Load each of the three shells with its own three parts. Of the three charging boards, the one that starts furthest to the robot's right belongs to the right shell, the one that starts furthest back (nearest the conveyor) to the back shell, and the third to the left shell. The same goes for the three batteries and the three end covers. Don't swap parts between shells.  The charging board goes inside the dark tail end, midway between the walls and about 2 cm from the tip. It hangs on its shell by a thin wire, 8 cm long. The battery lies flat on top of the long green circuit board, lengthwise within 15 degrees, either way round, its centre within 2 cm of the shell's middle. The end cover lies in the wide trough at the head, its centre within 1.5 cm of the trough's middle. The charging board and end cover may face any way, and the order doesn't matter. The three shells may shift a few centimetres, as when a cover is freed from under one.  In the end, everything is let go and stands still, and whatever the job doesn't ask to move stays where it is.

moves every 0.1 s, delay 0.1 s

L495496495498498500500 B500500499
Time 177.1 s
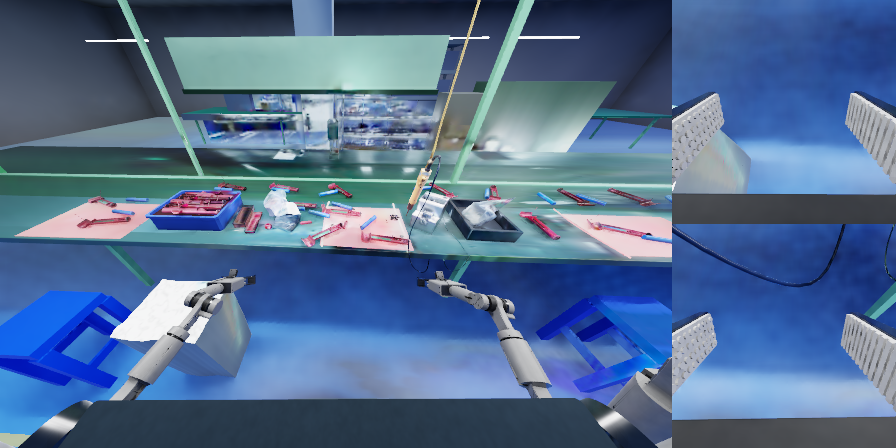C538 R609692384500568574600501499083e612637249 L393691386500567574600499501083e390637251 E500537

R501498501 L489491492497497500500
R501499501 L476480482494493500500e480497499
L465472473491489500500e474495501
L460465469489488500500
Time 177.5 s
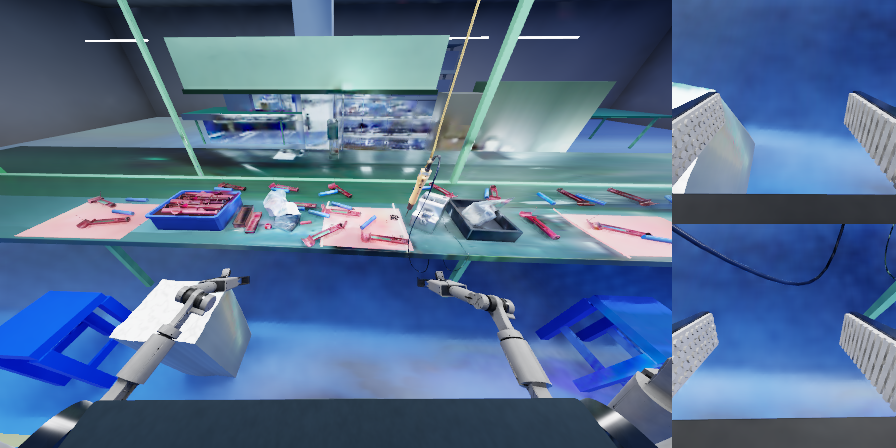C538 R609692384500568574600501499082e612637249 L388688380496572569600497508082e387636250 E500537

L455462465488486499500
L454460466489486498500
L454461466489486497500e472489523
L454461466489486496500e470487527
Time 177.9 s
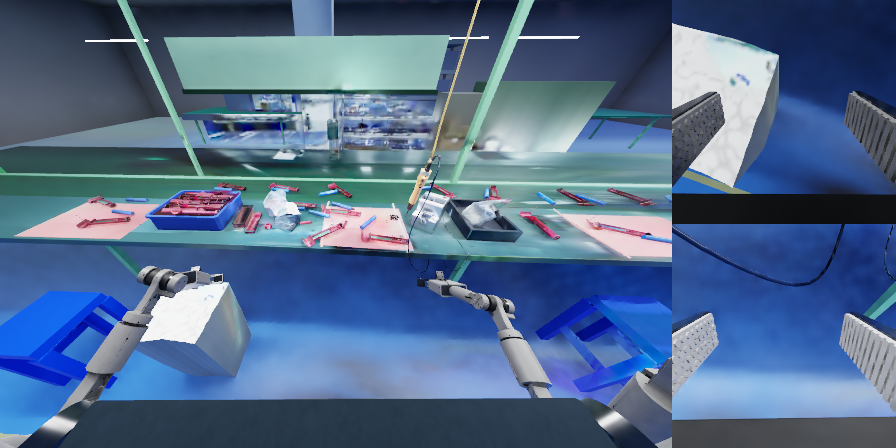C538 R609692384500568574600501499082e612637249 L369674364485584552596500529082e378634255 E500537

L452461465488486496500
L452460466489486496500
L453461467490486495500
L456464469491486495500
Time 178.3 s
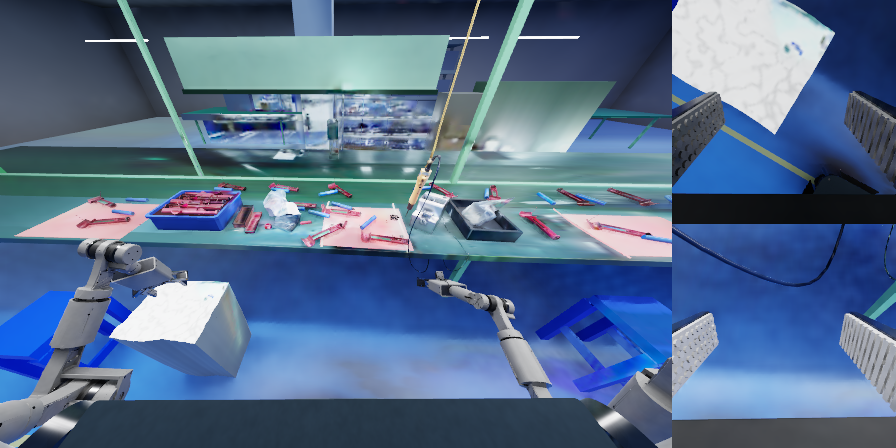C538 R609692384500568574600501499082e612637249 L347656344483594528586500551082e364626268 E500537

L461467472492487494500
L472477481495492496500
L481484490498495498500
L492493496
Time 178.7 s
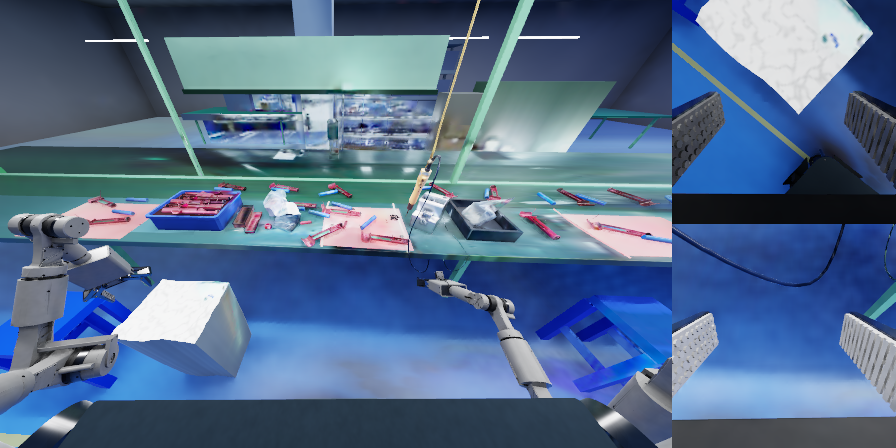C538 R609692384500568574600501499082e612637249 L333644333487598515577500564082e355619276 E500537

L498498501
hold
hold
R500493500e500493500 L499493501e500493500
R500486500e500486500 L499486501e500486500
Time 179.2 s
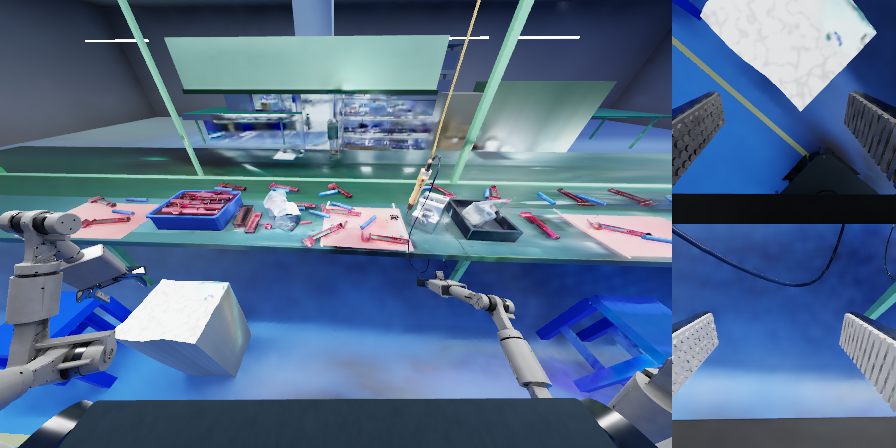C538 R609692384500568574600501499082e612637249 L332642333487598515576500565082e354617277 E500537

R500482500e500482500 L500482501e500482500
R500482500e500482500 L500482501e500482501
R500482500e499482500 L500481501e500482501
R500482500e500482500 L500481500e500482500
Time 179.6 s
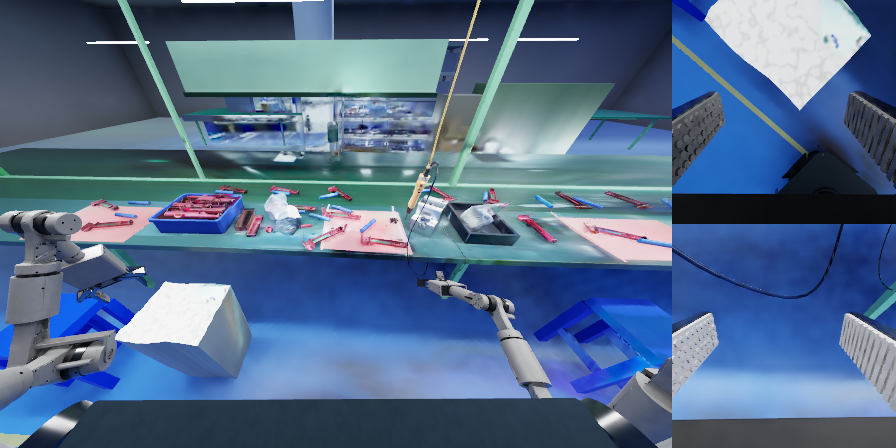C537 R607689388500568574600501499082e610634254 L330640338487598515576500565082e351614282 E500537

R500482500e500482500 L499482500e500482500
R500482500e500482500 L499482501e500482500
R500482500e500482500 L500482501e500482501
R500482500e500482500 L500482500e500482500
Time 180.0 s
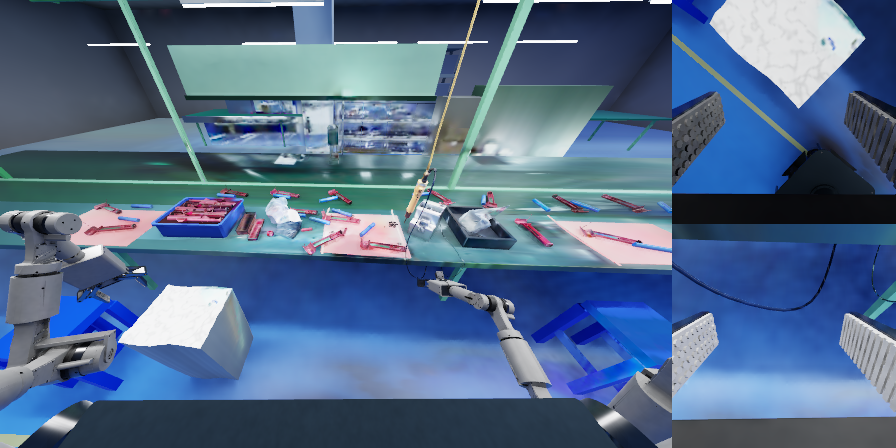C536 R607686390501568574600501498082e609631255 L330636343487598515577500564082e350611286 E500537

R500482500e500482500 L500481500e500482500
R500482500e500482500 L500482501e500482501
R500482500e500482500 L499482501e500482500
R500483500e500482500 L499482500e500482500
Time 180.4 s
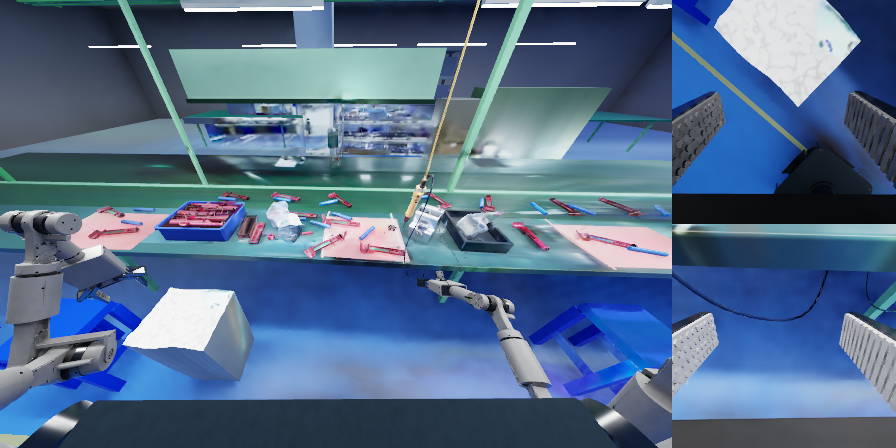C538 R613689391500568574600501499082e616635257 L336640341487598515576500565082e358615285 E500537

R500483500e500482500 L500482501e500482500
R500482500e500482500 L500481501e500482501
R500482500e500482500 L500481501e500482501
R500482500e500482500 L500482500e500482500
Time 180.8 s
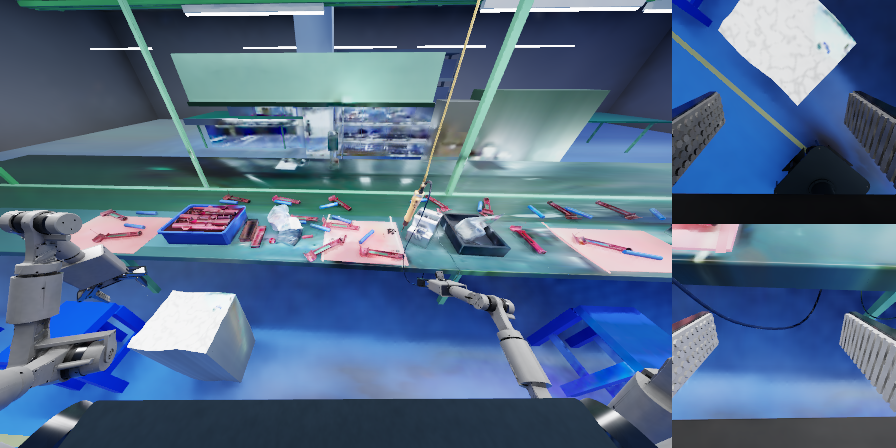C537 R609688389500567574600501499082e613633254 L332639338487598515576500565082e354613281 E500537

R500482500e500482500 L500482500e500482500
R500482500e500482500 L500482501e500482500
R500484500e500484500 L499484501e500484500
R500491500e500491500 L499491500e500491500
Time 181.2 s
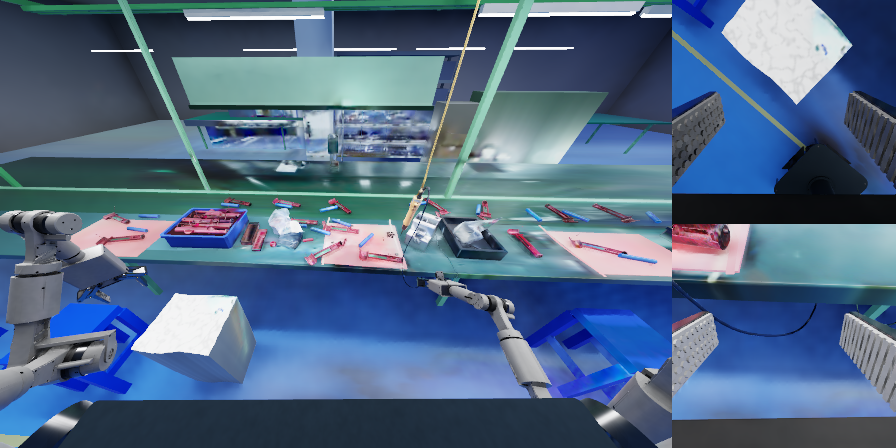C537 R607687387500567574600501499082e609633253 L330638338487598515576500565082e351613282 E500537

R500497500e500497500 L500496500e500497500
Re500500500 Le500499501
Re500500500 Le500500500
Re500500500 Le500500500
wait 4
B504498495
B509495490
B513493485
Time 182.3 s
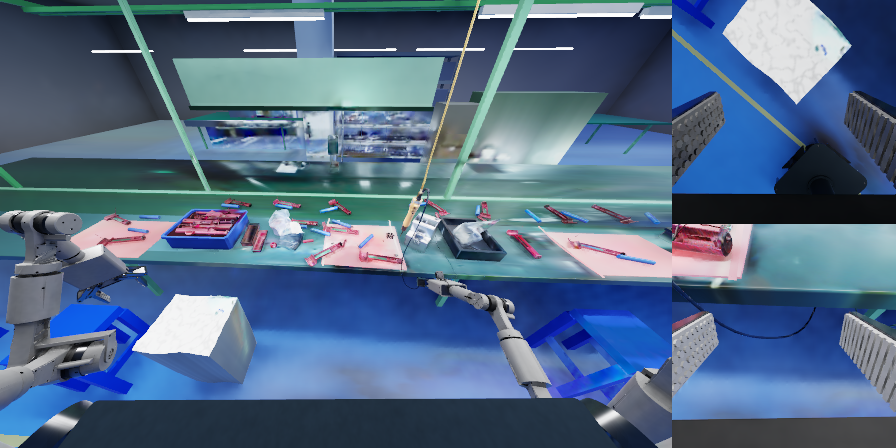C537 R609687389500567574600501498082e611633255 L332638341487598515576500565082e353613285 E500537

B515492484
B516491483
B516491482
B516491482
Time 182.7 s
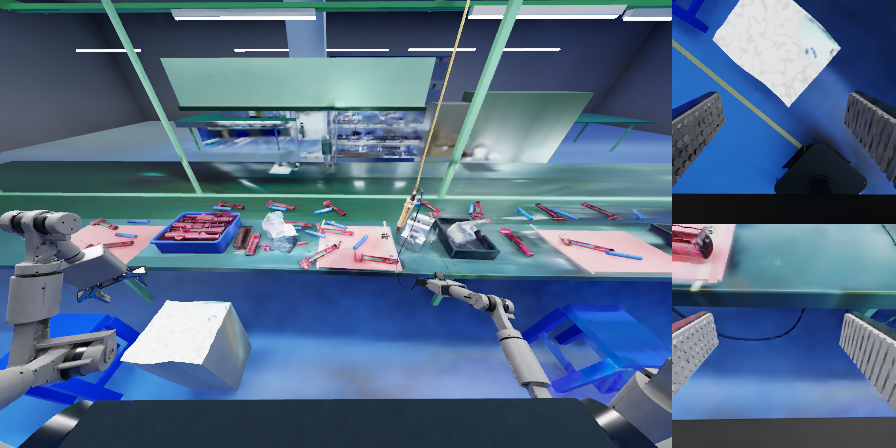C538 R607689387500567574600501498082e609635252 L330640338487598515576500565082e351615282 E500537

B516491482
B516491482
B516491483
B516492483
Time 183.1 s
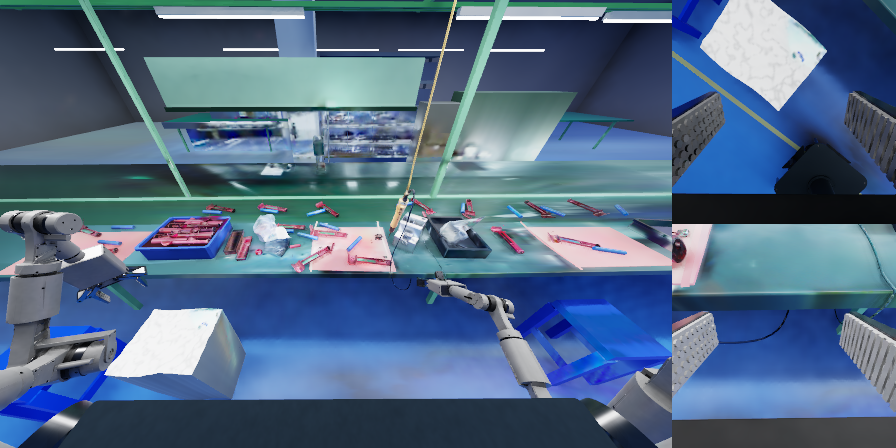C538 R612687392500567574600501499082e615633257 L335639342487598515576500565082e356613286 E500537

B516492483
B516492482
B516491482
B517491482
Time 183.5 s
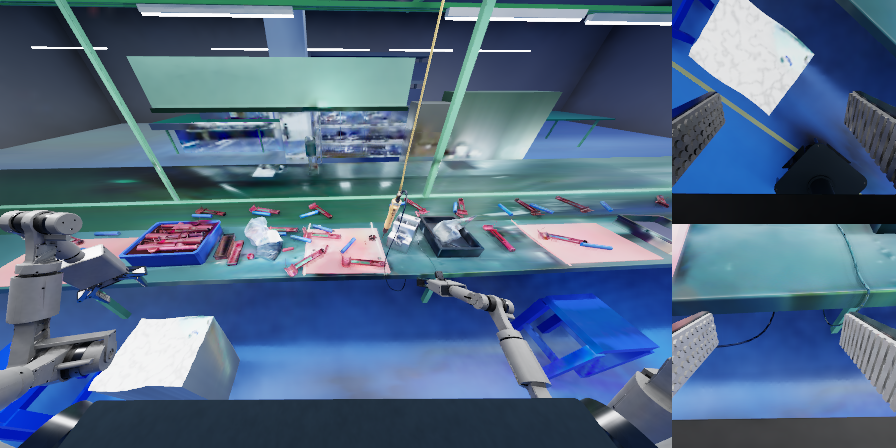C537 R615685388500567574600501498082e617631253 L337636340487598515576500565082e359611283 E500537

B517491482
B517491483
B516491483
B516491483
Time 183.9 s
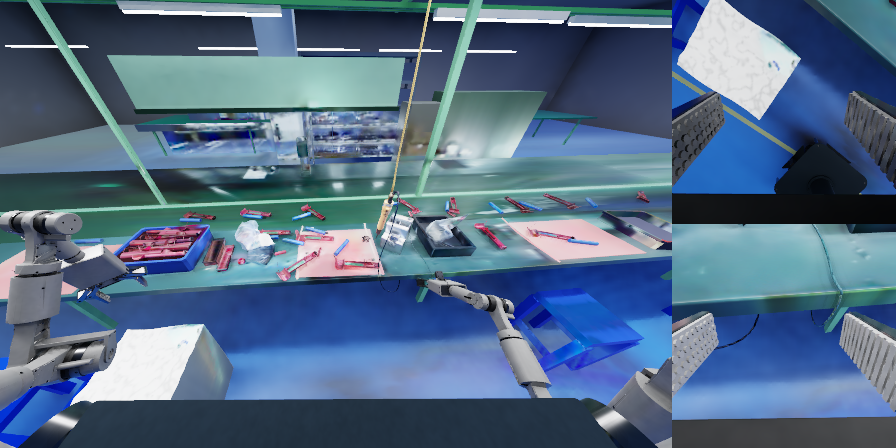C537 R608689390500567574600501499082e611635255 L331640340487598515576500565082e353615283 E500537

B516491482
B516492482
B516492482
B516492482
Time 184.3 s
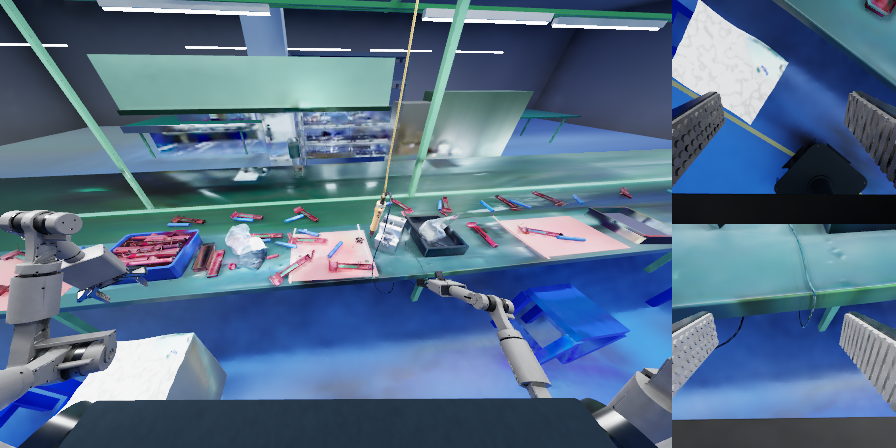C538 R606687383501567574600501497082e607632248 L329638337487598515577500564082e349612280 E500537

B516491483
B516491483
B517491483
B517491482
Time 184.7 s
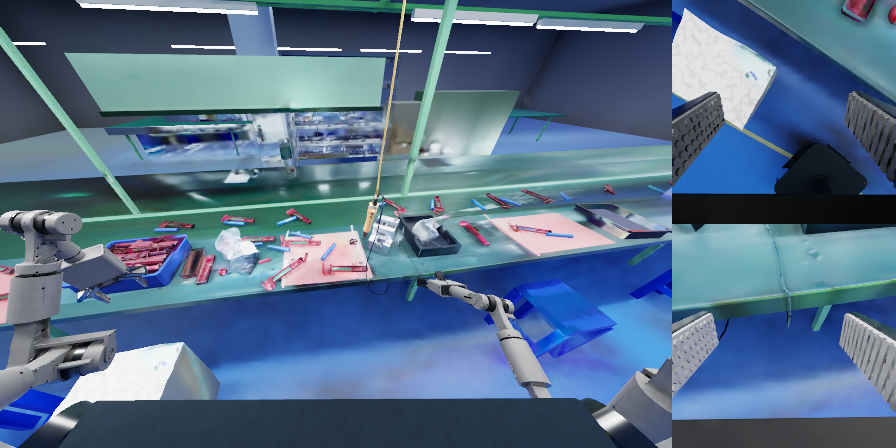C538 R604687389499567574600501500082e608633255 L328638338487598515576500566082e349613282 E500537

B517491482
B516491482
B516492483
B516492483
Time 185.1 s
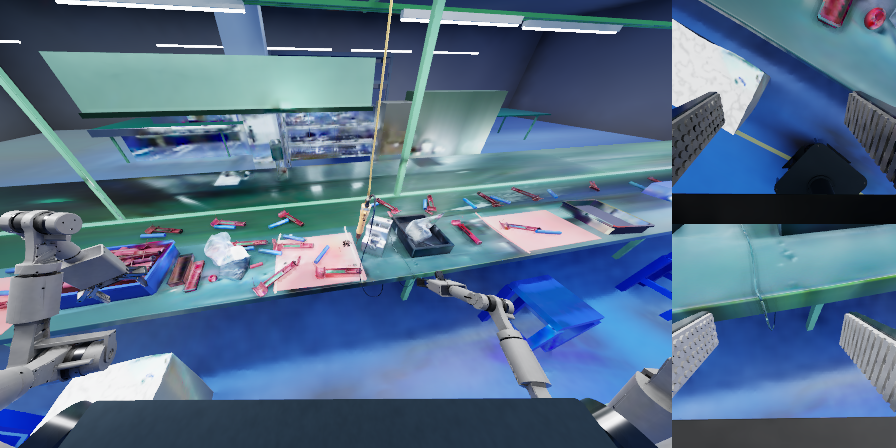C537 R608687388500567574600501499082e611633254 L332638338487598515576500565082e353613282 E500537

B516492483
B516491483
B516491482
B516491482
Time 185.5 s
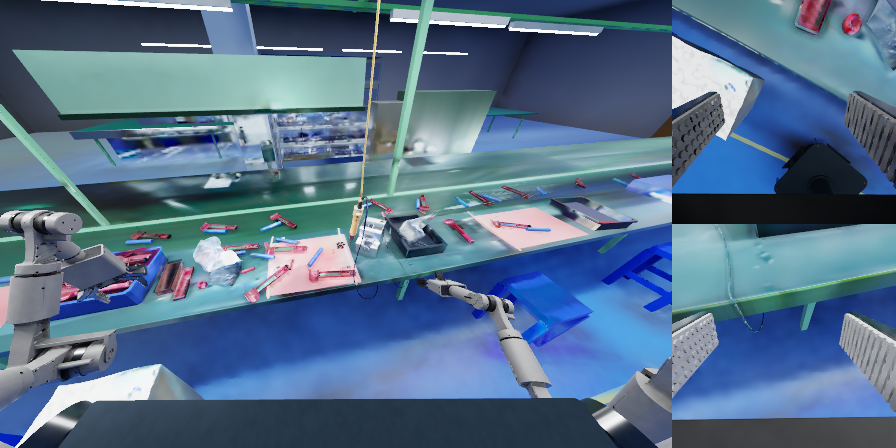C537 R608688387500567574600501499082e611634252 L332639337487598515576500565082e353614281 E500537

B517492482
B517492482
B517492482
B516491483
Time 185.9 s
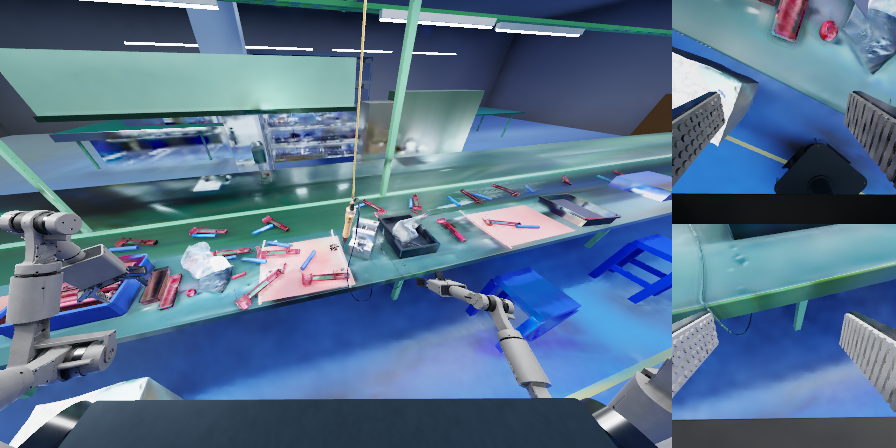C537 R606690386500567574600501499082e610636252 L330641336487598515576500565082e351616280 E500537

B516491483
B516491483
B516491483
B517492482
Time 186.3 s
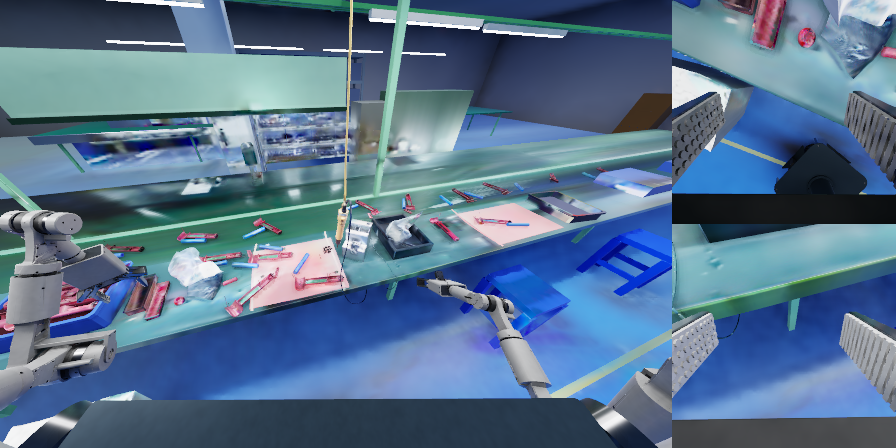C538 R608690387500567574600501498082e610635252 L330641339487598515577500564082e351615283 E500537

B517492482
B517492482
B516491482
B516491483
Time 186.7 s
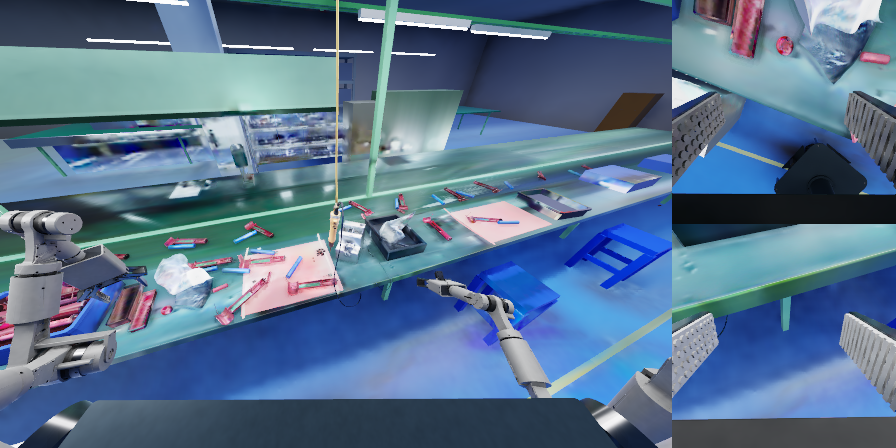C537 R607683390500567574600501498082e609628256 L330634342487598515576500565082e351608286 E500537

B516491483
B516492483
B516492483
B516492482
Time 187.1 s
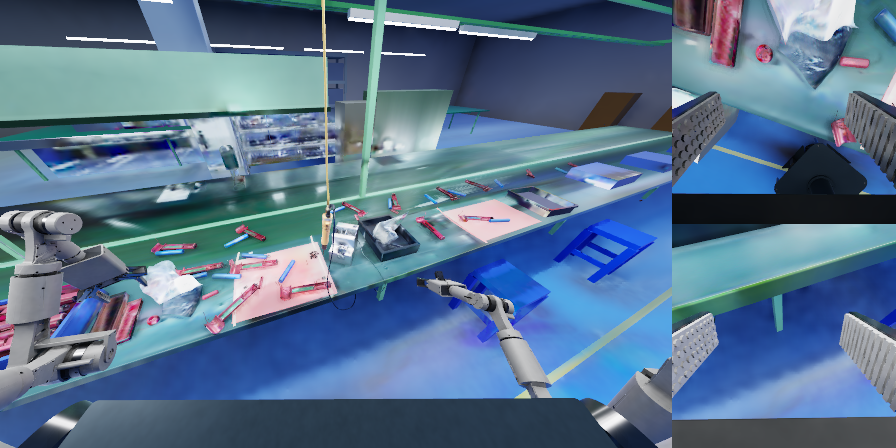C538 R606692391499567574600501500082e610637256 L330643339487598515576500565082e352617283 E500537

B517492482
B517491482
B517491482
B517491483
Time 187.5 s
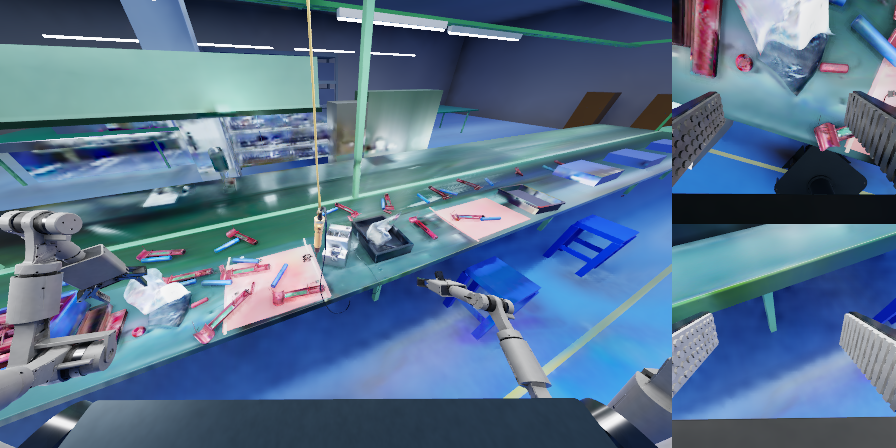C537 R604686387500567574600501498082e606632253 L327637339487598515576500564082e348612283 E500537

B516492483
B516492483
B516492483
B516492482
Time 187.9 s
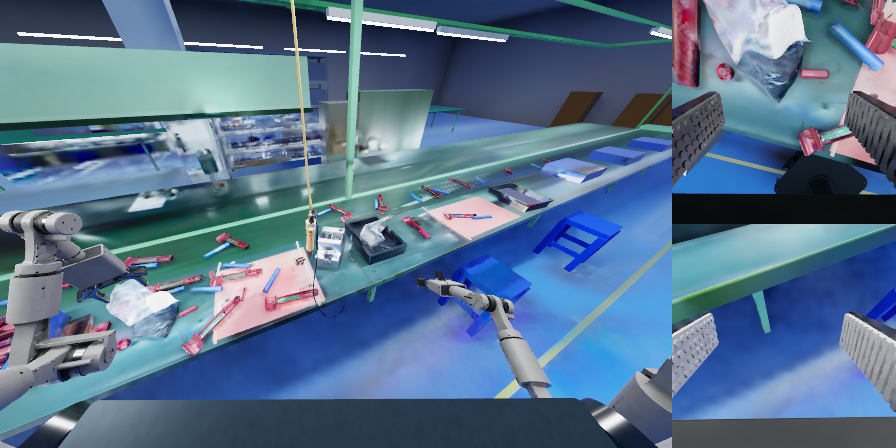C537 R609689390500567574600501498082e611634255 L332640342487598515576500565082e353614285 E500537

B517491482
B517491482
B517491482
B517492483
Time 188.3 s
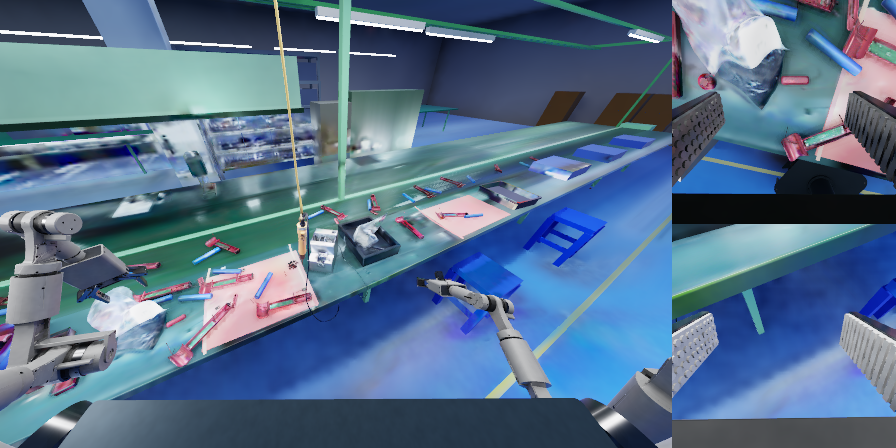C537 R608688389501567574600501498082e609634254 L331639342487598515577500564082e351614285 E500537

B516492483
B516492483
B516492482
B516492482
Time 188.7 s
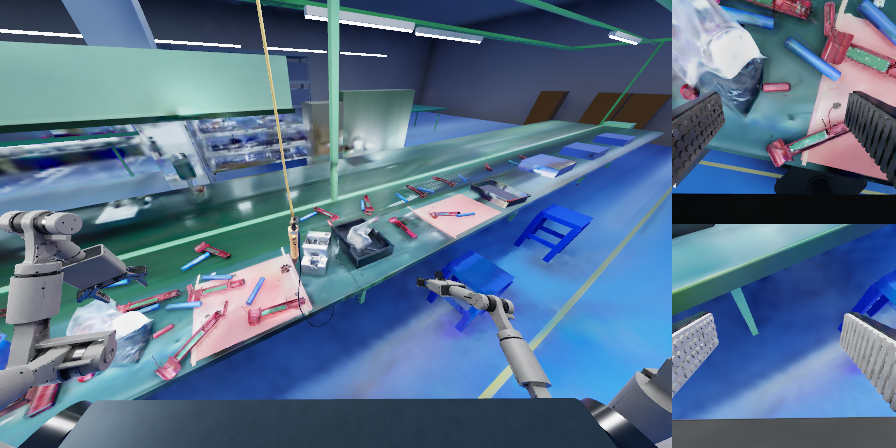C538 R607691390500567574600501499082e610636255 L330642340487598515576500565082e351616284 E500537

B517492482
B517491483
B517491483
B516491483
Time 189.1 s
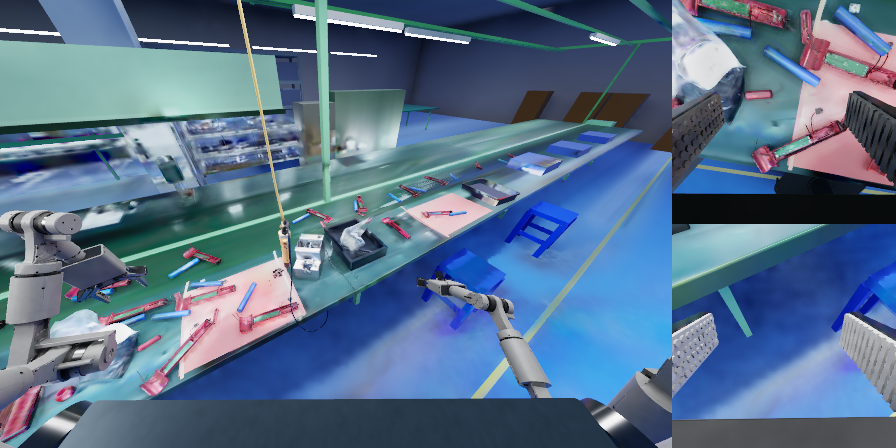C537 R606687389500567574600501499082e609632255 L329638339487598515576500565082e350612283 E500537

B516492482
B516492482
B516492482
B517492482
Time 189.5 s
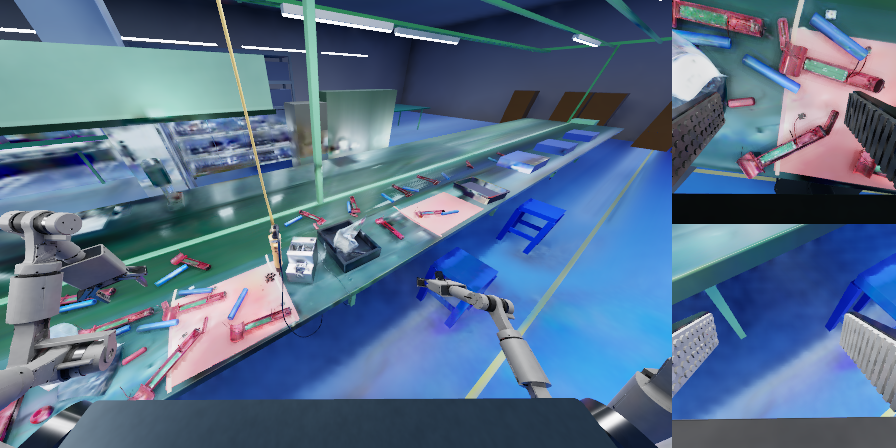C538 R609689387500567574600501498082e611635252 L332640338487598515576500565082e353615282 E500537

B517492483
B517492483
B517492483
B516491483
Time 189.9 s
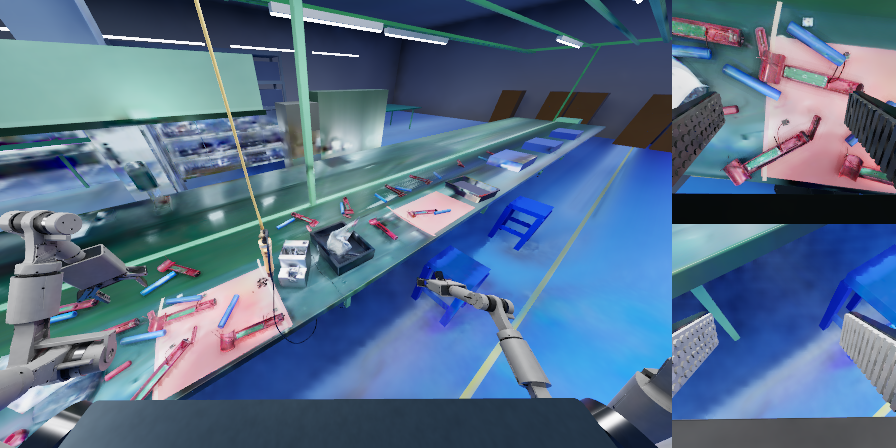C538 R609692386501567574600501498082e610637252 L331643340487598515577500564082e352618283 E500537

B512494487
B507496492
hold
hold
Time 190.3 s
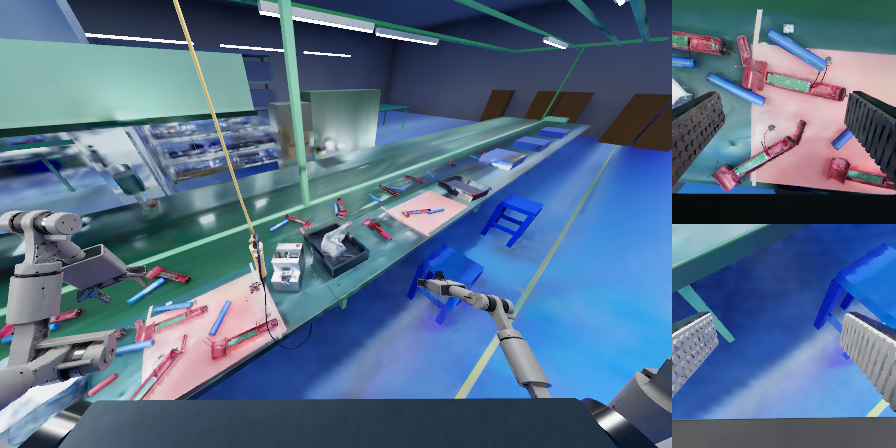C537 R606687387500567574600501498082e609633253 L329638339487598515576500565082e350613282 E500537

hold
hold
hold
E772528
E772528
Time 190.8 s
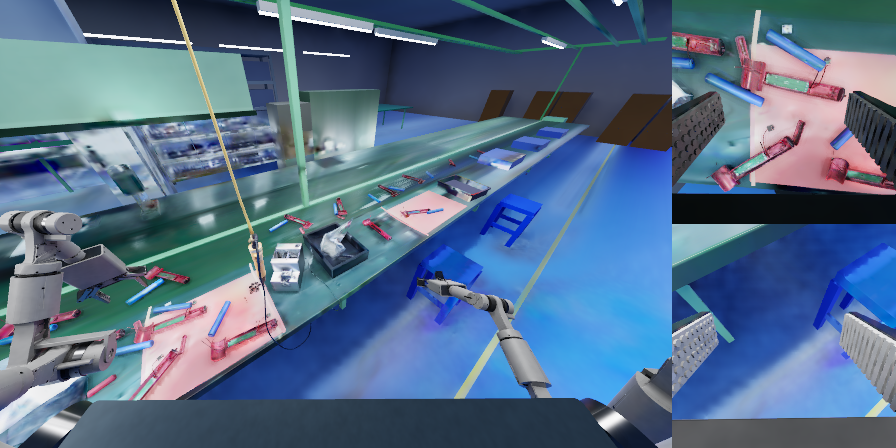C537 R606687388500567574600501498082e609633253 L329638339487598515576500565082e350613282 E506538

E726511
E656501
E585500
E522500
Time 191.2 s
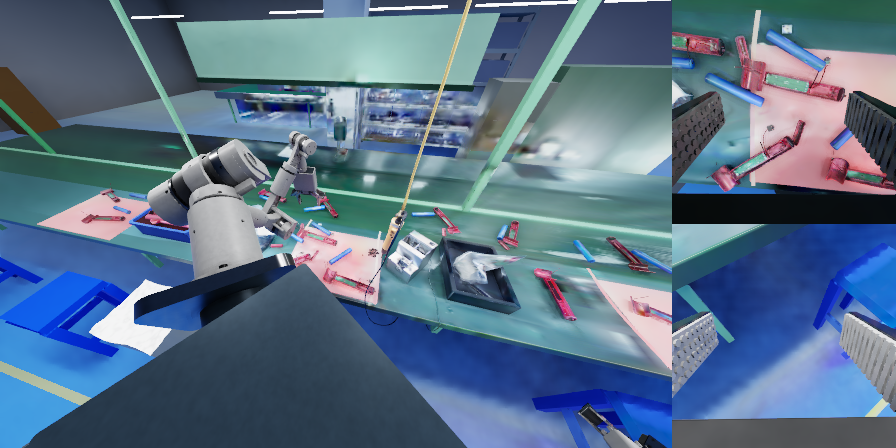C543 R687688251556567548564501423082e586633162 L471639431503598519599500484082e441613378 E550543

hold
hold
L498506504499499500460
L495512508499499501460
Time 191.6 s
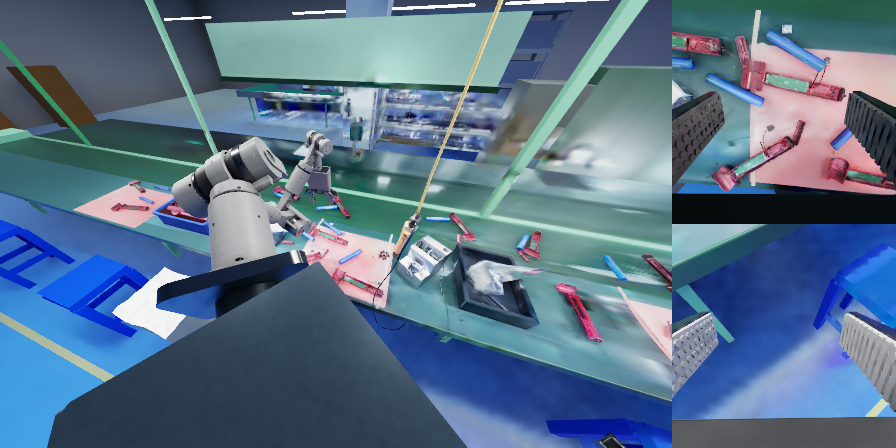C543 R684687235560567543557501418082e577632154 L483638431505598519597500476078e449612381 E554543

L488524516497497501460
L484535524495495501476
L480543528493495502500
L478547531493494502500
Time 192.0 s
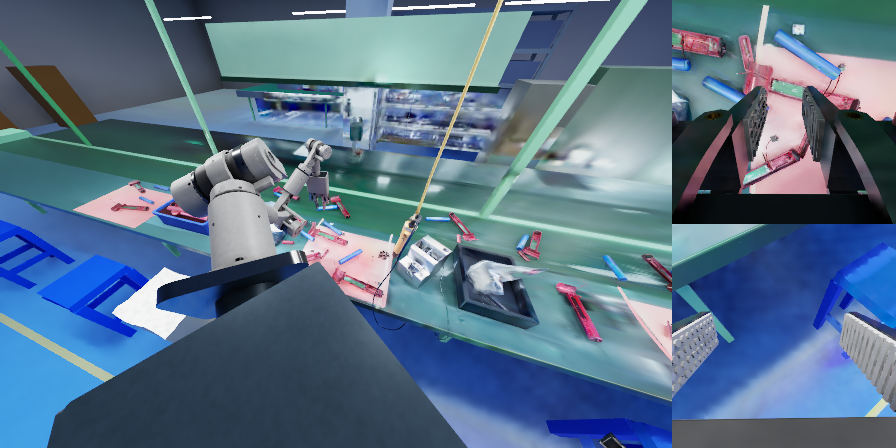C543 R684687235560567543557501418082e577632154 L479651440503599514598500481027e446612381 E554543

L478548532493494501500
L477549531493494501500
L479545525494494502500
L481543519494495501500
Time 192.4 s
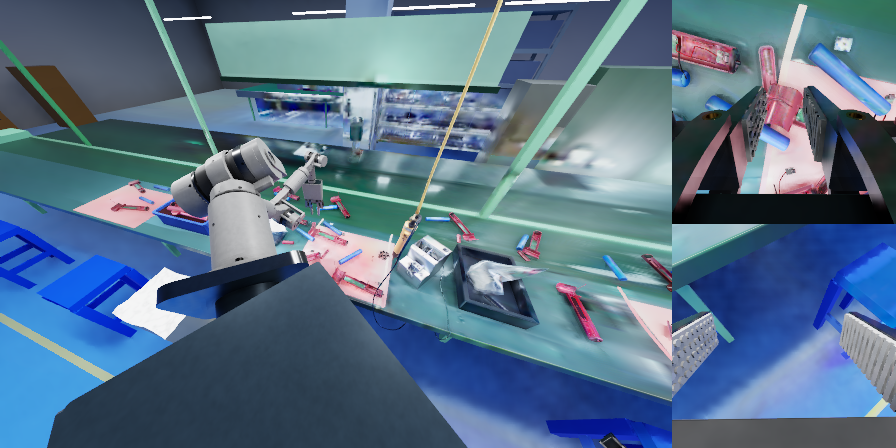C543 R684687235560567543557501418082e577632154 L469672453500600504599500489027e443609385 E554543

L487530509497498500500
L492519499
L497509498
L499502498
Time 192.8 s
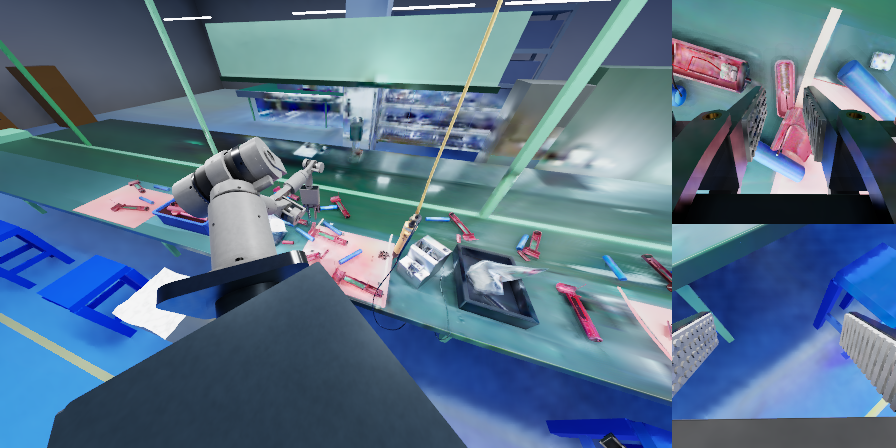C543 R684687235560567543557501418082e577632154 L465682458500600501600500492027e444606388 E554543

hold
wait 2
L501505500500500500507
L502511500499499500507
L503521499499500500506
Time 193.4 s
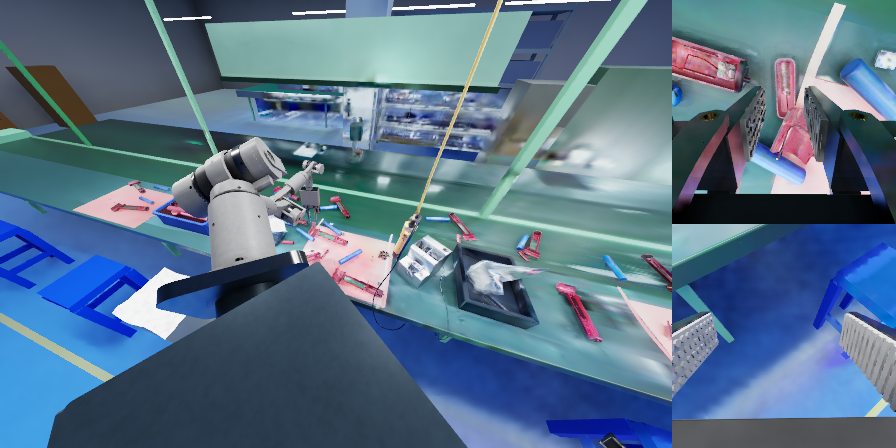C543 R684687235560567543557501418082e577632154 L465685457500600500600500493030e444607387 E554543

L503529499
L502524499
L500517498
L499511499
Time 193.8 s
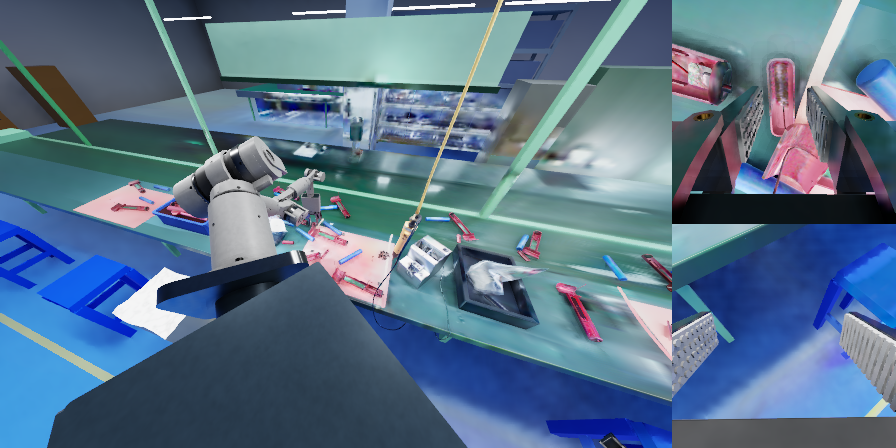C543 R684687235560567543557501418082e577632154 L465695457500600500600500493032e447607387 E554543

L500506500
L500503500
hold
L500500500500500500483
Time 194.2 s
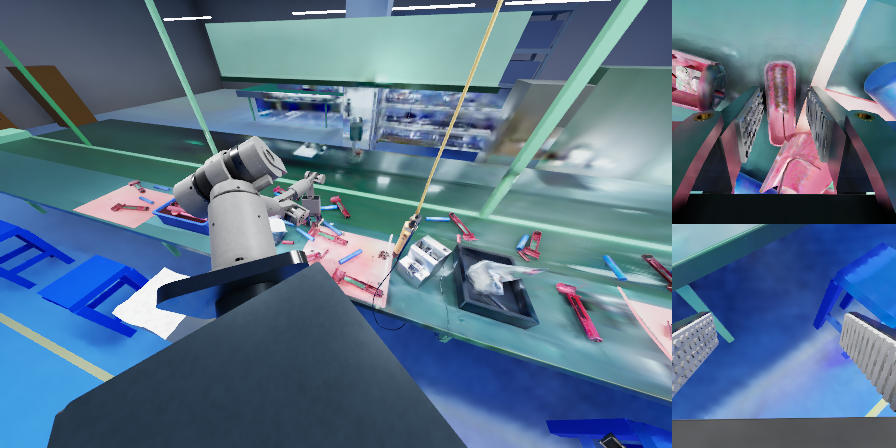C543 R684687235560567543557501418082e577632154 L465698457500600500600500493032e447607387 E554543

L500500500500500500483
L500500500500500500487
hold
hold
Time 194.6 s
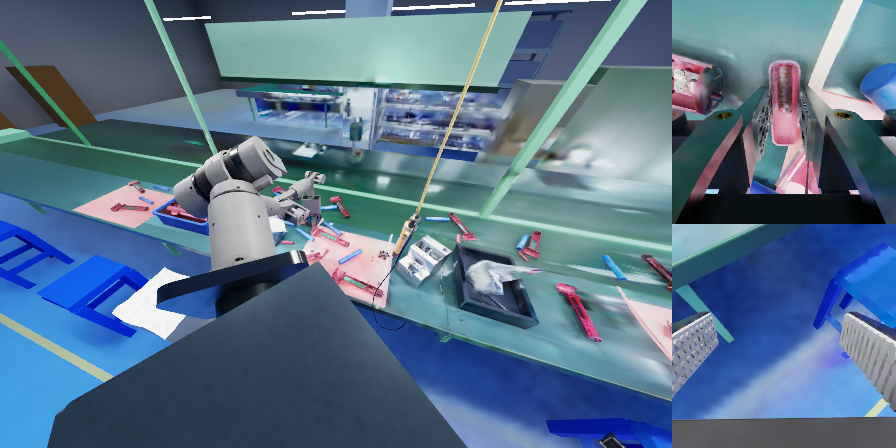C543 R688688237560567543557501418082e580633156 L469699459500600500600500492019e451608389 E554543

hold
L500500500500500500506
hold
L502497506
L503495511
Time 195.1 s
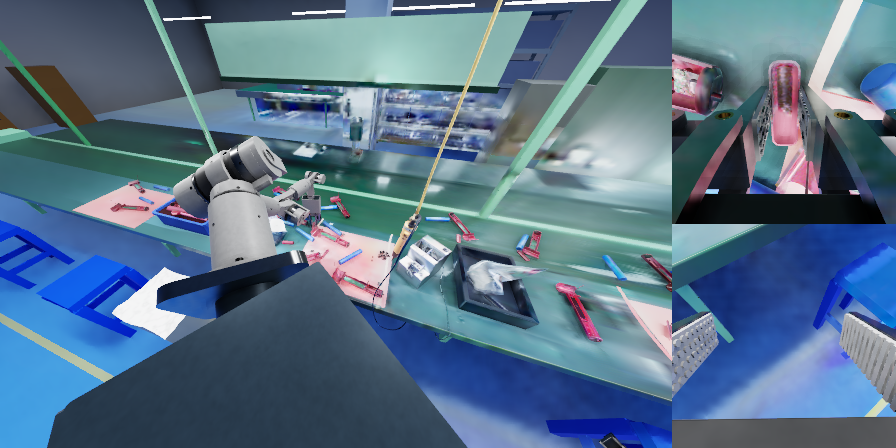C543 R688688237560567543557501418082e580633156 L469699459500600500600500492019e451608389 E554543

L505496519
L500500500500500500500
L500500500500500500500
hold
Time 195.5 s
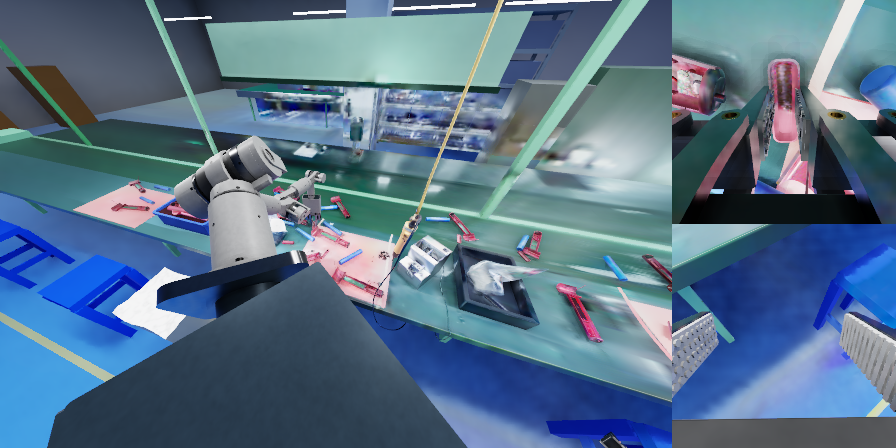C543 R685687235560567543557502418082e577632154 L466698457500600498600500492017e448606389 E554543

hold
hold
hold
L500491500500500500506
L500482500
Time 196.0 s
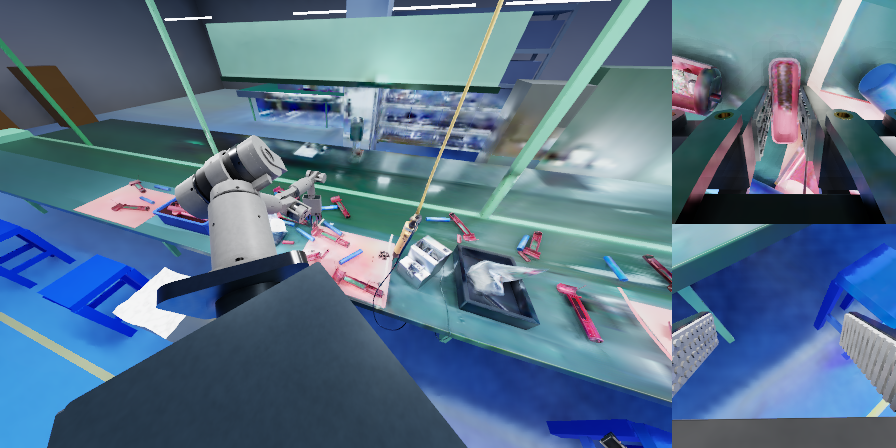C543 R685687235560567543557502418082e577632154 L467697457500600497600500492020e449605389 E554543

L500470499502502500500
L501461497502503500500
L506471486502514500500
L510483475502524500500
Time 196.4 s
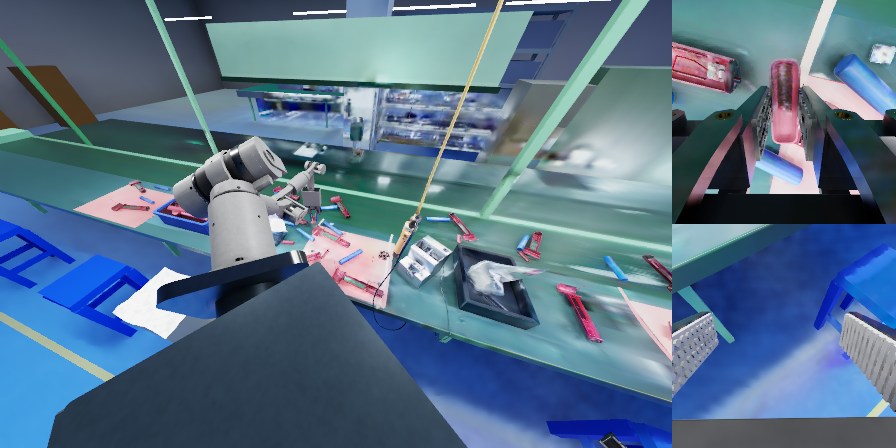C543 R685687235560567543557502418082e577632154 L467685457500600499599500489020e446606388 E554543

L510494472501524500500
L507501471499523501500
L505508483500514500500
L502515494500504500500
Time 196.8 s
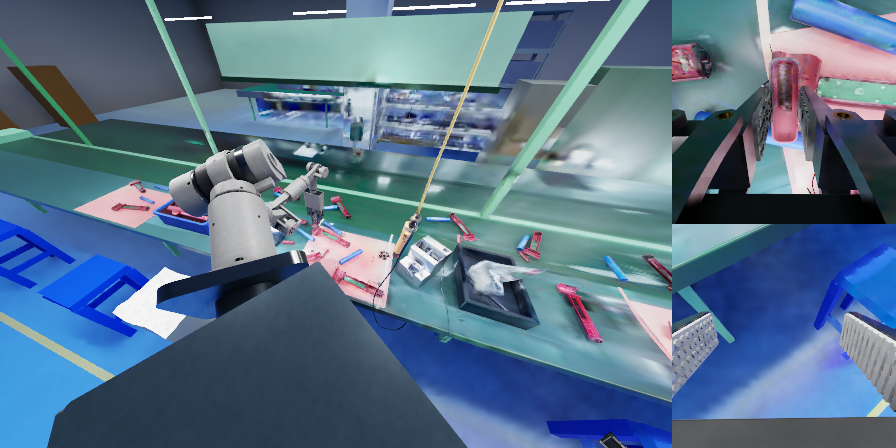C543 R685687235560567543557502418082e577632154 L471682445500600500588500453019e441612381 E554543

L500509498
L500502500
hold
hold
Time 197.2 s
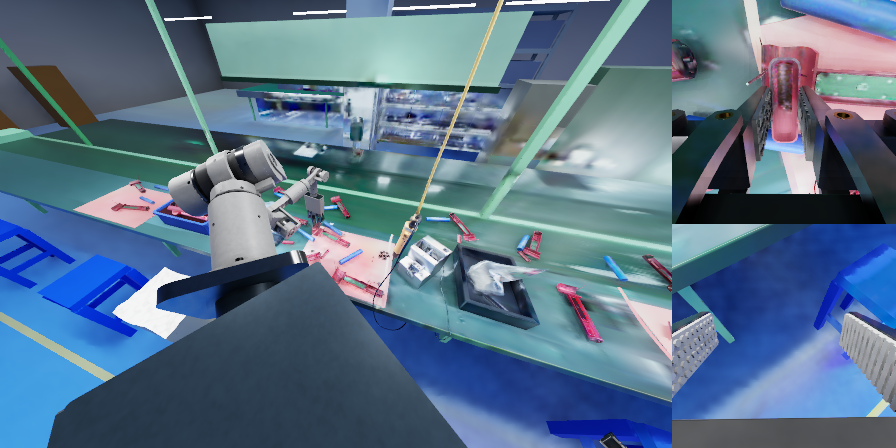C543 R685687235560567543557502418082e577632154 L471685443500600500587500451019e440613379 E554543

hold
L502503503500503500500
L505508505500505500500
L504511505500504500500
L504512504500504500500
L502510501
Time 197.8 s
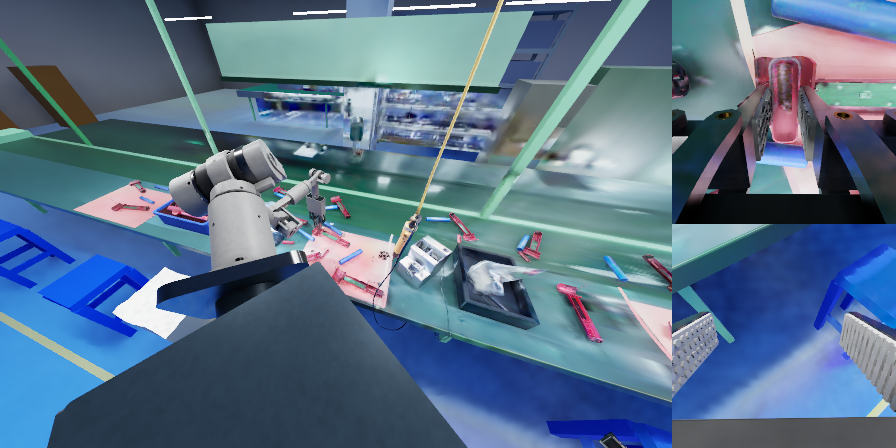C543 R685687235560567543557502418082e577632154 L473689445500600500584500446019e442612380 E554543

L500508500
L500505500
hold
L500500500500500500514
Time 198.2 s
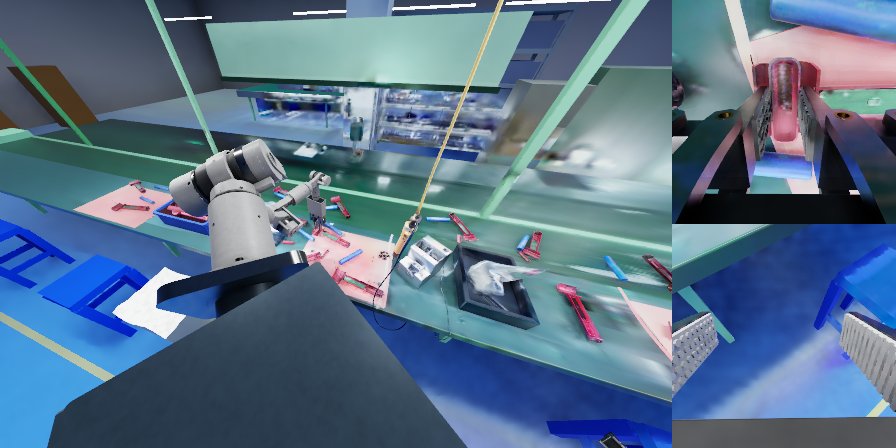C543 R685687235560567543557502418082e577632154 L473692446500600500583500445020e443612380 E554543

L500500500500500500510
L500500500500500500507
hold
hold
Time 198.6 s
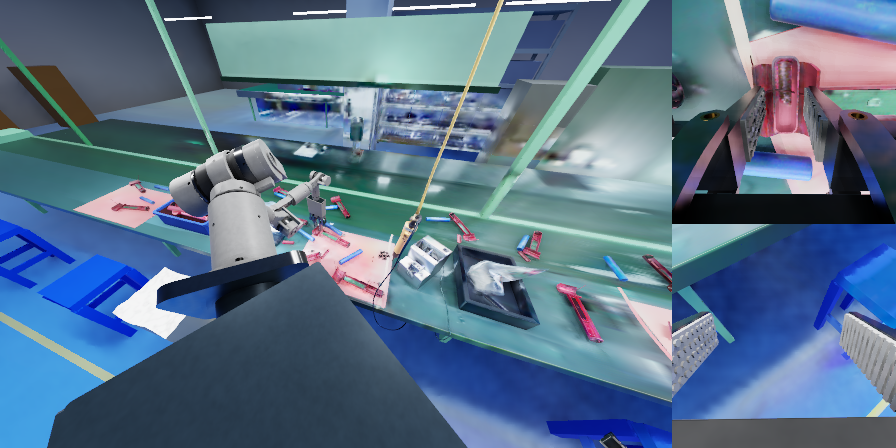C543 R685687235560567543557502418082e577632154 L473692446500600500583500445029e443612380 E554543

hold
L500491499
L500482499
L502472501500505500517
L504465502500510500517
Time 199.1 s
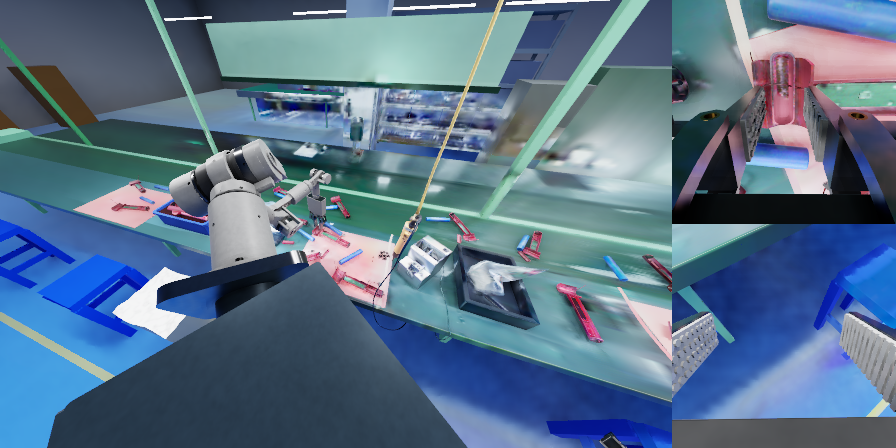C543 R685687235560567543557502418082e577632154 L474689445499600500583500444029e442612380 E554543

L511476504501525499513
L516489505501538499500
L517492504500541501500
L519494503500544501500
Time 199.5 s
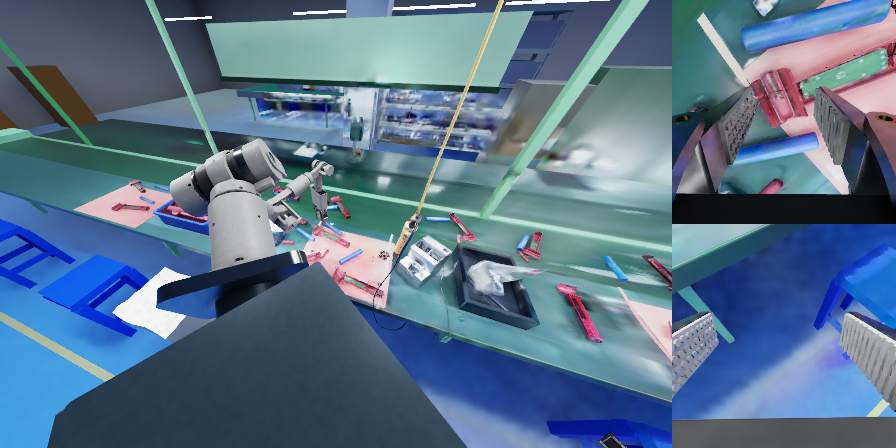C543 R685687235560567543557502418082e577632154 L478679446500600500557500418044e441608385 E554543

L519493505501545500500
L519493505500545500500
L519493504500544500500
L520493505501544500500
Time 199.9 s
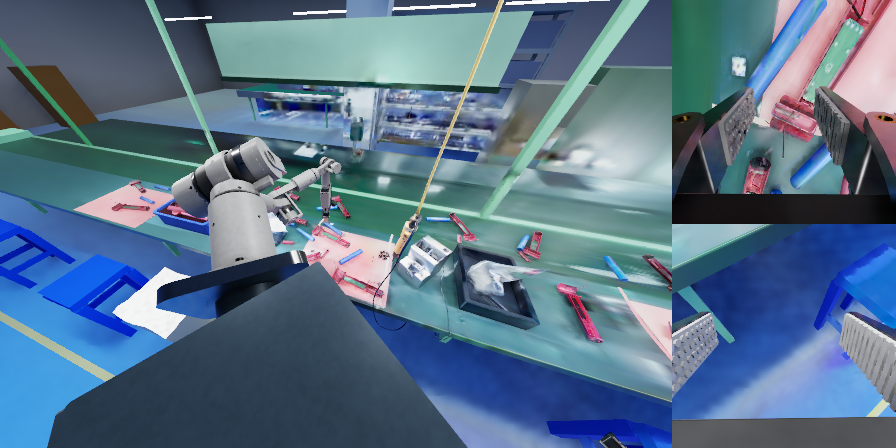C543 R685687235560567543557502418082e577632154 L486676448500600500489500401044e444603390 E554543

L516498503500538500500
L512502502500531500500
L506508501500517500500
L500514499500505501500
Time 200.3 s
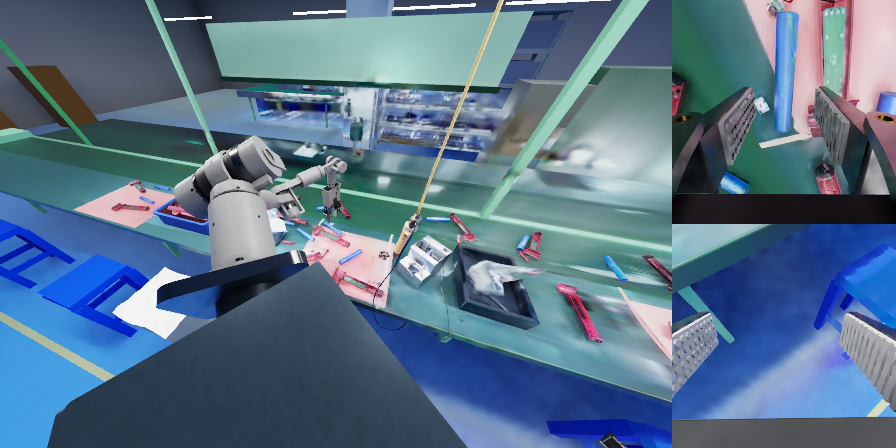C543 R685687235560567543557502418082e577632154 L494676449501600500435500424044e447599394 E554543

L499509498
L499502499
hold
hold
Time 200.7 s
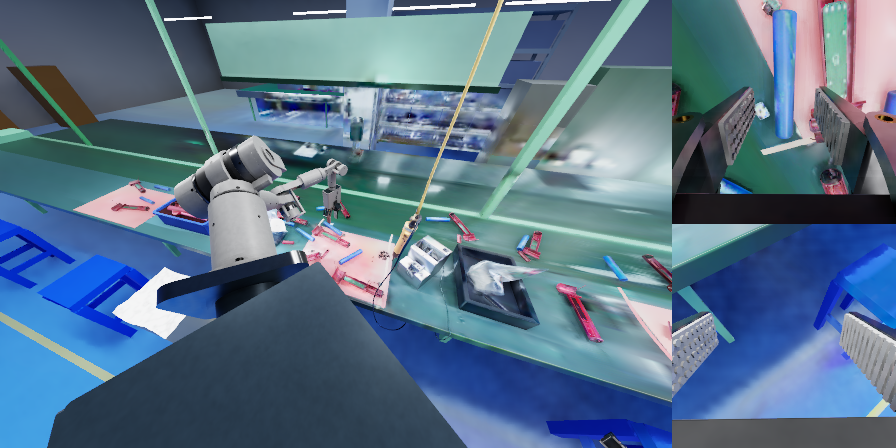C543 R685687235560567543557502418082e577632154 L494679449500600500432500427044e448599393 E554543

L500507500
L501513501
L502524501500501499500
L502534500
L501528499
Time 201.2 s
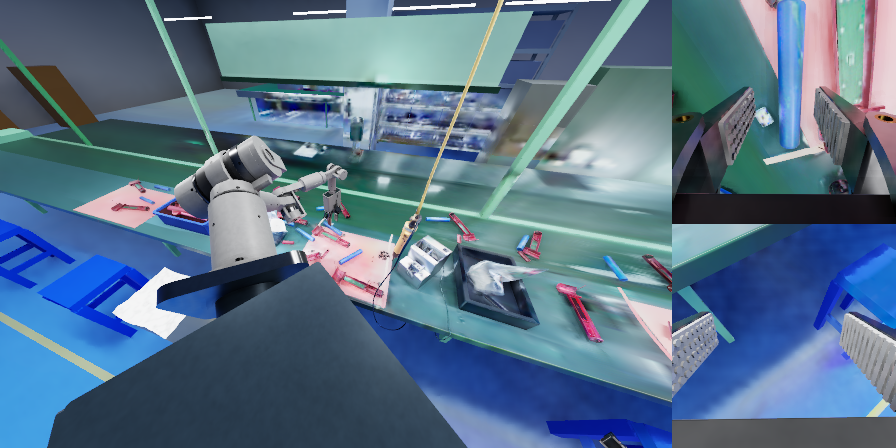C543 R685687235560567543557502418082e577632154 L494685450501600501431501427044e449601392 E554543

L499519499
L500512499
L500508500
L500505500500500500471
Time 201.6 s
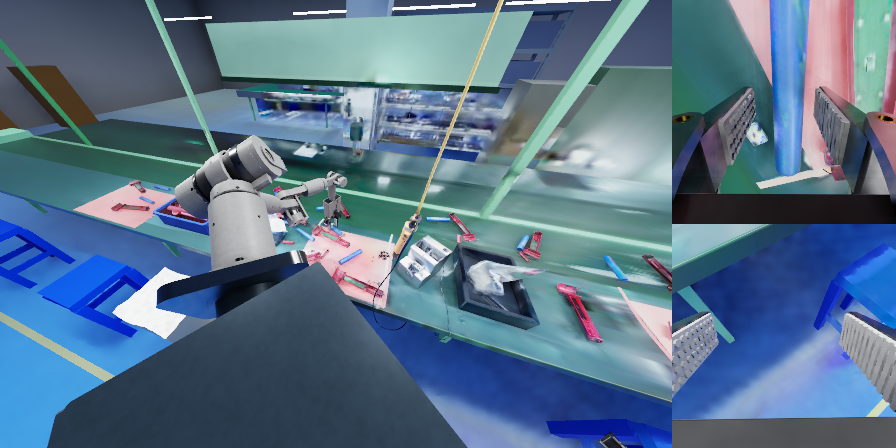C543 R685687235560567543557502418082e577632154 L494695450501600500431501427044e452603391 E554543

L500501500500500500471
L500500500500500500480
L500500500500500500491
L500499500500500500491
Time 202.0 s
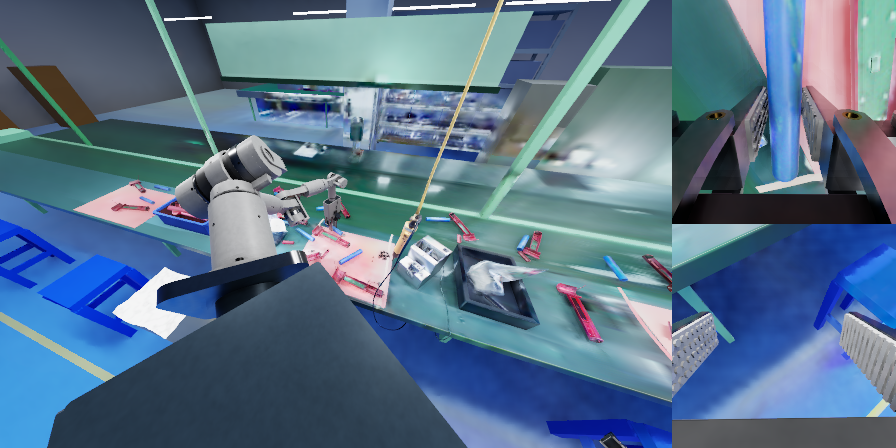C543 R685687235560567543557502418082e577632154 L494696450501600500431501427025e452603390 E554543

L500499500500500500491
L500492500
L500484500
L500473498
L499463497
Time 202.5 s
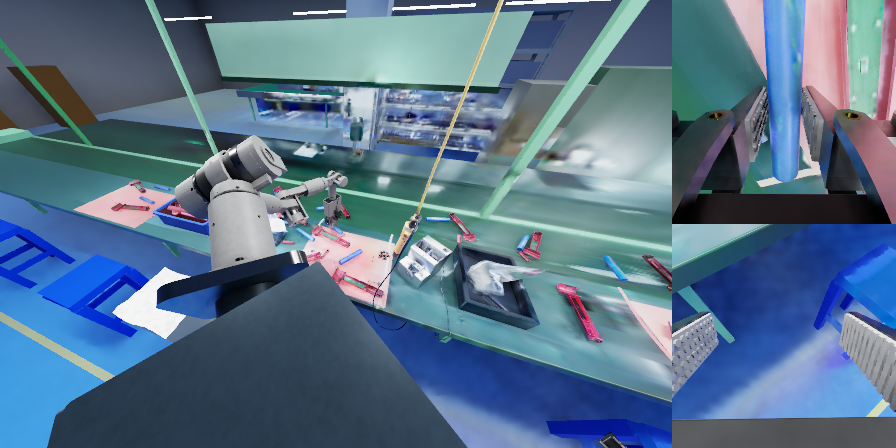C543 R685687235560567543557502418082e577632154 L494693449501600500431500428025e451603391 E554543

L499473483500495500490
L499486469500491500490
L500496462500490500490
L499503459500489500490
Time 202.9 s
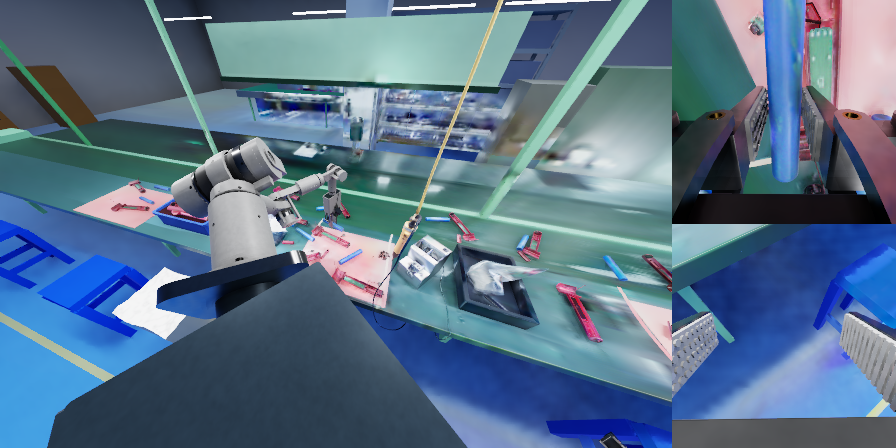C543 R688688237560567543557502418082e580633156 L497682442501600500438500421025e447605390 E554543

L498516473500494500490
L499526489
L498523496
L498518499
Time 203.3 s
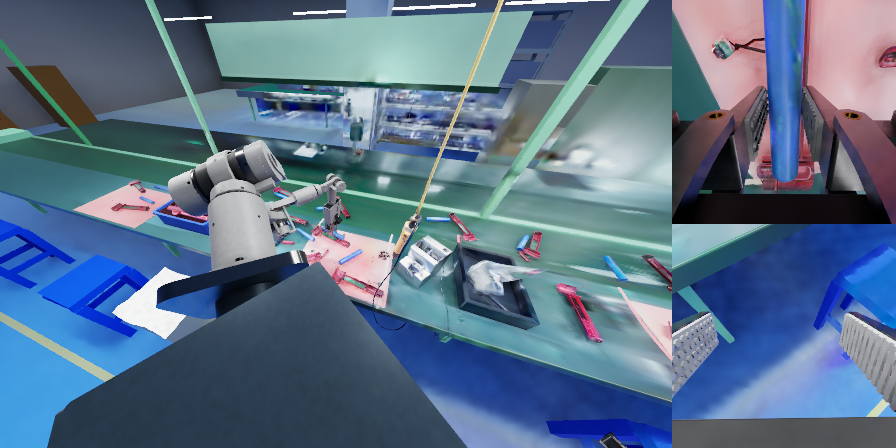C543 R685687235560567543557502418082e577632154 L494688431501600500445501417025e441610382 E554543

L496511501
L493506503
L496502502
L499500501
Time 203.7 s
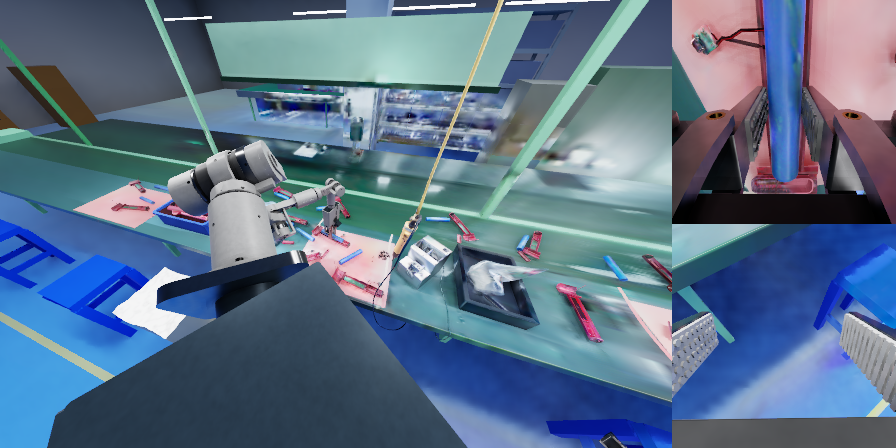C543 R685687235560567543557502418082e577632154 L493693431501600500444501417025e440611380 E554543

L499500500500499500514
L499500500500499500514
L500500500500500500512
hold
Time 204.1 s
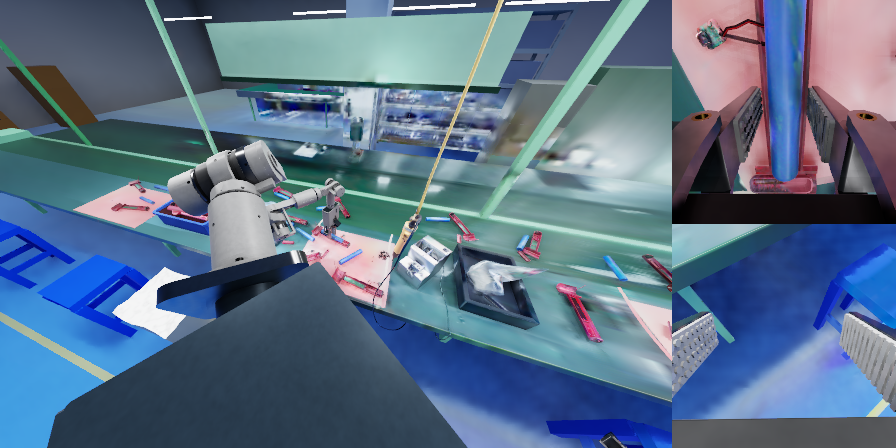C543 R685687235560567543557502418082e577632154 L493693431501600500445501417035e440611380 E554543

hold
hold
L500492500
L500483500
L506472501500500500496
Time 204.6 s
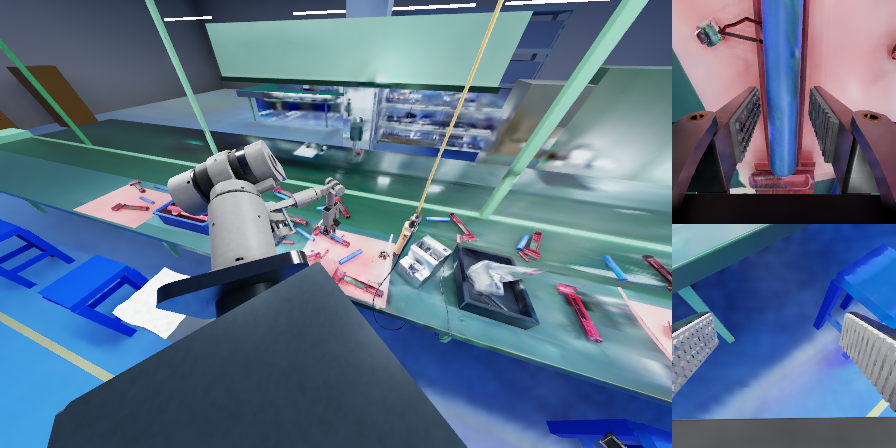C543 R685687235560567543557502418082e577632154 L492691431500600500445500417036e441611381 E554543

L512464502
L534474505
L552488507
L550498505
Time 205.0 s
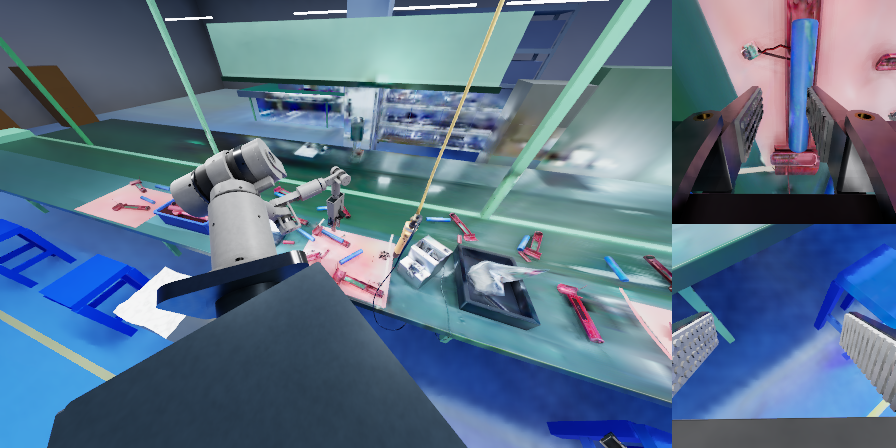C543 R685687235560567543557502418082e577632154 L502680433500600500445500416033e447608385 E554543

L542504503
L523509499
L505514496
L498509498
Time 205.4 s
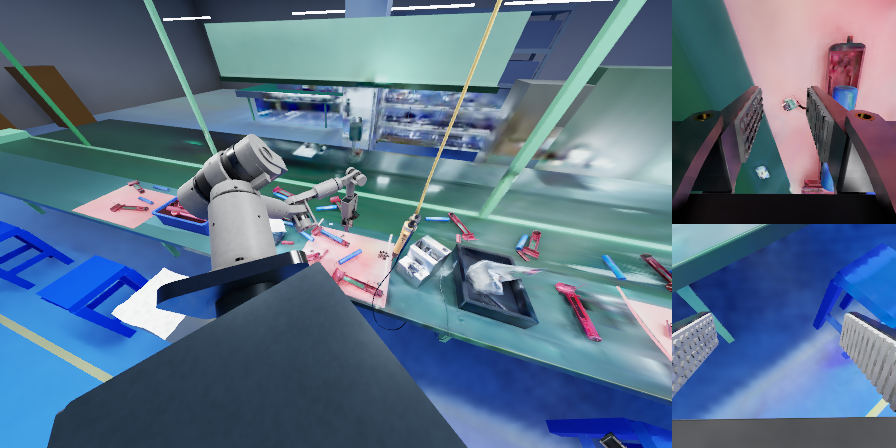C543 R688688237560567543557502418082e580633156 L519683435501600500445501417033e463607388 E554543

L499502499
hold
hold
L499500501500495500500
L499500501500489500500
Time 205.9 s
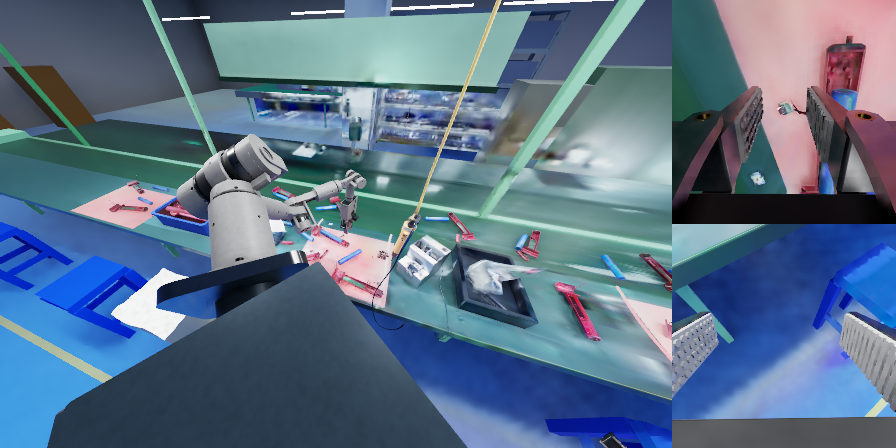C543 R688688237560567543557502418082e580633156 L518685435501600500446500416033e463608387 E554543

L498500501500478500500
L497501501500468500500
L497501501500462500500
L498502501500459500500
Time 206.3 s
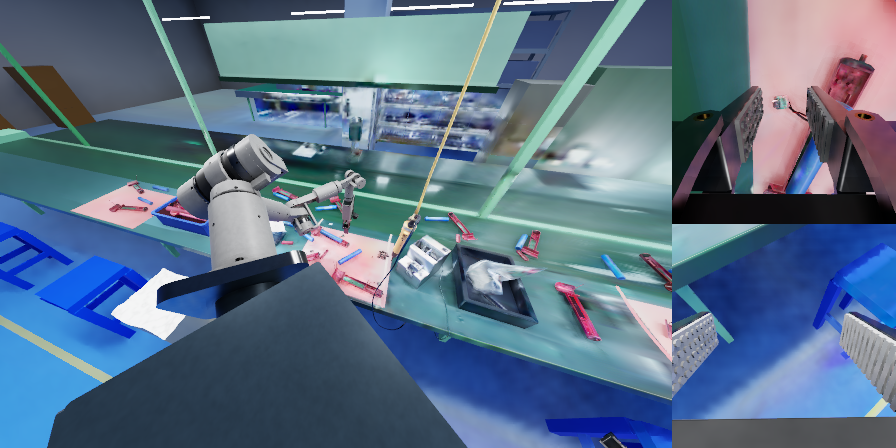C543 R688688237560567543557502418082e580633156 L517685436500600501483501401033e464610386 E554543

L498502501500459499500
L497501501499458499500
L497502501499458500500
L498501502500458500500
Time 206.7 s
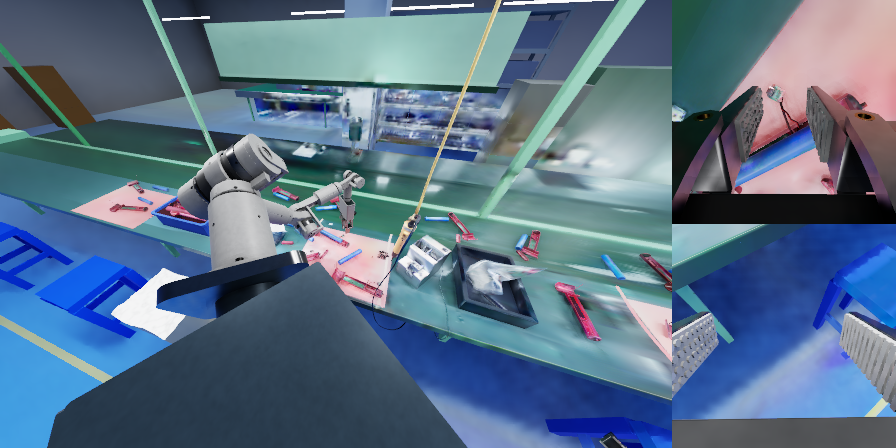C543 R688688237560567543557502418082e580633156 L515686437500600501548501412033e467613382 E554543

L498501501500458500500
L498502501500459499500
L498502501500463499500
L498501501499467500500
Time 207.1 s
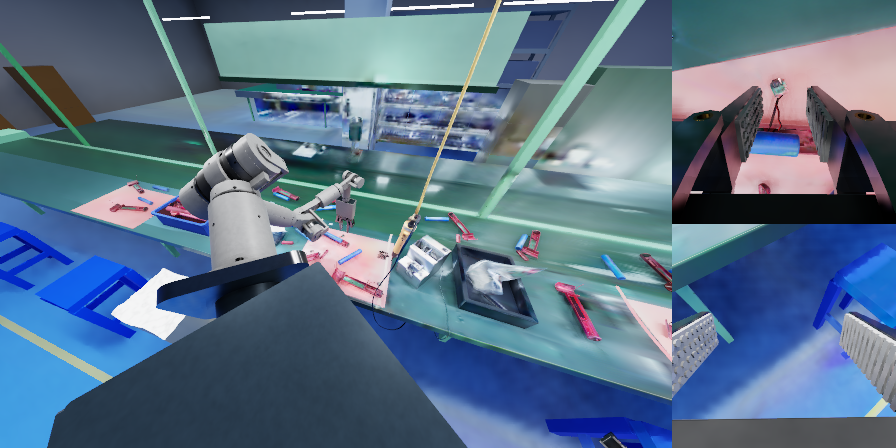C543 R688688237560567543557502418082e580633156 L514687437500600501591501459033e471615379 E554543

L499510500500479500500
L498520499500490500500
L497522497499496500500
L497521498
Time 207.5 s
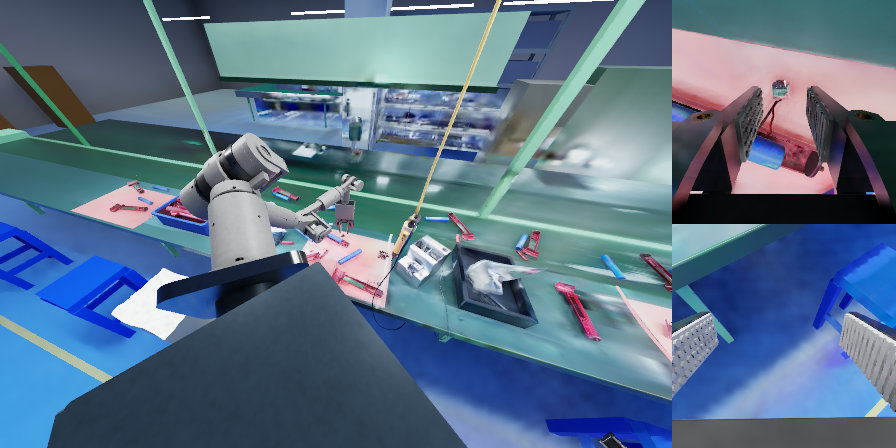C543 R688688237560567543557502418082e580633156 L513693437500600500599500486033e473616377 E554543

L498515499
L498509498
L499504499
hold
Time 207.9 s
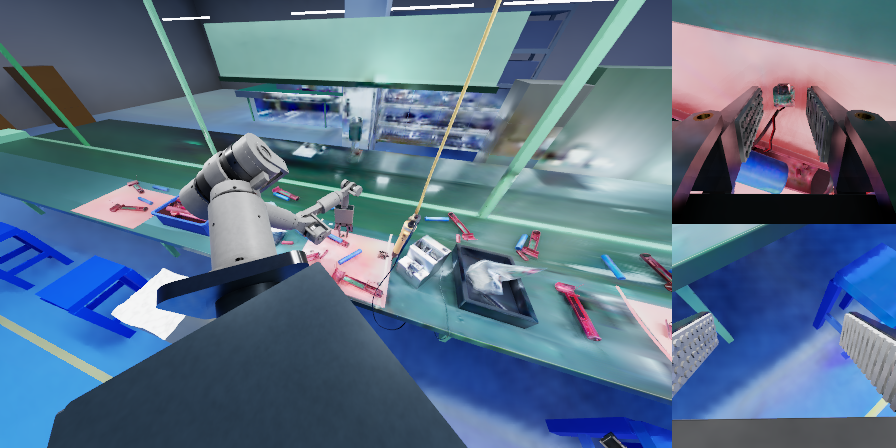C543 R688688237560567543557502418082e580633156 L512698437500600500599500486033e472616377 E554543

L501500500500500500467
L500500500500500500467
L500500500500500500479
L500500500500500500493
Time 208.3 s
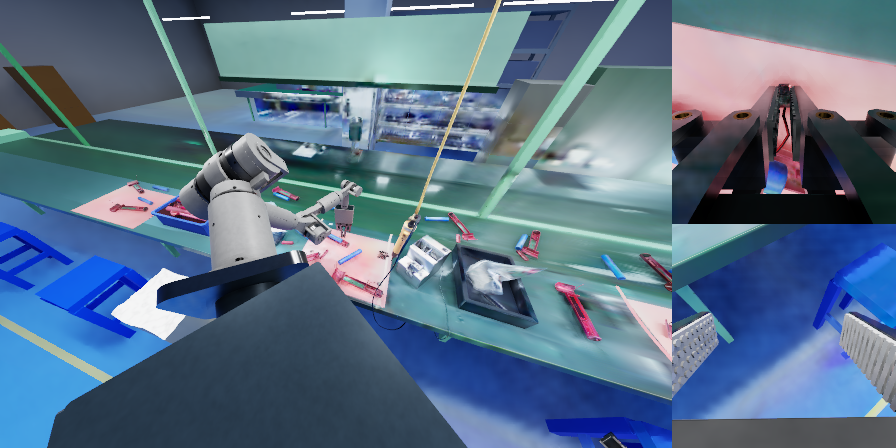C543 R688688237560567543557502418082e580633156 L513698437500600500599500486007e472616377 E554543

L500500500500500500493
L500500500500500500493
hold
L500491500
L500482500
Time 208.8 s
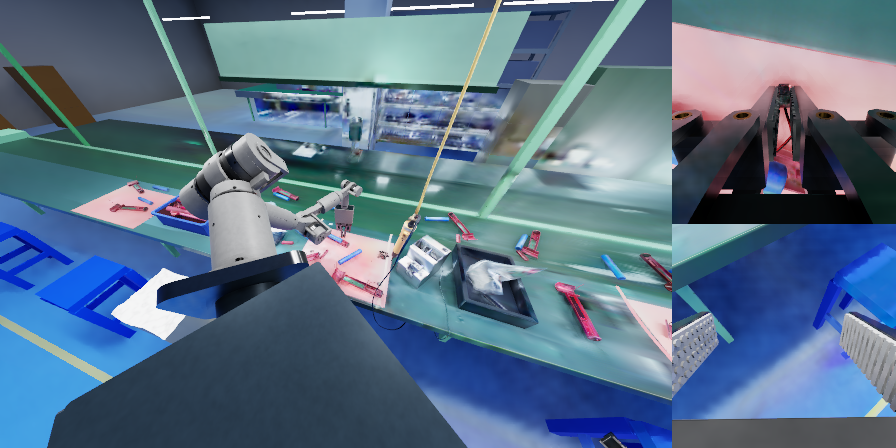C543 R688688237560567543557502418082e580633156 L512698437499600500599500486007e472616377 E554543

L501483499501509500493
L502486497501518500493
L502492495500530500493
L503498494500541500493
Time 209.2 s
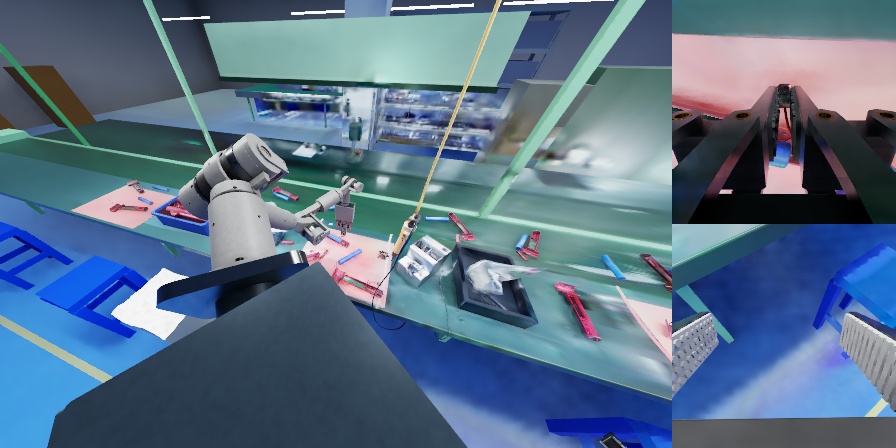C543 R688688237560567543557502418082e580633156 L513692435500600500594500465008e471617377 E554543

L503500493500544500493
L502500492500545500493
L502499492500545500493
L502499492501545500493
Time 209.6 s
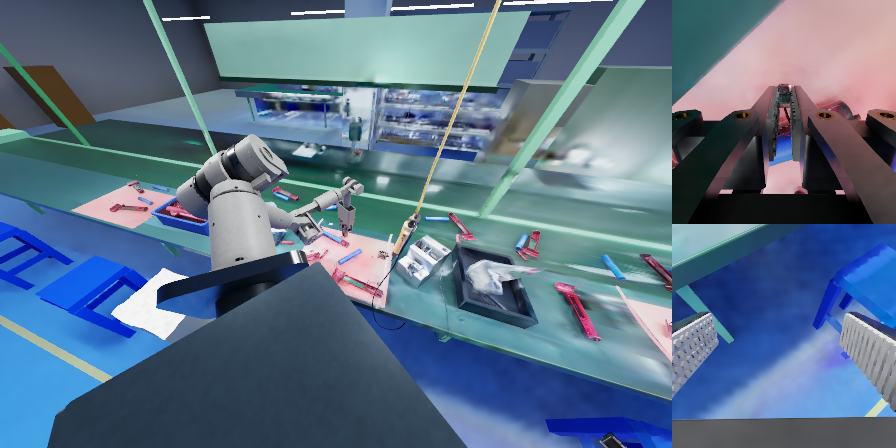C543 R688688237560567543557502418082e580633156 L515692432500600499550499413008e466616379 E554543

L503499493501546500493
L503500492500546501493
L502500493500543501493
L502500494501540500493
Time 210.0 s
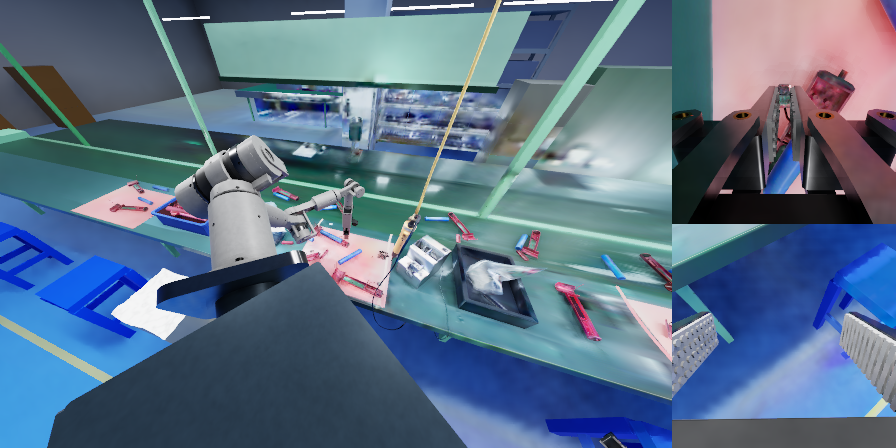C543 R688688237560567543557502418082e580633156 L516692428500600500488500401007e462614381 E554543

L501499496501527500493
L500499497500516501493
L500500499500508500493
hold
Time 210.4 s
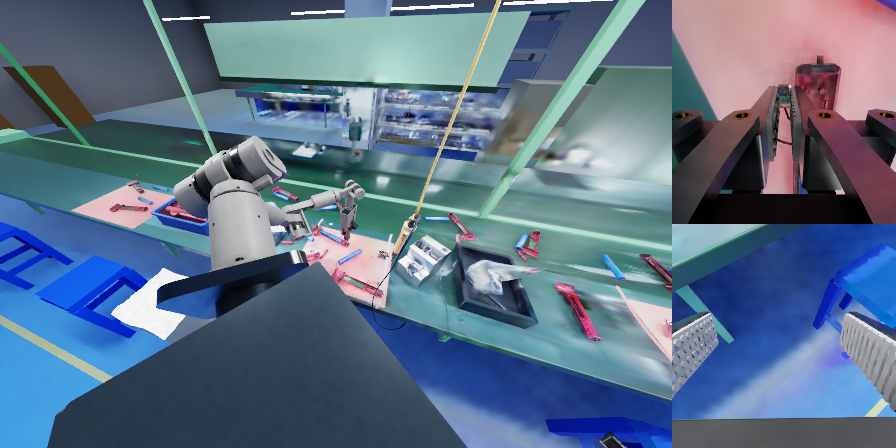C543 R688688237560567543557502418082e580633156 L517692426500600500445500416007e459613382 E554543

hold
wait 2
L497500492
L495500485
L493501485
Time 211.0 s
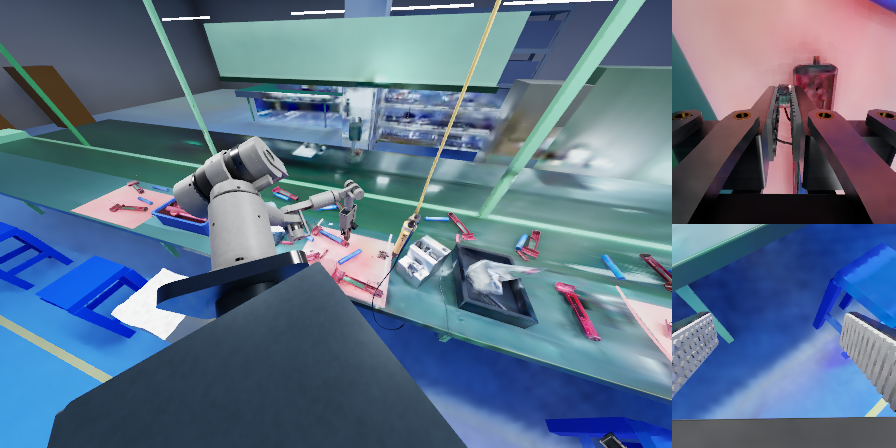C543 R688688237560567543557502418082e580633156 L516692425501600501445501417008e458614382 E554543

L492503487
L494503493
L497501498
L499500500500500501514
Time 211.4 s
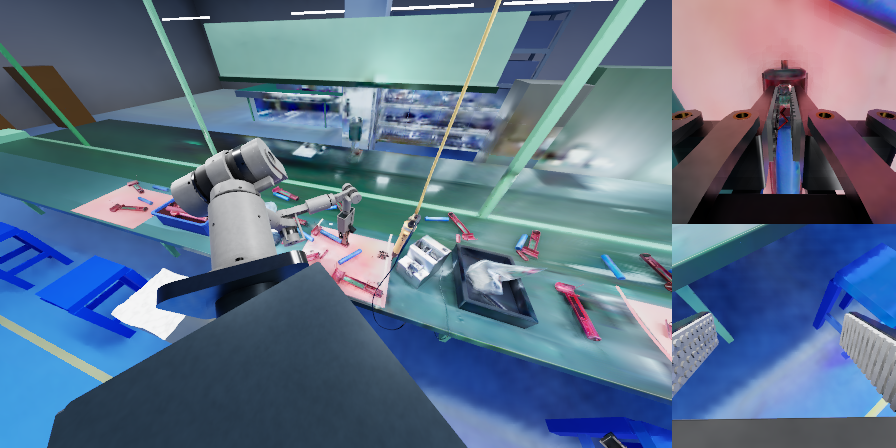C543 R688688237560567543557502418082e580633156 L514693421501600500445501417008e454616379 E554543

L500500500500500501511
L501500500500500500509
hold
hold
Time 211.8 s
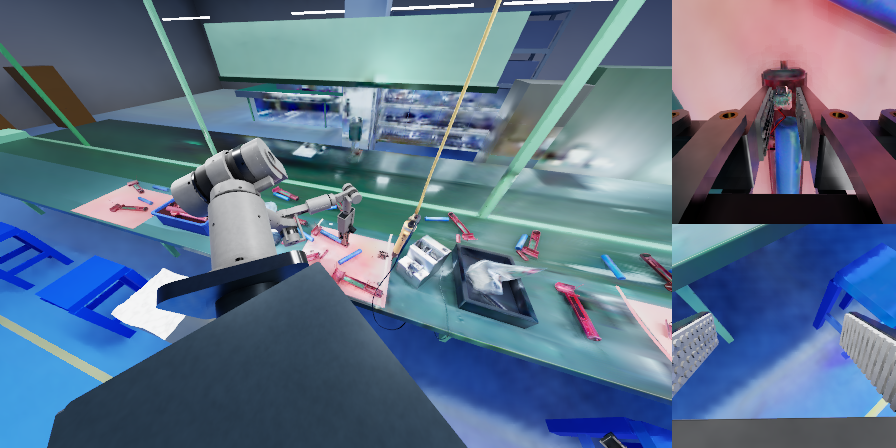C543 R688688237560567543557502418082e580633156 L514693420500600500445500417017e454616379 E554543

hold
L500491500
L500483500
L498474499500495500522
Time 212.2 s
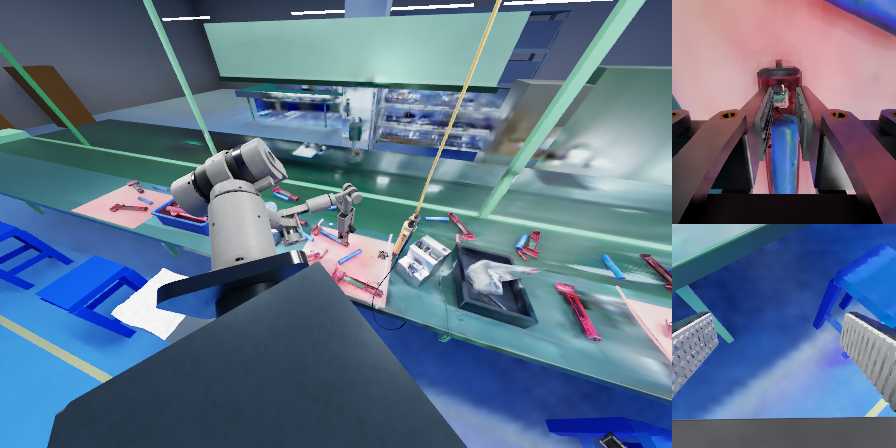C543 R688688237560567543557502418082e580633156 L513691420499600500445500417017e454615379 E554543

L496466498500491499522
L489477495500480499516
L482491491500468500500
L477497487500461500500
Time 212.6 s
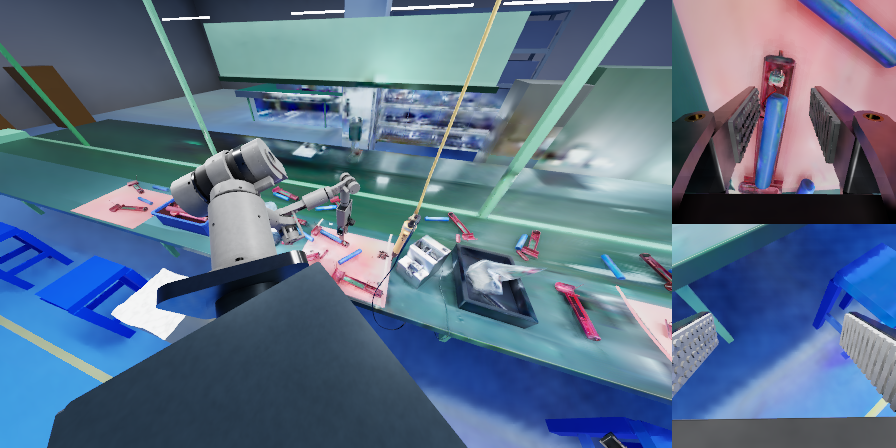C543 R688688237560567543557502418082e580633156 L511680419500600501461501408037e453615380 E554543

L475499484500458500500
L475498485500458500500
L475498485500457500500
L476498485500457499500
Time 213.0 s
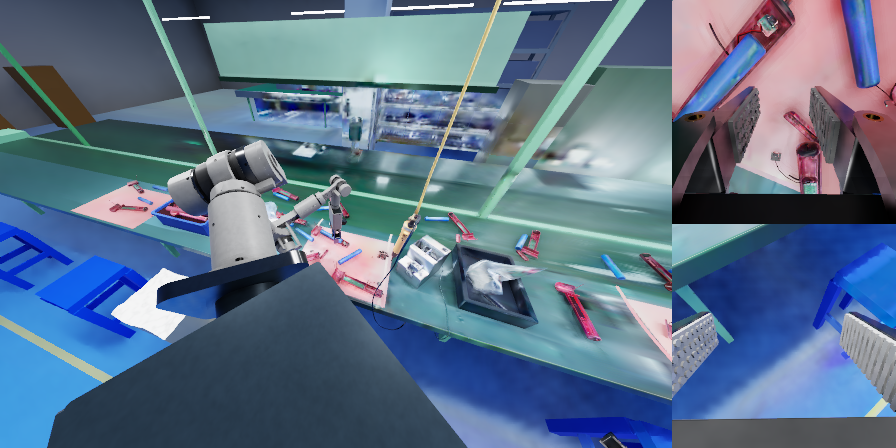C543 R688688237560567543557502418082e580633156 L499679412499600501532501405037e449622368 E554543

L475499485500458499500
L479503487499465500500
L484507490499472500500
L491511494500484500500
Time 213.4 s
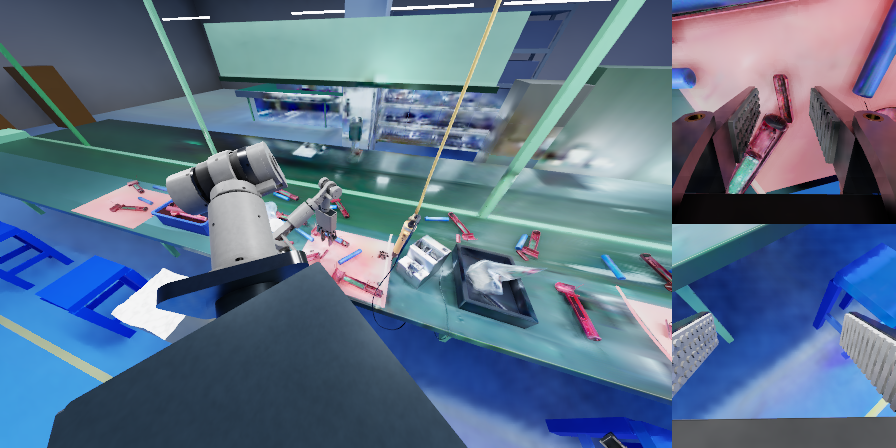C543 R688688237560567543557502418082e580633156 L490679407499600500579501439037e448627358 E554543

L497515497500495500500
L499509499
L499502499
hold
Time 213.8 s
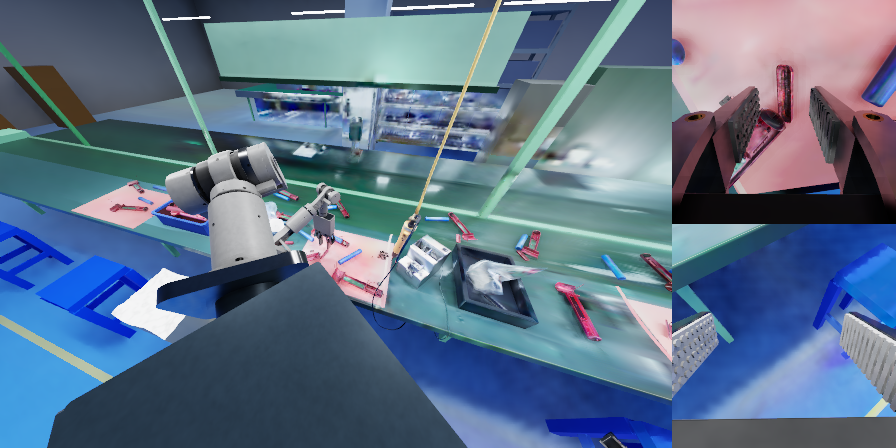C543 R688688237560567543557502418082e580633156 L488684405499600500585501447037e447629353 E554543

hold
L501506499
L501511499
L500521499500501500500
L500530499
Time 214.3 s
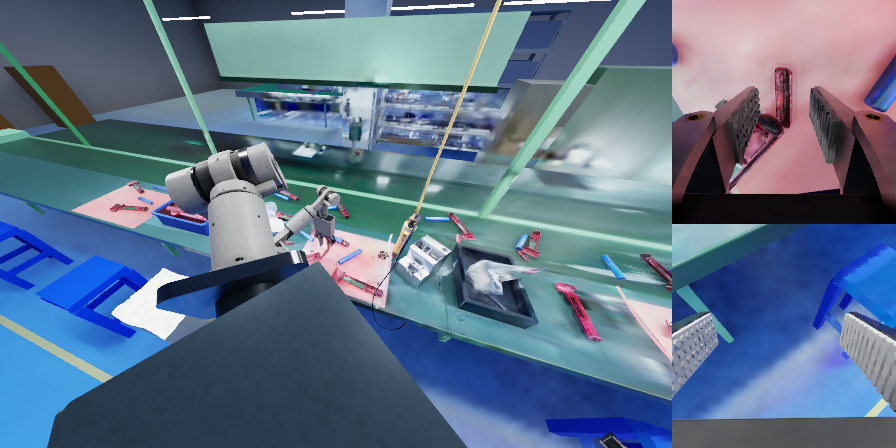C543 R688688237560567543557502418082e580633156 L488687406500600501585500447037e447629352 E554543

L499524498
L499516498
L500511499
L499508499
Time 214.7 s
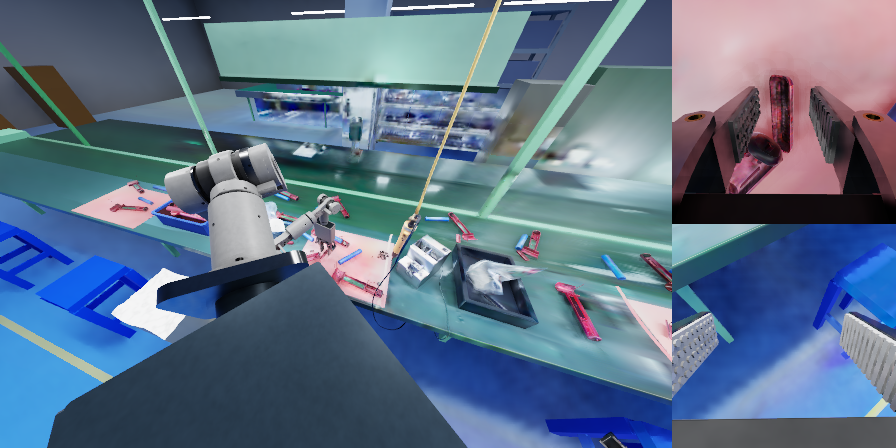C543 R688688237560567543557502418082e580633156 L489697406500600501585500447037e445630350 E554543

L499504500499501500469e494498503
L500501500499501500469e494497505
L500500501500500500479
L499499500
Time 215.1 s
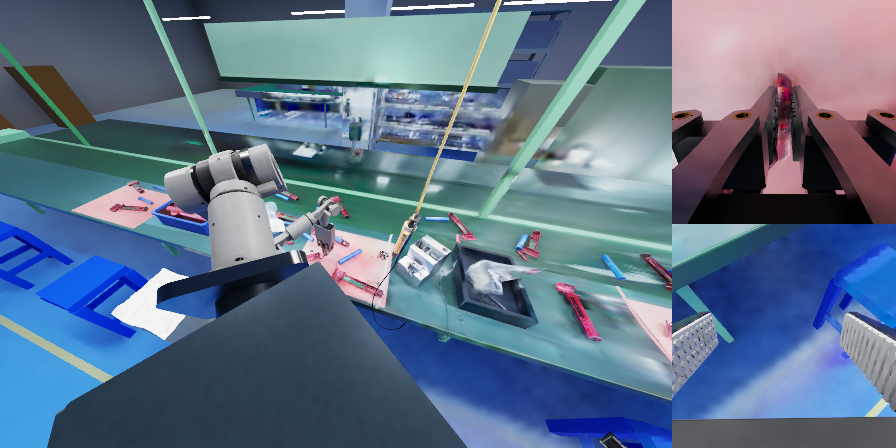C543 R688688237560567543557502418082e580633156 L489699405500600500584500446004e444630350 E554543

L499499500500500500507
hold
hold
hold
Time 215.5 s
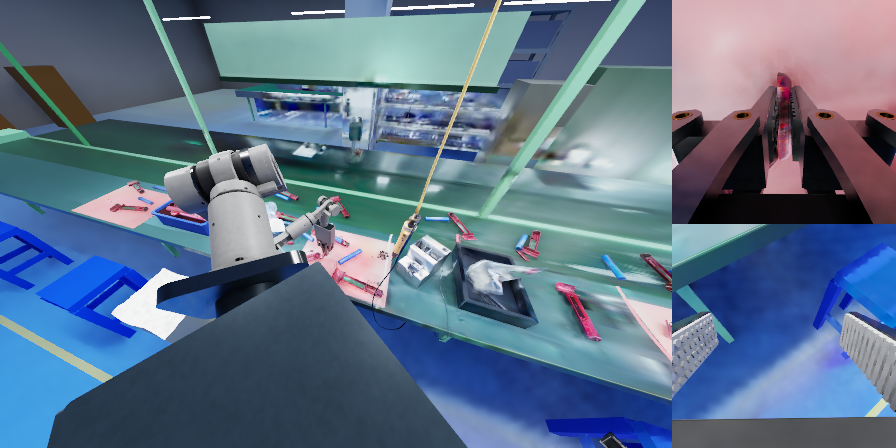C543 R688688237560567543557502418082e580633156 L488699405500600500584500446007e444630350 E554543

L503498499500494500500
L506496498500489500500
L509496498500485500500
L511497498500481500500
L508483498500489499500
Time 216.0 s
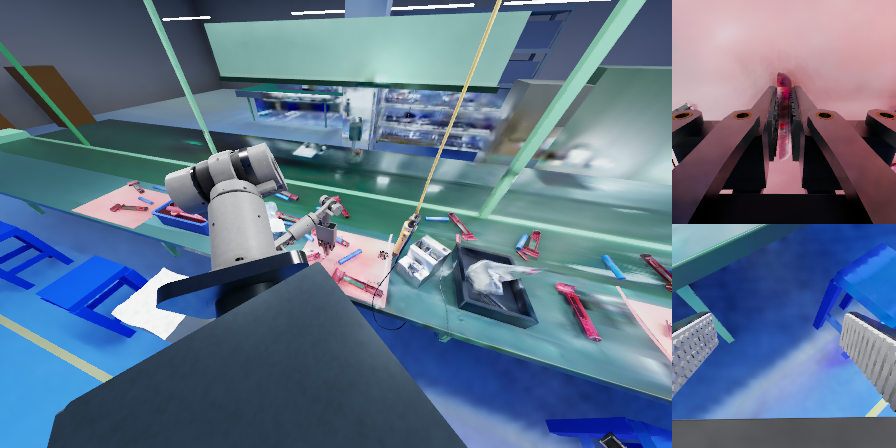C543 R688688237560567543557502418082e580633156 L491697405499600500593501464007e448630349 E554543

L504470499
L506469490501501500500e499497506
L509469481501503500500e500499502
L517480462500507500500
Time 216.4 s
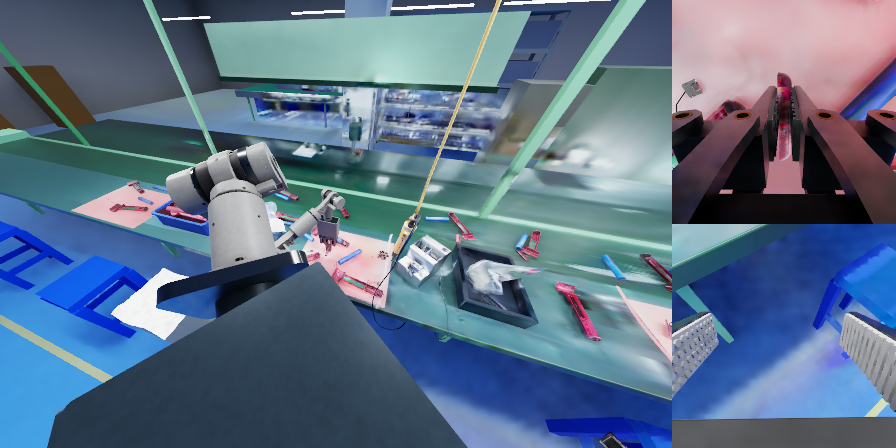C543 R688688237560567543557502418082e580633156 L493686401499600500595501469007e451631349 E554543

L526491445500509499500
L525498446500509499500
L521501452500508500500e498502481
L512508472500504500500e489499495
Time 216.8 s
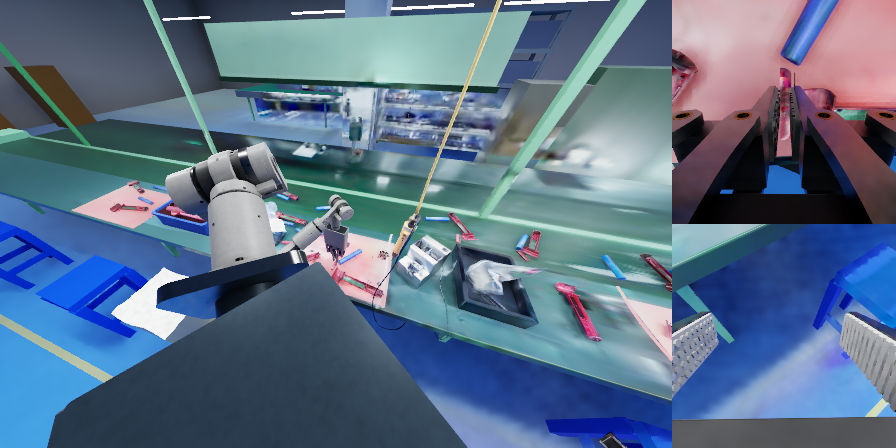C543 R688688237560567543557502418082e580633156 L503682381500600500591500458005e453633340 E554543

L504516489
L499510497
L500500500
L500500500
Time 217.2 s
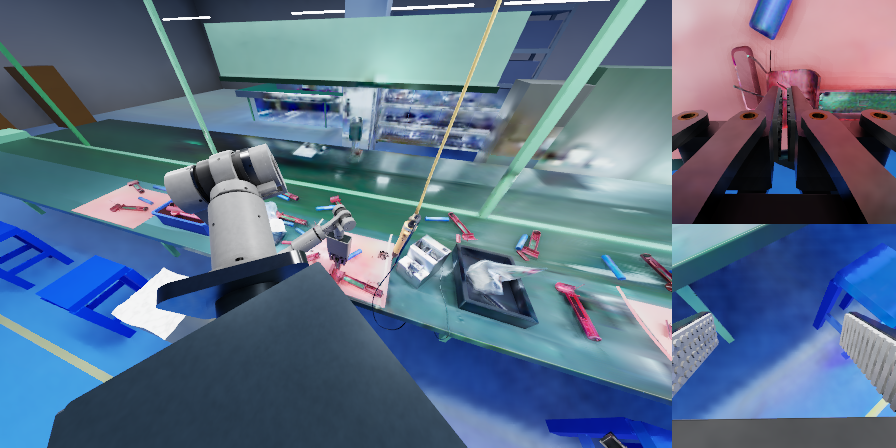C543 R688688237560567543557502418082e580633156 L505686375500600500590500456003e450633338 E554543

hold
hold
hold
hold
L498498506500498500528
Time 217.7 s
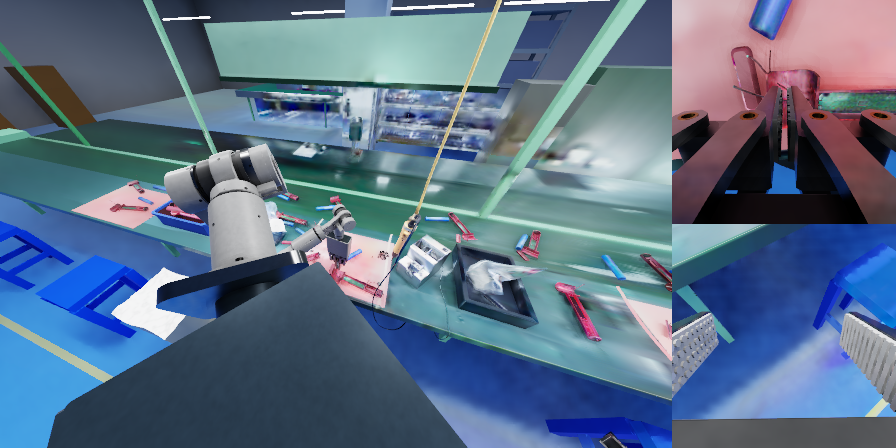C543 R688688237560567543557502418082e580633156 L505686375500600500590500455003e450633338 E554543

L495496512500496500528
L491494522500493500521
L487493531500491500505e491493527
L490497522500494500500e487494522
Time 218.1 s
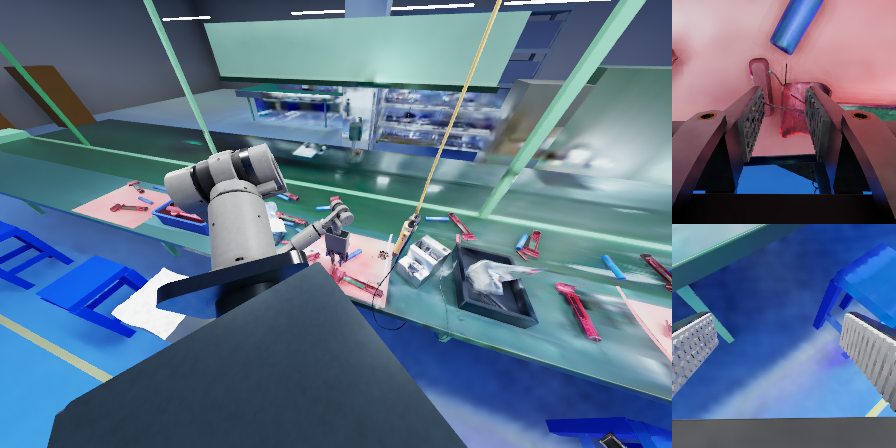C543 R688688237560567543557502418082e580633156 L502685381500600500593500462030e450632341 E554543

L491502511501497501500
L495502503
hold
hold
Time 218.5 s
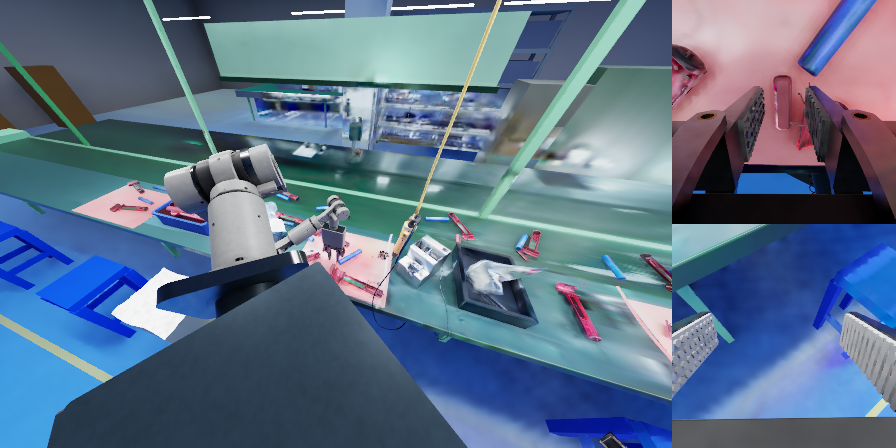C543 R688688237560567543557502418082e580633156 L499685386499600500594501467030e446631346 E554543

hold
L499510501500498500500
L498520502500497500500
L497526500
L498529499e488498498
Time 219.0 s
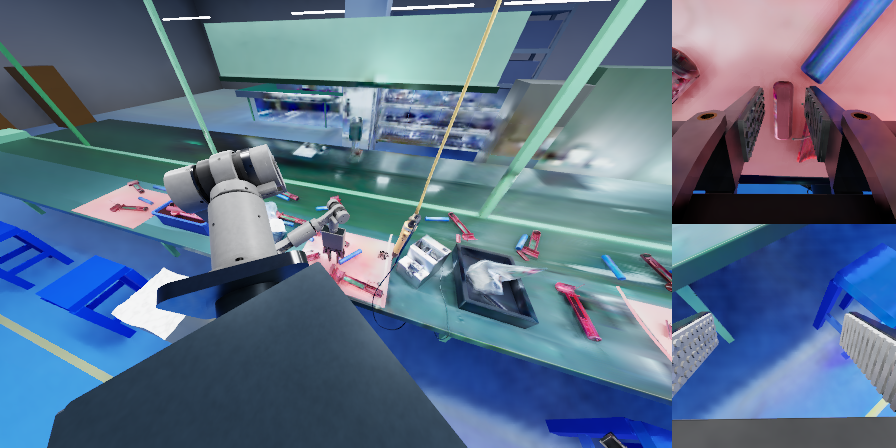C543 R688688237560567543557502418082e580633156 L499691387500600500595500469030e445631345 E554543

L498521499e489497503
L498512500
L498505500
hold
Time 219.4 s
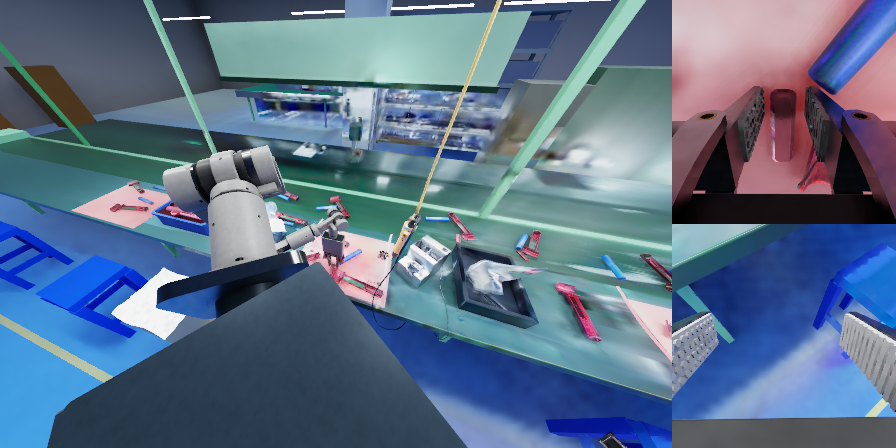C543 R688688237560567543557502418082e580633156 L499699387500600500595500470030e442630344 E554543

L500500500500500500484
L500500500500500500484e493497507
L500500500500500499488e493496507
L498500501500500500495
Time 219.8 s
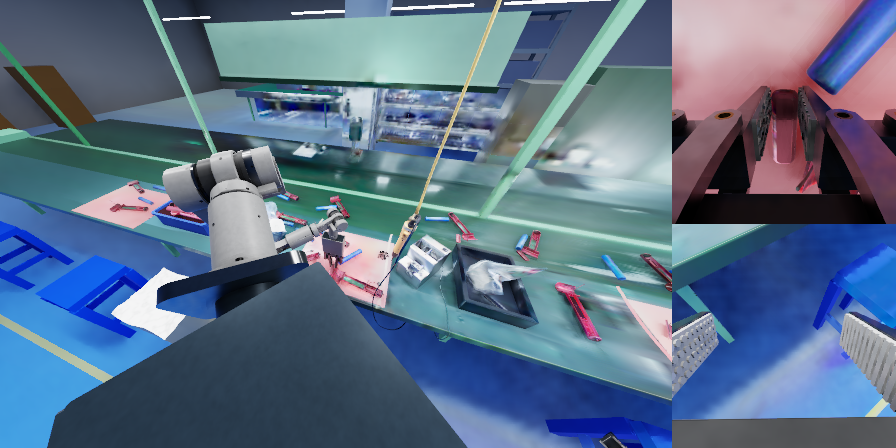C543 R688688237560567543557502418082e580633156 L499699387500600500595500470020e441630345 E554543

L500500499499500500495
L501500500500500500495
L500500500500500500505
hold
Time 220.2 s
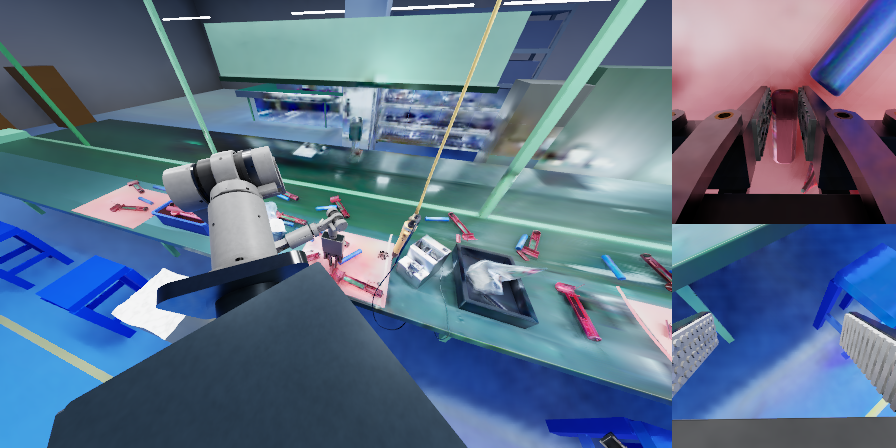C543 R688688237560567543557502418082e580633156 L499699387500600500595500470020e441630346 E554543

hold
hold
L500491500
L500483500
L502472499
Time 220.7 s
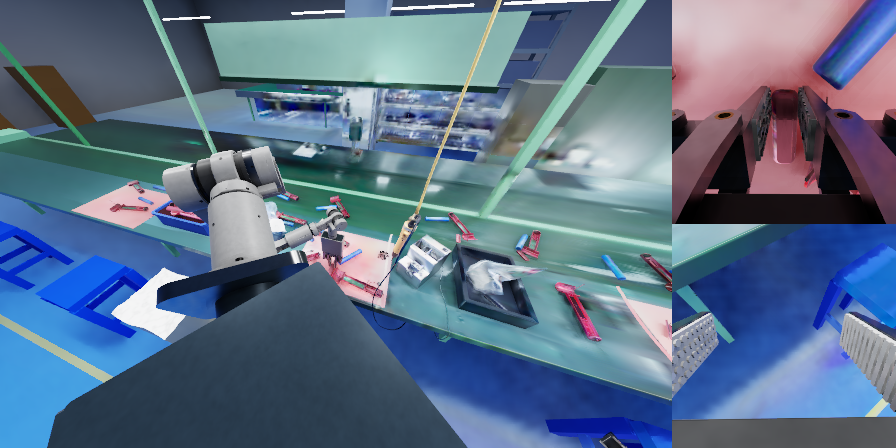C543 R688688237560567543557502418082e580633156 L498697386499600499595501469020e441630346 E554543

L504462498
L514472487500506499500
L522485477500512499500
L521500477500511500500e506500501
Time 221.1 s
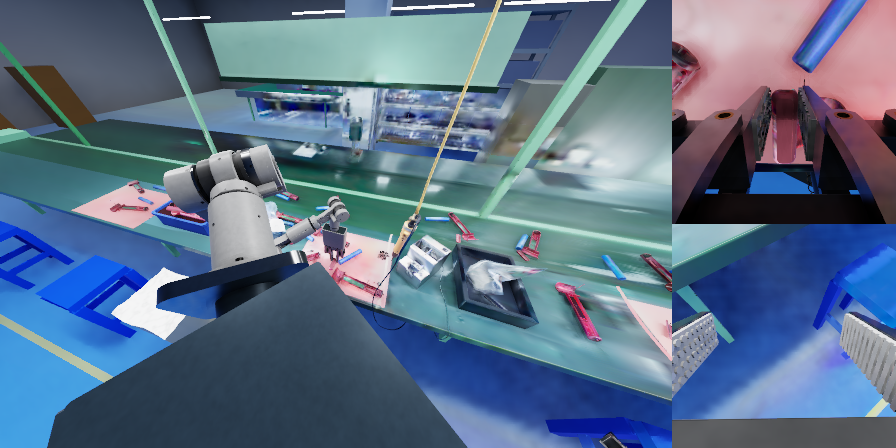C543 R688688237560567543557502418082e580633156 L501685383500600500593500464020e444629349 E554543

L517511481500508500500e501499500
L507516490500505500500
L501518497
L498515499
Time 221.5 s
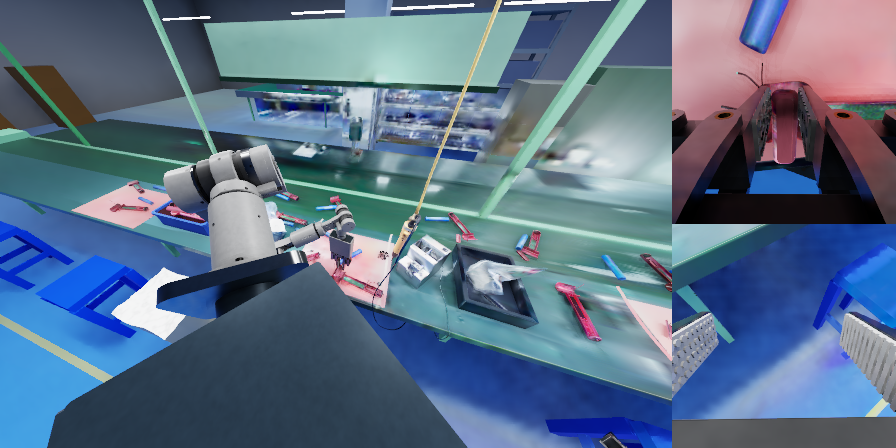C543 R688688237560567543557502418082e580633156 L507689377500600500589500455020e445630348 E554543

L499511499
L499505499
L499501499e495497508
L500501500500500500514e495496509
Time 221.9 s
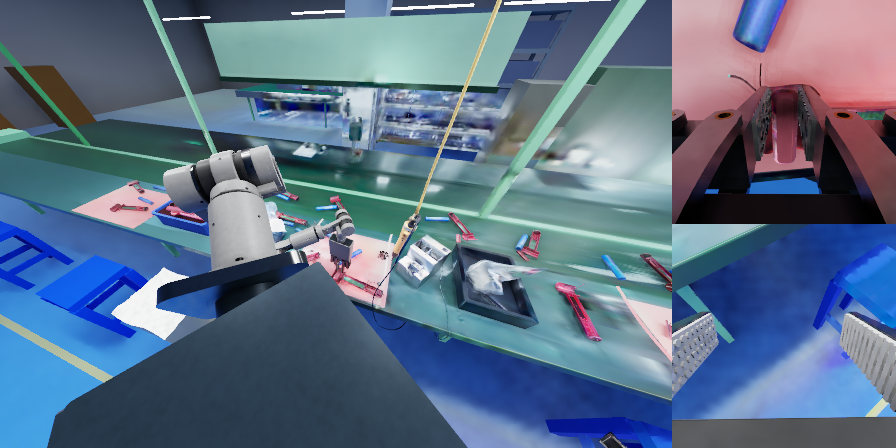C543 R688688237560567543557502418082e580633156 L507693376500600499589500454020e444630347 E554543

L499501500500500501509
L499500500500500500506
hold
hold
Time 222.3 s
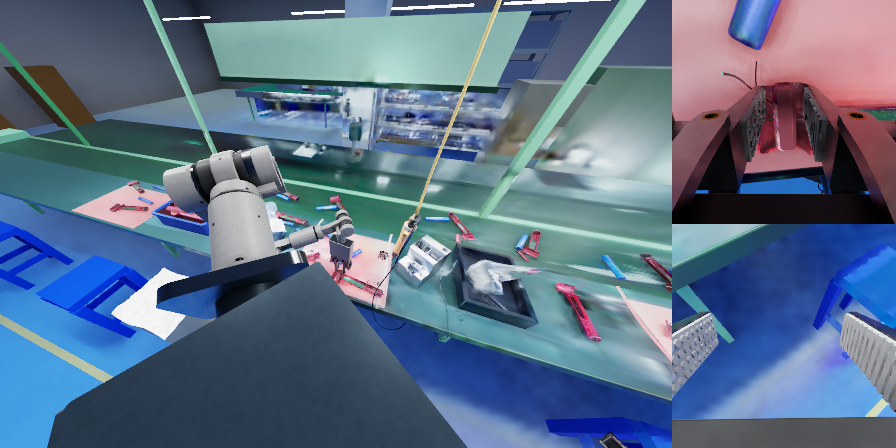C543 R688688237560567543557502418082e580633156 L507694376500600499589500454028e443629349 E554543

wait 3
L500490500
L500480500
L505469507500504500517
L510462515500508500517
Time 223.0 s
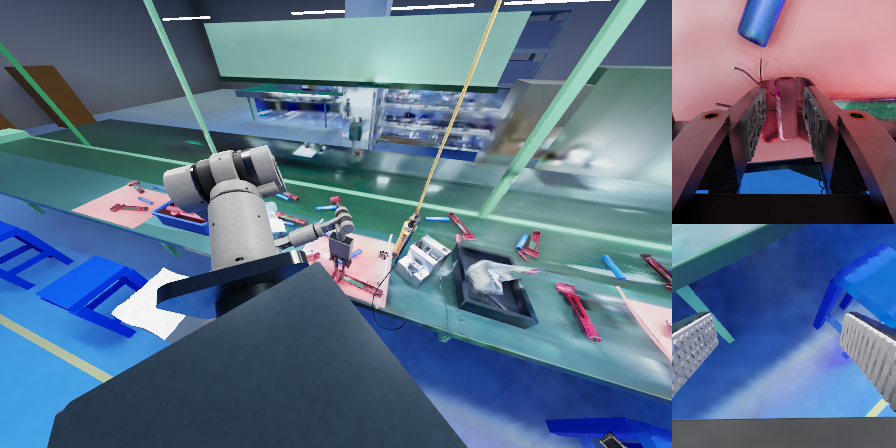C543 R688688237560567543557502418082e580633156 L507690376499600500589500454028e443629350 E554543

L520471533501518500513
L529482547501527499500
L526489546501524499500
L521494539501520500500
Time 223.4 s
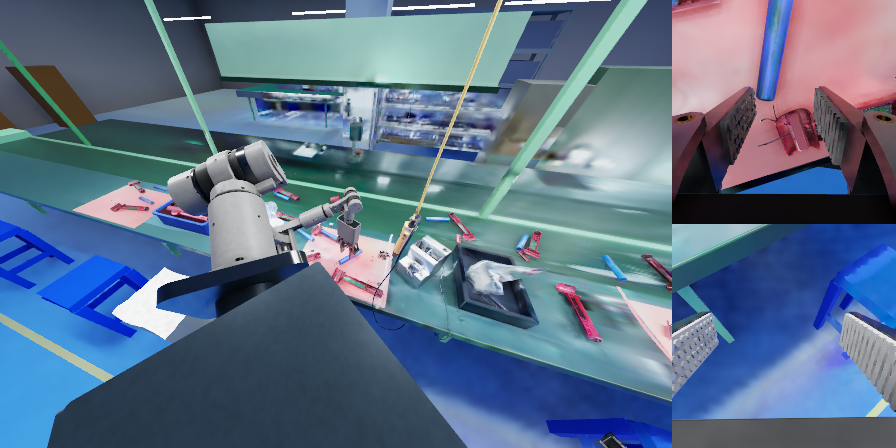C543 R688688237560567543557502418082e580633156 L514678388500600499573500432043e452624366 E554543

L511504523501512501500
L503513509500504500500
L500509501
L499502500
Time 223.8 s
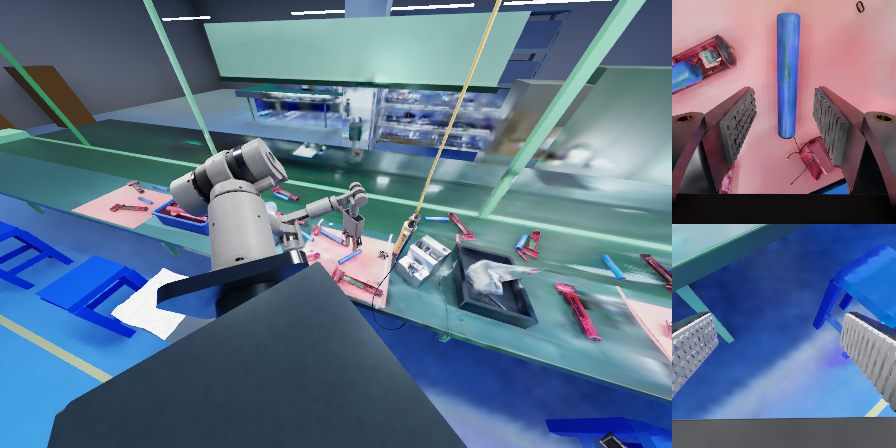C543 R688688237560567543557502418082e580633156 L520680400500600500558500419043e456619375 E554543

hold
hold
L500506499
L500513498
L500525497
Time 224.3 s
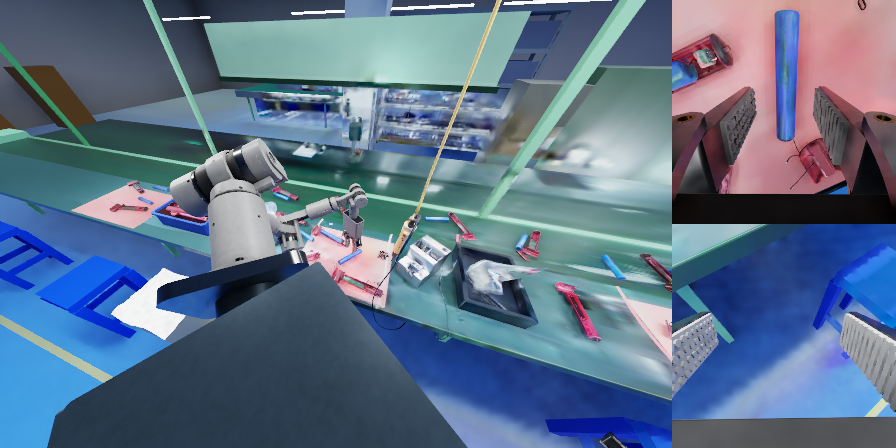C543 R688688237560567543557502418082e580633156 L520681399500600500558500419043e455619374 E554543

L501535497500501501500
L499529497
L499519499
L499513500
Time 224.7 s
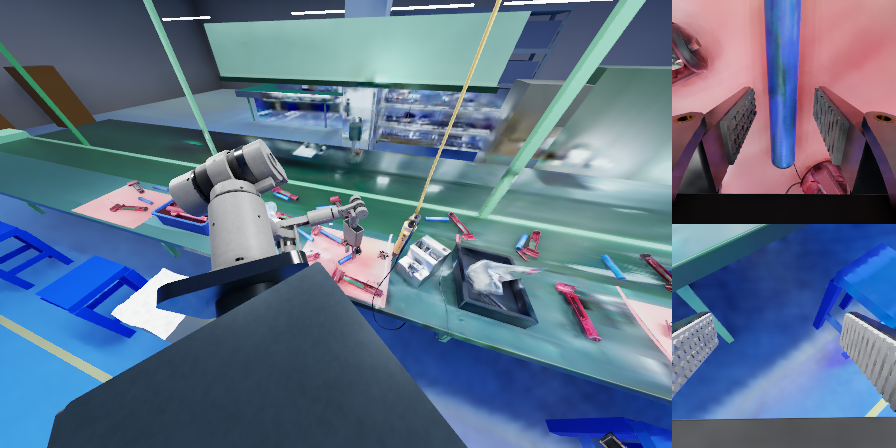C543 R688688237560567543557502418082e580633156 L520694398500600500557500418043e455621371 E554543

L499509499
L499504499500500500471
L500501500500500500471
L500500500500500500480
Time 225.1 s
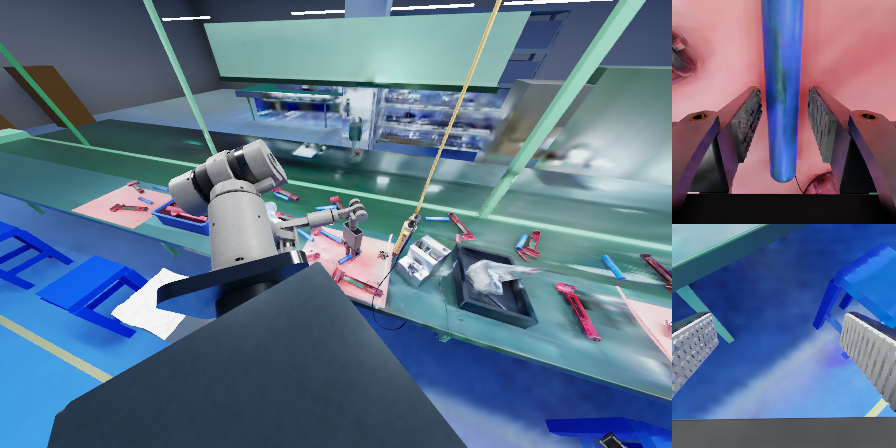C543 R688688237560567543557502418082e580633156 L520697398499600500557500418030e454621370 E554543

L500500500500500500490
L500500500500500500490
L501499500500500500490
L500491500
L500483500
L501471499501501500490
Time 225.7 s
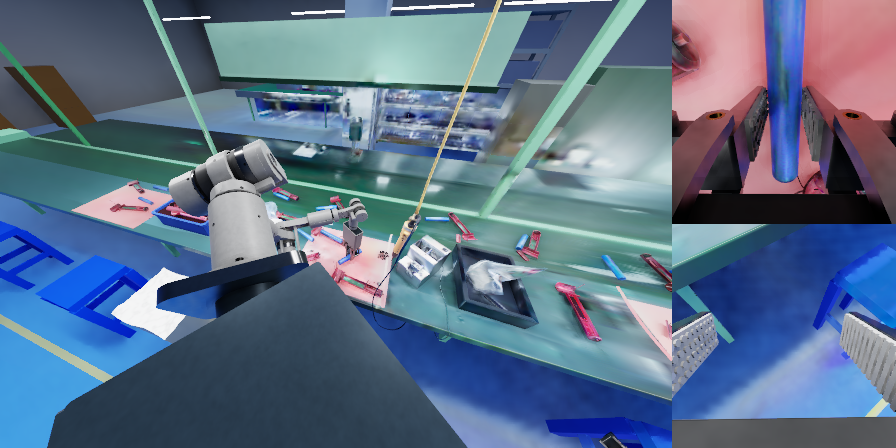C543 R688688237560567543557502418082e580633156 L520695398499600500557500418025e454621370 E554543

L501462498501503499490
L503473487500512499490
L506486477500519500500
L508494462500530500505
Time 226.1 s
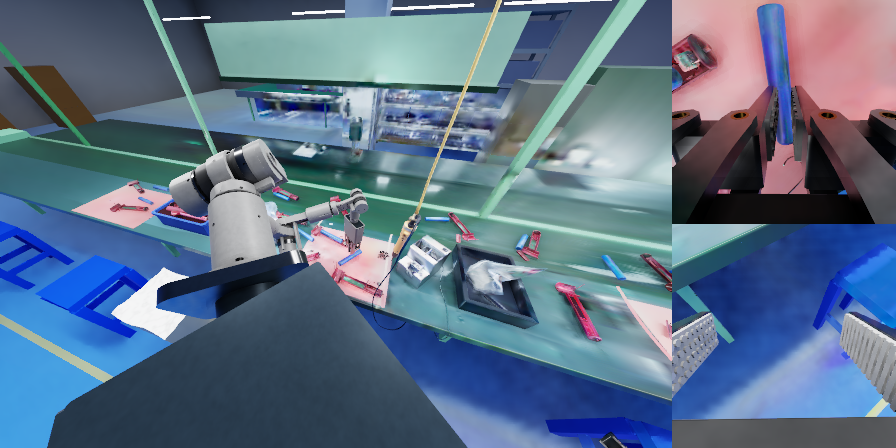C543 R688688237560567543557502418082e580633156 L521684396500600501550501413009e455620373 E554543

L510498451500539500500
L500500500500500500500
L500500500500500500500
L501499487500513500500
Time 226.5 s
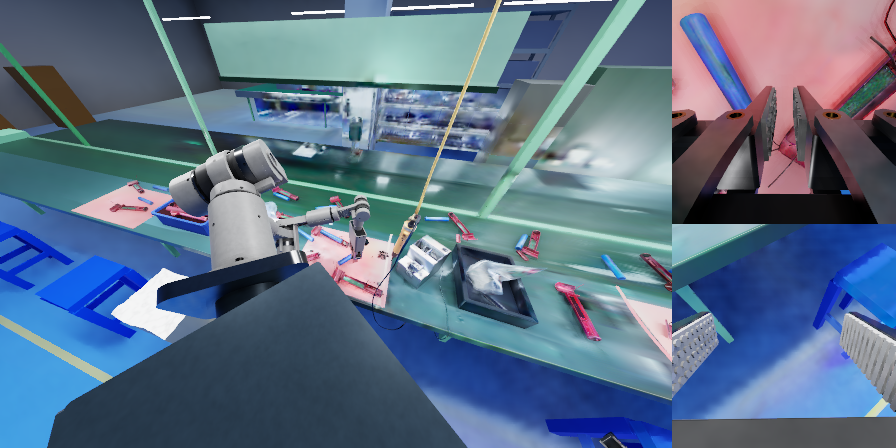C543 R688688237560567543557502418082e580633156 L523683384500600500523500403012e455620372 E554543

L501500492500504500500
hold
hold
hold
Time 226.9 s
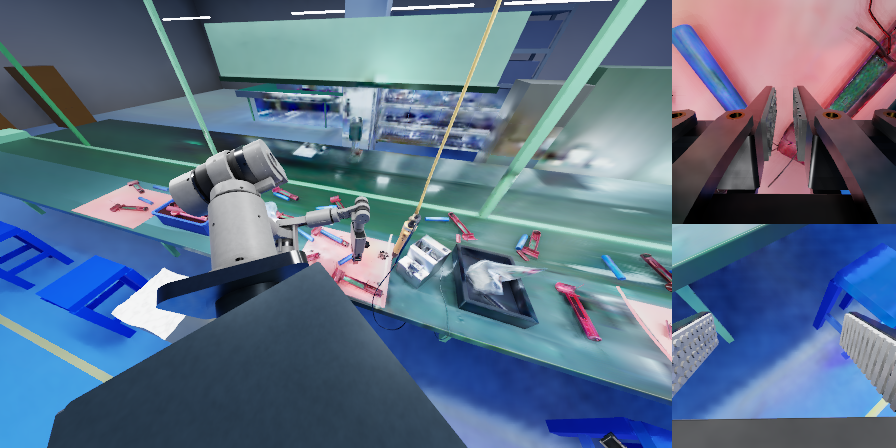C543 R688688237560567543557502418082e580633156 L524682381500600500513500401012e455620372 E554543

hold
L499497505500496500532
L497495511500491500532
L494490523500481500524
L492486533500472500506
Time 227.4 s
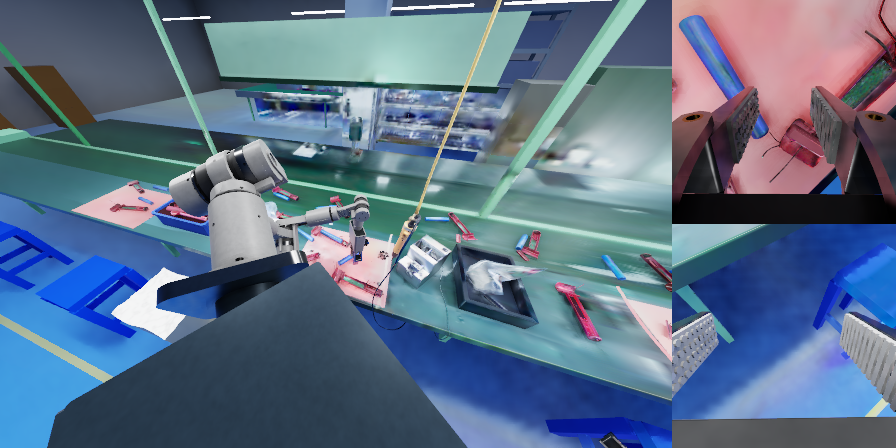C543 R688688237560567543557502418082e580633156 L522681384500600500524500403041e455620372 E554543

L493489533500474500500
L494493529500477500500
L497503517501486500500
L499513506500495500500
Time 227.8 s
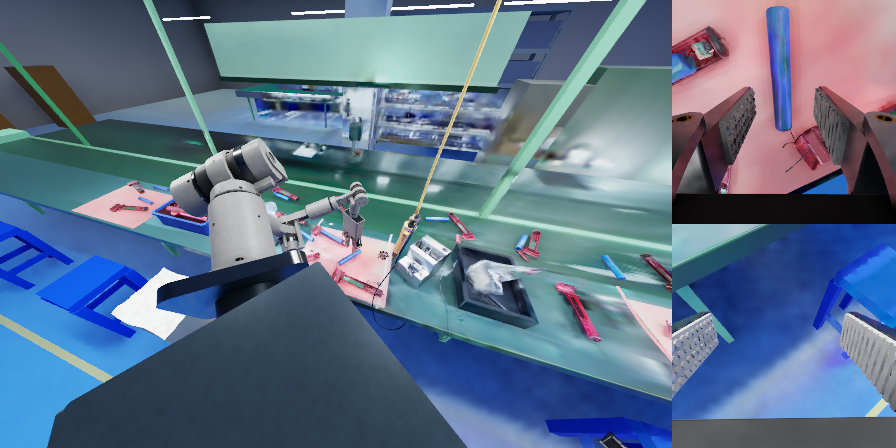C543 R688688237560567543557502418082e580633156 L519677396499600500556500417044e456619374 E554543

L499509501
hold
hold
hold
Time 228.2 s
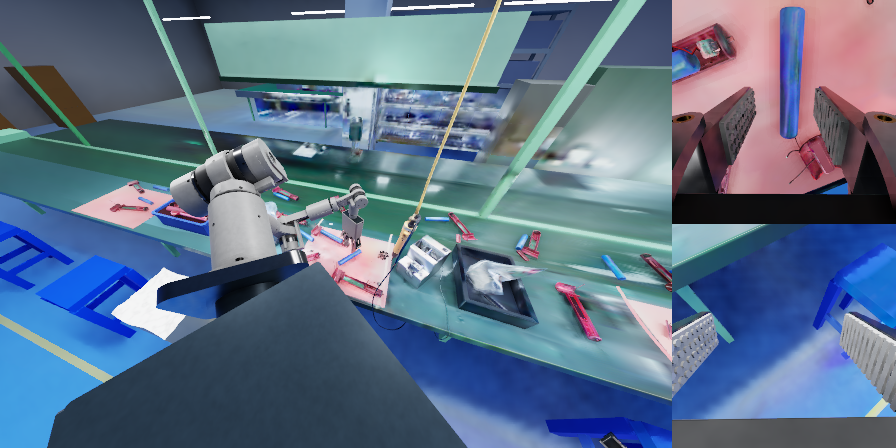C543 R688688237560567543557502418082e580633156 L519681399499600500560501420044e455619373 E554543

L500506500
L501513499500501500500
L501526498
L502535497500502500500
L499529497
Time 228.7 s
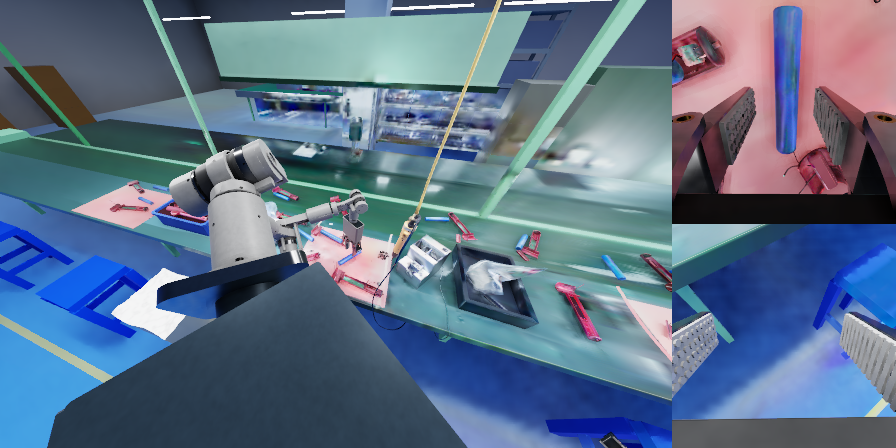C543 R688688237560567543557502418082e580633156 L520689398500600500559501420044e455620372 E554543

L499520498
L499514500
L500509500
L500504500500500500471
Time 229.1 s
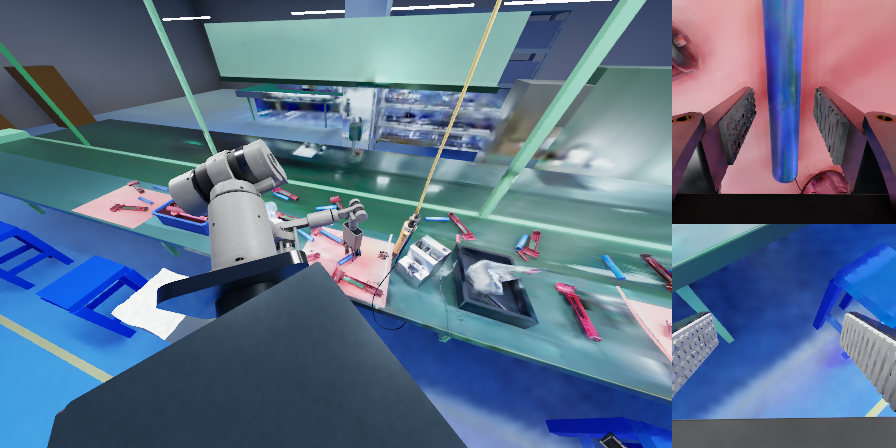C543 R688688237560567543557502418082e580633156 L520697398499600500559501419044e454622369 E554543

L499501500500500500471
L500500500500500500480
L500500500500500500490
L500500500500500500490
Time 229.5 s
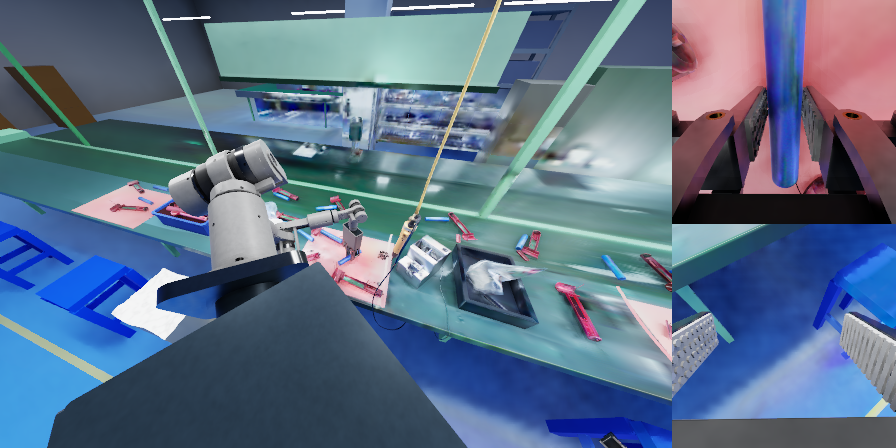C543 R688688237560567543557502418082e580633156 L520698398499600500559501419025e454622369 E554543

L500500500500500500490
L500491500
L500483500
L500471499
L501460498500502499490
L505471488501512499490
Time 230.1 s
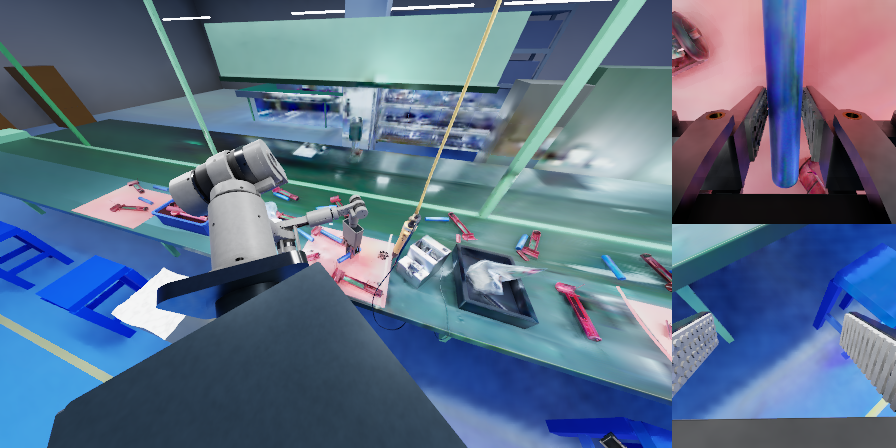C543 R688688237560567543557502418082e580633156 L519689397499600500558501418025e454621370 E554543

L506485478501519500490
L508494463500530500490
L509499453500539500490
L509501448500542501490
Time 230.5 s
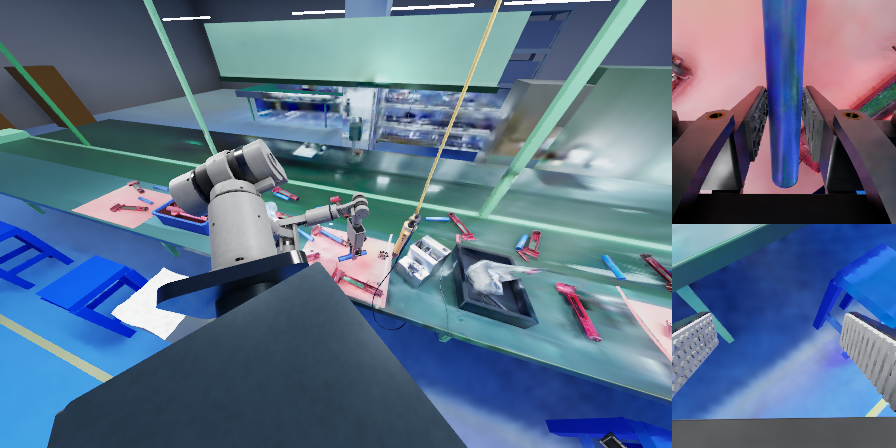C543 R688688237560567543557502418082e580633156 L522682386500600501524501403025e455620372 E554543

L510501447500543501490
L509501455500536500490
L507502464500529500490
L504513479500517500490
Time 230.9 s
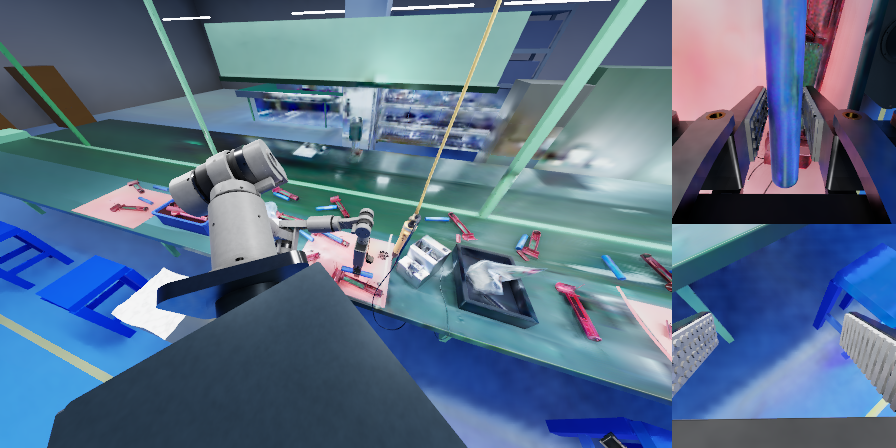C543 R688688237560567543557502418082e580633156 L526683365499600501466500406025e457621371 E554543

L502523490500507500490
L499523496
L498520500
L495513502
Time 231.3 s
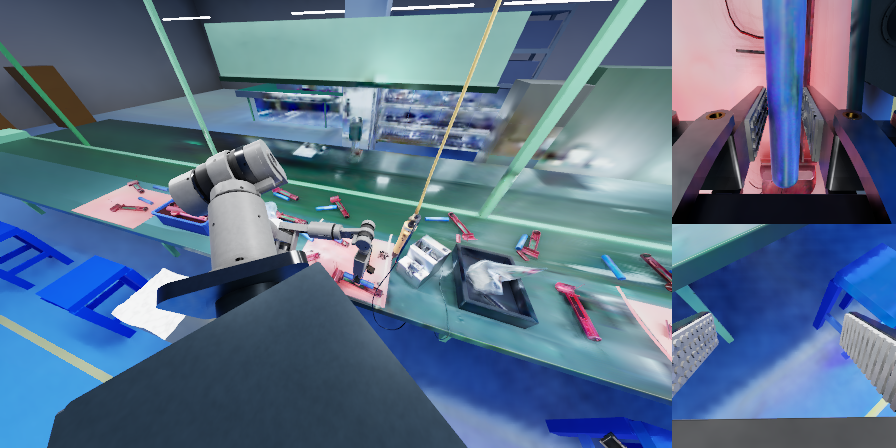C543 R688688237560567543557502418082e580633156 L527692361500600501455501411025e457621369 E554543

L493507503
L495503502
L498501501
L500500501500500500514
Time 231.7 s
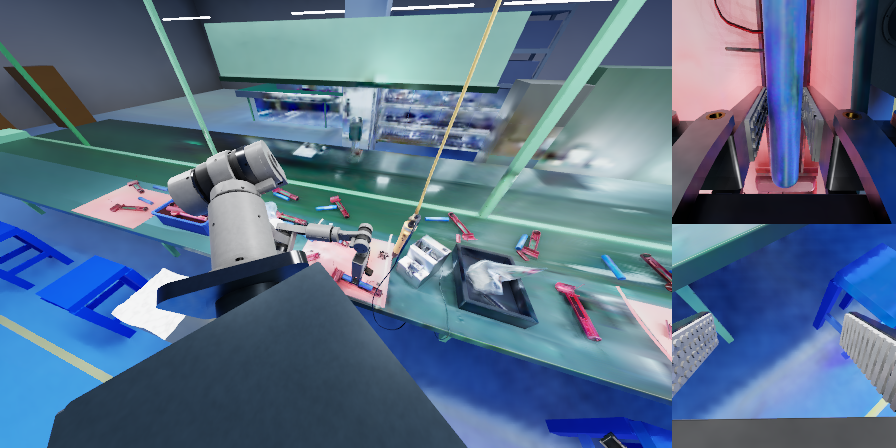C543 R688688237560567543557502418082e580633156 L526694361500600500455500411025e455622368 E554543

L500500501500500500513
L500500500500500500511
hold
hold
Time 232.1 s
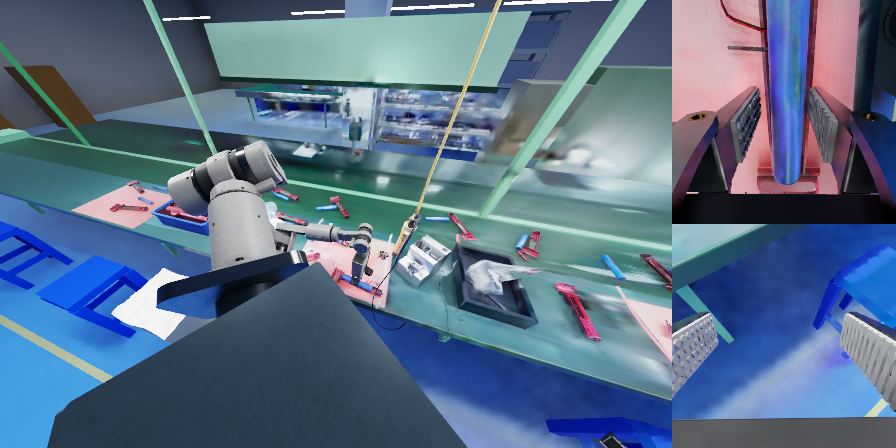C543 R688688237560567543557502418082e580633156 L526694361500600501455501411036e454622368 E554543

hold
hold
L500492500
L500484500
L506473501500500500496
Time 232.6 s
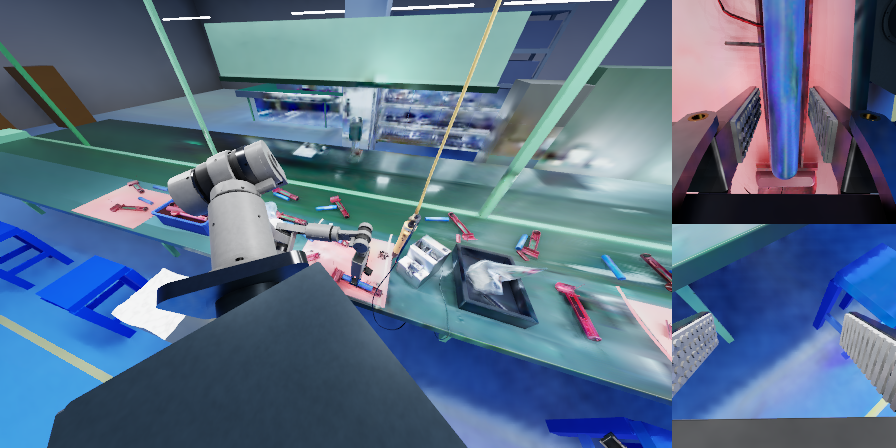C543 R688688237560567543557502418082e580633156 L525694361499600501455500411036e454622369 E554543

L511464502
L531474506
L549487509
L547497509
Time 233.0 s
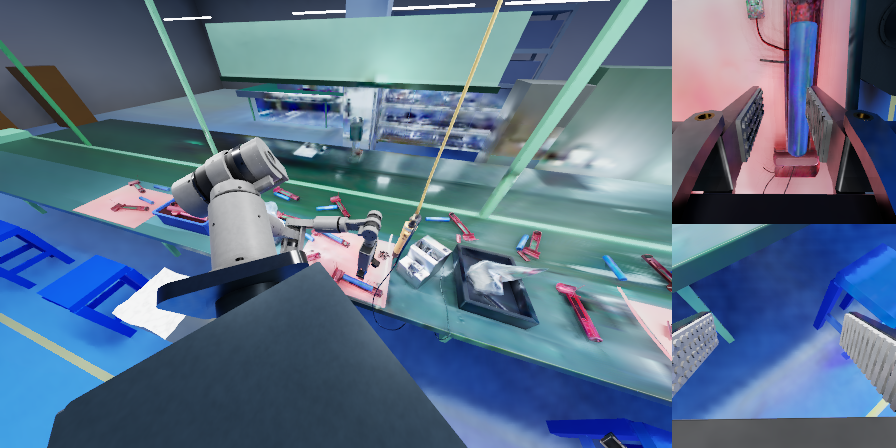C543 R688688237560567543557502418082e580633156 L531682363499600501455500411032e463620372 E554543

L544502508
L525509504
L508513500
L501508499
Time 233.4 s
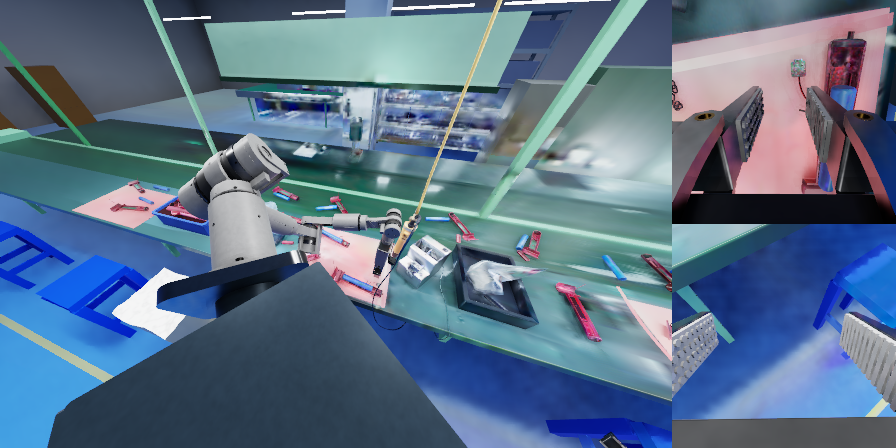C543 R688688237560567543557502418082e580633156 L548683366500600501455501411032e478617372 E554543

hold
hold
hold
L502504497500498500500
L503508493500496500500
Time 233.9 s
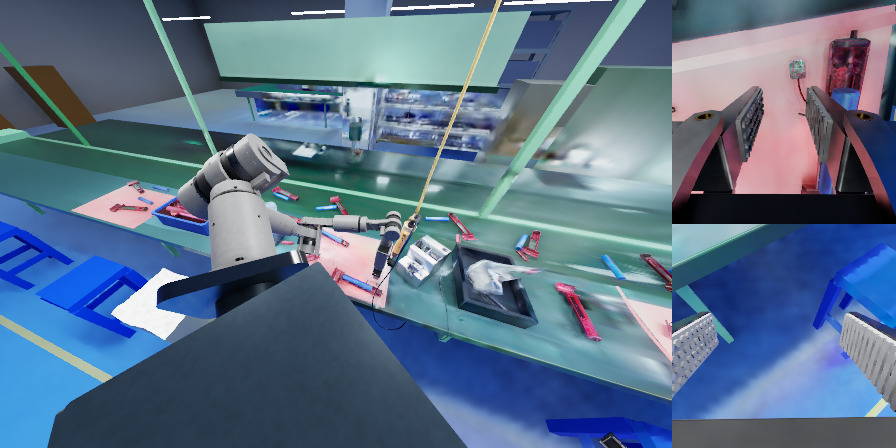C543 R688688237560567543557502418082e580633156 L548686366499600501456500410032e478617371 E554543

L503518492500495500500
L503528492500494500500
L500524495500497500500
L499517498
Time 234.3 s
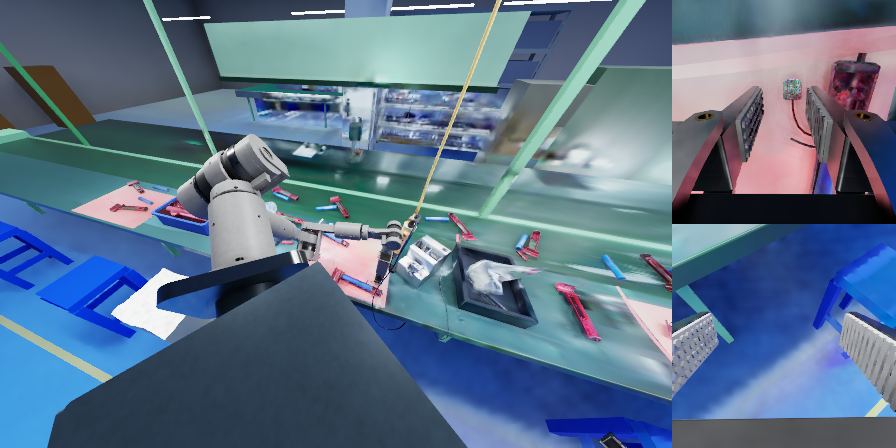C543 R688688237560567543557502418082e580633156 L550693363500600501462501408032e478619367 E554543

L499511500
L499508500
L499504500
hold
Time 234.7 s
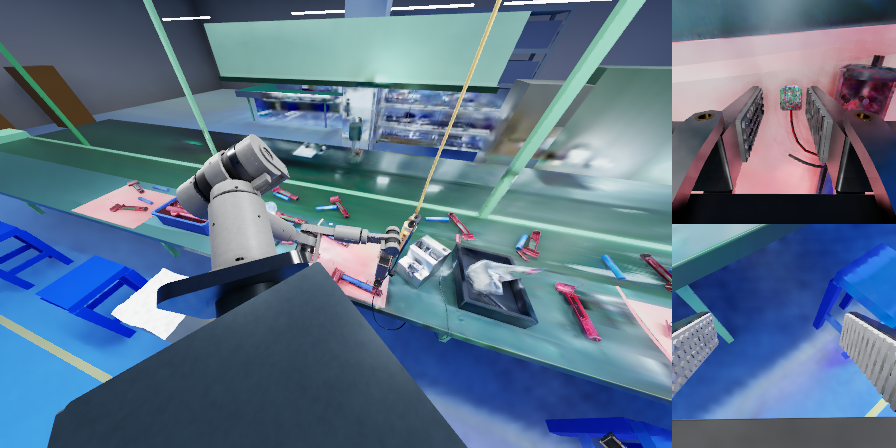C543 R688688237560567543557502418082e580633156 L550699362500600501463501407032e477620366 E554543

L500501500500500500468
L500501500500500500468
L501499502500500500479
L499498500500500500486
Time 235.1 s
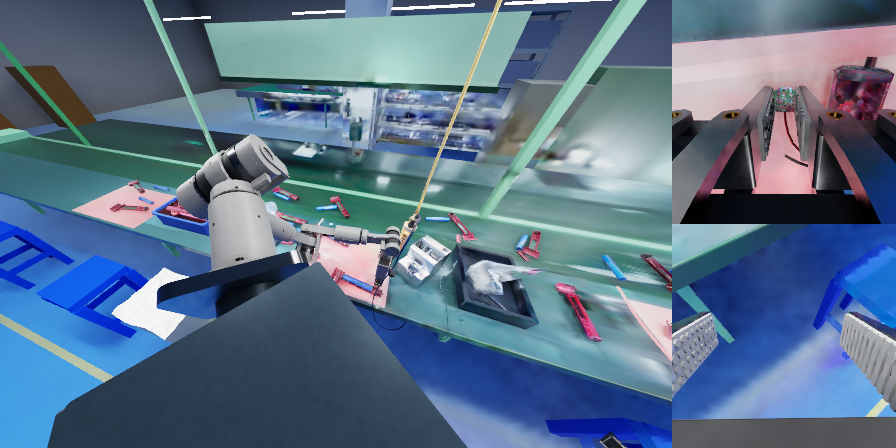C543 R688688237560567543557502418082e580633156 L550699361500600500462500407015e477621366 E554543

L499498501500500500486
L499499500500500501486
hold
hold
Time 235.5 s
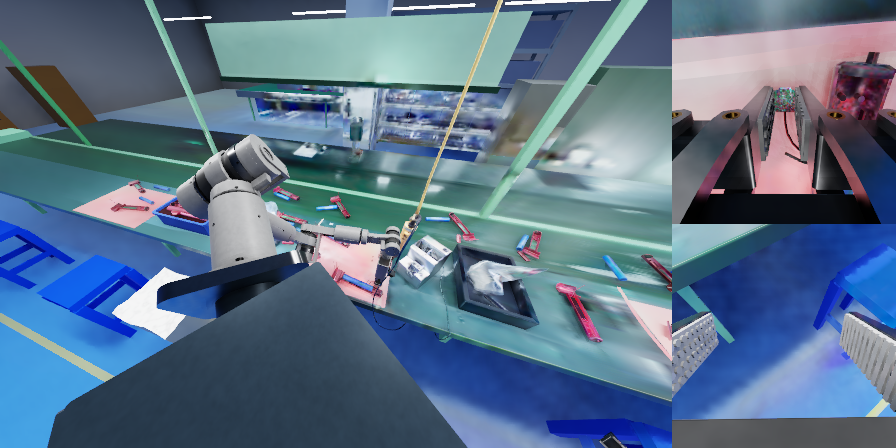C543 R688688237560567543557502418082e580633156 L549699362500600500462500407015e477620366 E554543

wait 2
L500494500
L500487500
L500485497500502499490
L500486493500504499490
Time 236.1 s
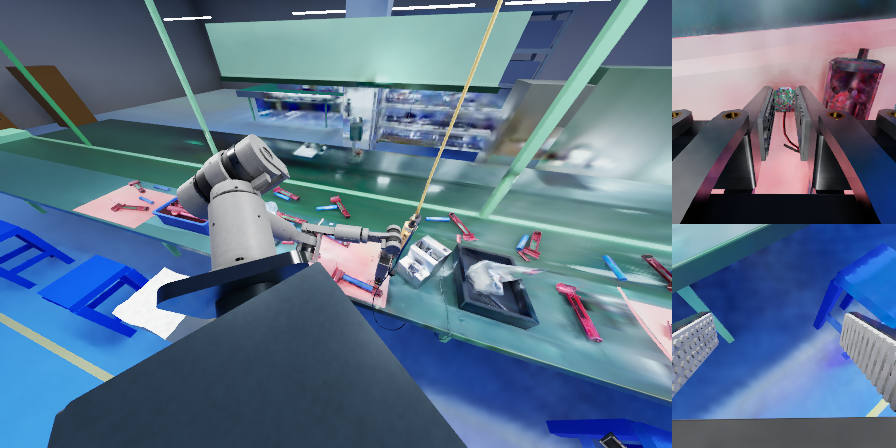C543 R688688237560567543557502418082e580633156 L549696361499600501461500408015e478620366 E554543

L499492489500505500490
L498498489500505500490
L499499494500503500490
hold
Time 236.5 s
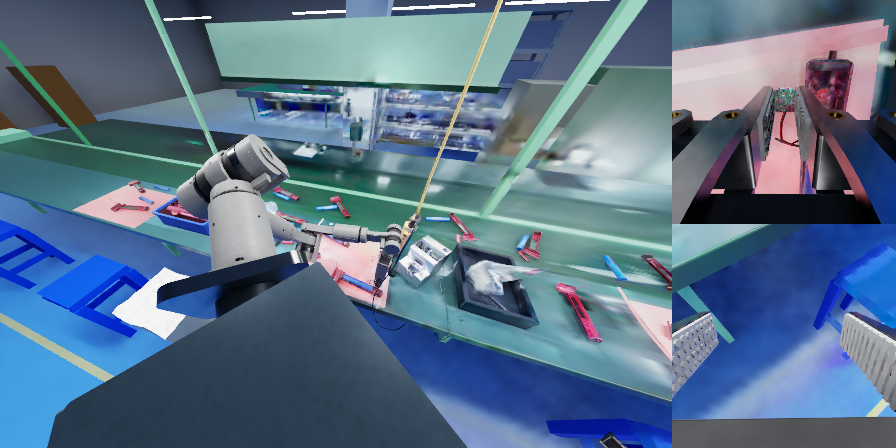C543 R688688237560567543557502418082e580633156 L548693358500600501456501410015e477620366 E554543

hold
hold
hold
L500500494
L500500487
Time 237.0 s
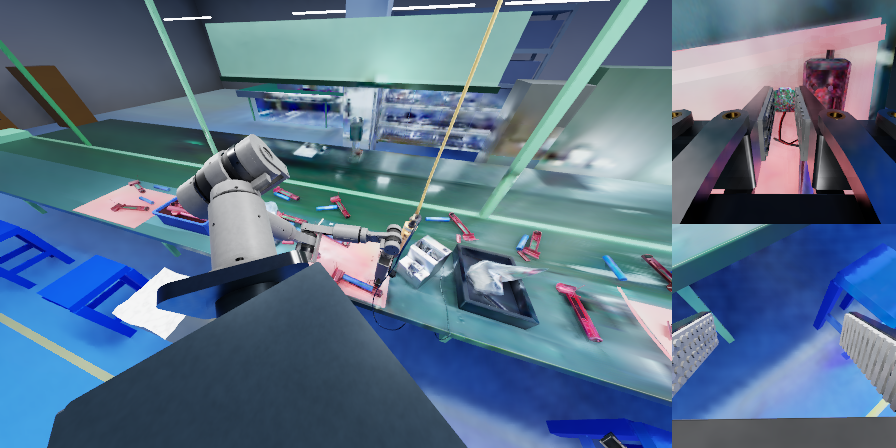C543 R688688237560567543557502418082e580633156 L548693358500600501455501410015e477620366 E554543

L498501483
L496502482
L495502486
L495503490
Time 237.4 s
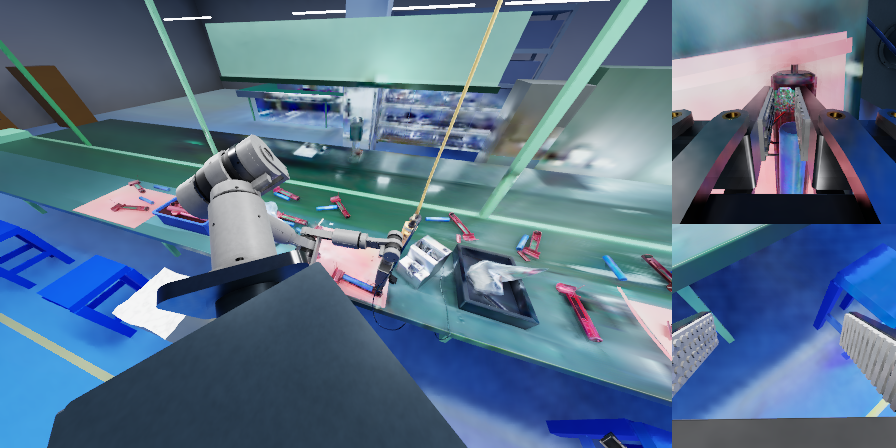C543 R688688237560567543557502418082e580633156 L548693351500600501455501411015e477622363 E554543

L497502494
L499500498
L500500500500500500514
L500500500500500500510
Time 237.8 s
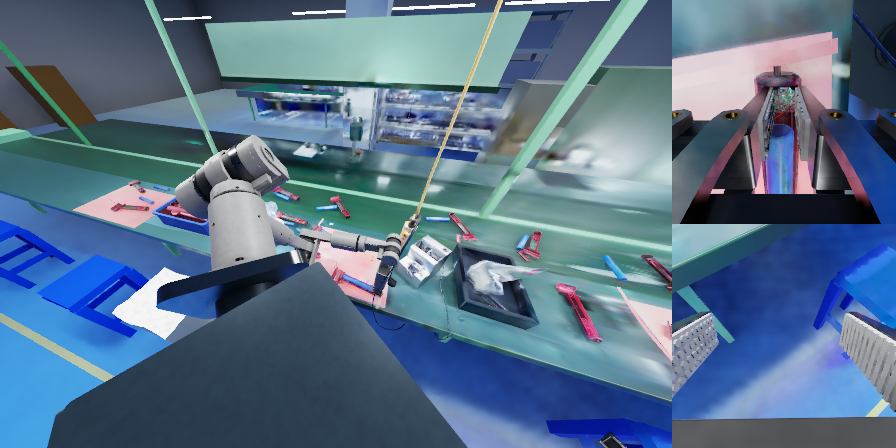C543 R688688237560567543557502418082e580633156 L546694349500600501455500411015e476623362 E554543

L500500500500500500509
hold
hold
hold
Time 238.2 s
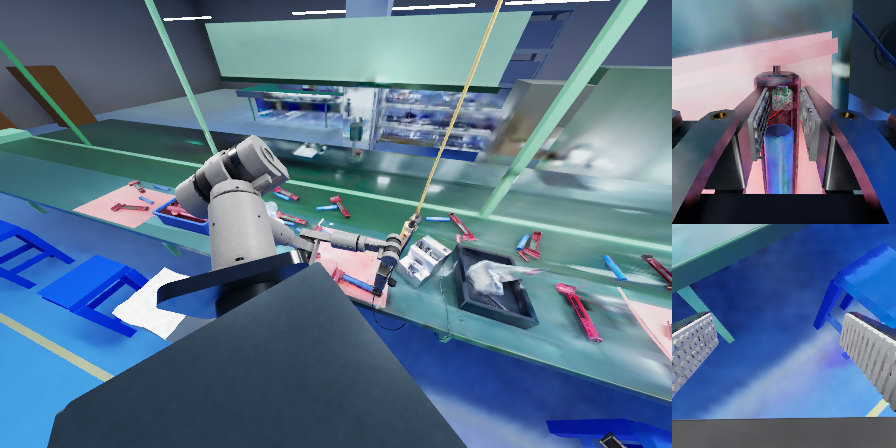C543 R688688237560567543557502418082e580633156 L546694349500600501455500411023e476623362 E554543

L500491500
L500482500
L495472505500499500515
L489465509500498500515
L472477521500497499511
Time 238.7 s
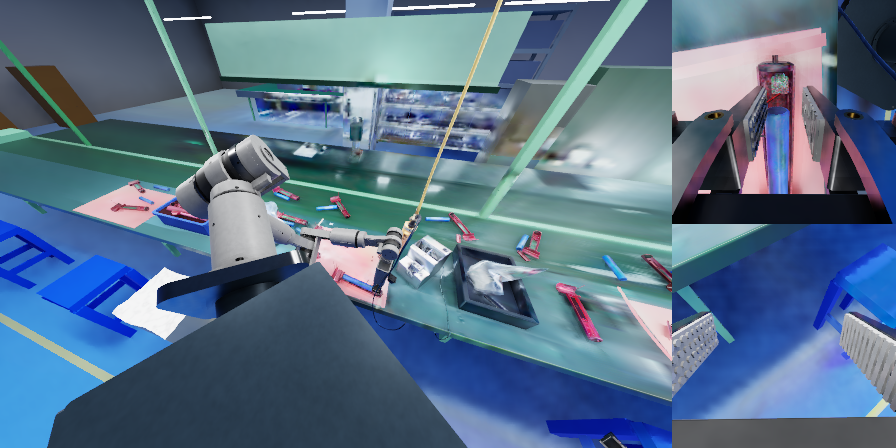C543 R688688237560567543557502418082e580633156 L545687349499600501455500411026e477622363 E554543

L456492532500496499500
L445498538500494500500
L441499540500494501500
L439500541500494501500
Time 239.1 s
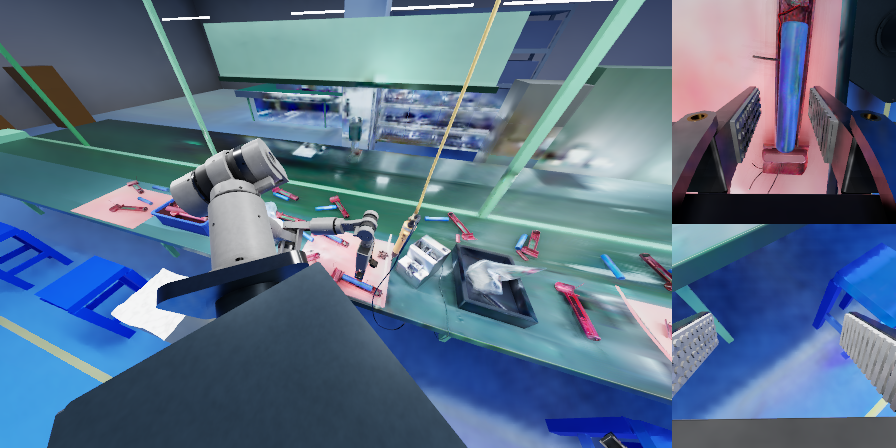C543 R688688237560567543557502418082e580633156 L525681363500600500462500408036e457620370 E554543

L440500541500493500500
L440499541500493501500
L439500540500494502500
L440499541501494501500e443478496
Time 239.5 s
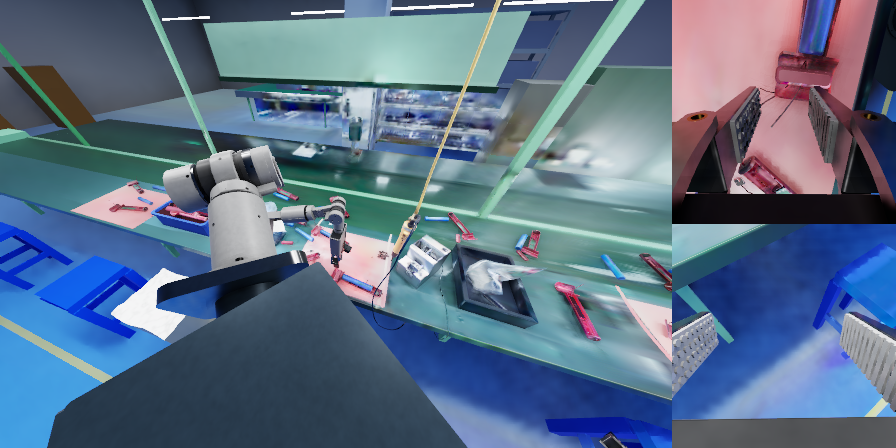C543 R688688237560567543557502418082e580633156 L504680378500600500469500405036e434615375 E554543

L439499540500493501500e445477492
L440499540500493500500
L439499540501494501500
L439499539500493501500
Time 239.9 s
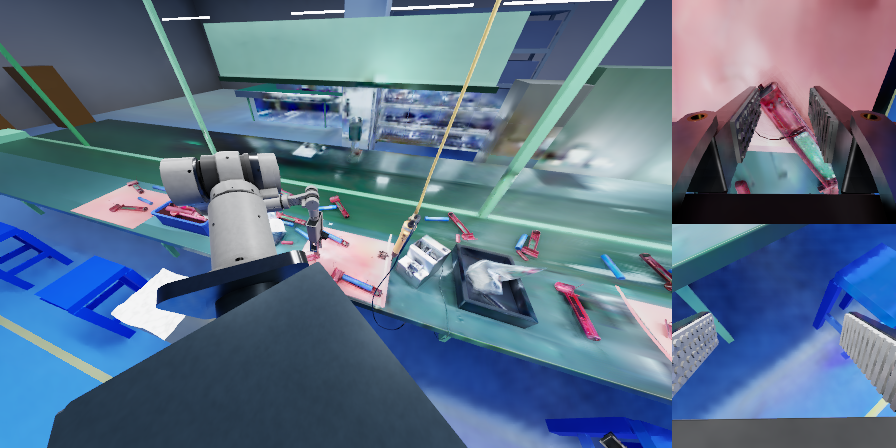C543 R688687237560567543557502418082e580633156 L477680397501600500478500402036e409603373 E554543

L440498540500493501500
L439498540500493501500
L439498540500493501500
L447501536500494501500
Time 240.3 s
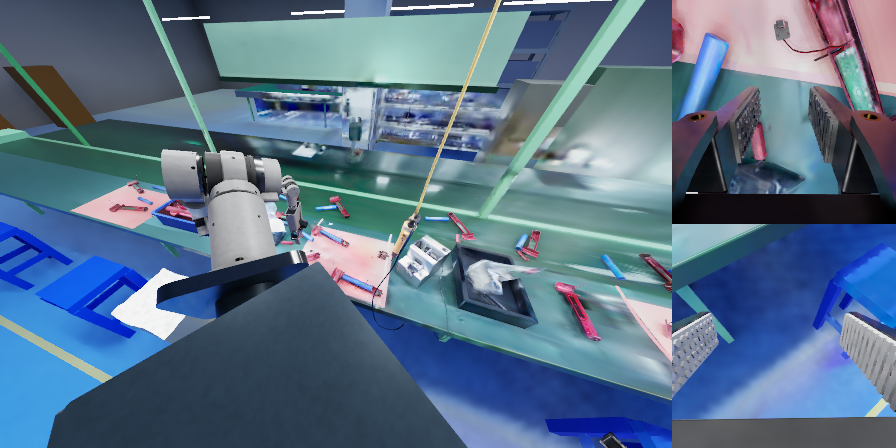C543 R688687237560567543557502418082e580633156 L452679414500600500487500401036e395592370 E554543

L454505530500495501500
L473511518500497500500
L489516507
L497509501
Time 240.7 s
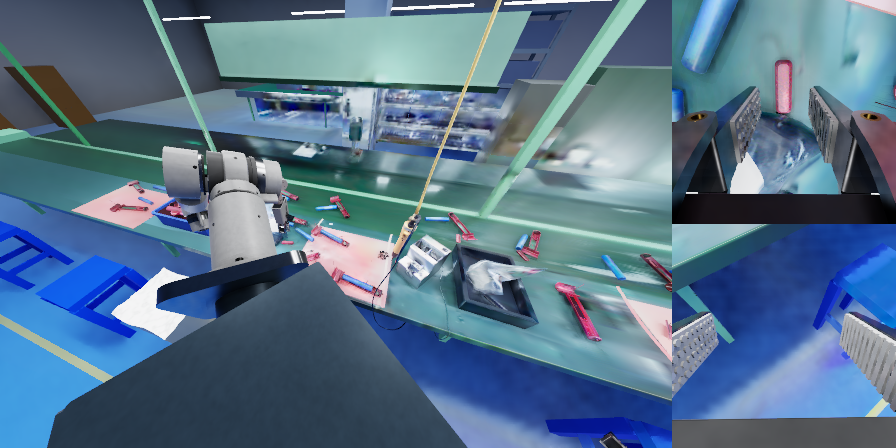C543 R688687237560567543557502418082e580633156 L436682425500600500493500400036e391587370 E554543

hold
hold
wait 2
L500506501
L499512502
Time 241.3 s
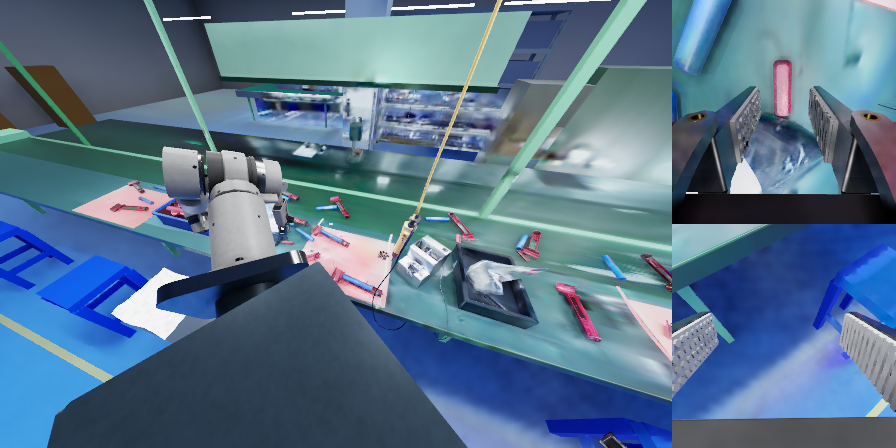C543 R688687237560567543557502418082e580633156 L436684425500600500493500400036e392589369 E554543

L499523501
L500531501
L501525499
L501517499
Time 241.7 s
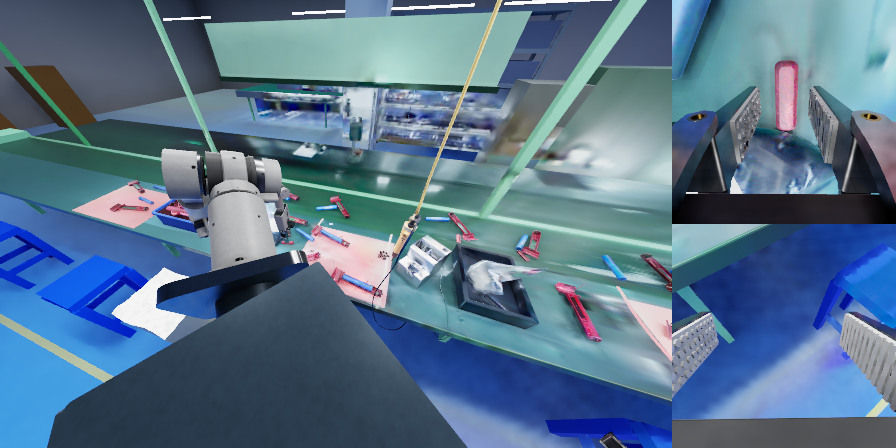C543 R688687237560567543557502418082e580633156 L436694426500600500493500400036e394593369 E554543

L500511500
L500507500
L500504500
hold
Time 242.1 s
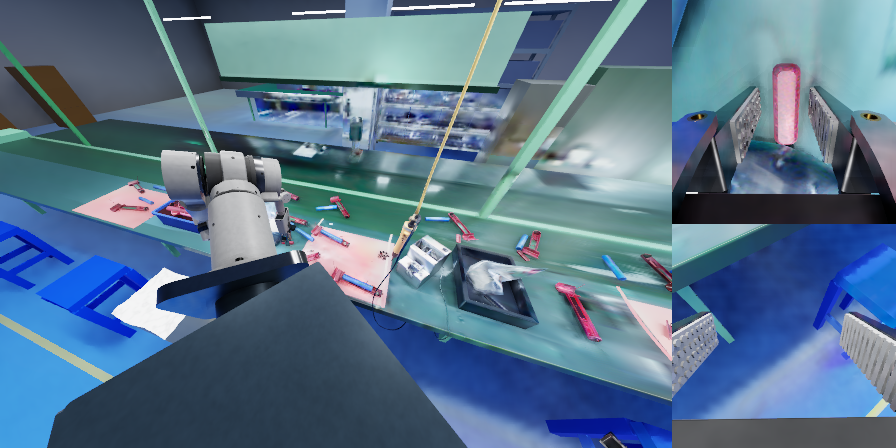C543 R688687237560567543557502418082e580633156 L436699426500600500493500400036e396595368 E554543

L500500500501500500478
L500500500501500500478
L500501499500500500485
hold
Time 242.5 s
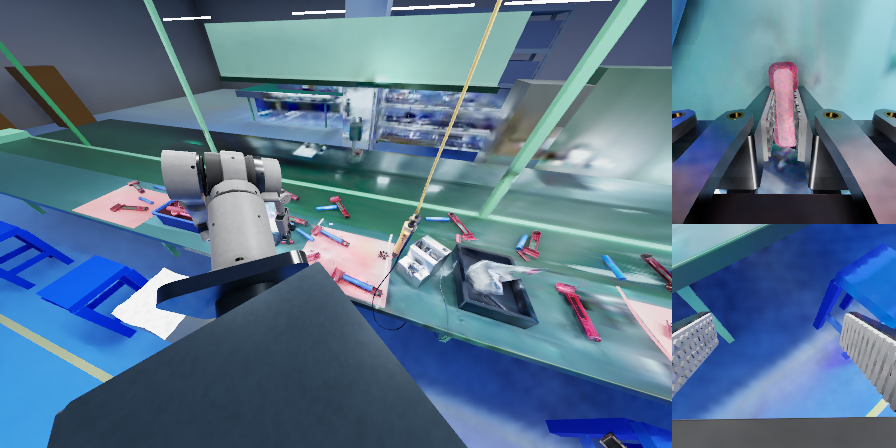C543 R688687237560567543557502418082e580633156 L436699426500600501493501400015e396596368 E554543

hold
L500499500500500500495
L500500500500500500495
L500491500500500500495
L500480500500500500505
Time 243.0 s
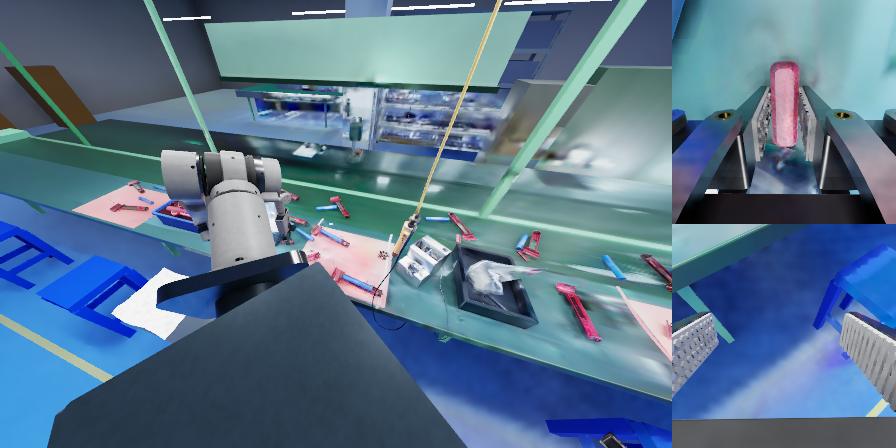C543 R688687237560567543557502418082e580633156 L436699425500600500493500400019e396595368 E554543

L499469498500501500500
L499460496500503500500
L499472483500515500500
L498486470501525500500
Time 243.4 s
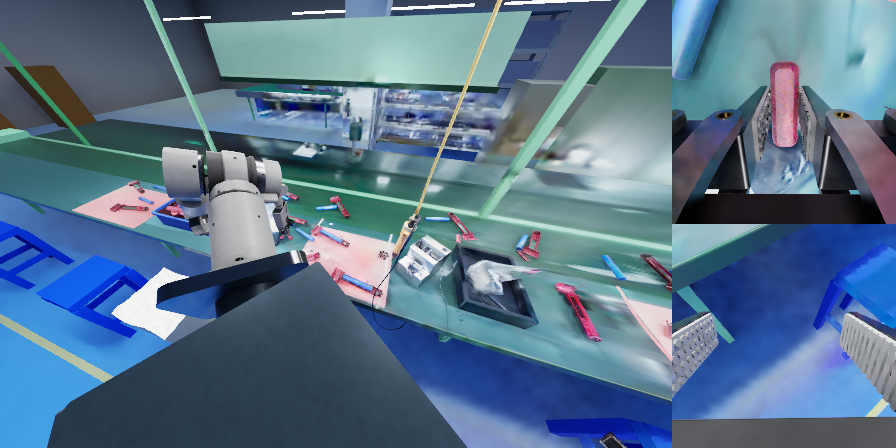C543 R688687237560567543557502418082e580633156 L436686423500600500486500401019e390589367 E554543

L495493453500535501500
L495496442499543501500
L491498439499544501500
L492497439500544501500
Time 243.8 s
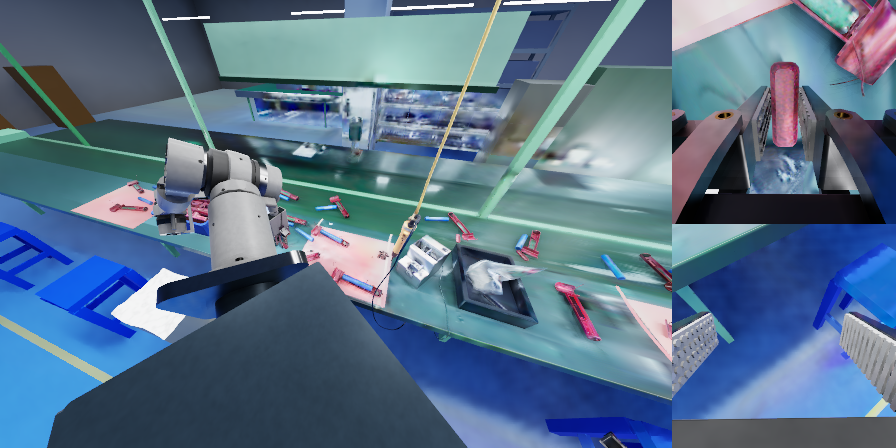C543 R688687237560567543557502418082e580633156 L435683403500600501435501424017e381580359 E554543

L493499449499535501500
L493502460499527501500
L496509478500515500500
L498516491499505500500
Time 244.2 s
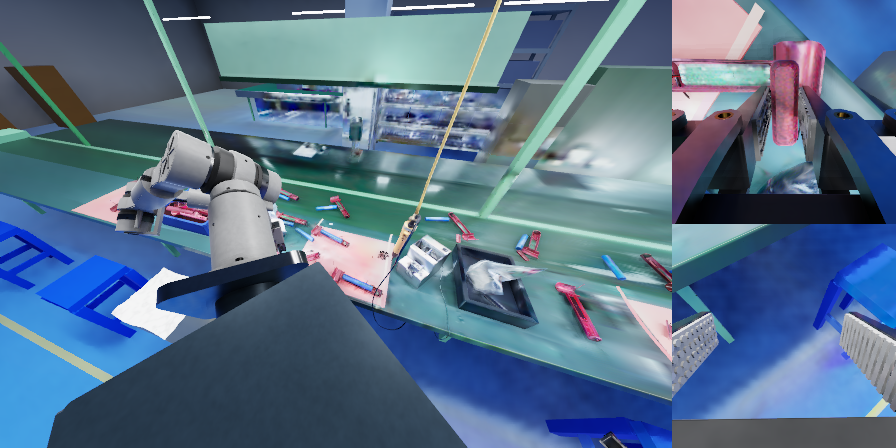C543 R688687237560567543557502418082e580633156 L433683385500600501407500464020e375572352 E554543

L499510497
hold
hold
hold
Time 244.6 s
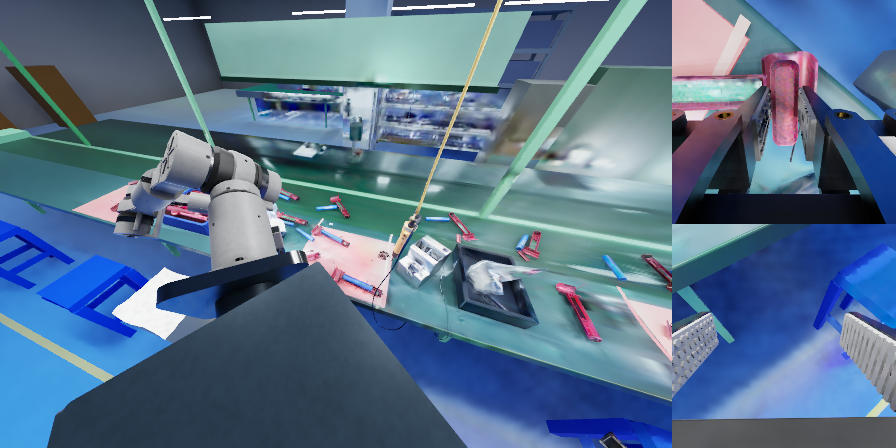C543 R688687237560567543557502418082e580633156 L433687383500600500406500467020e375573351 E554543

L499505498500499500500
L498510495500497500500
L499512495
L500512496
L500510498
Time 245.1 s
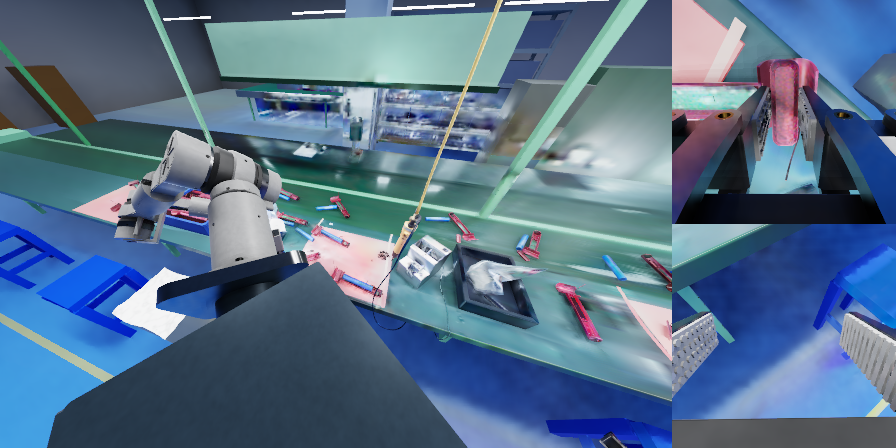C543 R688687237560567543557502418082e580633156 L433691382500600500406500465020e375576349 E554543

L500508499
L500504500
hold
L500500500500499500514
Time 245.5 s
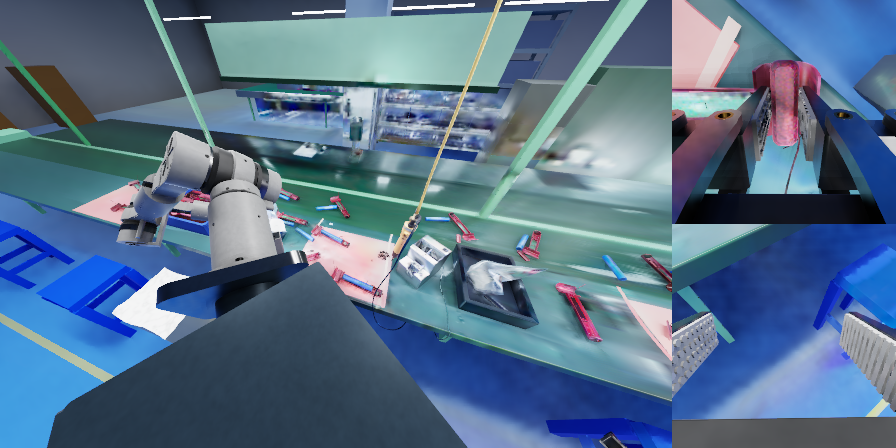C543 R688687237560567543557502418082e580633156 L433694381500600500406500465020e376578348 E554543

L500501500500499500509
L500500500500500500507
hold
hold
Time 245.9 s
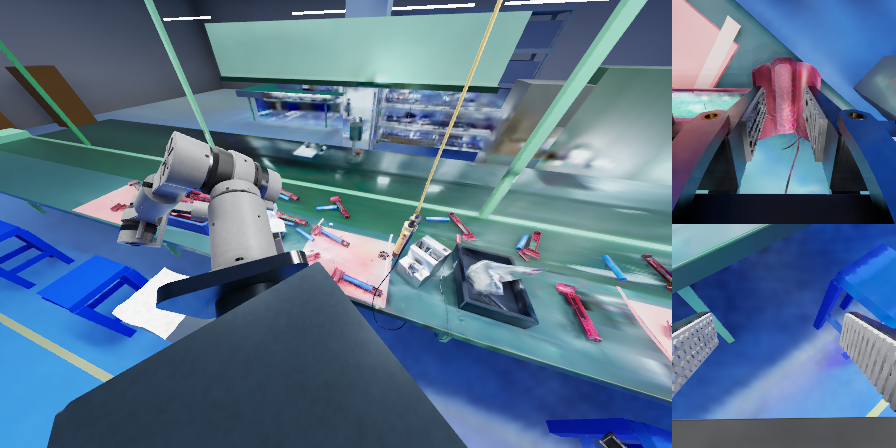C543 R688687237560567543557502418082e580633156 L433694381500600500407500464028e376578348 E554543

hold
L500492500
L500485500
L502474505500499500517
L503465510500498501517
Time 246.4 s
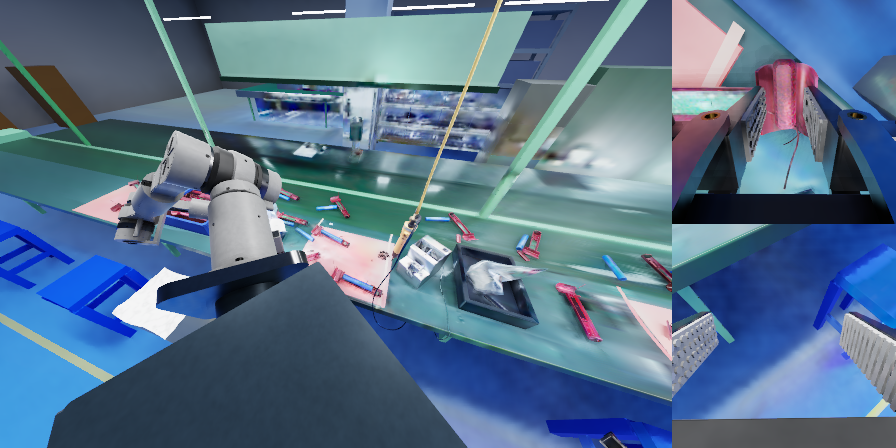C543 R688687237560567543557502418082e580633156 L433690381500600499407500464030e375576349 E554543

L511474529501494500513
L517486544501489500500
L521490554501487500500
L525492559501487499500
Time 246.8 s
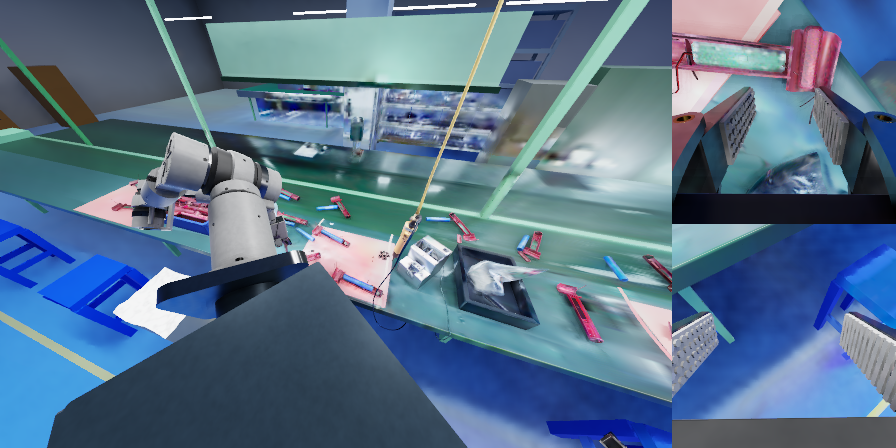C543 R688688237560567543557502418082e580633156 L437680394499600499412499453044e379574360 E554543

L527493560500486499500
L526493562501486500500
L526492562501486500500
L528492561501486499500
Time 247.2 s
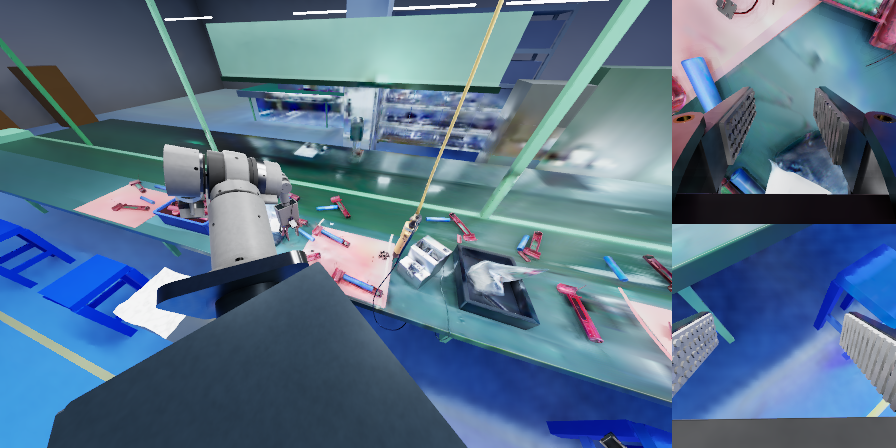C543 R688688237560567543557502418082e580633156 L447678419499600499424499435044e391579377 E554543

L525497551501488499500
L521502541501491499500
L511509523501495500500
L505514508
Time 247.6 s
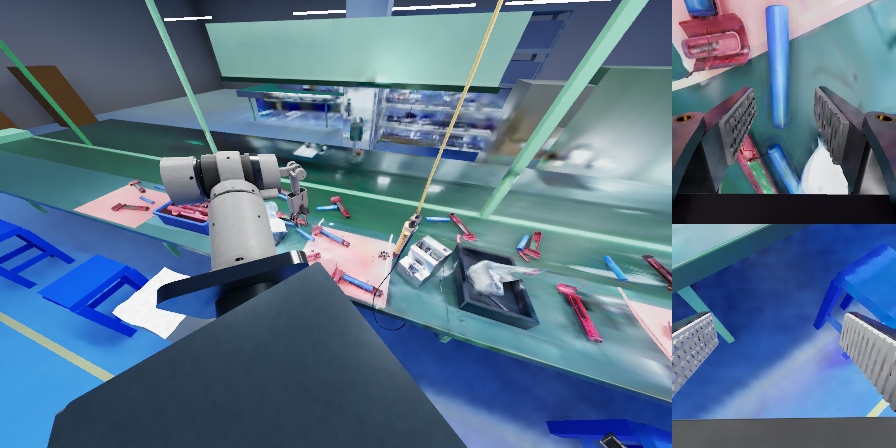C543 R688688237560567543557502418082e580633156 L455677439500600501436500423044e405583388 E554543

L501508502
hold
hold
hold
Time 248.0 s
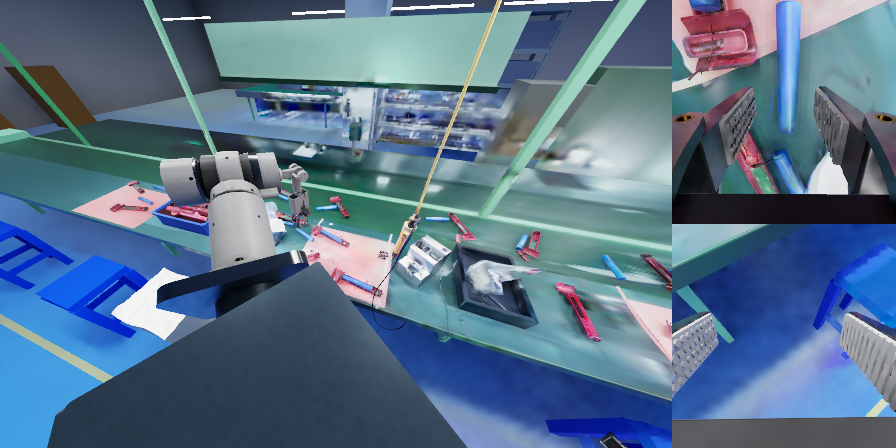C543 R688688237560567543557502418082e580633156 L456680440499600500437500423044e407585388 E554543

L501507498
L501514497
L501526496499500499500
L502536496
L501530496
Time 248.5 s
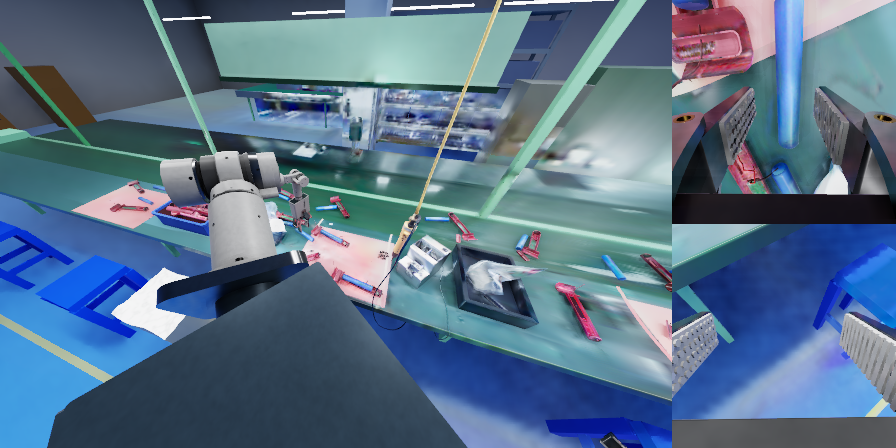C543 R688688237560567543557502418082e580633156 L456689440500600500436501423044e409589387 E554543

L500521498
L500514499
L501510499
L500505500500500500471
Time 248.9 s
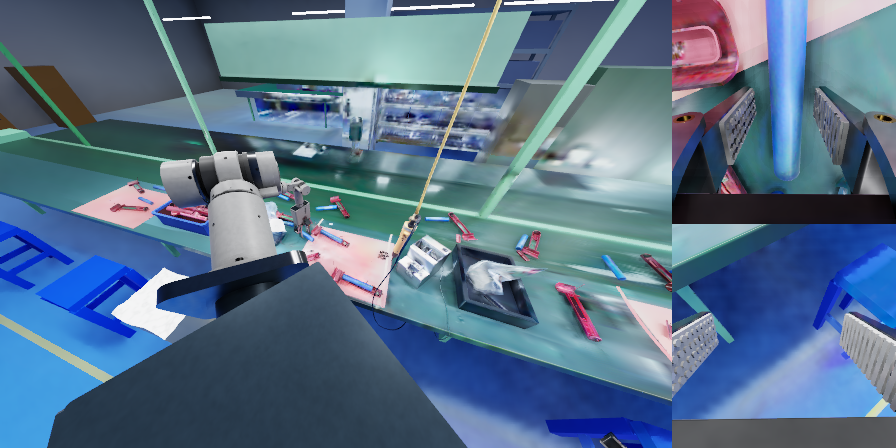C543 R688688237560567543557502418082e580633156 L457697439500600500437500423044e411593385 E554543

L500501500500500500471
L500500500500500500480
L500499500500500500490
L500499500500500500490
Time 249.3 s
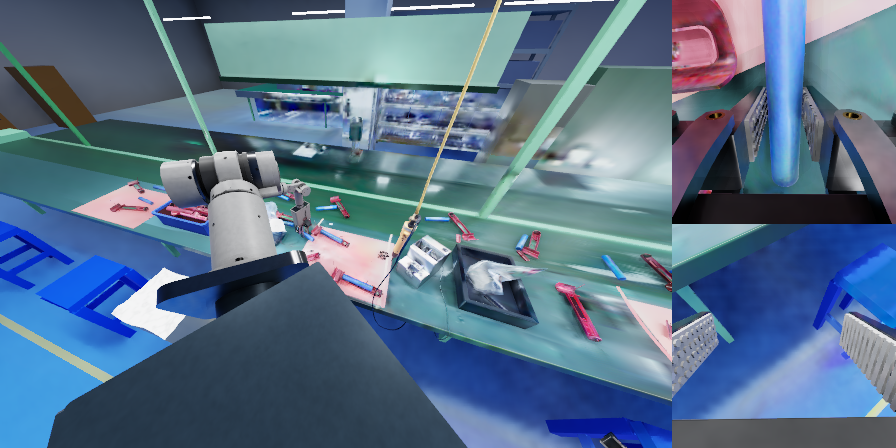C543 R688688237560567543557502418082e580633156 L457698439501600500437500423025e412594385 E554543

L500500500500500500490
L500491500
L500482500
L499470499500499500490
L500459498500498500490
L499470485500490500490
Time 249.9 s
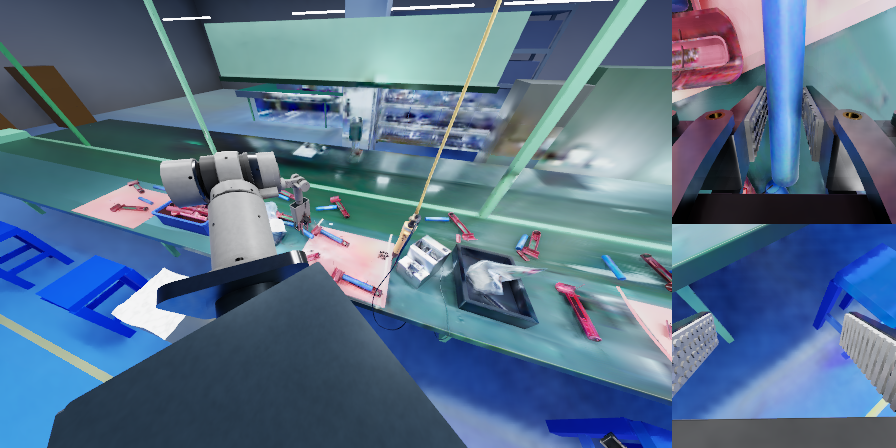C543 R688688237560567543557502418082e580633156 L457689438500600499437500422025e408591385 E554543

L498485473501482500490
L497495455500472500490
L497500440499463500490
L497500435499460500490
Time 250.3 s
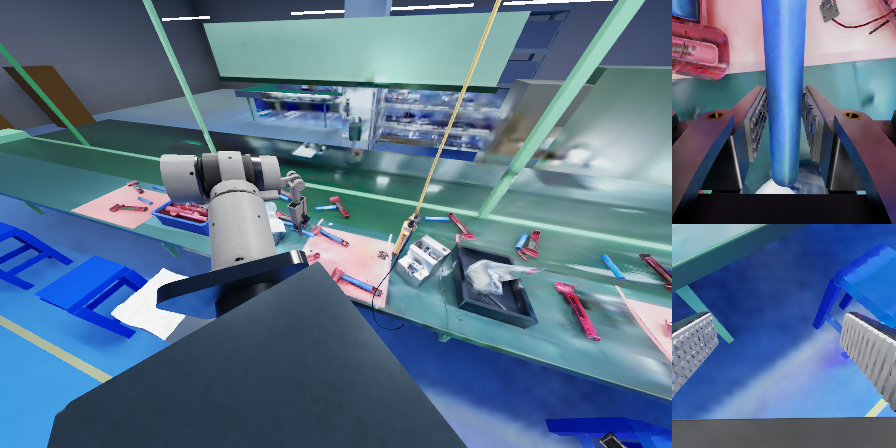C543 R688688237560567543557502418082e580633156 L457682427500600501462501408025e401589381 E554543

L498501431499460500490
L499502440499467500490
L499503450499472500490
L499513469500483500490
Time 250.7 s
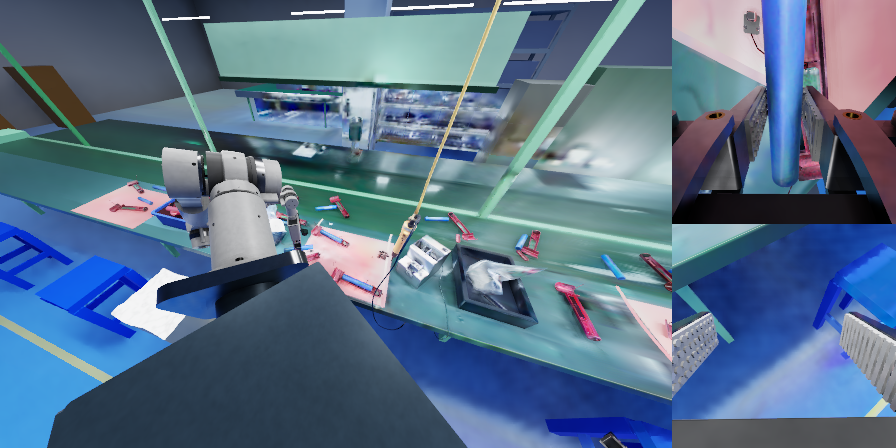C543 R688687237560567543557502418082e580633156 L456683399500600500519500402025e394598362 E554543

L500523486500493499490
L500523493499497500490
L499520498
L496514498
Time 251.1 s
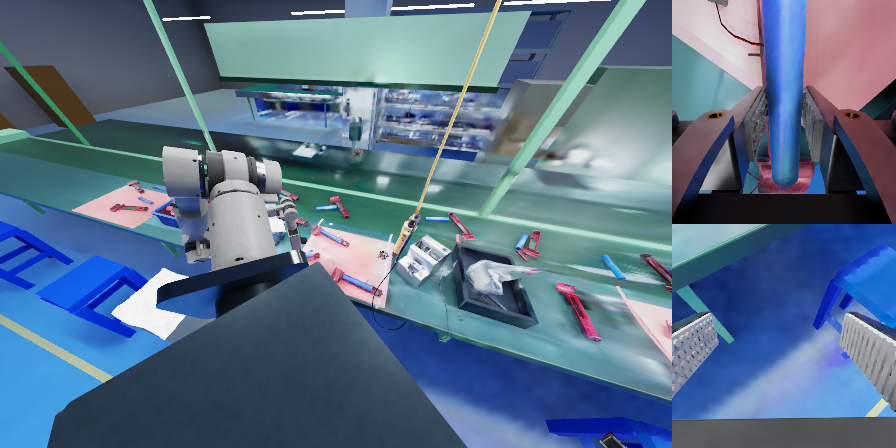C543 R688687237560567543557502418082e580633156 L455690391500600500536500407025e394603353 E554543

L493508497
L495503498
L498500499
L499500499500500500514
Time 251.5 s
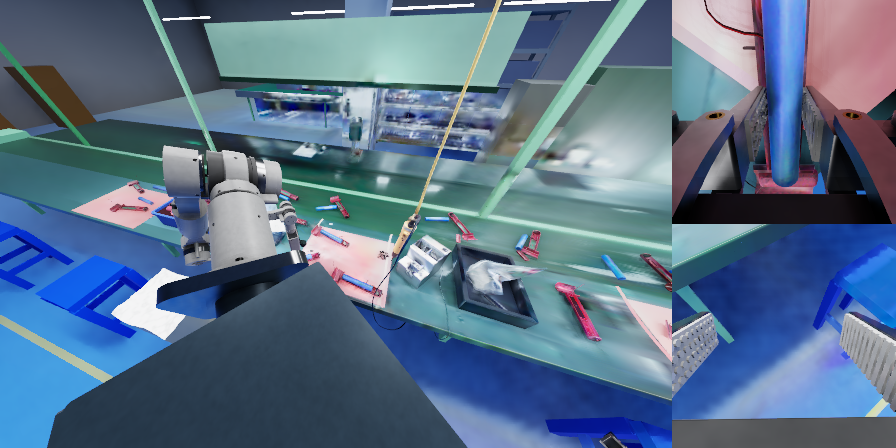C543 R688687237560567543557502418082e580633156 L454694391500600500536500407025e394604351 E554543

L500501500500500500513
L500500500500500500511
hold
hold
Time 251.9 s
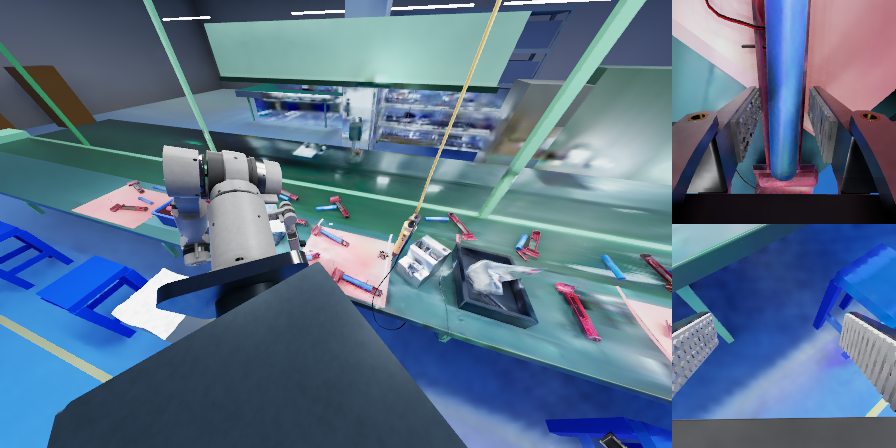C543 R688687237560567543557502418082e580633156 L454694391499600500536500407036e394604351 E554543

hold
hold
hold
hold
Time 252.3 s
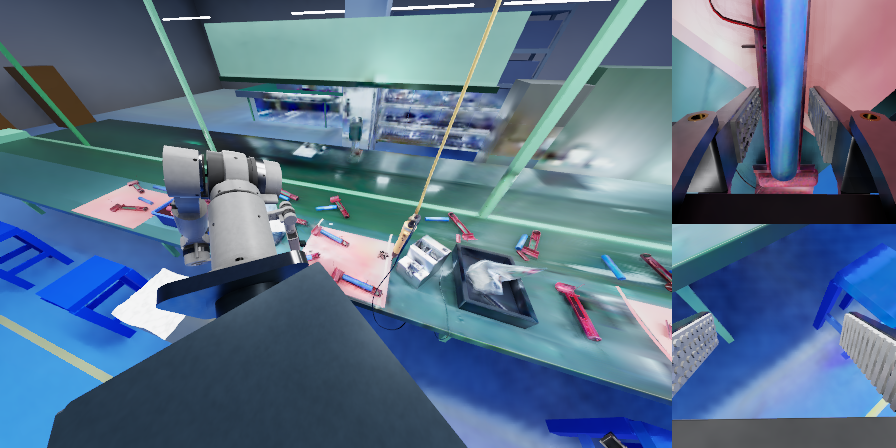C543 R688687237560567543557502418082e580633156 L454694391499600500536500407036e394603351 E554543

hold
L500492500
L500485500
L503474504500499500496
L505464509
L515474525501498499500
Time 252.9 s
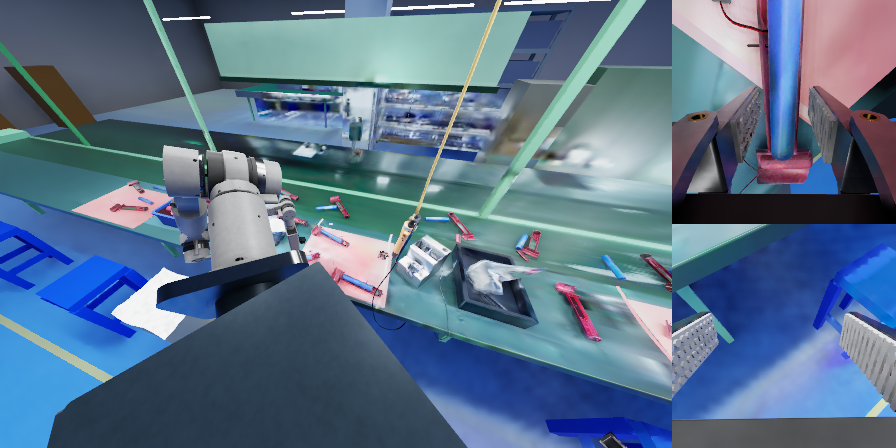C543 R688688237560567543557502418082e580633156 L454686391499600499536500407034e394602354 E554543

L524487539501496499500
L525497540500495500500
L525504537500496500500
L515510522
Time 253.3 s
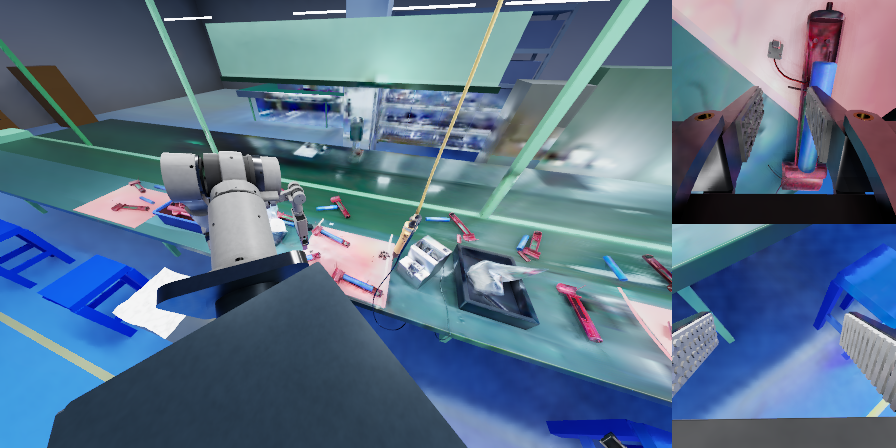C543 R688688237560567543557502418082e580633156 L463682406499600500542500409032e402603366 E554543

L507513508
L501508502
hold
hold
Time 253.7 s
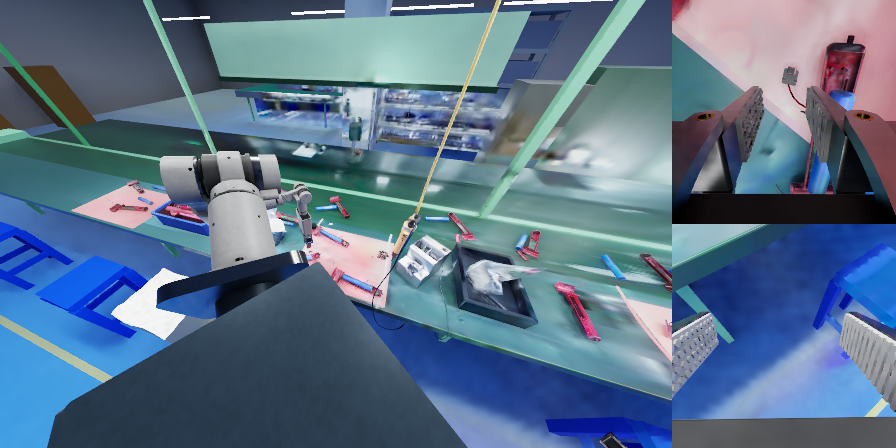C543 R688688237560567543557502418082e580633156 L465685410499600499543500410032e406605369 E554543

hold
L501503499501504500500
L502506499501509500500
L502514498500514500500
L503521498500516500500
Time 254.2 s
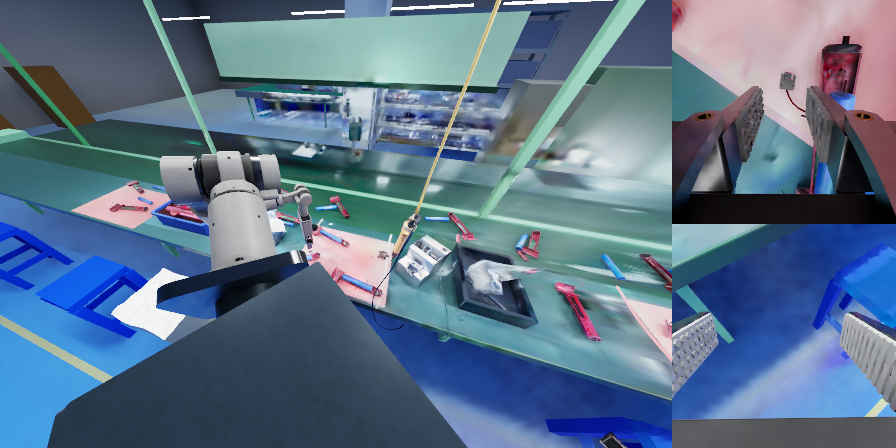C543 R688688237560567543557502418082e580633156 L466687409500600500536500407032e406605369 E554543

L501523498500509500500
L500522499
L499516499
L499509499
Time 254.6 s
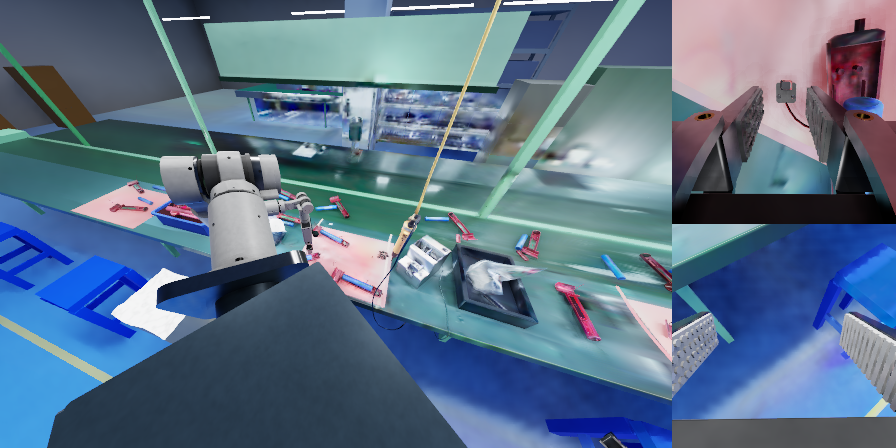C543 R688688237560567543557502418082e580633156 L467696409500600501523501403032e407606367 E554543

L500504500
L500502500
L500501500500500500468
L500500500500500500468
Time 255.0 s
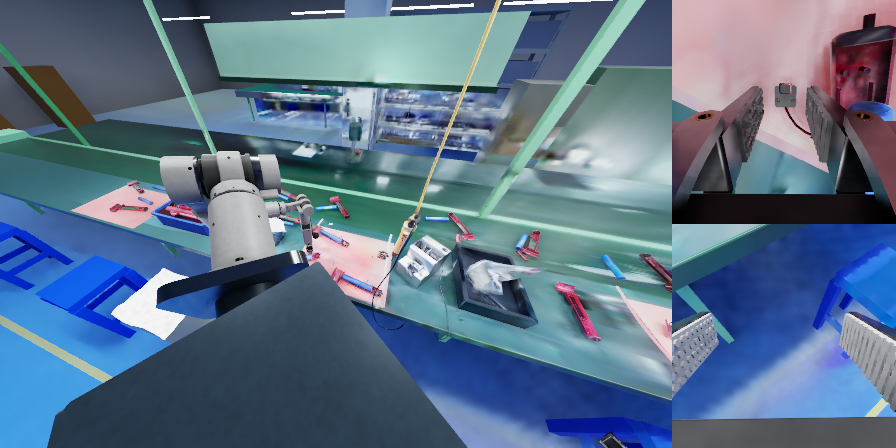C543 R688688237560567543557502418082e580633156 L467699409500600501523500403026e408607367 E554543

L499499501500500500479
L499499501500500500486
L500498500500500500486
L501499501500500500486
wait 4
L500492500
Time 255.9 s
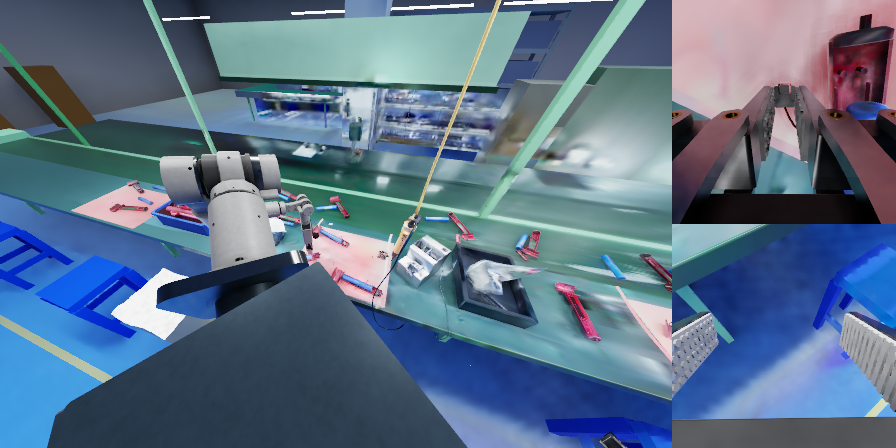C543 R688688237560567543557502418082e580633156 L467699409500600500522500403015e408607367 E554543

L499485500
L505486496500495500490
L511489491500490500490
L513494491500491500490
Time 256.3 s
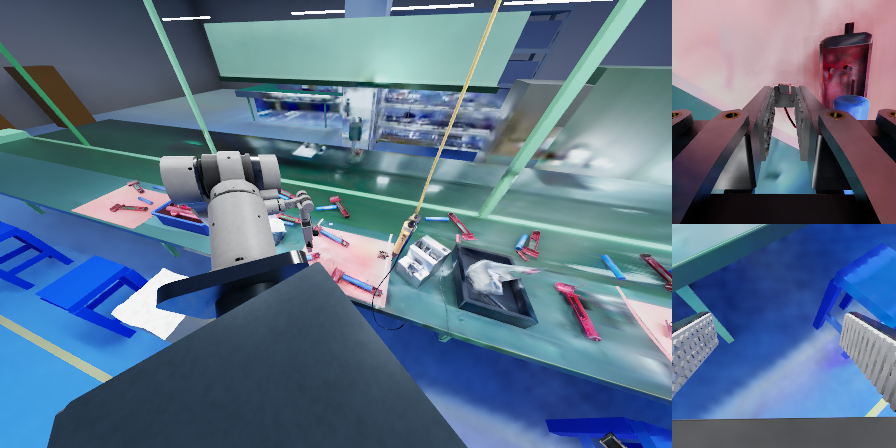C543 R688688237560567543557502418082e580633156 L467694408499600500526500403015e407606368 E554543

L512499492500493500490
L507500496500496500490
L503500499
hold
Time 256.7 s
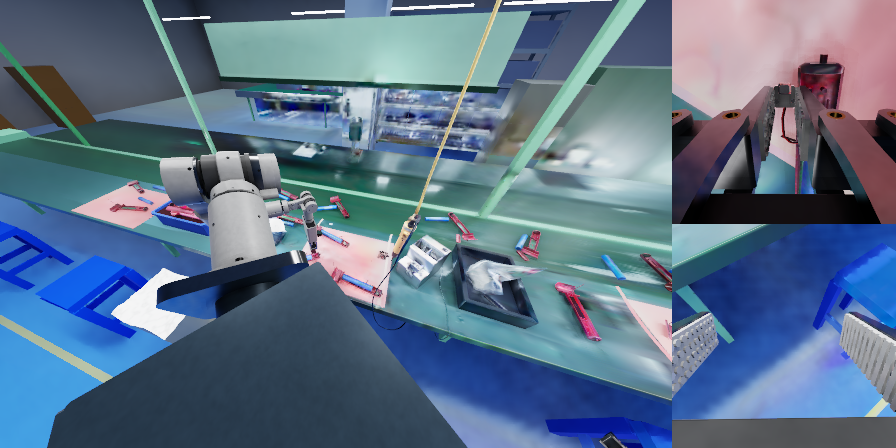C543 R688688237560567543557502418082e580633156 L472693405500600500536500407015e410609367 E554543

hold
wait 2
L502500496
L504500491
L505501487
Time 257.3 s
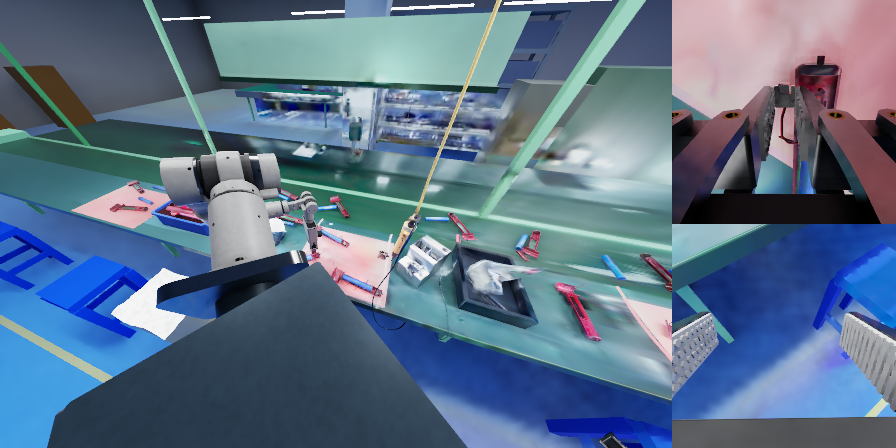C543 R688688237560567543557502418082e580633156 L472693405499600500536500407015e411609367 E554543

L506502485
L505502487
L503502491
L501501496
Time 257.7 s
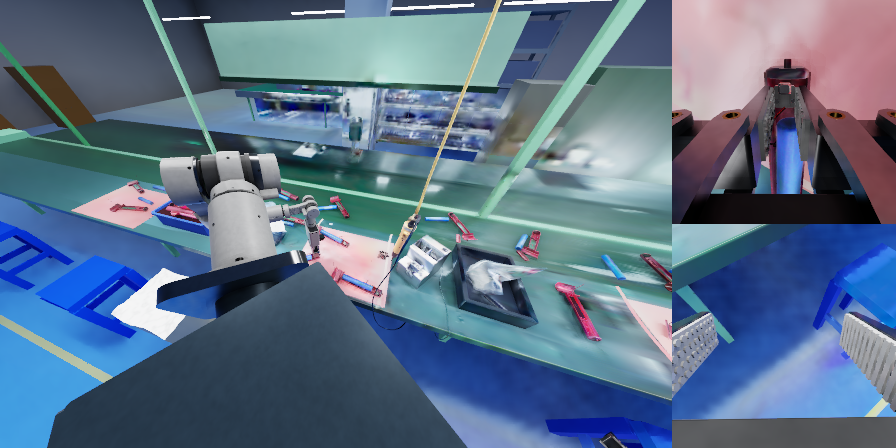C543 R688688237560567543557502418082e580633156 L475693399500600500536500407015e411611364 E554543

L500501499
L500501500500500500514
L500500499500500500510
L500500500500500500509
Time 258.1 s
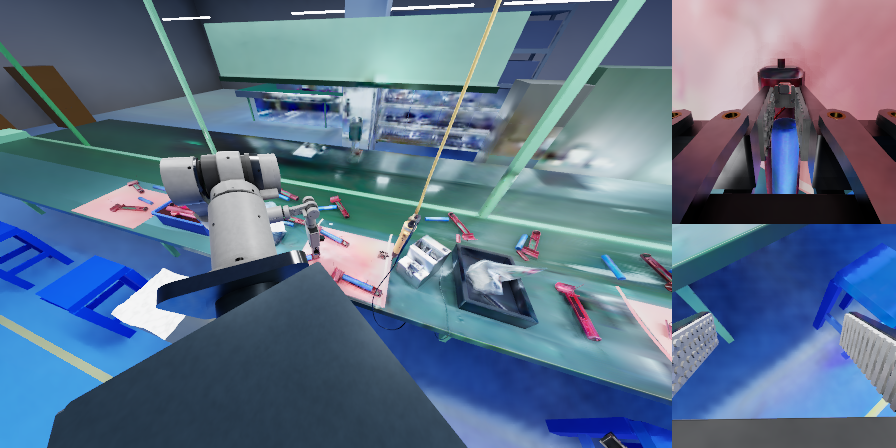C543 R688688237560567543557502418082e580633156 L475694398500600500536500407015e411611363 E554543

hold
hold
hold
L500492500
L500485500
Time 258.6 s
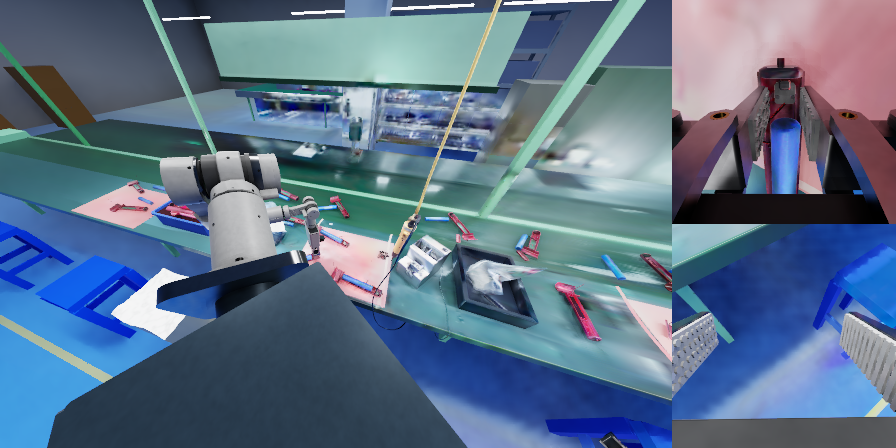C543 R688688237560567543557502418082e580633156 L475693398499600500536500407023e411611364 E554543

L505470499500499499540
L509456500501498499540
L525453500501494500540
L539456498500490500528
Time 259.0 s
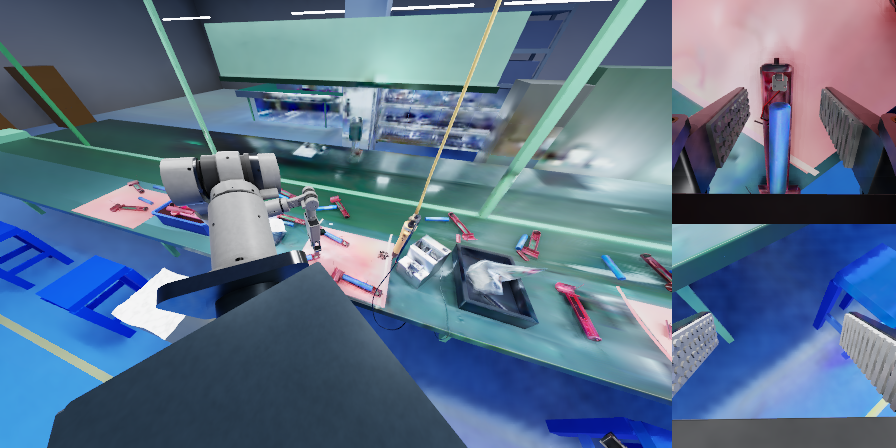C543 R688688237560567543557502418082e580633156 L477680397499600500540500408058e414610368 E554543

L548457498500490499516
L551457498501489499508
L547461498501490498500
L542466497500491499500
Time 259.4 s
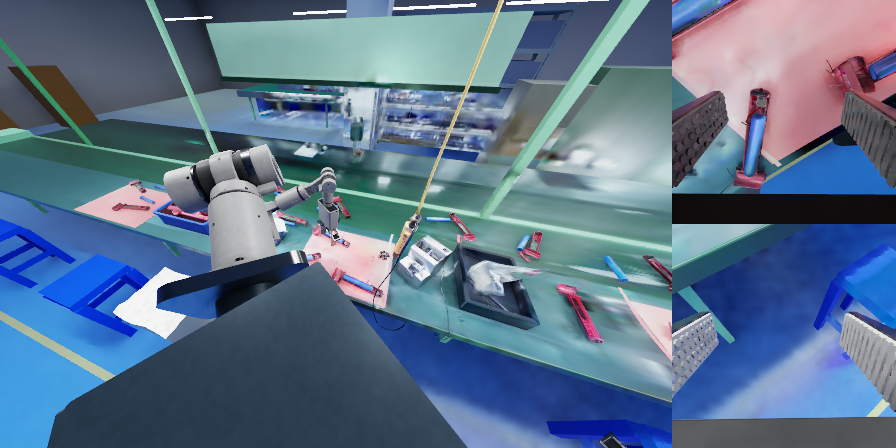C543 R688688237560567543557502418082e580633156 L495661396499600500555501417078e435613378 E554543

L531476499500494499500
L521484500501498498500
L508493500
L503498500
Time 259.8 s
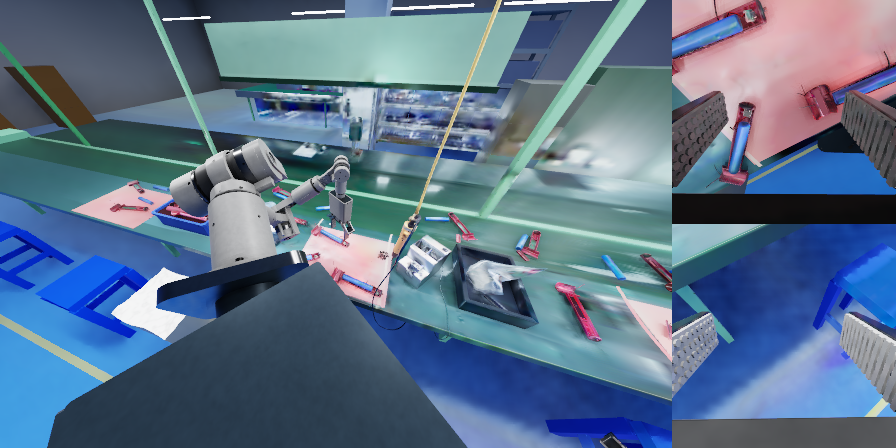C543 R688688237560567543557502418082e580633156 L506653396500600501562501421078e449612383 E554543

hold
hold
hold
hold
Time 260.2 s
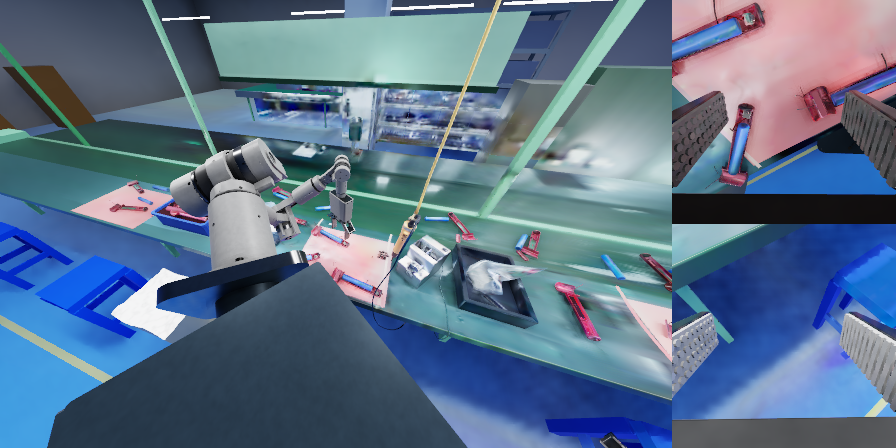C543 R688688237560567543557502418082e580633156 L506652396500600501562501421078e450612383 E554543

hold
hold
hold
hold
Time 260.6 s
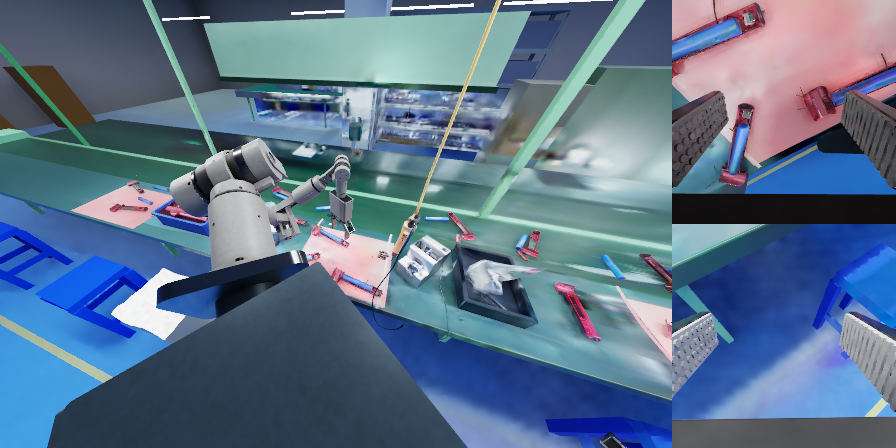C543 R688688237560567543557502418082e580633156 L506652396500600501562501421078e450612383 E554543

hold
hold
hold
hold
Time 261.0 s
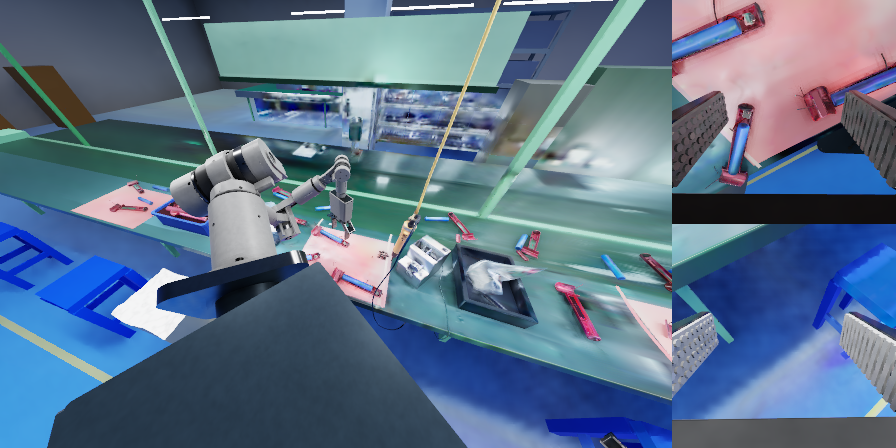C543 R688688237560567543557502418082e580633156 L506652396500600501562501421078e450612383 E554543

done
